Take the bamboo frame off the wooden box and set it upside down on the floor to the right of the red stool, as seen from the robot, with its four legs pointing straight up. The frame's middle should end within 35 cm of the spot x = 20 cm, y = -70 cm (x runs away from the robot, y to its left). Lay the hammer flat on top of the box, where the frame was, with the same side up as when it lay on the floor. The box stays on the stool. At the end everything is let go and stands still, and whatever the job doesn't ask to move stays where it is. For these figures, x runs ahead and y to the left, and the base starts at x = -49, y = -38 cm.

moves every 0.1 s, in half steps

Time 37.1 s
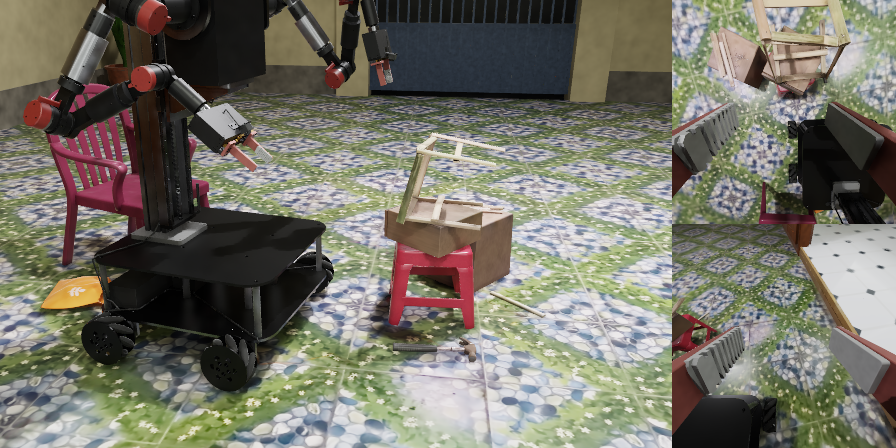C520 R464595598574562474467500406070e344578624 L546575781526596490466499406070e511566811 E500561

B502502506
R503498497 B504505511
R503498497 B506508516
B508509519
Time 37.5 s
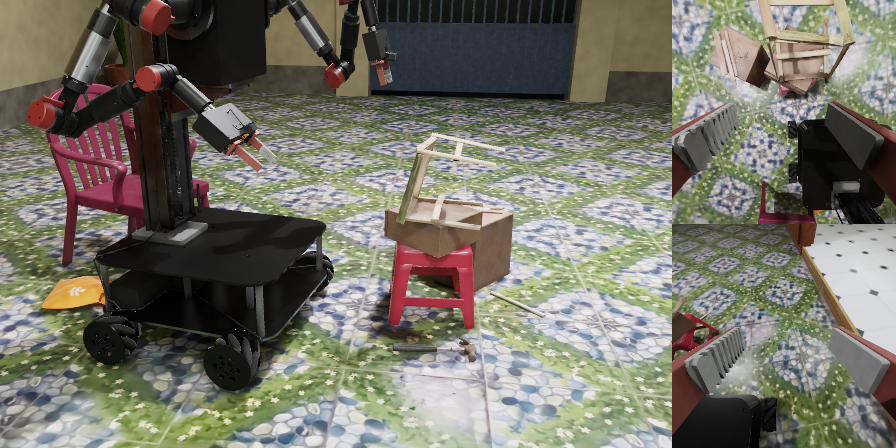C520 R467596599575562476469501405070e346577624 L546575784526596490468499405070e511566814 E500561

B508510520
B508510520
B508510520
B508510520
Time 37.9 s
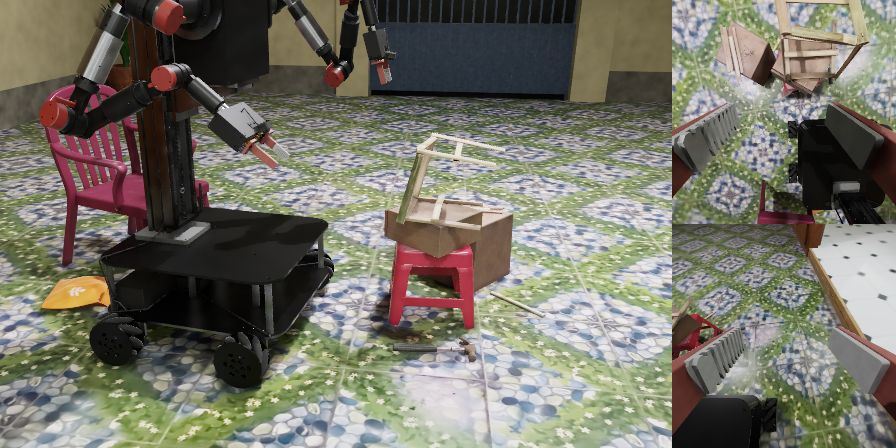C520 R475595604576562479473501404070e353578623 L546575791526596491471499404070e510566820 E500561

B509510520
B509511521
B509511521
B508511521
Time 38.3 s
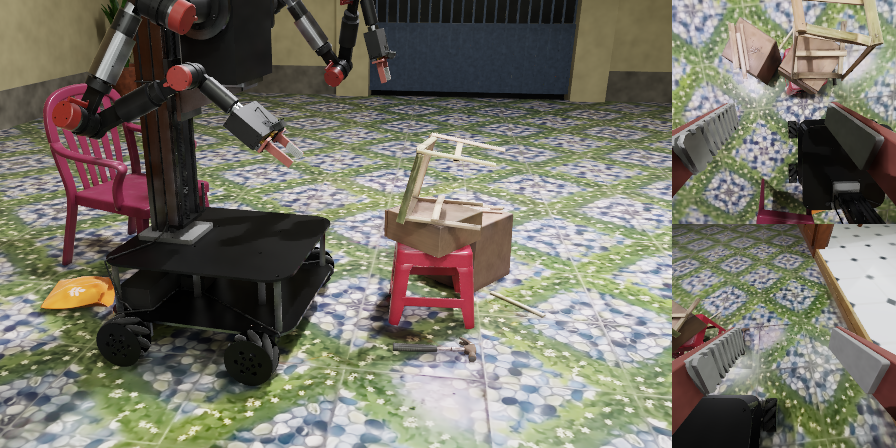C520 R483595608577562482477501403070e360578623 L547575799526596492475499403070e509566825 E500561

B508510520
B508510520
B508510520
B508510521
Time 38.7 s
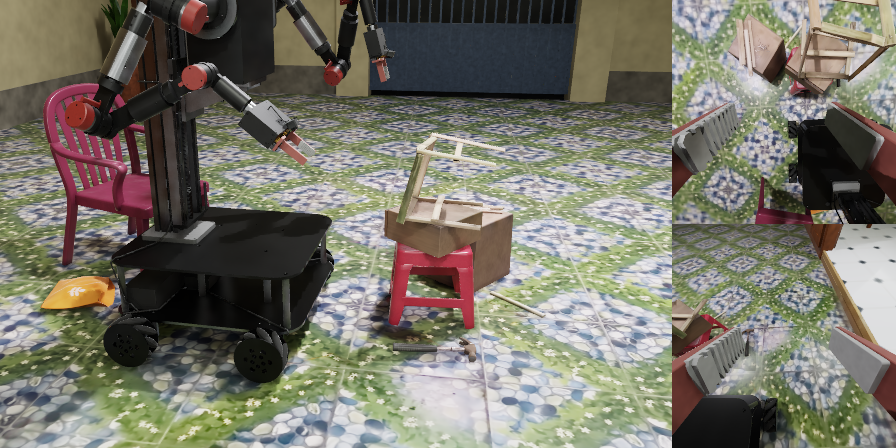C520 R490595613577562485481501402070e367578623 L546575806527596493479499402070e508566831 E500561

B508510521
B509510521
B509510520
B509510520
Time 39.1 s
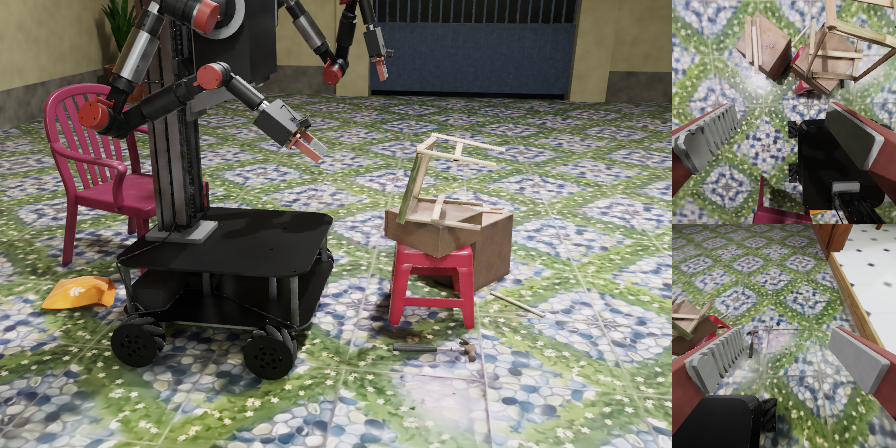C520 R498595618578562488485501401070e374578623 L546575813527596495483499401070e506566837 E500561

B508510520
B508510521
B508510521
B508510521
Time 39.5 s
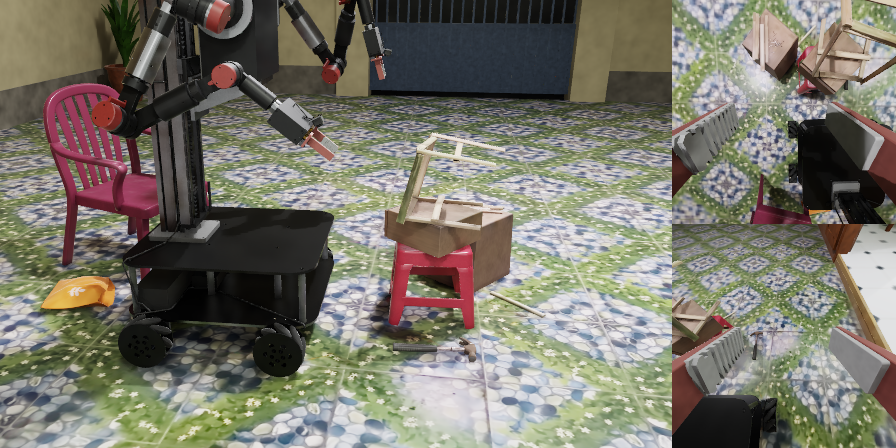C520 R505595624578562491489501401070e381578623 L545575820527596496487499401070e504566843 E500561

B509510520
B509510520
B509510520
B508510520
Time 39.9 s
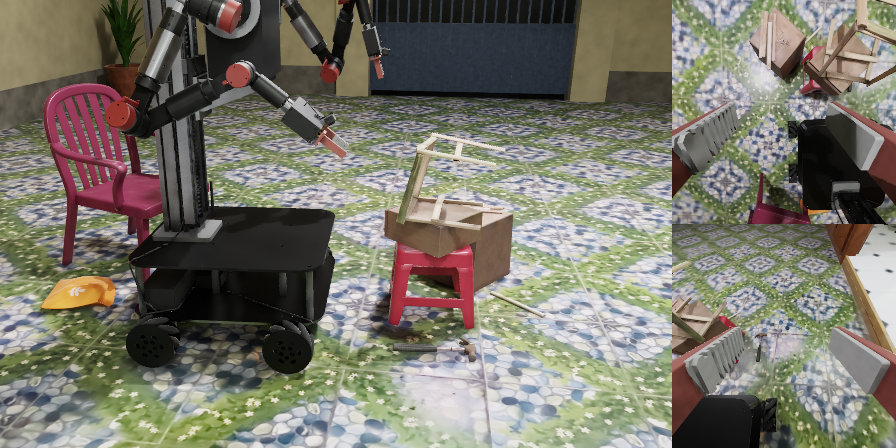C520 R512595629579562495493501400070e388578624 L544575828527596497491499400070e502566848 E500561

B508510521
B508510521
B509510521
B509510521
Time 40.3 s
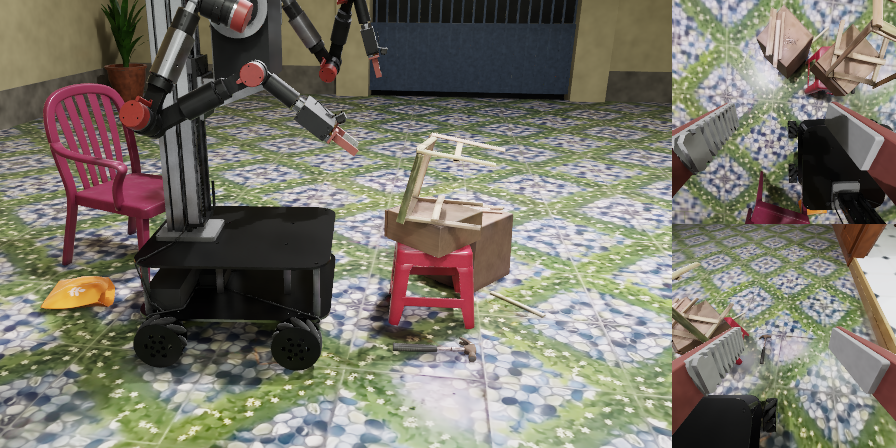C520 R518595636579562498497501400070e395578625 L542575835527596498495499400070e500566854 E500561

B509510520
B508510520
B508510520
B508510520
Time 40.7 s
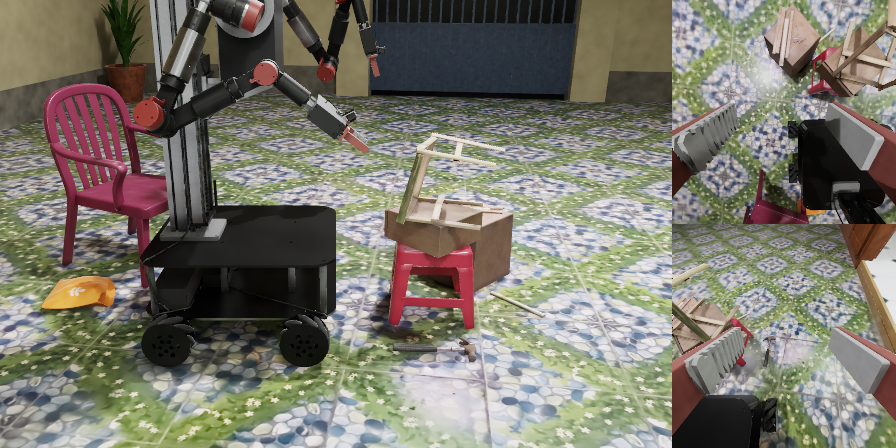C520 R525595642579562501501501400070e402578626 L540575842527596499499499400070e498566859 E500561

B509510521
B509510521
B509510521
B509510520
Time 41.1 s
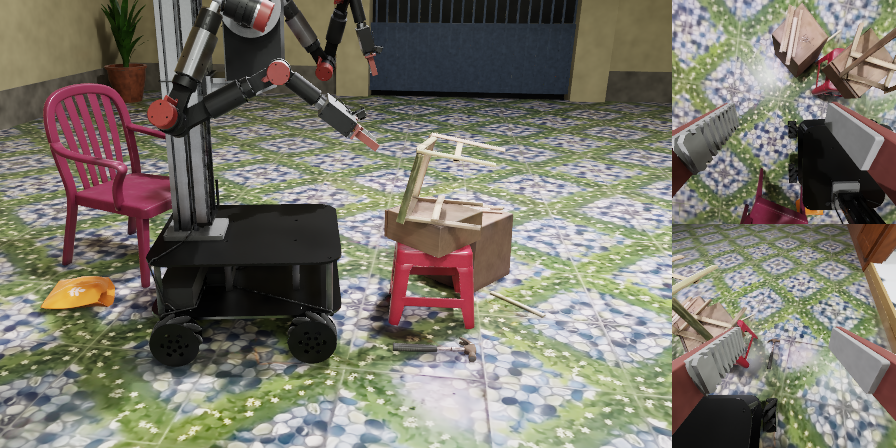C520 R531595648579562504505501400070e409578628 L538575849527596500504499400070e495566864 E500561

B508510520
B508510520
B508510520
B509510521
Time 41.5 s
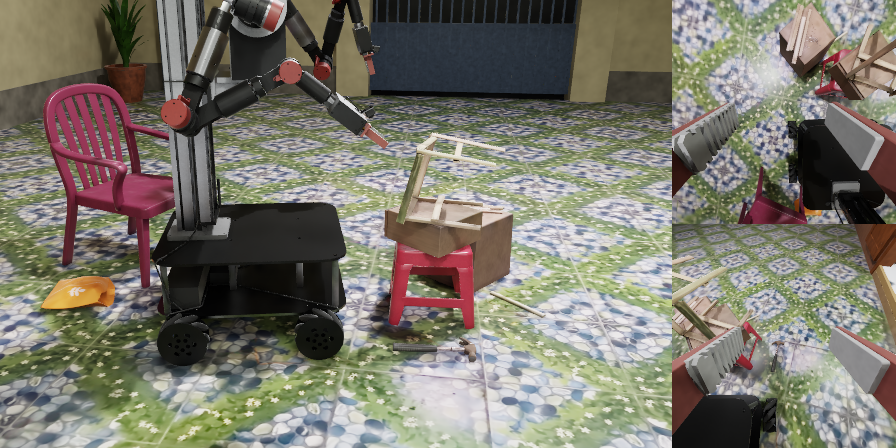C520 R537595655578562507509501400070e416578630 L536575856527596501508499400070e492566869 E500561

B509510521
B509510521
B509510520
B508510520
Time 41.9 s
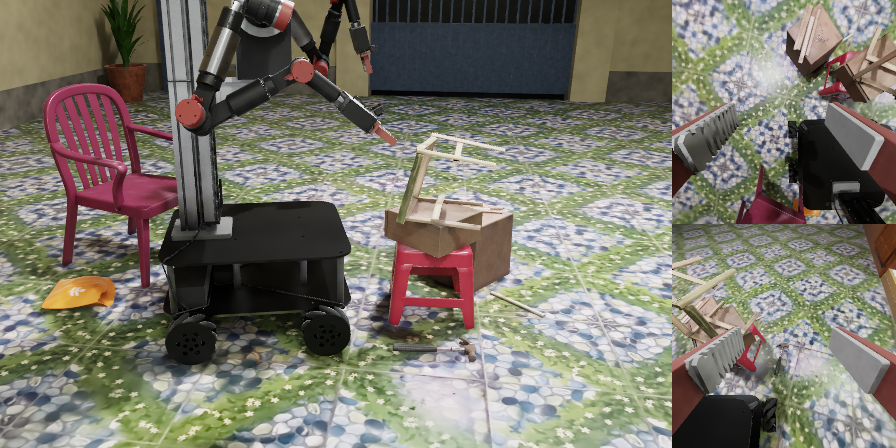C520 R542595662578562511513501401070e423578632 L534575863527596502512499401070e489566875 E500561

B508510520
B508510520
B509510521
B509510521
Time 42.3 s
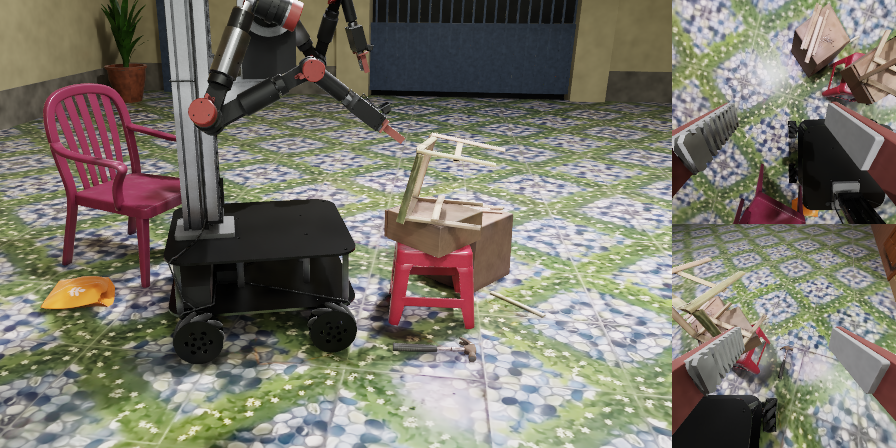C520 R548595670578562514517501401070e429578634 L531575870527596503516499401070e486566879 E500561

B509510521
B509510520
B508510520
B508510520
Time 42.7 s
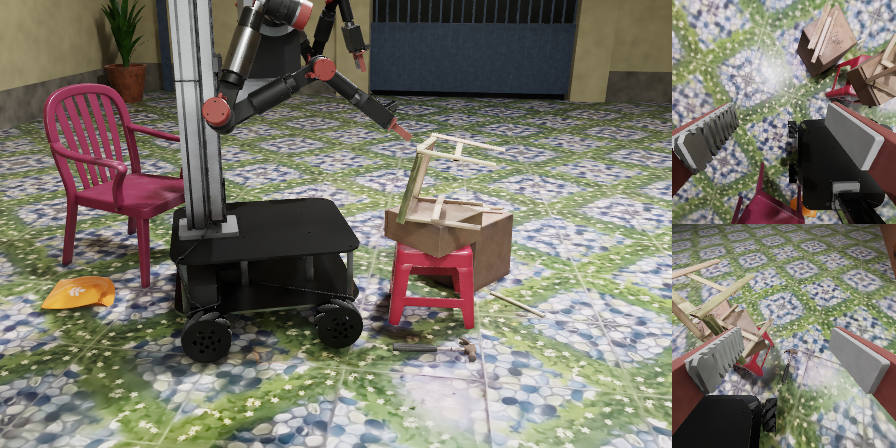C520 R553595677577562517521501402070e436578637 L528575876527596505520499402070e482566884 E500561

B508510520
B509509521
B509509521
B509509521
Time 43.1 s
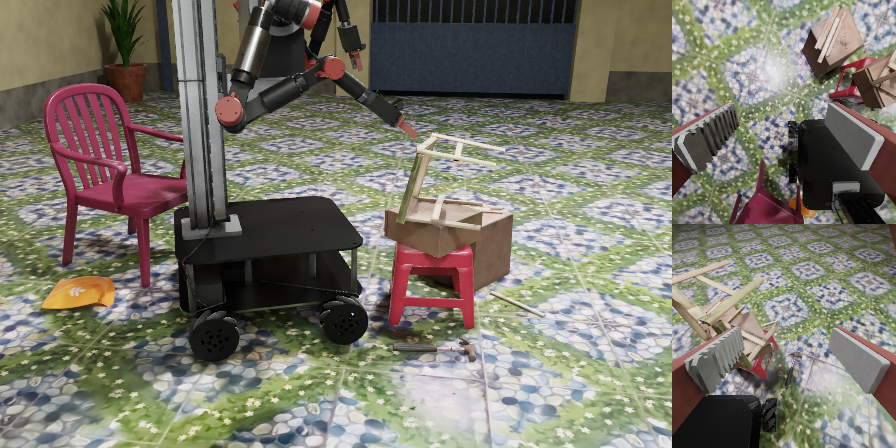C520 R557595685576562520525501403070e442578640 L524575883527596506524499403070e478566889 E500561

B509510521
B509510520
B509510520
B508510520
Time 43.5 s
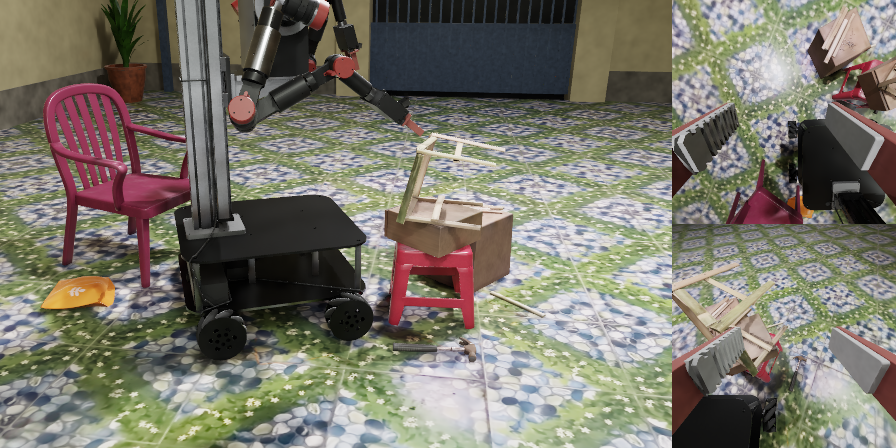C520 R562595693575562523529501404070e449578643 L521575889527596507528499404070e474566893 E500561

B508510520
B508510521
B509510521
B507507515
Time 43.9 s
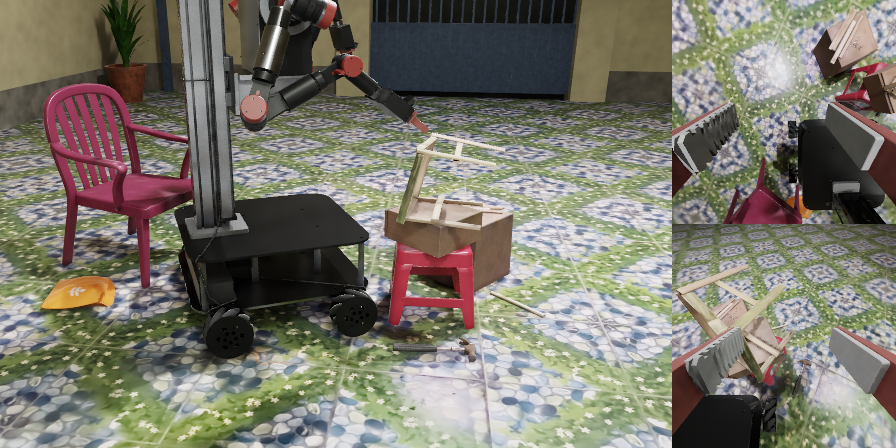C520 R566595701574562526533501406070e454578647 L517575895526596508531499405070e471566897 E500561

B505504509
hold
hold
hold
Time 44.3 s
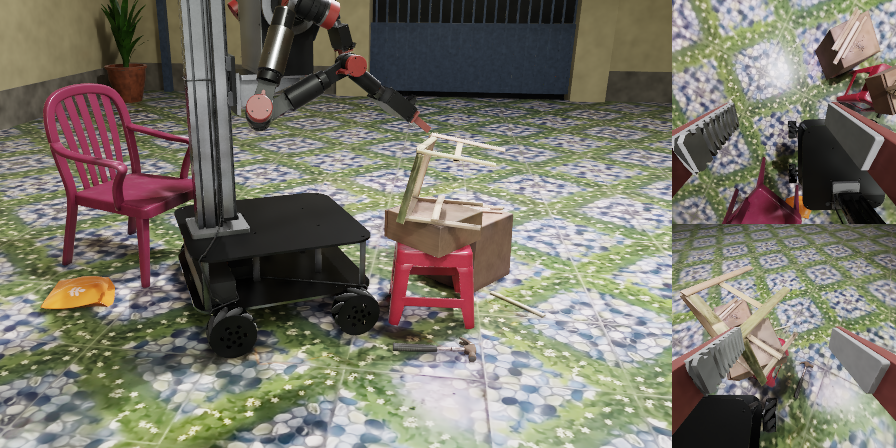C520 R567595703574562527534501406070e457578648 L515575897526596508533499406070e469566899 E500561

hold
hold
R503502497e503504503
R513510488497504503500e514514514
R525520479492510505500e531528531
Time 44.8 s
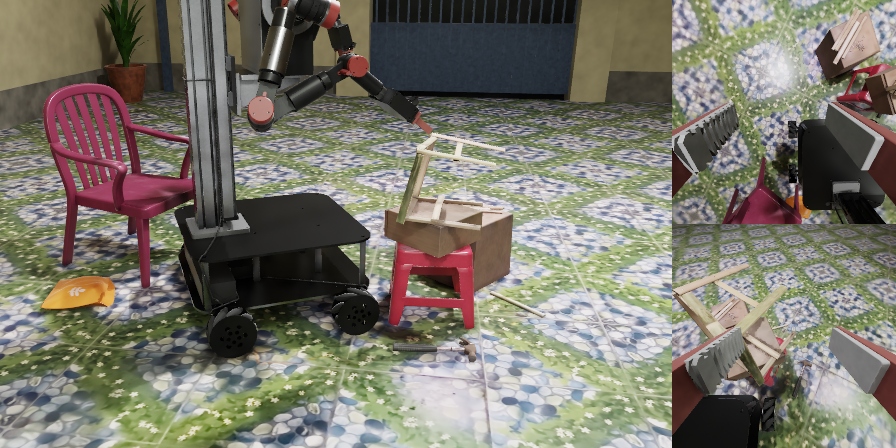C520 R569597701574563524532499405070e459580650 L515575897526596508533499406070e469566899 E500561

R536526473490514509500e545538544
R541530468489516513500e560542558
R543530471490516516500e571542569
R539530480493518519500e582538577
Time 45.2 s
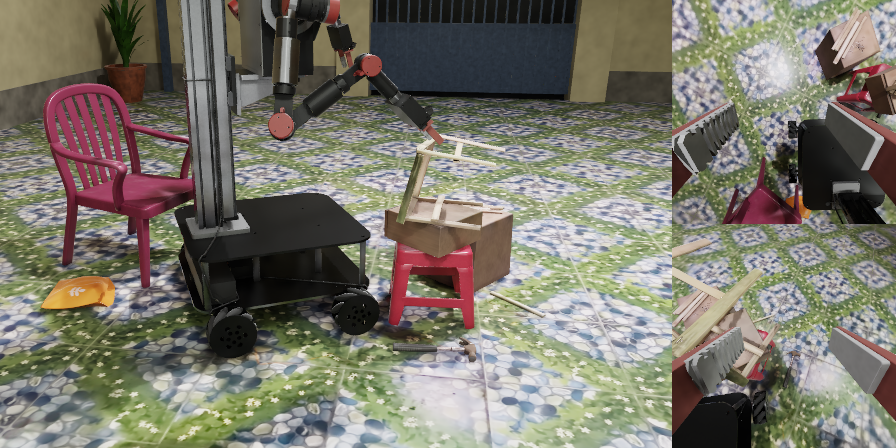C520 R577604694568572510521494402070e473588663 L515575897526596508533499406070e469566899 E500561

R535528492495518524500e594532586
R528520506499514527500e603522591
R520510522502512530500e607508592
R512500538505510532500e607496592
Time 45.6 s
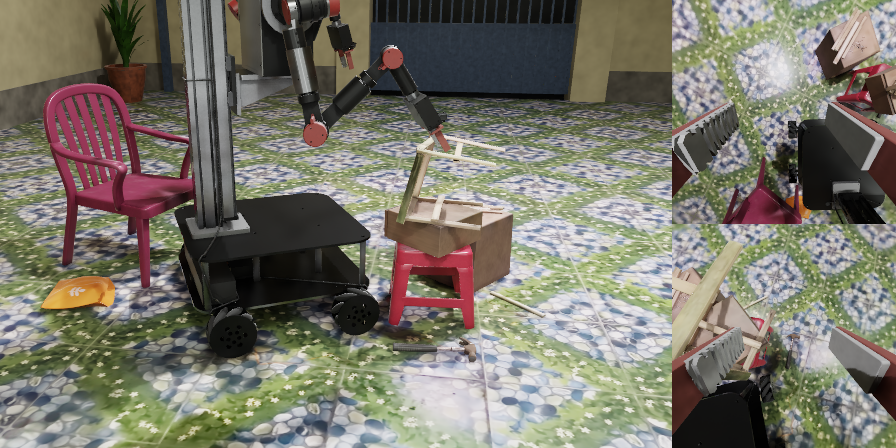C520 R582608696551586502511496401070e494592682 L515575897526596508533499406070e469566899 E500561

R503486550508506531500e599484590
R496476558509502529500e590474584
R489470560509500527500e579468574
R486464557508498524500e566466563
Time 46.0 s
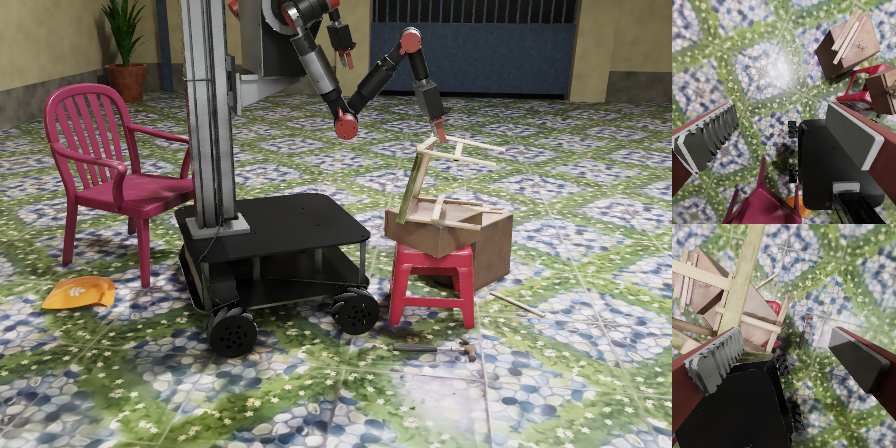C520 R580604708531595507510504401070e512587699 L515575897526596508533499406070e469566899 E500561

R486464550506498519500e554468552
R488472538506498513500e536474536
R492484523504498508500e518484521
R499492508e507494509
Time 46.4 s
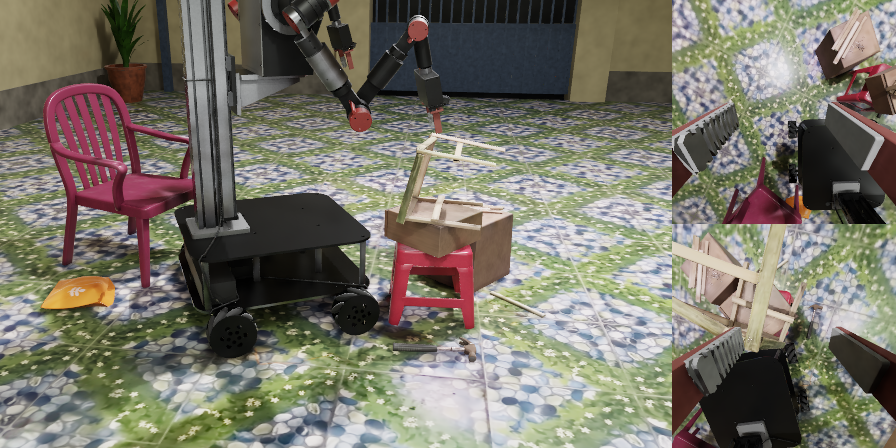C520 R578599715523597510510508401070e520582706 L515575897526596508533499406070e469566899 E500561

hold
hold
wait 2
R502502501e500500500
R508506503500502504500e506496500
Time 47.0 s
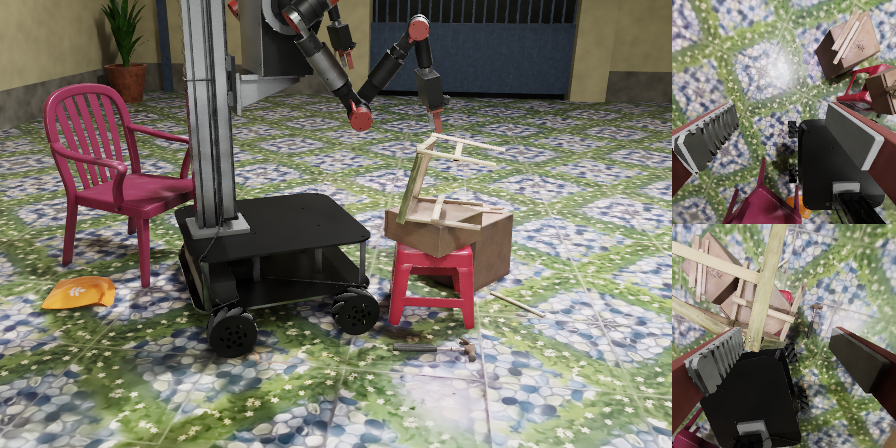C520 R579599715521597510510508401070e521582707 L515575897526596508533499406070e469566899 E500561

R513510505501504509500e516492502
R519514507500504511500e522488504
R525518507501506515500e529484502
R529522508501508520500e537478503
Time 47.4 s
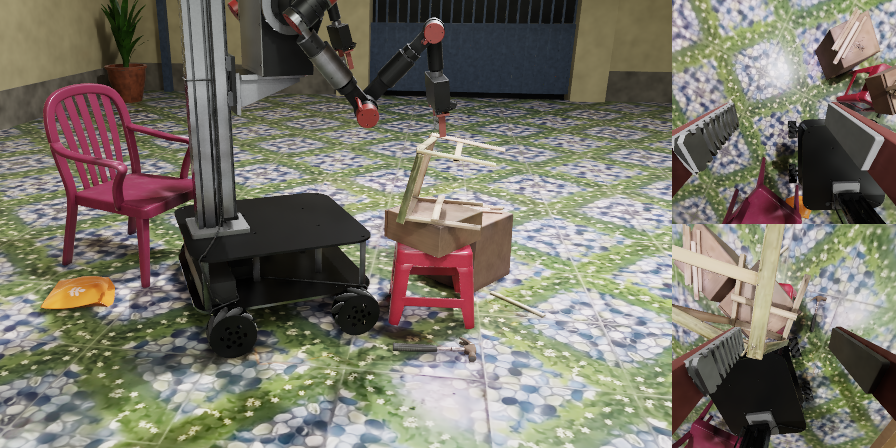C520 R583603717511599510505510401070e526579707 L515575897526596508533499406070e469566899 E500561

R530522511501508522500e539474504
R529522513499508521500e541472504
R527522514498508523500e544468503
R522520516499508525500e545464504
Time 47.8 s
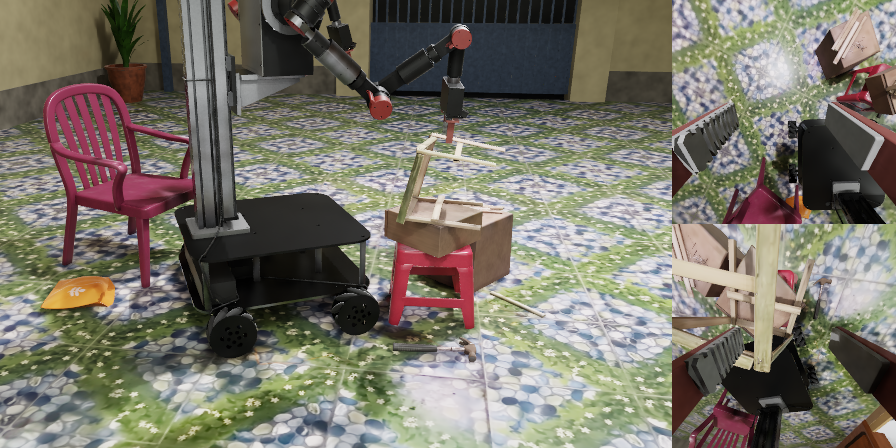C520 R588608720494599509497509400070e535572708 L515575897526596508533499406070e469566899 E500561

R519516518499506525500e544462503
R515514518497506525500e542460503
R509512516495506524500e540460502
R503508516496504522500e536460500
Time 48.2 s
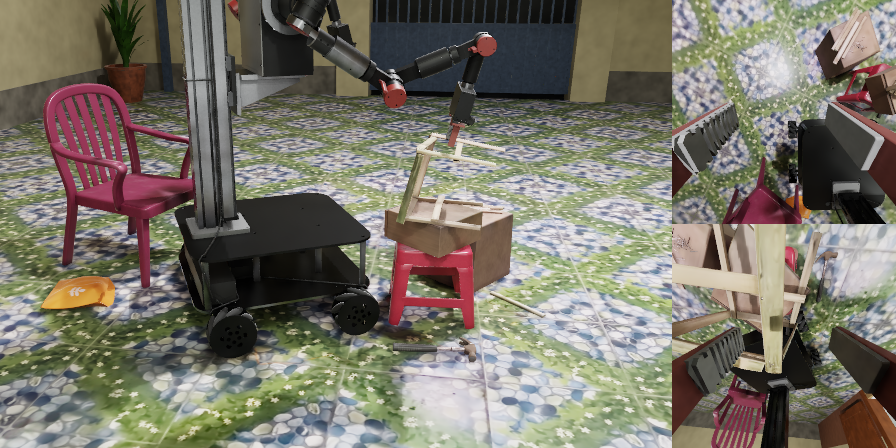C520 R591611724476597508491506401070e544564709 L515575897526596508533499406070e469566899 E500561

R498504516497502520500e534462500
R496502516498502518500e530462500
R495500513496502518500e528464500
R493498512496500516500e524468498
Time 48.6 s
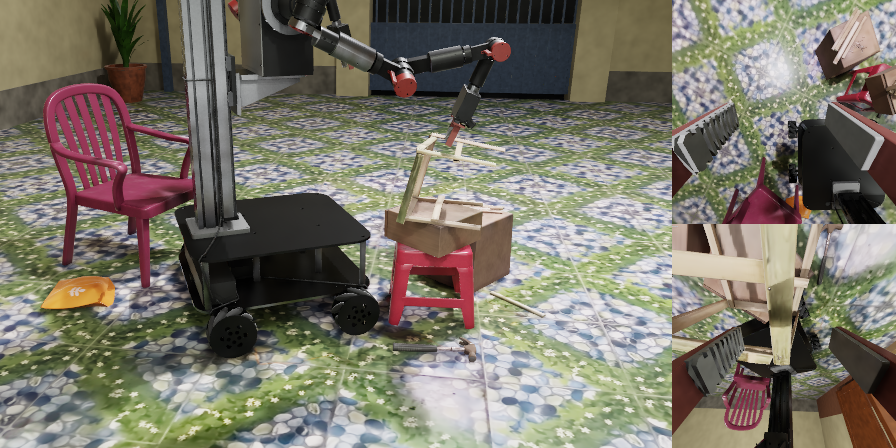C520 R589611727462592506489502401070e550556709 L515575897526596508533499406070e469566899 E500561

R492498510498500512500e517476500
R493498506497500508500e511484500
R497498503e504492500
Re503498499
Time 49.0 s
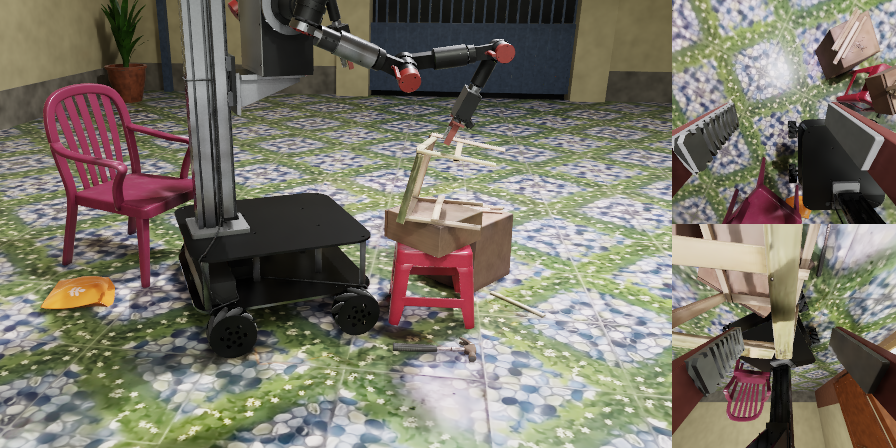C520 R588611728458591504489500401070e553553709 L515575897526596508533499406070e469566899 E500561

hold
hold
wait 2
R497512501
R497524501
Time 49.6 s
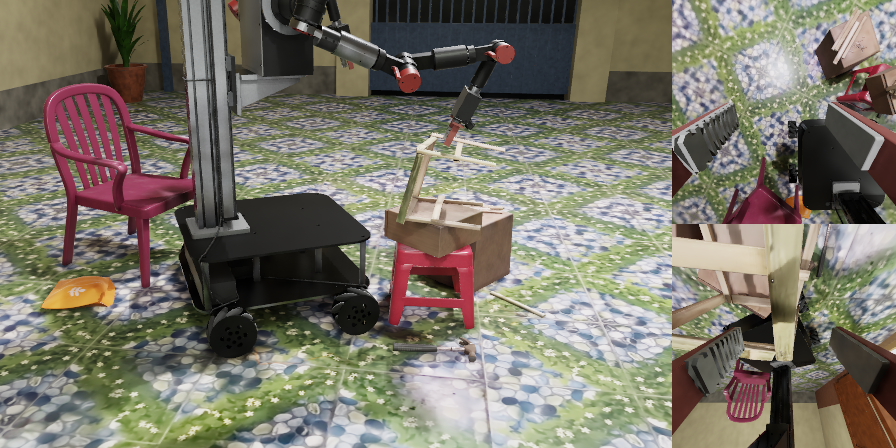C520 R588613728458591504489499401070e552553708 L515575897526596508533499406070e469566899 E500561

R497522501
R496522500
R496526500
R496522500
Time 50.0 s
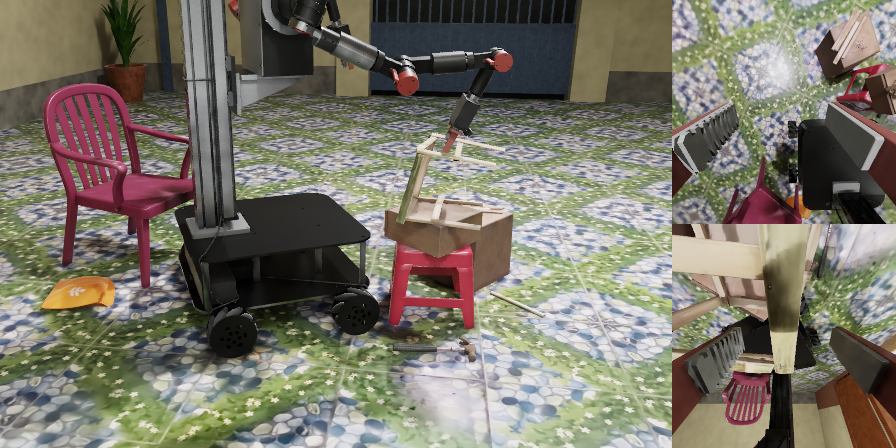C520 R587618728458591504489499401070e551555708 L515575897526596508533499406070e469566899 E500561

R494520500500498500495
R493524502499498502495
R495518502
R494516500500500500490
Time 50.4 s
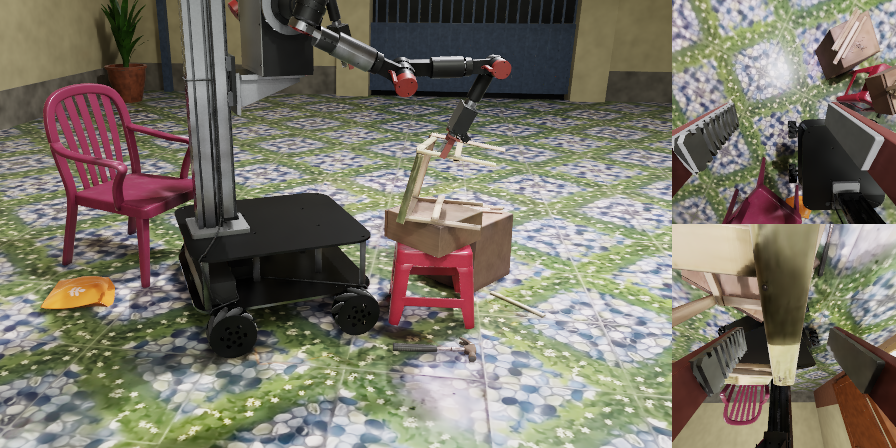C520 R586622728457590503490499401064e551557708 L515575897526596508533499406070e469566899 E500561

R491522501500500500490
R491518501500500500495
R494510500
R497504501500500500460
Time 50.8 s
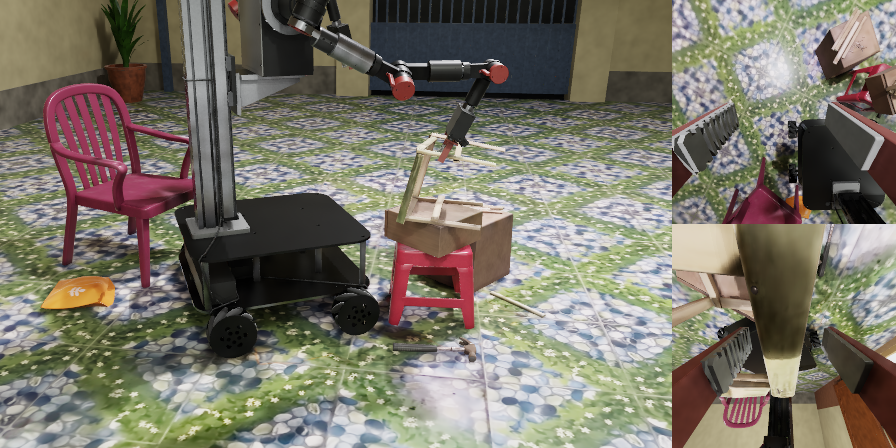C520 R585625728457590503490499401053e549559708 L515575897526596508533499406070e469566899 E500561

R499500502500500500460
R500500500500500500460
R500500500500500500465
R500500500500500500473
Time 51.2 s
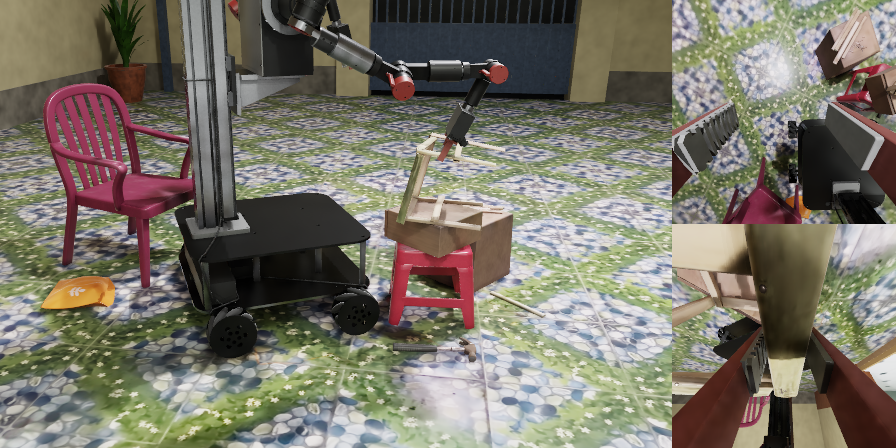C520 R584625728457590504490499401028e549559708 L515575897526596508533499406070e469566899 E500561

R500500500500500500473
R500500500500500500473
R501478498
R501456498
R504450484500502496490
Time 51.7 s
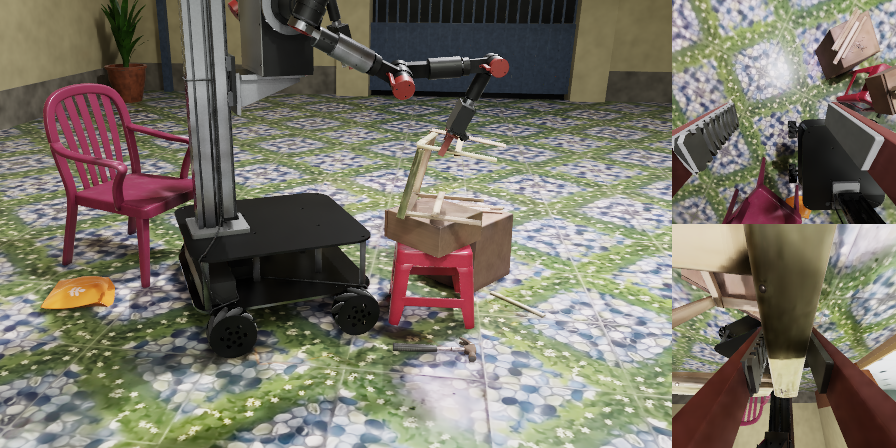C520 R585619727458591503489499401028e549559708 L515575897526596508533499406070e469566899 E500561

R509448469499502491490
R516448446499504487490
R518448428498506482490
R521448420496506482490
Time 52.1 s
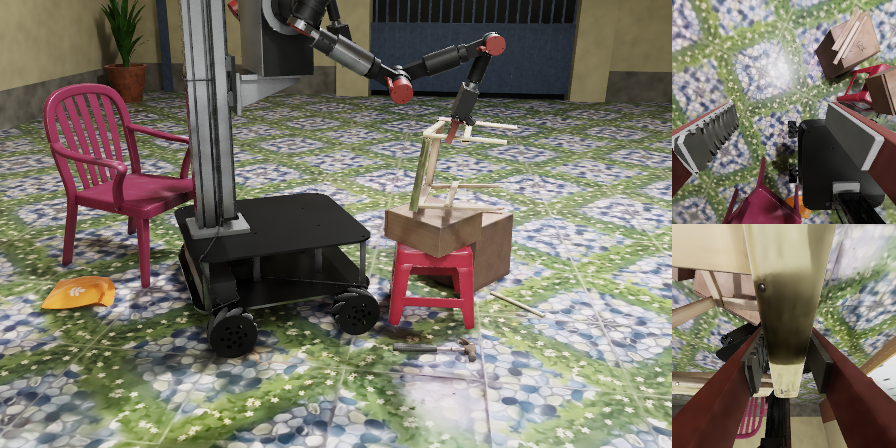C520 R588608715468595503486499401028e548562704 L515575897526596508533499406070e469566899 E500561

R522448418496506482490
R522446418497506480490
R522448418497506480490
R522448417497508480490
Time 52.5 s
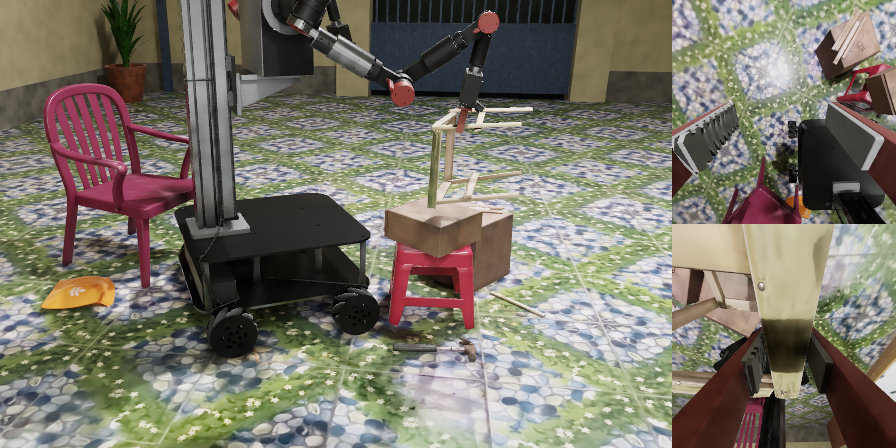C520 R593596697483599502481499402028e550563695 L515575897526596508533499406070e469566899 E500561

R522446417497508480490
R522448423496506482490
R520452429495506483490
R513466447498504489490
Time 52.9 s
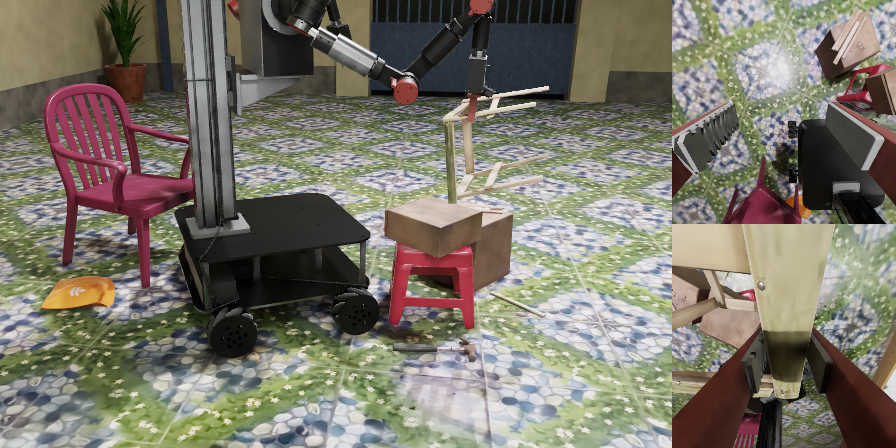C520 R597586681496600500477499403028e552561685 L515575897526596508533499406070e469566899 E500561

R508480467499502491490
R506490485
R501498496
hold
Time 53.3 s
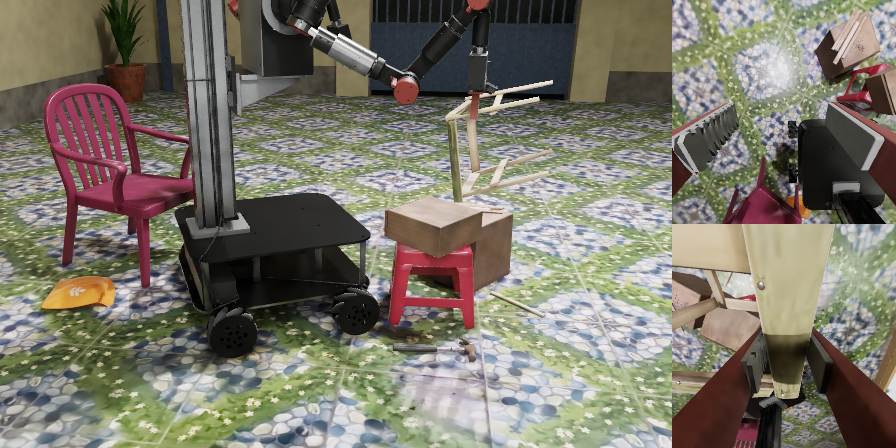C520 R598584678499600499476499403028e553561683 L515575897526596508533499406070e469566899 E500561

hold
R503500499e500498500
R506502496501502498490e500500500
R512506491500504496490e497502501
R520510486500506496490e497502501
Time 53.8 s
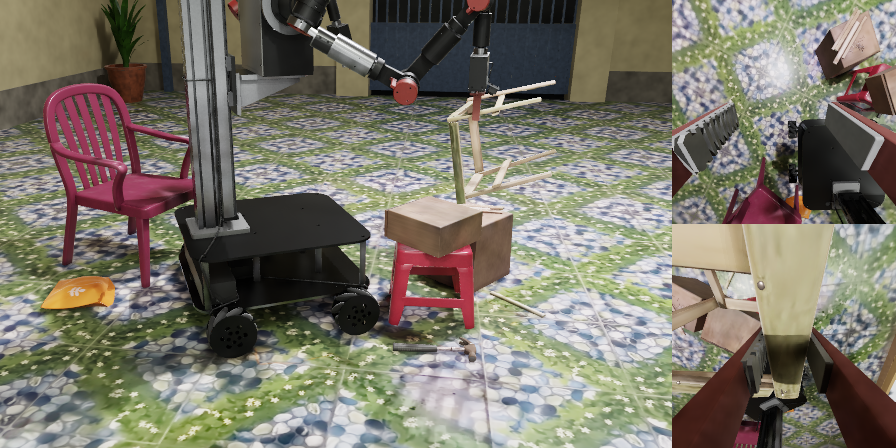C520 R600585677501600499474500403028e552561683 L515575897526596508533499406070e469566899 E500561

R525514479500508494490e497502501
R529518472499510491490e496506500
R533522467499512491490e496506500
R537524463498514489490e493506502
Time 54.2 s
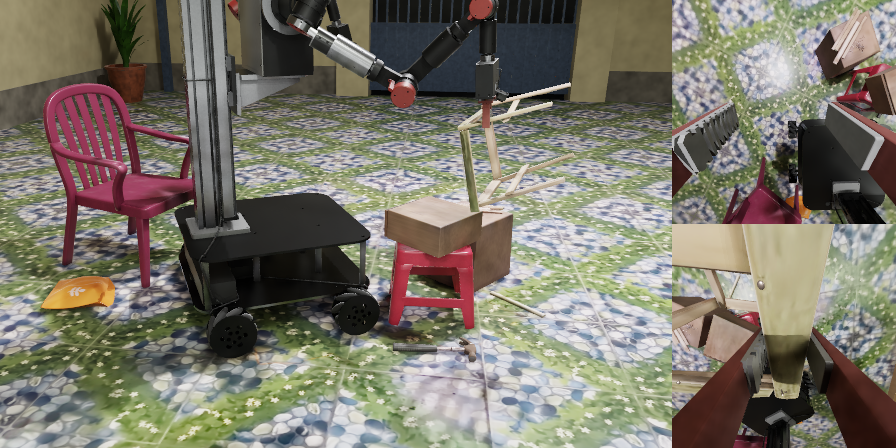C520 R607589670508600498466501406028e552562683 L515575897526596508533499406070e469566899 E500561

R538528454499516487490e493508502
R538532448498516489490e493508502
R538536442496518488490e491508501
R537540435494520487490e489512500
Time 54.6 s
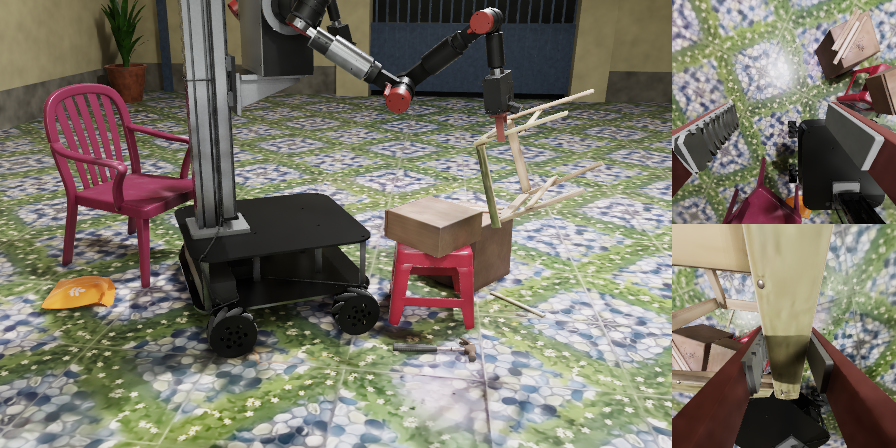C520 R615596658517598494454502411028e550564683 L515575897526596508533499406070e469566899 E500561

R533544429492520486490e489512500
R529548421492520486490e489512502
R523550415491522488490e489510500
R518554411489522490490e487512500
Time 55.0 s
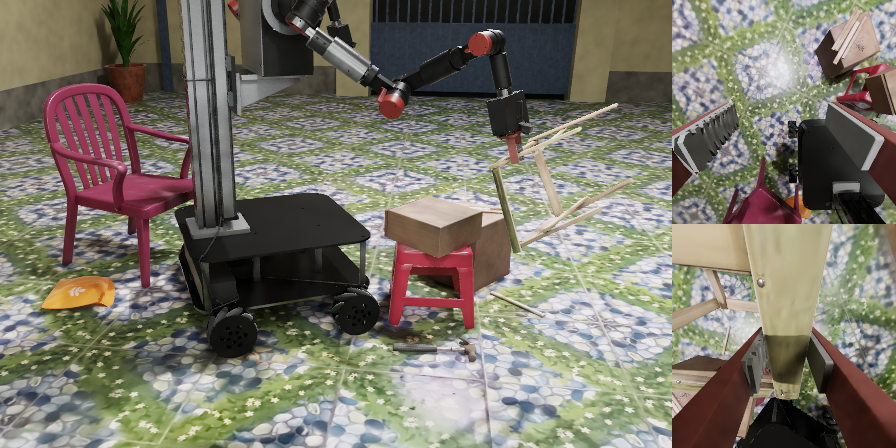C520 R621607640525595484441502419028e547566683 L515575897526596508533499406070e469566899 E500561

R510558408487522489490e487514500
R502560403485522488490e485514501
R494562402484520490490e485514499
R485564401484520492490e486514497
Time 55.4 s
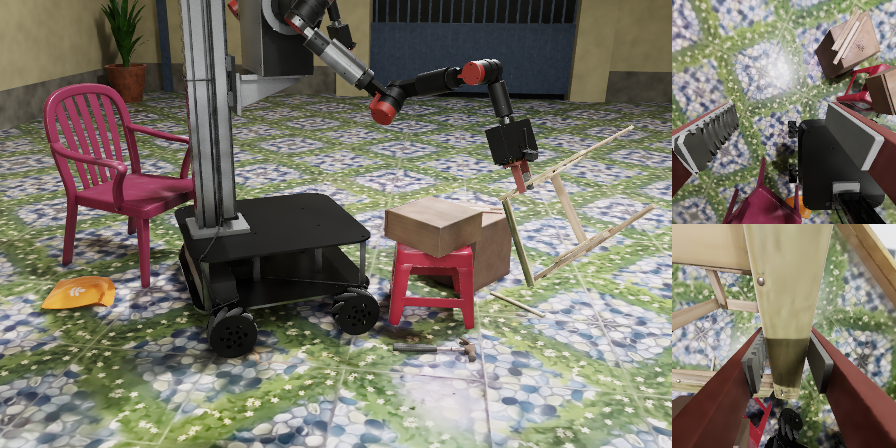C520 R621620619529590469429499430028e544569683 L515575897526596508533499406070e469566899 E500561

R476566402482520491490e484514498
R469566404481518493490e484516498
R461566409481516495490e484514496
R456564411479514494490e482516498
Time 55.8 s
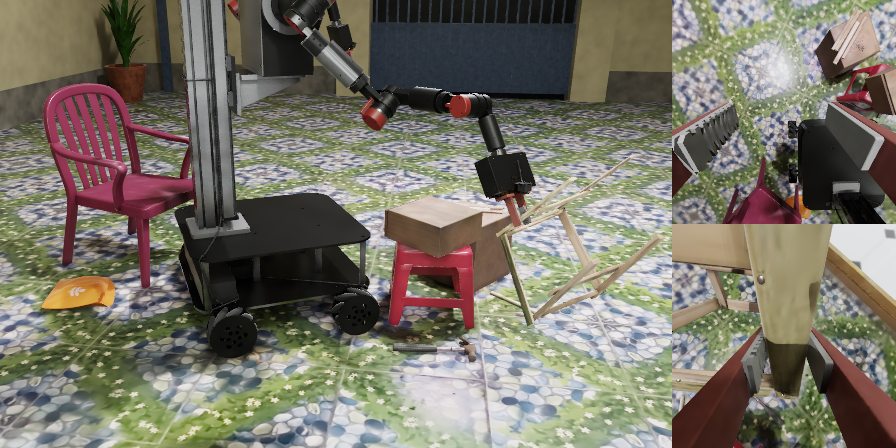C520 R614634598529583452420493440028e541573682 L515575897526596508533499406070e469566899 E500561

R449562417479514494490e481516495
R445560424481512495490e481516495
R443558430480510497490e481514495
R440554437478508496490e480516497
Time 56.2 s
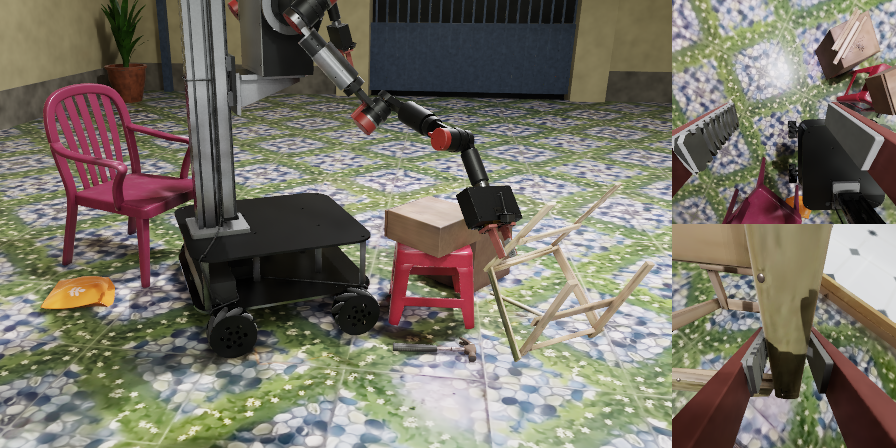C520 R602647582527573437415487449028e537576681 L515575897526596508533499406070e469566899 E500561

R437550445478506496490e477516498
R436548453481504495490e478516496
R439542463481502495490e478514496
R439538469481502495490e478514496
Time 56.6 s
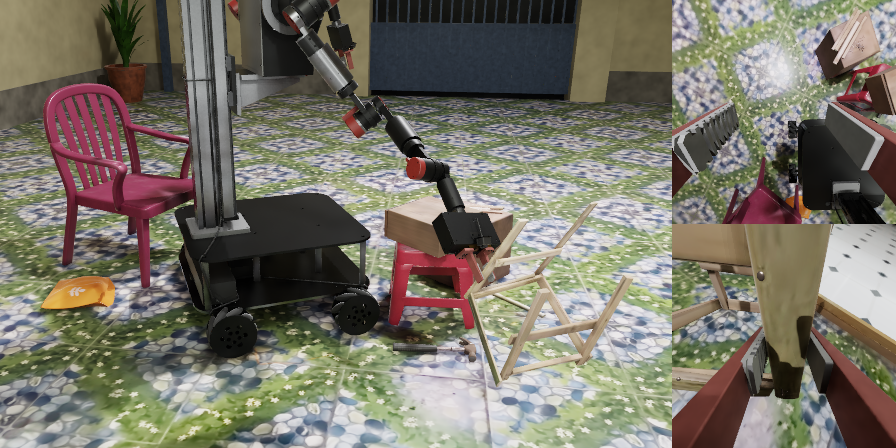C520 R588656572527561426413482453028e532579681 L515575897526596508533499406070e469566899 E500561

R441536476481500495490e478514496
R442532483483498494490e478514496
R446528491482496496490e476514495
R448522496482496496490e480512497
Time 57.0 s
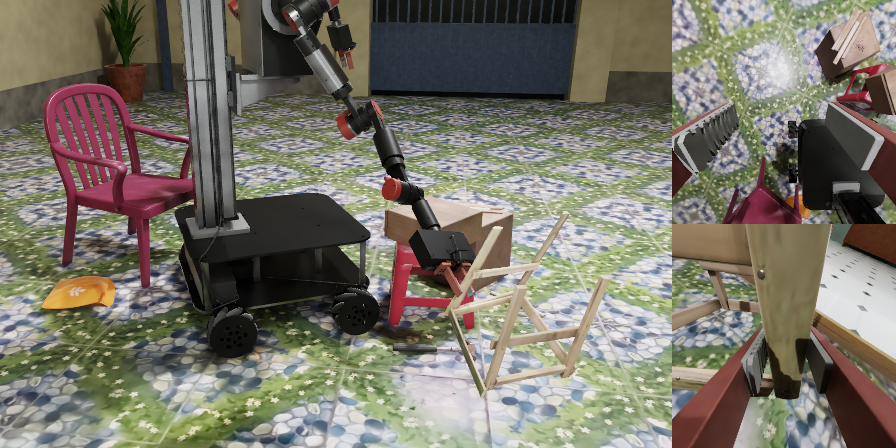C520 R576663568531549419414478454028e527582679 L515575897526596508533499406070e469566899 E500561

R449518500487500489490e478512496
R456516505486496493490e478512496
R457512508488496493490e479510494
R460508511488496493490e480510497
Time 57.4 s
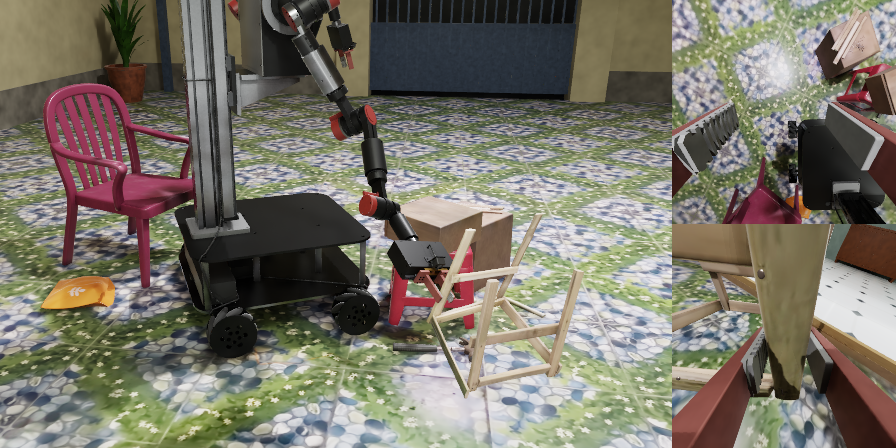C520 R566666570536539415414479454028e523585679 L515575897526596508533499406070e469566899 E500561

R464504512488496491490e480510497
R465502515490496492490e482508498
R470502517490496492490e484508498
R473500516492496493490e484508496
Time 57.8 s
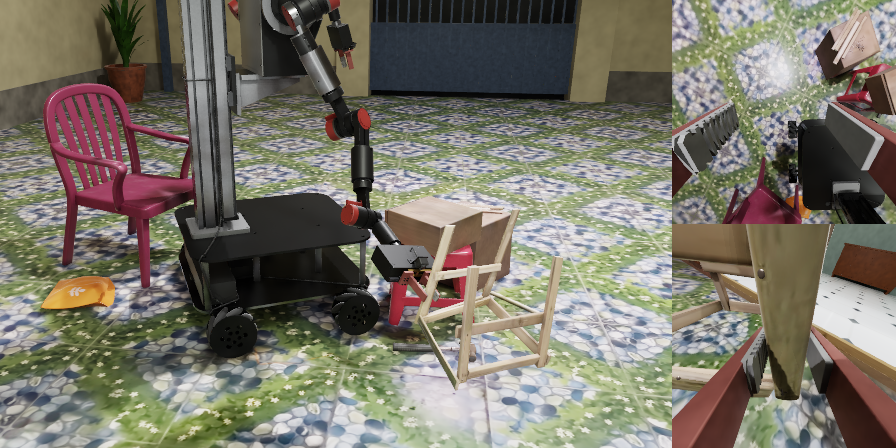C520 R559667573540530414414479453028e519586678 L515575897526596508533499406070e469566899 E500561

R475498516494496493490e485506499
R477496515494496493490e488506498
R483496513494498493490e489504496
R485496512496498494490e489504496
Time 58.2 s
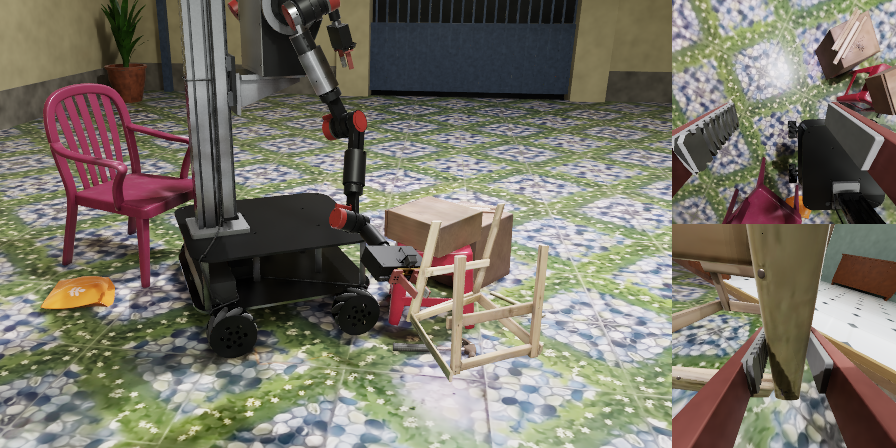C520 R554666576543524413415481452028e516587678 L515575897526596508533499406070e469566899 E500561

R488496509495498496490e492504499
R493498506e494502498
R495498502e498500499
Re500500500
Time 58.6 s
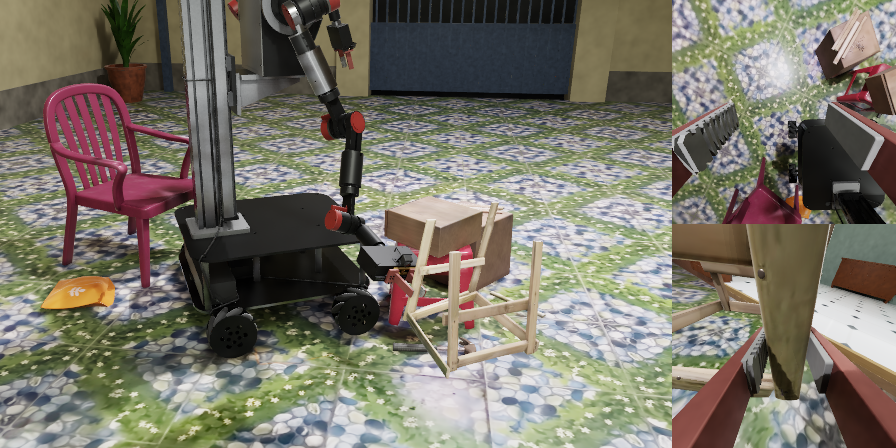C520 R552666577544523413415480452028e515588677 L515575897526596508533499406070e469566899 E500561

hold
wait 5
R502512501 L500512500
R502524501 L500524500
R499526497 L500528500
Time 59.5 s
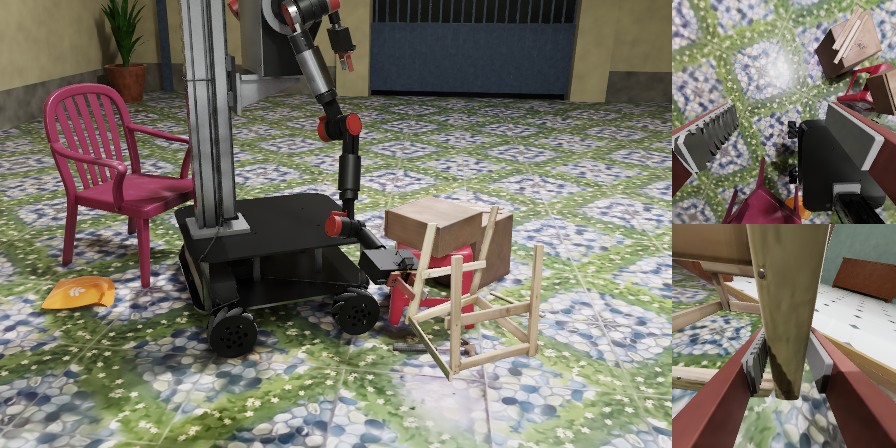C520 R553669578545522413415481451027e512589673 L515578897526596508533499406070e467568899 E500561

R497526497 L500528500e477514521
R497526497 L498528499e484516526
R500530500501500498490 L497530501
R500530500 L499530502
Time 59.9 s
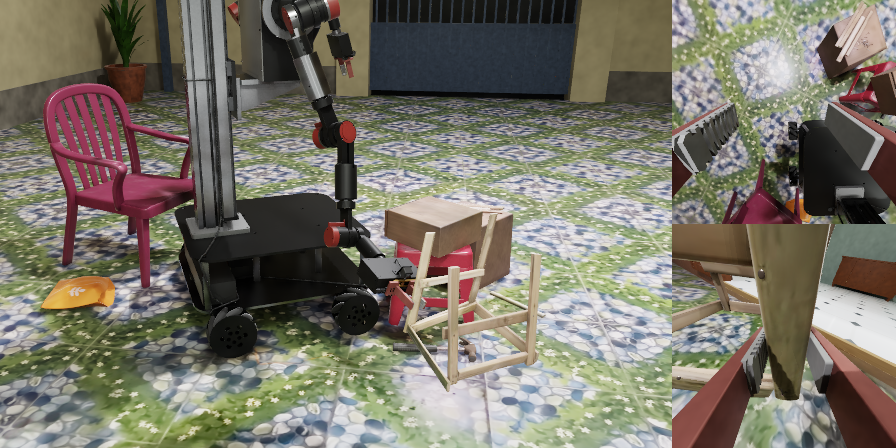C520 R553675577544522413414482451027e508593668 L515584897526596508533499406070e464572902 E500561

R500526500 L500528500
R500526500 L500528500
R496526494 L500528500e491518520
R501530498 L500530500e491520524
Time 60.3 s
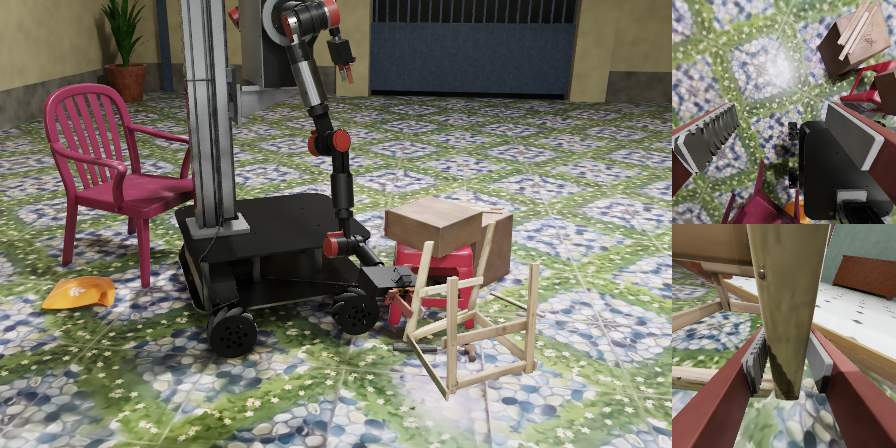C520 R552680577545522413415482451027e505598664 L515589897526596508533499406070e462577904 E500561

R500530500 L499530502
R500532500e493532491 L500532500
R500532500e491532490 L500532500
R498530499 L500530500
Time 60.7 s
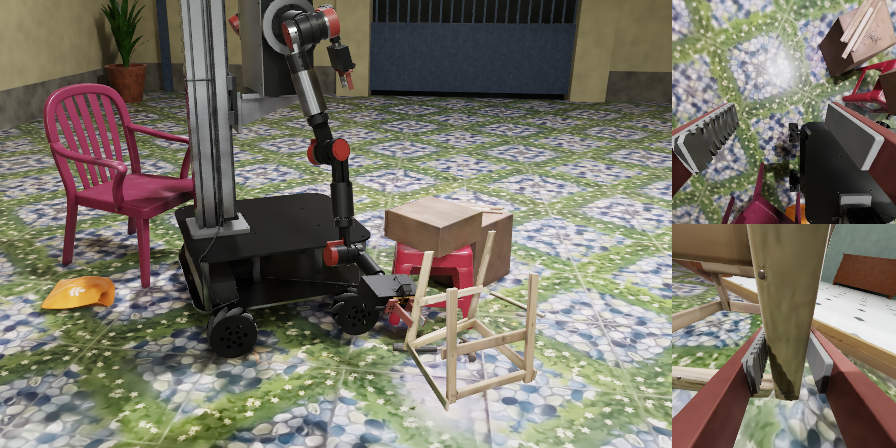C520 R553686577545522413414482451027e504604664 L515595897526596508533499406070e461582906 E500561

R500526500 L500526500e493518519
R500528500 L500528500e492516523
R500530500 L499530502
R502532501e495532490 L500530500
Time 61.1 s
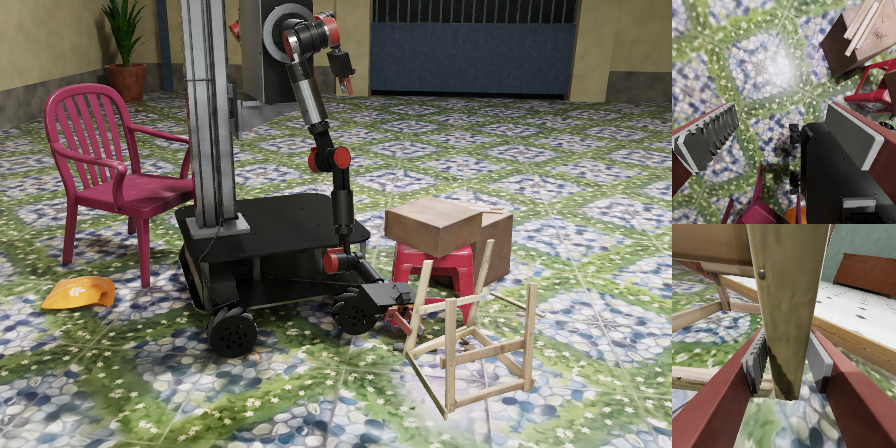C520 R553692577544522413414482451027e505610665 L515601897526596508533499406070e460586908 E500561

R500532500e493532489 L500530500
R501530498 L500530500
R500530500 L500530500
R500530500 L500532500e495524513
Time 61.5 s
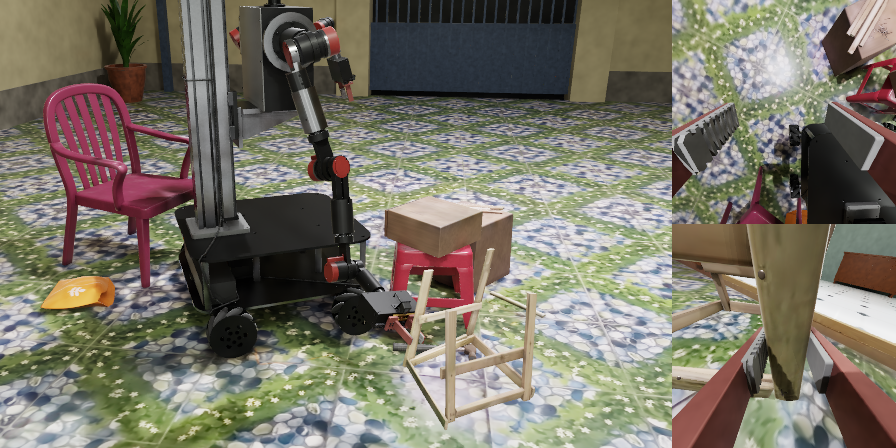C520 R553698577545522413414482451027e505616664 L515607897526596508533499406070e460592908 E500561

R500526500 L500528500e494518517
R500528500 L500528500
R502530501e492530486 L500528500
R500530500e490530486 L500530500
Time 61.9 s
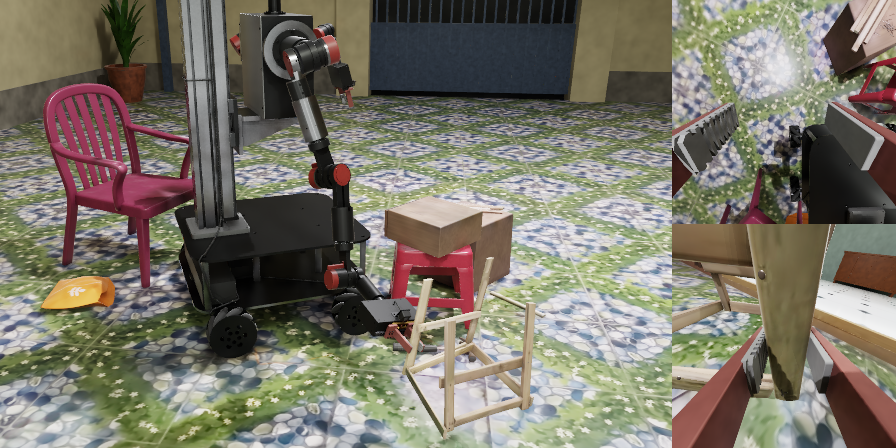C520 R553703577545522413414482451027e505621664 L515612897526596508533499406070e459596910 E500561

R499528497 L500530500
R500530500 L500532500
R500532500 L500532500
R501532498 L500530500
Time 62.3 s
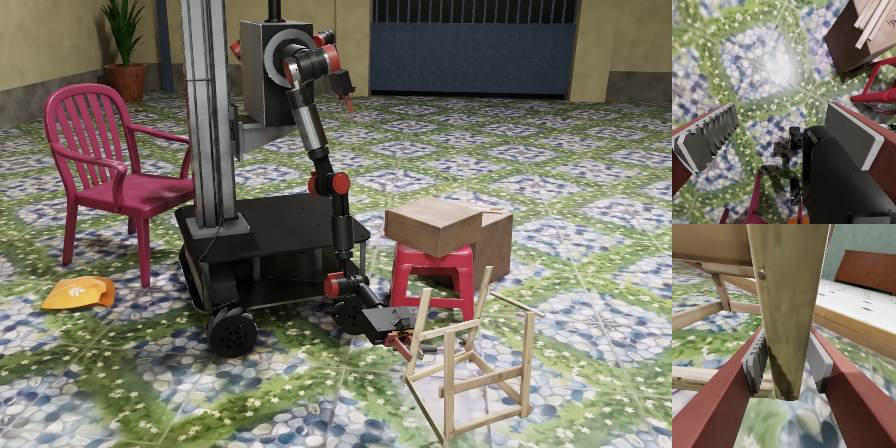C520 R553709577545522413414482451027e505627664 L515619897526596508533499406070e459602910 E500561

R500528500 L500526500e498520512
R500526500 L500528500e495520513
R502530501 L500530500
R501532503e493532489 L500530500
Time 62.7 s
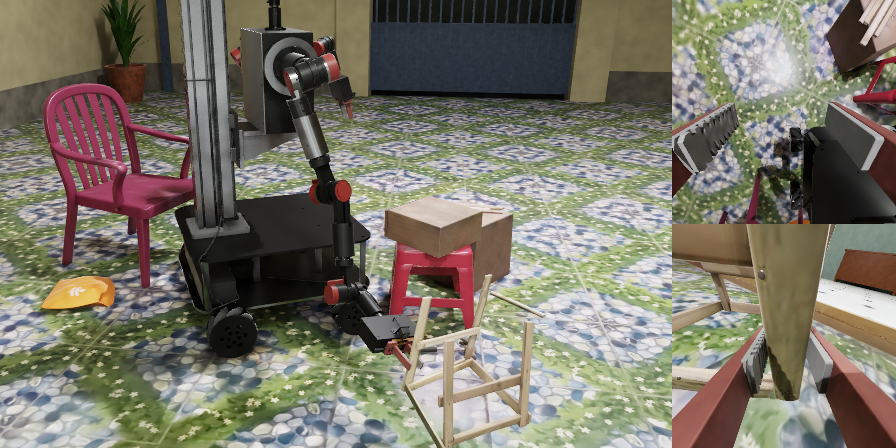C520 R553715577544522413414482451027e506633665 L515624897526596508533499406070e459607911 E500561

R499532502e491532488 L500530500
R500530500 L500530500
R501530498 L500532500
R500530500 L500532500
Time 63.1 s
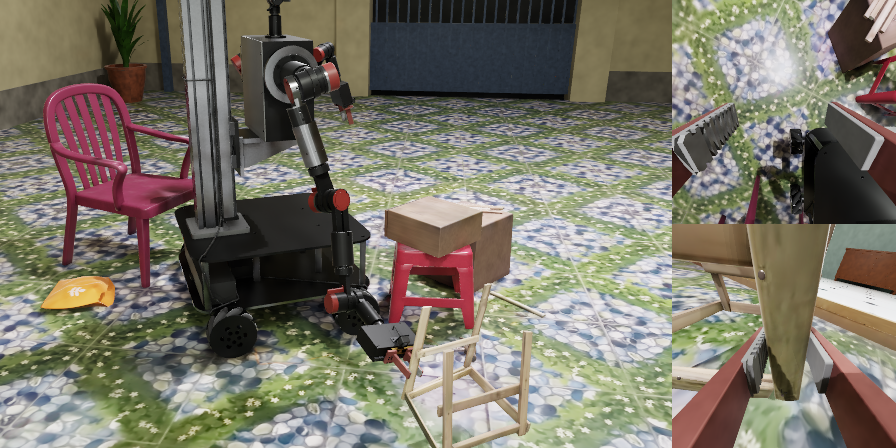C520 R553721577545522413414482451027e505639664 L515630897526596508533499406070e459613911 E500561

R500528500 L500528500
R500528500 L500528500
R500530500 L500528500
R500530500 L498530499
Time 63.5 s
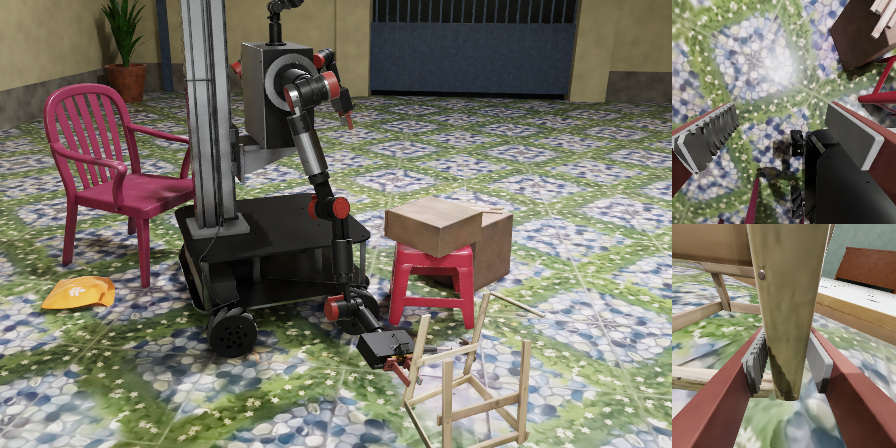C520 R553727577545522413415482451027e505644664 L515636897526596508533499406070e459618911 E500561

R500530500 L498532499
R500530500 L500530500
R500530500 L500530500
R500530500 L500530500
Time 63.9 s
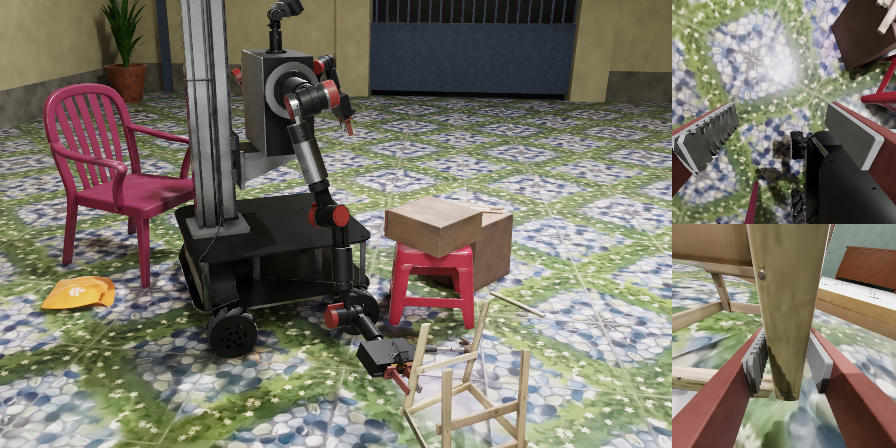C520 R553732577545522413415482451027e505650664 L515641897526596508533499406070e459624911 E500561

R500528500 L500528500
R500526500 L500526500
R500522500 L500524500e497518509
R500520500 L500522500e497516509
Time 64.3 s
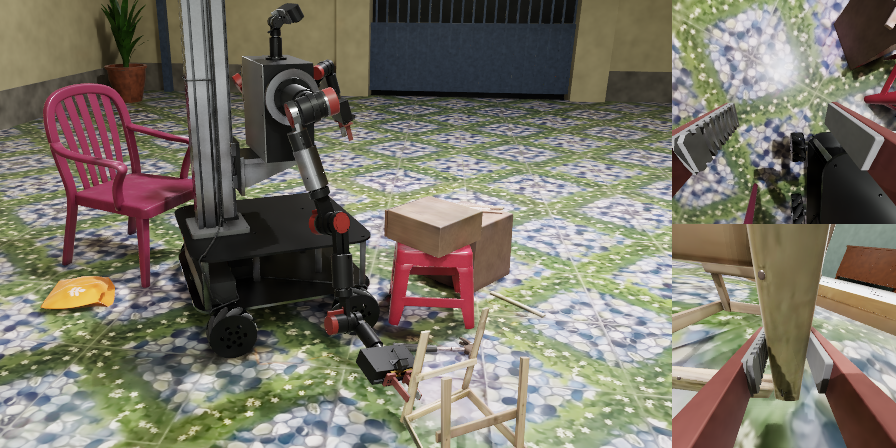C520 R553737577545522413415482451027e505655664 L515646897526596508533499406070e458629912 E500561

R502520501 L499518502
R502520501e495520492 L500518500
R500518500e493518491 L500516500
R498514499 L500514500
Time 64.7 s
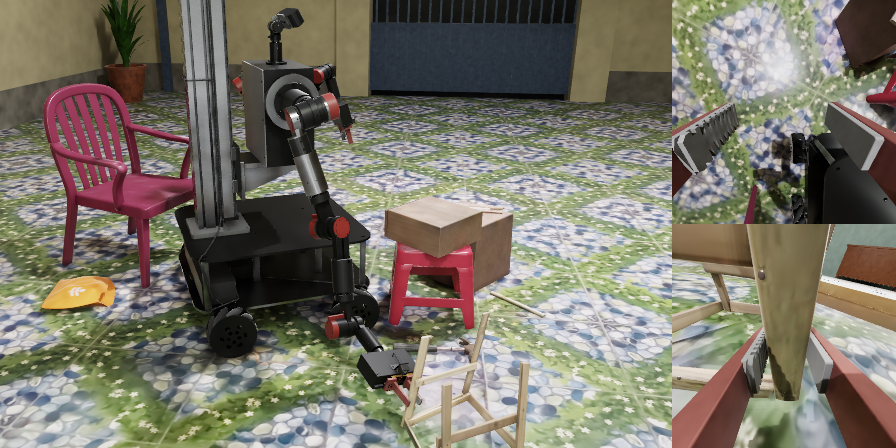C520 R553740577545522413415482451027e505658664 L515650897526596508533499406070e458632912 E500561

R500512500 L500514500
R500510500e499514496 L500512500
R500512500 L500510500
R500510500 L500508500
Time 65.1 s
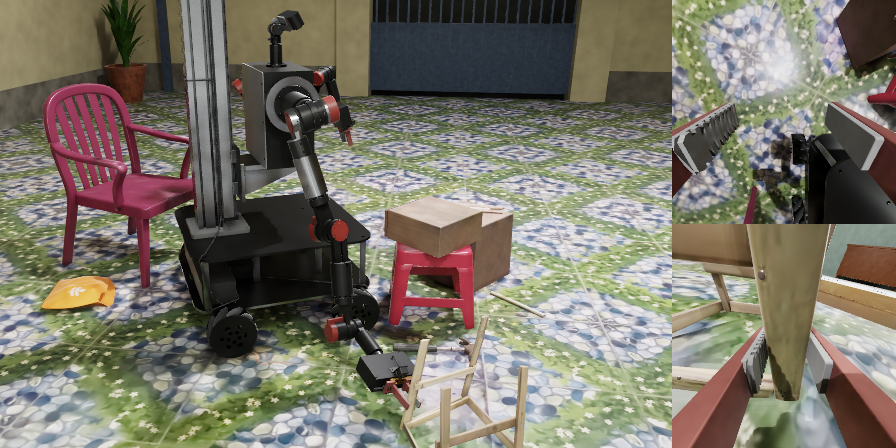C520 R553742577544522413414482451027e504660663 L515652897526596508533499406070e458634913 E500561

R500510500 L500510500
R500508500 L500508500
R502508501 L500508500
R500508500 L500508500
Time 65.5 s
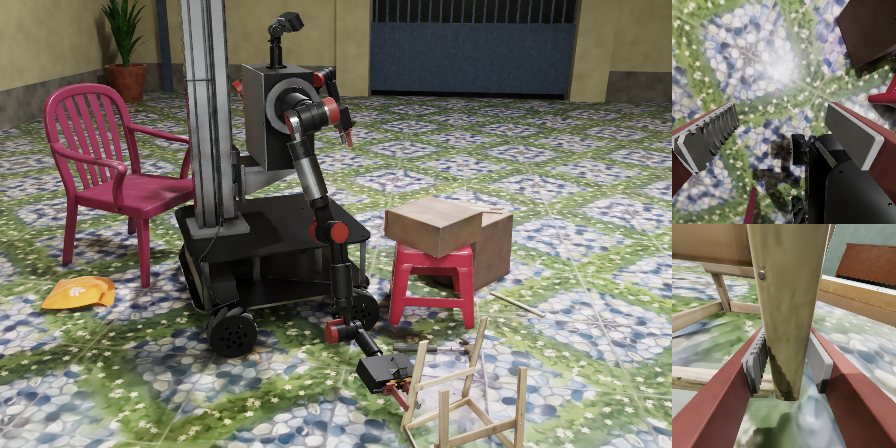C520 R553743577544522413414483452027e504661662 L515653897526596508533499406070e458635912 E500561

R500508500 L500506500
R500508500 L500506500
R500508500 L500506500
R502508501 L500506500
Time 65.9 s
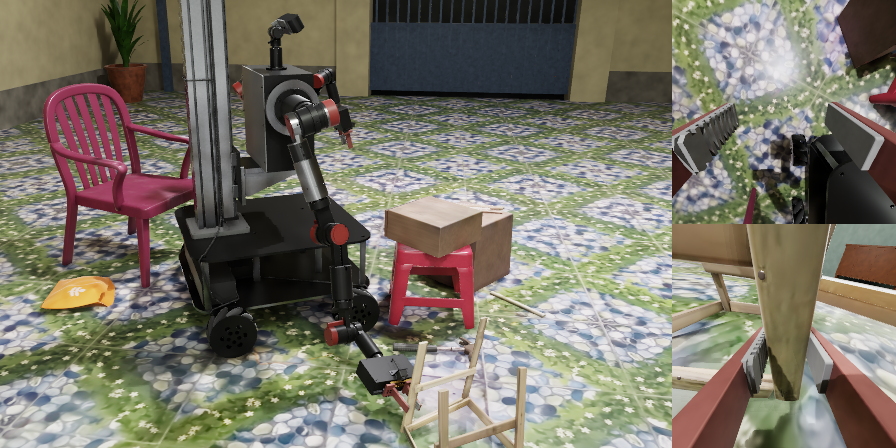C520 R553744577544521413414484452027e504662662 L515654897526596508533499406070e458636913 E500561

R501510503 L500508500
R499508502 L500506500
R500508500 L500506500
R500508500 L500506500
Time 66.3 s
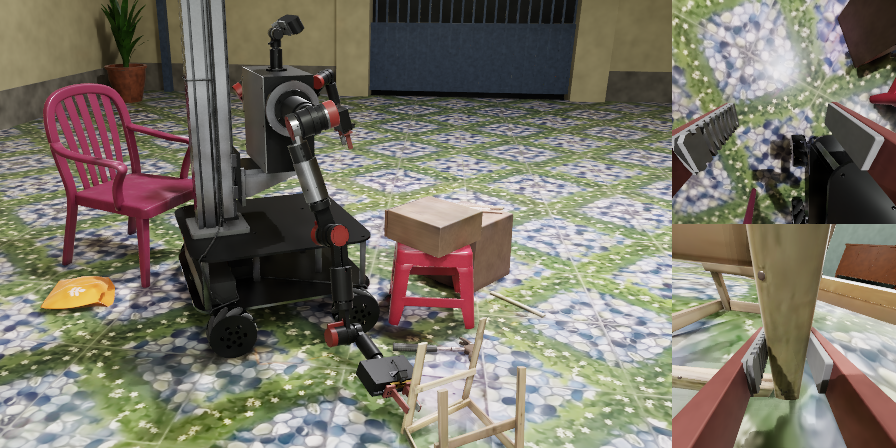C520 R553745577544521413414484452027e504663662 L515655897526596508533499406070e458637913 E500561

R499510502 L500506500
R499510502 L500506500
R502506501
R502504501
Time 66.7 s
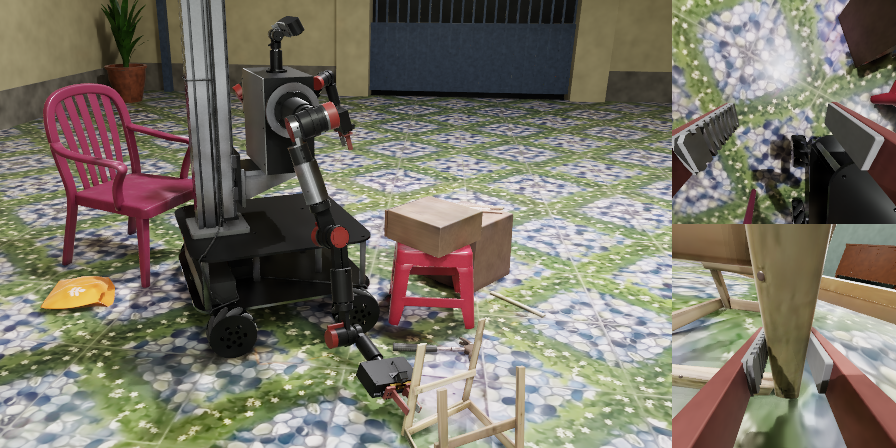C520 R553746577545521413414484452027e504664662 L515656897526596508533499406070e458638913 E500561

hold
hold
hold
hold
R500502500500498500523
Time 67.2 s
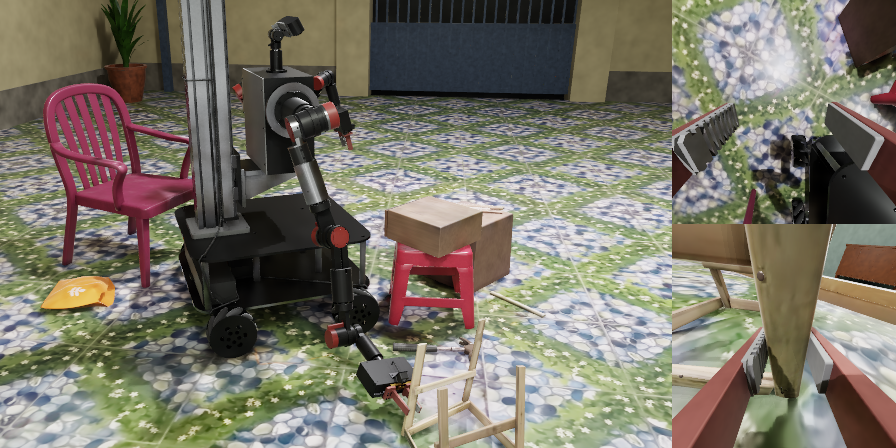C520 R553746577545521413414482452029e504664662 L515656897526596508533499406070e458638913 E500561

R500502500500500500522
R498502499501500498518
R500500500501500498506
hold
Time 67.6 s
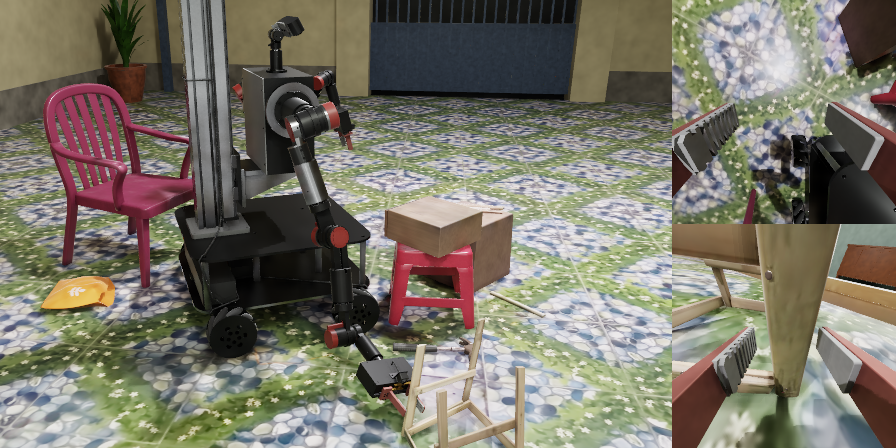C520 R553746577545522413414482451049e504664662 L515656897526596508533499406070e457637913 E500561

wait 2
R492490516
R485480531
R469492548503500503500
R481470535500500500500
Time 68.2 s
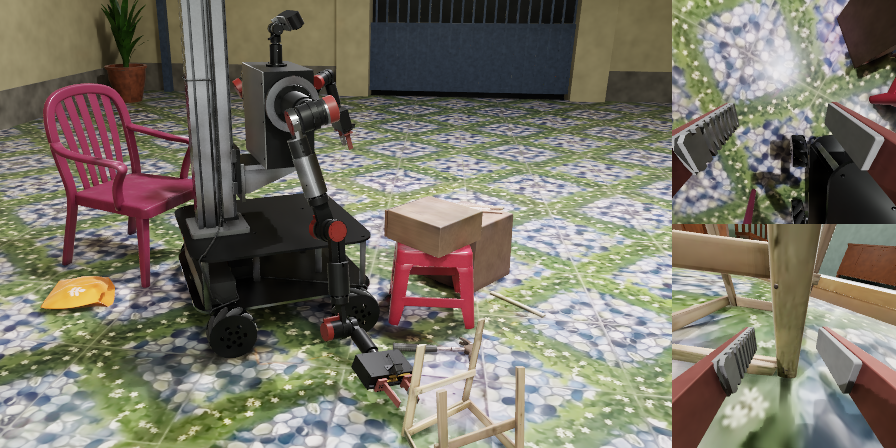C520 R550743584545522413415482451049e505660668 L515655897526596508533499406070e455635912 E500561

R482442544e617486669 L500504500e502506501
R467434567e633490719 L498508499e512516502
R467400586e604476723 L503518499
R493370600493498495500e574448700 L502512501
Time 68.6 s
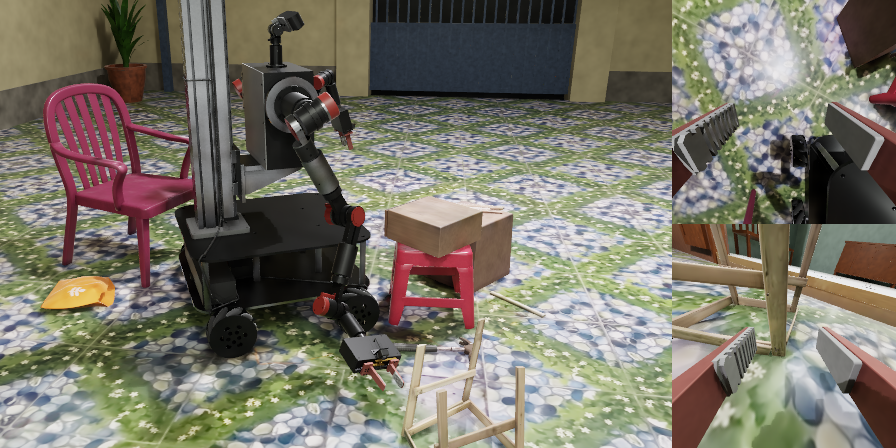C520 R541734596543523413414483452049e517658693 L515656897526596508533499405070e455636912 E500561

R510382606495498496500e547438662
R512454562
R506496517
hold
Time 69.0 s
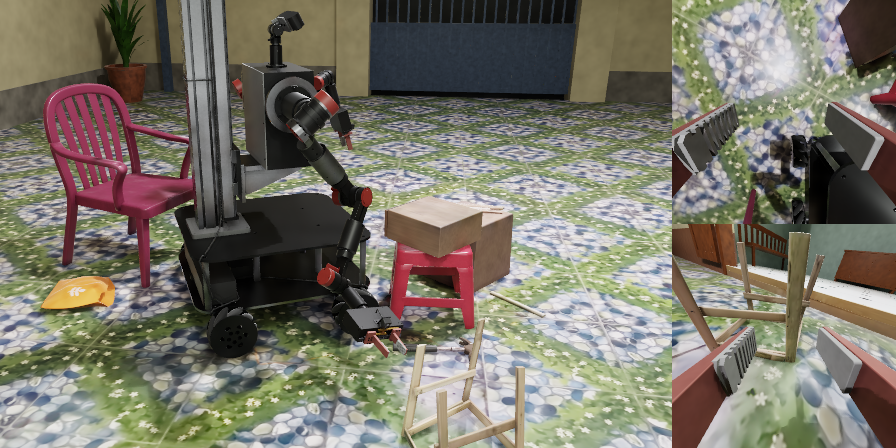C520 R544724607545521413414483451049e523650711 L515656897526596508533499406070e455636912 E500561

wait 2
R501502498e500502500
R504504495501502503500e501500498
R507506488501504503500e503500499
R514510484503504503500e503502497
R518514481505506504500e506500496
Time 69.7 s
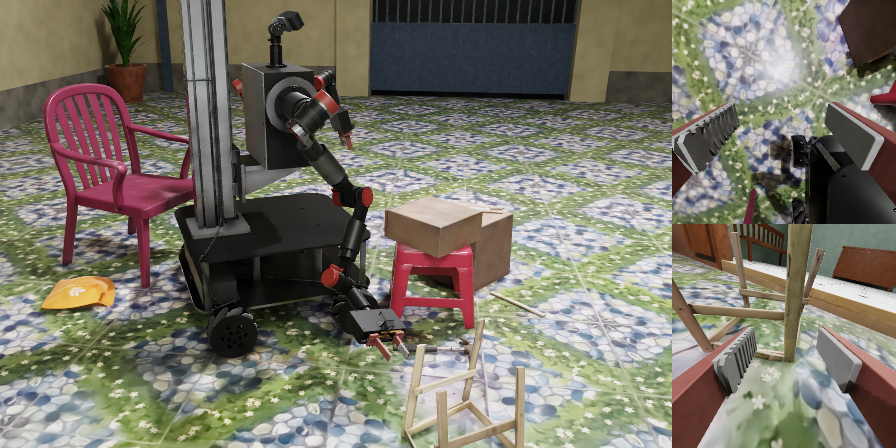C520 R546725604542524412413481454049e523650711 L515656897526596508533499406070e455636912 E500561

R523516479507508505500e506500496
R529520479508508507500e506500496
R535524481510508508500e507500492
R540526483512508509500e507500492
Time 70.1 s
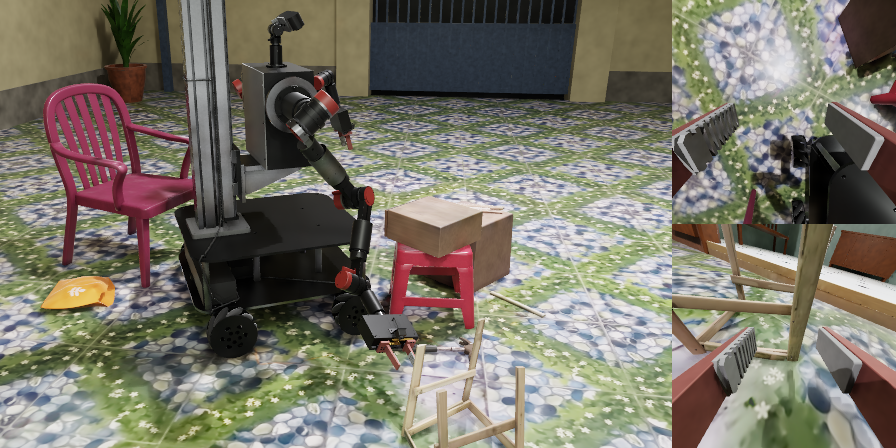C520 R552730600535532412412479458049e525650710 L515656897526596508533499406070e455636912 E500561

R547528488514506509500e507500492
R553532496517504511500e508500490
R558534504521500512500e510498491
R565536515523498513500e510498491
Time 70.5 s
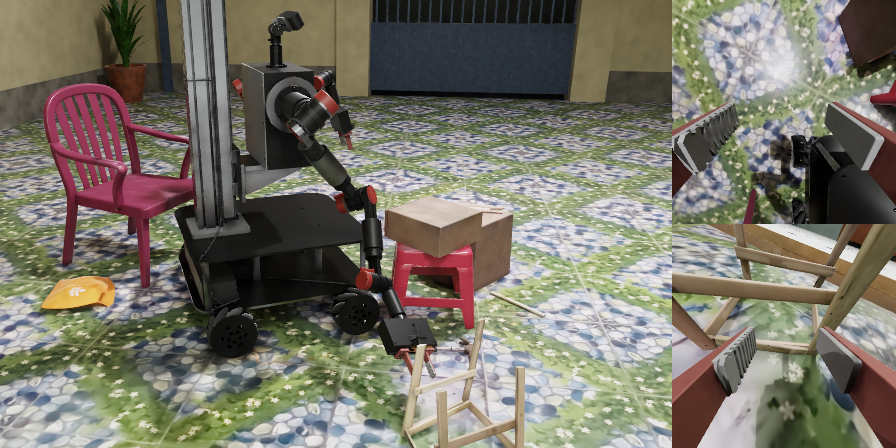C520 R564737600529547417413477457049e527649708 L515656897526596508533499406070e455636912 E500561

R569538526525494513500e508500490
R574536536527490514500e508500490
R574534549525486518500e508500490
R573532561528484517500e507500492
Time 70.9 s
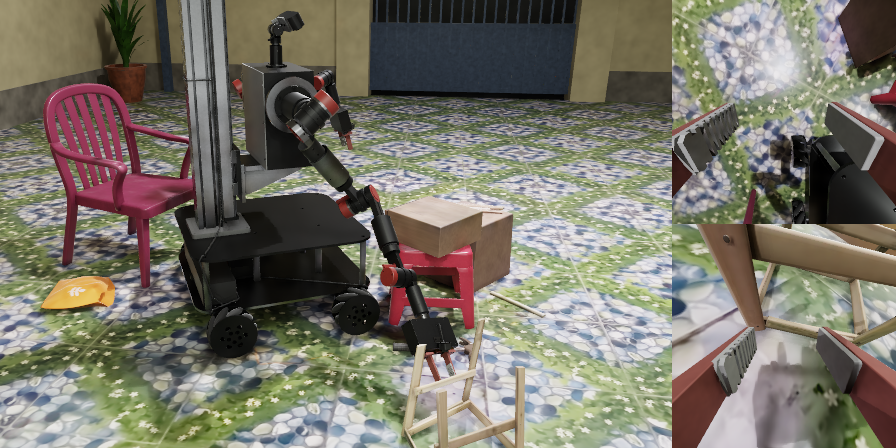C520 R580745609528566431420476445049e529649706 L515656897526596508533499406070e455636912 E500561

R572530571528480517500e505500491
R568526581530478517500e508500490
R561522589528474521500e508500490
R553518594527472520500e505500491
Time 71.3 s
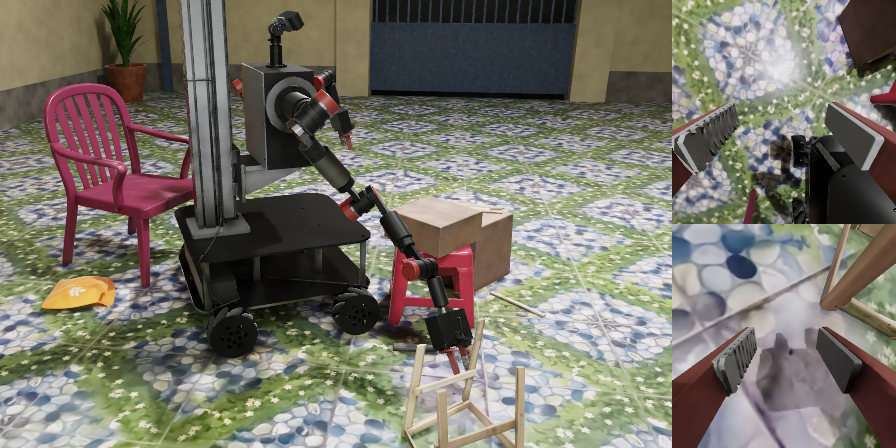C520 R594750627528584453435480426049e530649704 L515656897526596508533499406070e455636912 E500561

R543512597527468520500e505500493
R532508599525468520500e505500493
R522506598523470519500e504500495
R512504594523468519500e505500493
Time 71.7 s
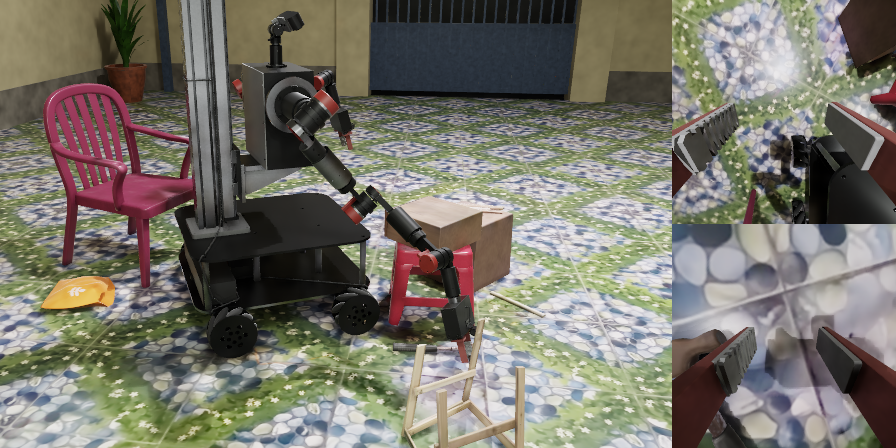C520 R600752649522595476458487410049e531648702 L515656897526596508533499406070e455636912 E500561

R502500586521470518500e503502492
R496496580517472517500e502502494
R491496571515474516500e501502496
R488496562514476514500e502502494
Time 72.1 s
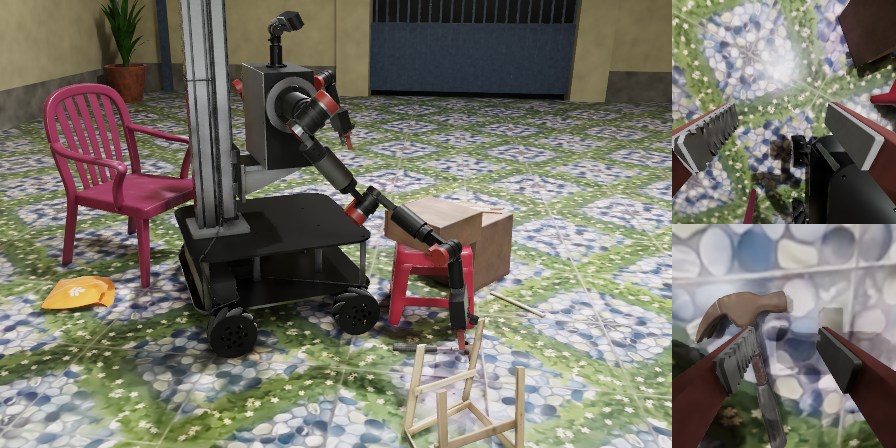C520 R599751666513599493479496402049e532648701 L515656897526596508533499406070e455636912 E500561

R488496551513480511500e501502496
R487496540509486510500e501502496
R490496526506490507500e501502498
R494498515503492503500e501500498
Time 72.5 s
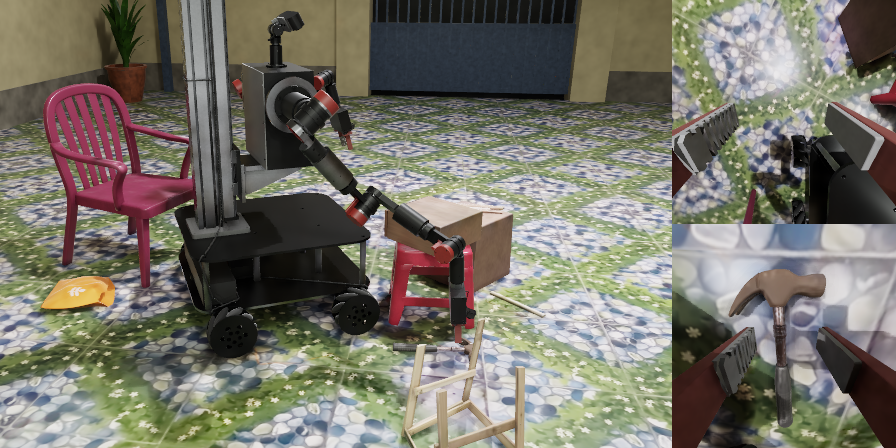C520 R597750674507600500489501401049e532648701 L515656897526596508533499406070e455636912 E500561

R496502505e501500498
R500502500
hold
hold
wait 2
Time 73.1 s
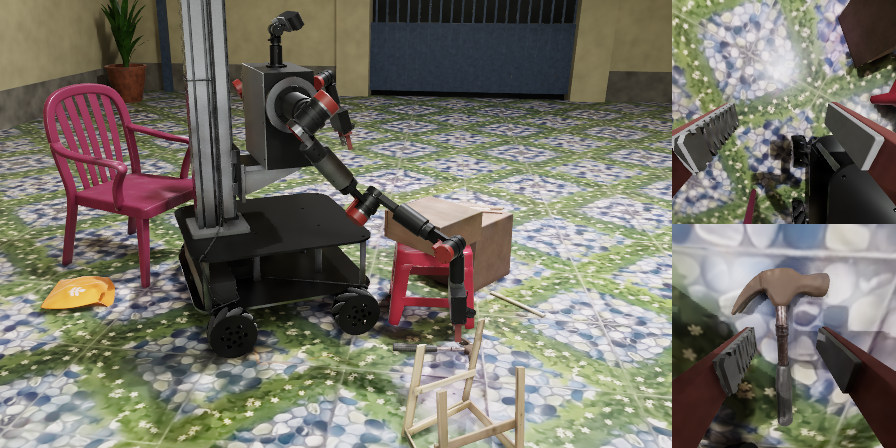C520 R597750674507600501490501400049e532648700 L515656897526596508533499406070e455636912 E500561

R501514503500498500494
R503524503500496500494
R504524501
R504524500499498502493
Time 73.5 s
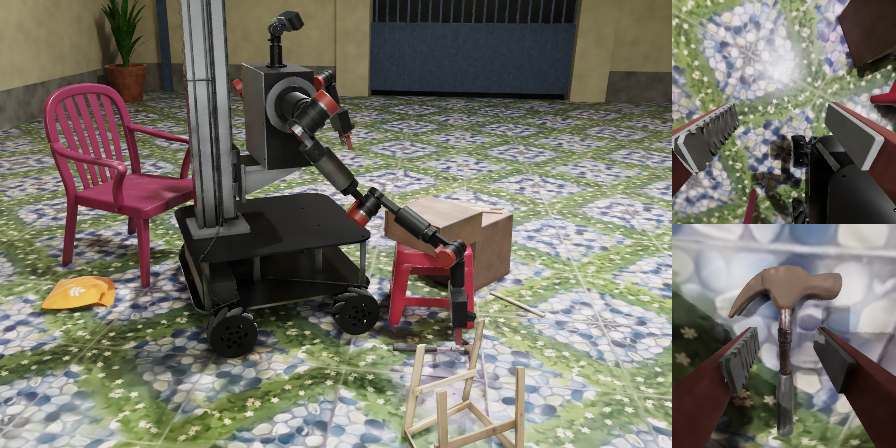C520 R598754675507600501492502400043e533648697 L515656897526596508533499406070e455636912 E500561

R502526501501496503494
R502524501
R503524499
R501526498
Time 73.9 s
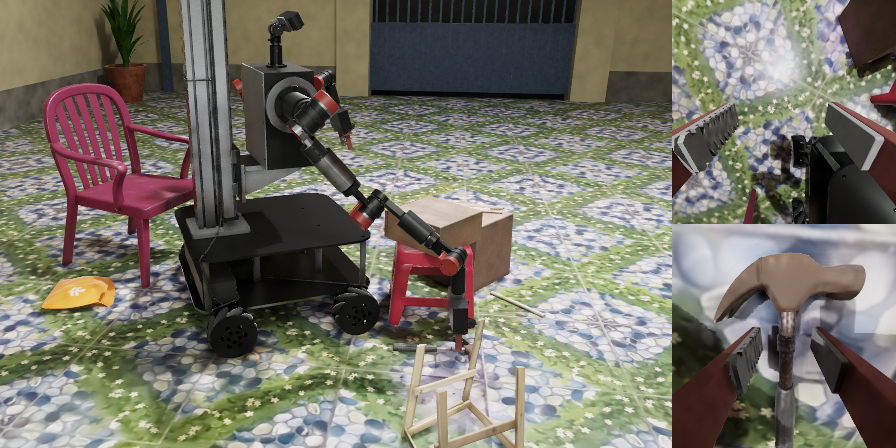C520 R598760676506600502494502400040e535648691 L515656897526596508533499406070e455636912 E500561

R500524496
R500518496
R501512498
R501510498
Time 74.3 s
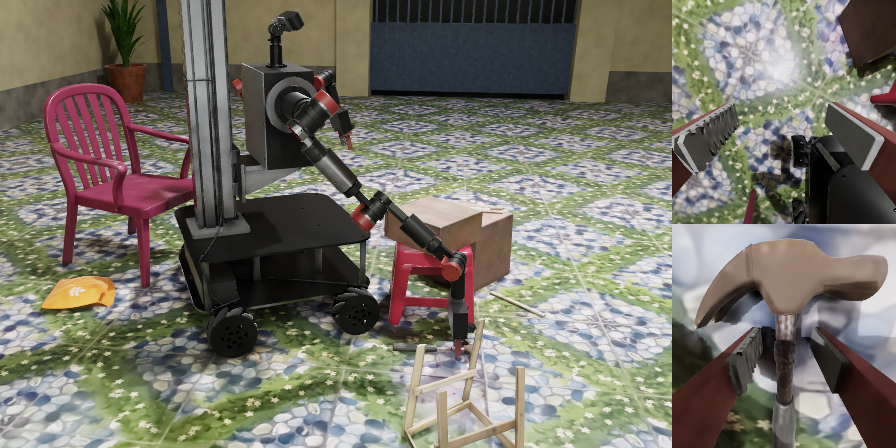C520 R598763675506600502494502400040e537648685 L515656897526596508533499406070e455636912 E500561

R501508498
R501504498498500499461e498502499
R500502500500500500461
R499502502500500500471
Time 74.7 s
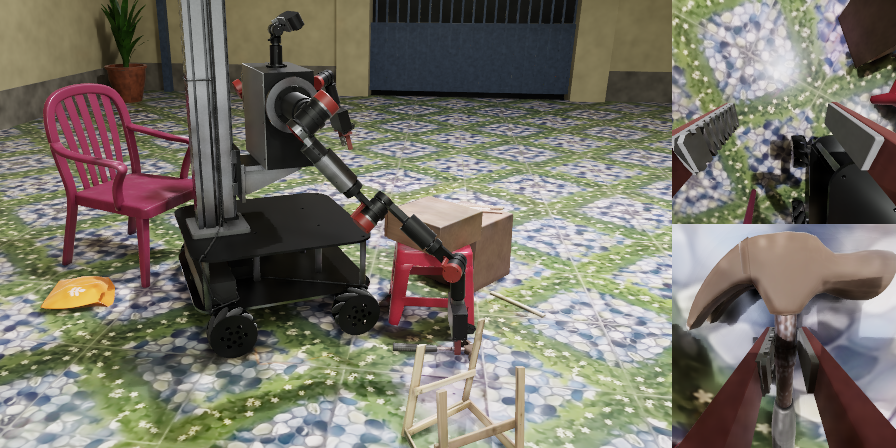C520 R598764675506600502494502400016e537647684 L515656897526596508533499406070e455636912 E500561

R501500498500500500483
R500500500500500500486
R500500500500500500486
R500502500500500500486
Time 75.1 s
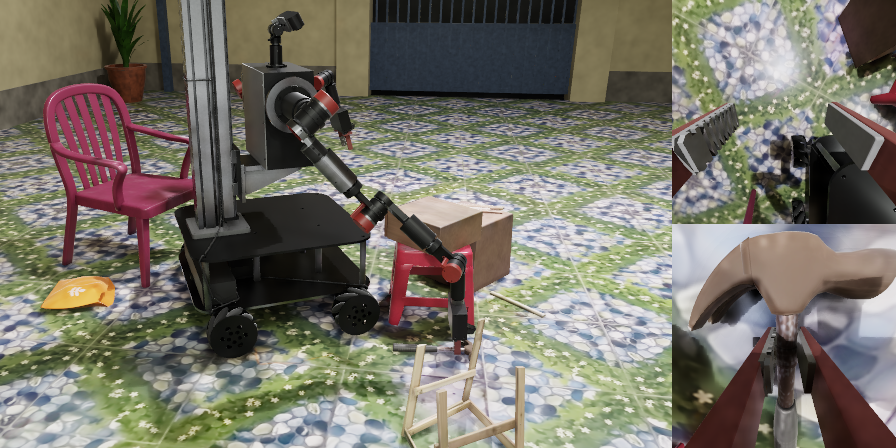C520 R598764675506600501493502400015e536647685 L515656897526596508533499406070e455636912 E500561

R500478500
R500454500
R499434508
R500420506
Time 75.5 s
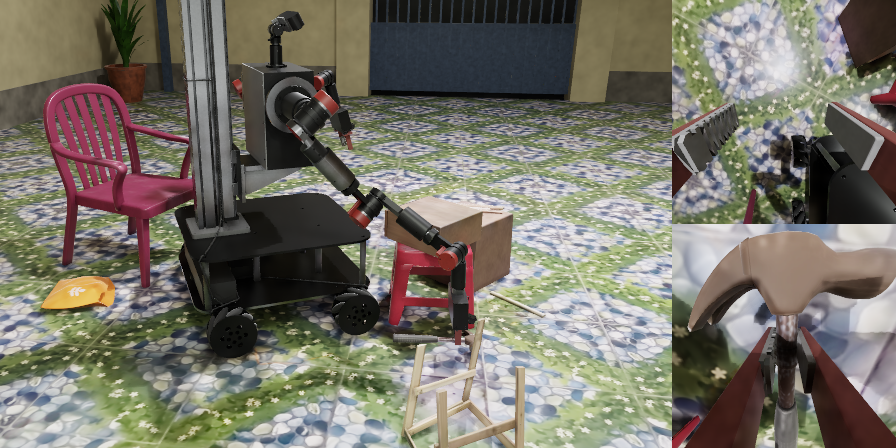C520 R598753674505600501494501400015e534648697 L515656897526596508533499406070e455636912 E500561

R502408507
R500402506
R500400506
R502400505
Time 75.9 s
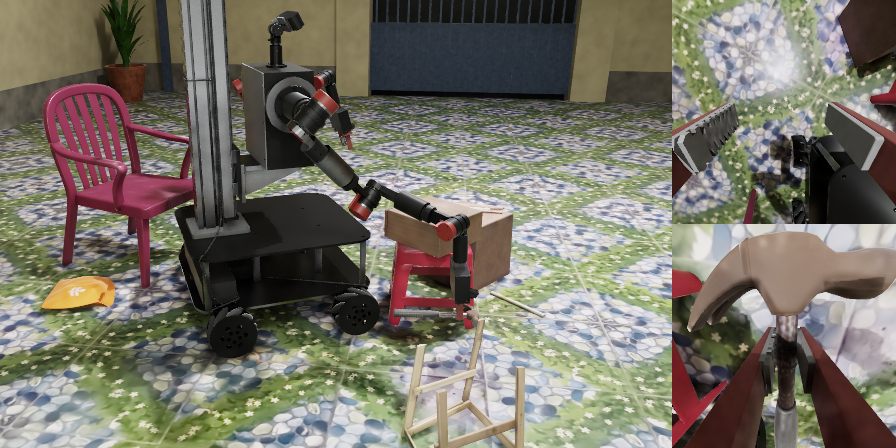C520 R598731674505600501494501400015e533645708 L515656897526596508533499406070e455636912 E500561

R503400503
R501400503
R501398503
R502398501
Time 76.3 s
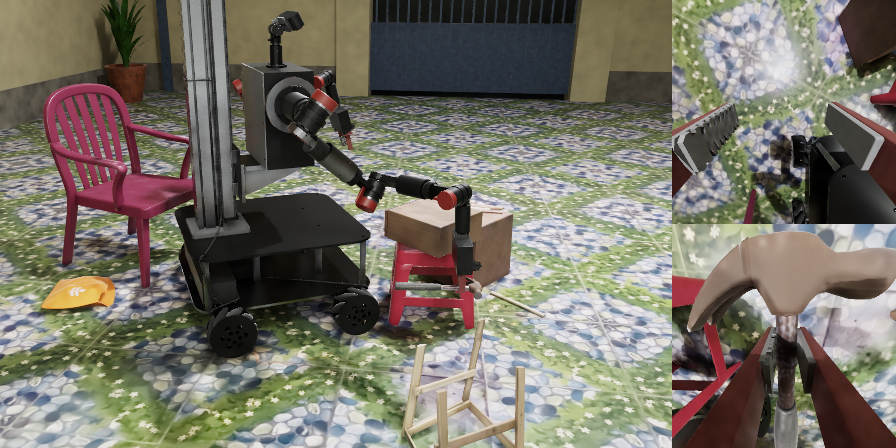C520 R598709675505600501494501400015e536640714 L515656897526596508533499406070e455636912 E500561

R502400501
R502400501
R502398501
R501398503
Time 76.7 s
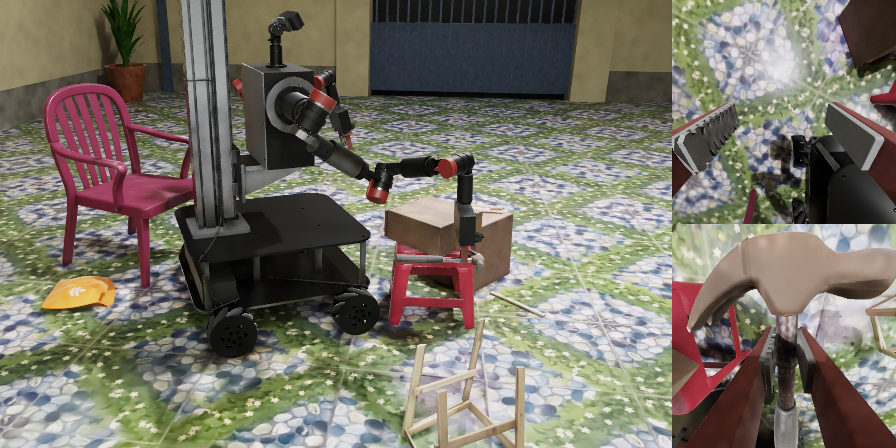C520 R598686675505600501494502400015e542633716 L515656897526596508533499406070e455636912 E500561

R503398503
R502400505e530474488
R503408514e526478488
R502416522
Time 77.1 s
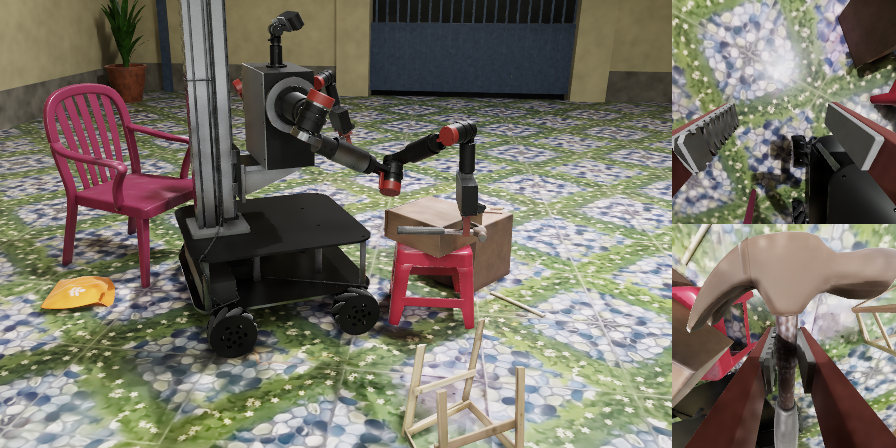C520 R598666677505600501494502400015e548627715 L515656897526596508533499406070e455636912 E500561

R502440522
R503464516
R501484509e502508488
R501496503e499514485
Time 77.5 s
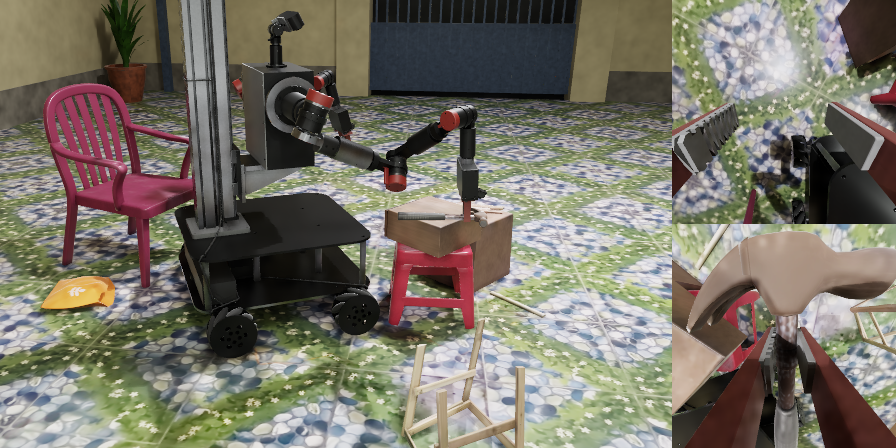C520 R599658681506600502494502400015e550624715 L515656897526596508533499406070e455636912 E500561

hold
hold
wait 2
R503504510e496502505
R510508536e491500518
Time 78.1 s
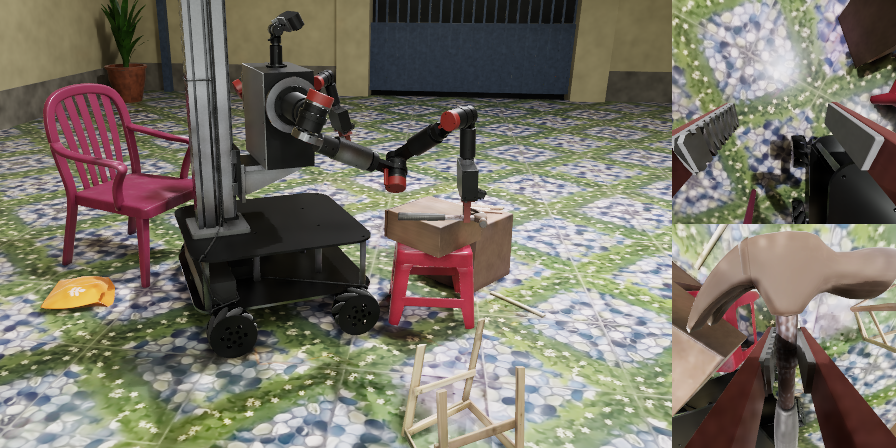C520 R599659682506600501493502400015e549624716 L515656897526596508533499406070e455636912 E500561

R519514569499498502490e483496534
R525520599e477494545
R524522626499496502490e469492555
R517522645e464490559
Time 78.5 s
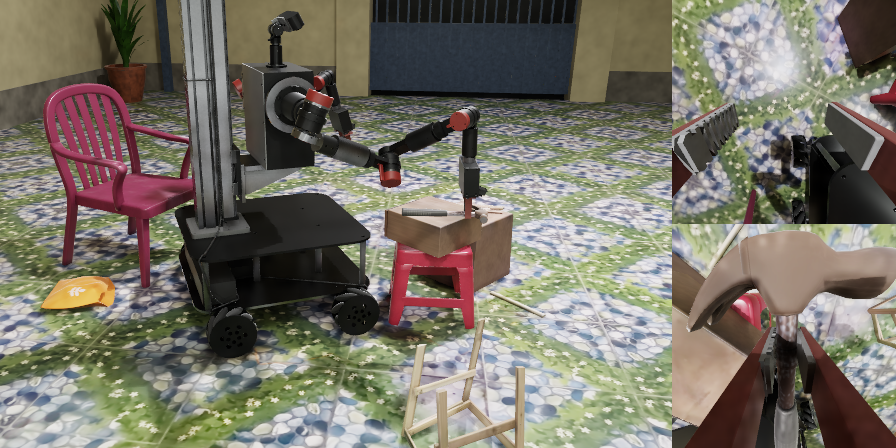C520 R604663704504600500493501400015e544623725 L515656897526596508533499405070e455636912 E500561

R509522657498496499490e459488560
R499520659499494497490e458488557
R489516652501494498490e461488550
R482512632503496499490e464488540
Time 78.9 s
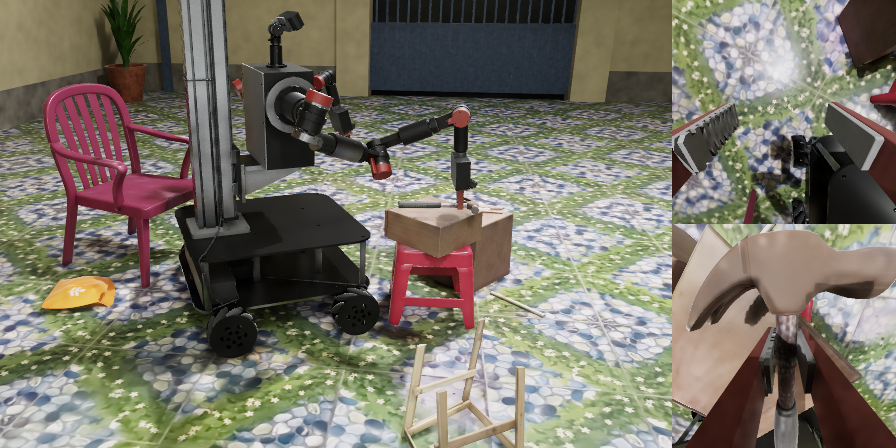C520 R603667737505600500496500400015e536620736 L515656897526596508533499406070e455636912 E500561

R483508600e472490530
R487504559e482496519
R494502521e491500507
R499502504
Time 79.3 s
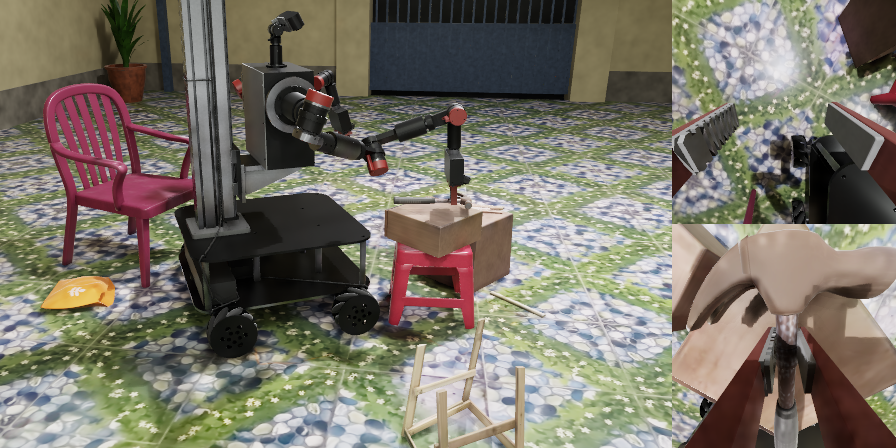C520 R601668748505600501497501400015e532619740 L515656897526596508533499406070e455636912 E500561

hold
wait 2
R502510501501500498490
R502520501
R499522502
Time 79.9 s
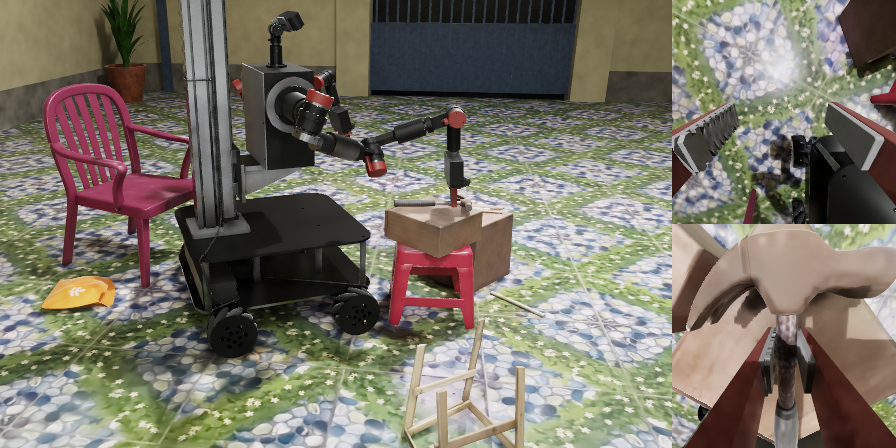C520 R602670748506600501497501400015e532620740 L515656897526596508533499406070e455636912 E500561

R500518500
R500514500e503520486
R500510500e504520484
R501506498
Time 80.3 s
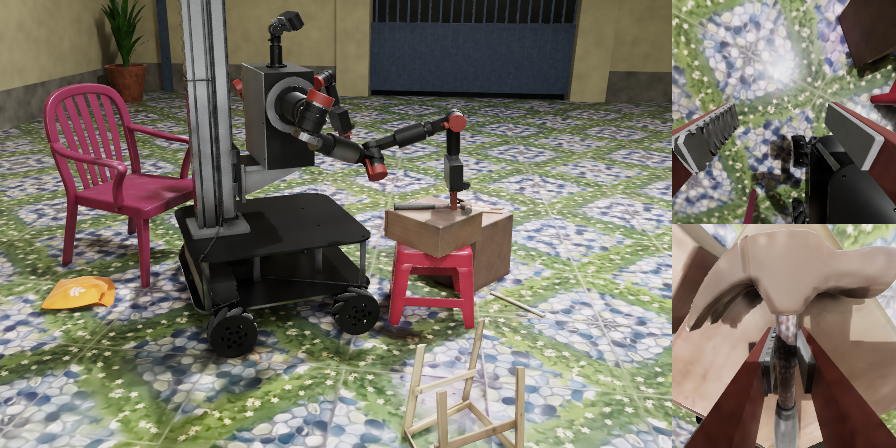C520 R602673749507600501497501400015e532622738 L515656897526596508533499406070e455636912 E500561

R500504500
R500502500500498500521
R500502500500498500521
R500502500500500500516
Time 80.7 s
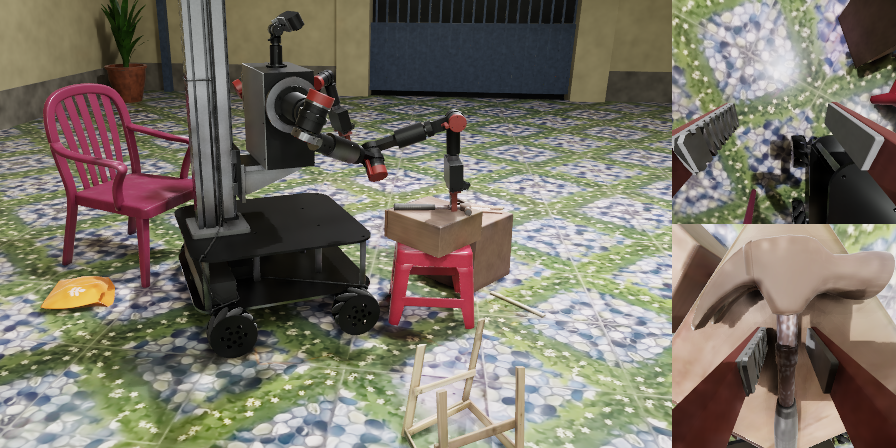C520 R602673749507600501498501400033e532623738 L515656897526596508533499406070e455636912 E500561

hold
hold
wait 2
R498476499
R498450499
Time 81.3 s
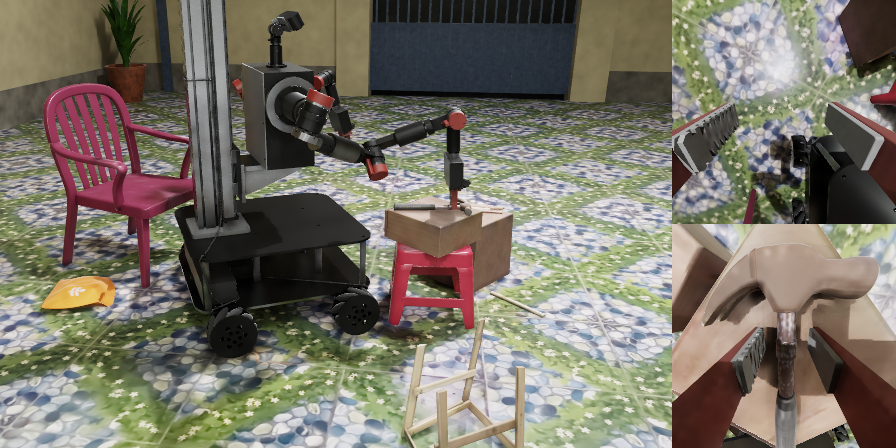C520 R602669749507600502497502400035e533622738 L515656897526596508533499406070e455636912 E500561

R493438489
R489436479e515494495
R481436465501500498509e515500488
R474434454500500500509
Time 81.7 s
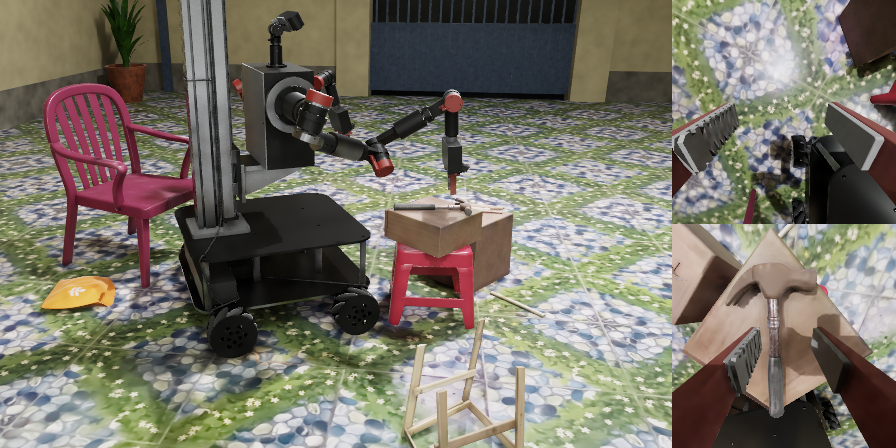C520 R598655743507600502498502400042e535619737 L515656897526596508533499406070e455636912 E500561

R473432452500502500509
R472430449500502500506
R473436452500500500507
R475442457500500500505e530492477
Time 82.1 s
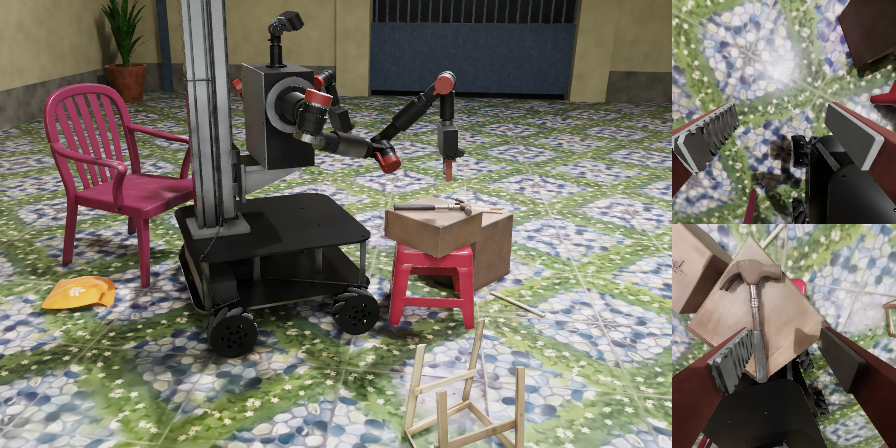C520 R592640732507600502498502400053e539617735 L515656897526596508533499406070e455636912 E500561

R483460470e524494481
R492476480
R497488490
hold
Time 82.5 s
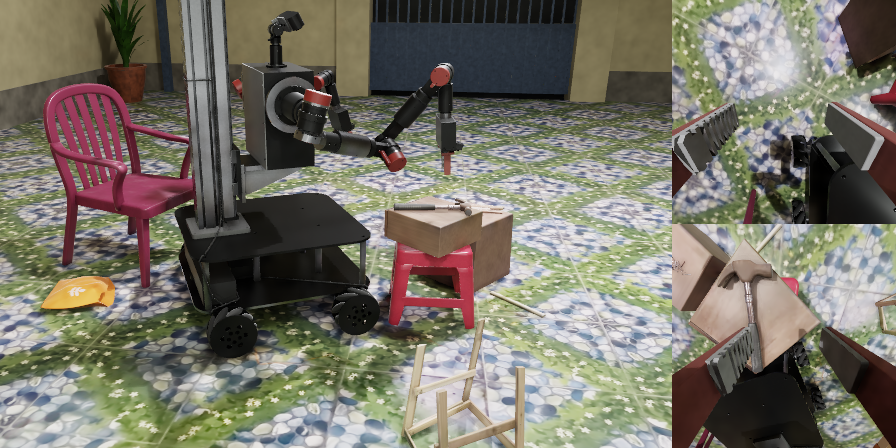C520 R590635729507600502498502400054e543615733 L515656897526596508533499406070e455636912 E500561

hold
hold
hold
hold
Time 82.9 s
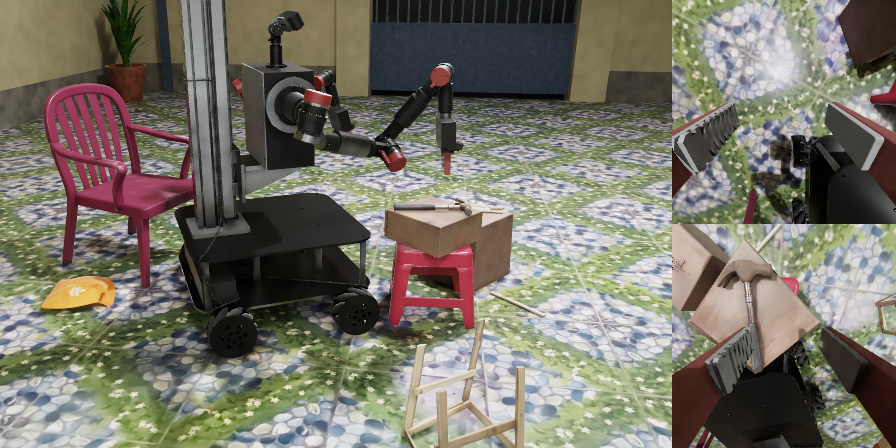C520 R590635729507600502498502400054e543615733 L515656897526596508533499406070e455636912 E500561

hold
hold
hold
hold
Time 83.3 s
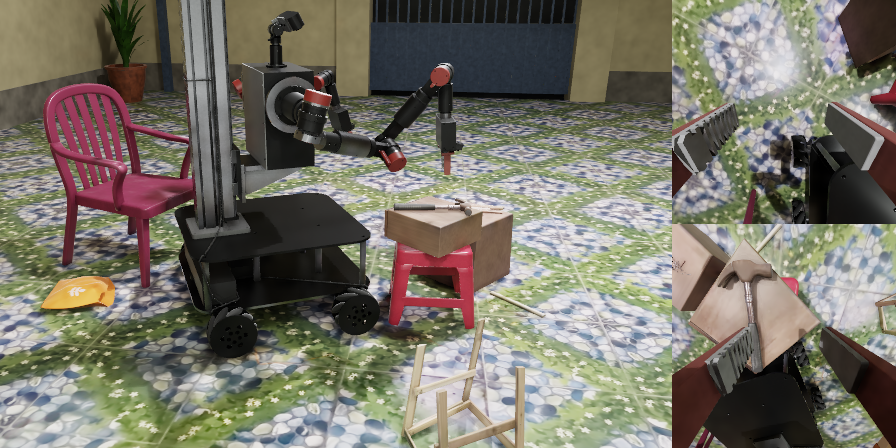C520 R590635729507600502498502400054e543615733 L515656897526596508533499406070e455636912 E500561

hold
hold
hold
hold
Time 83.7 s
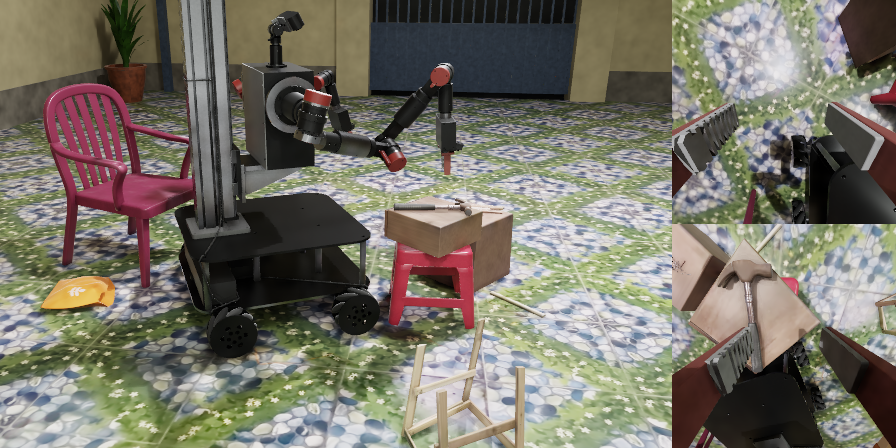C520 R590635729507600502498502400054e543615733 L515656897526596508533499406070e455636912 E500561

done
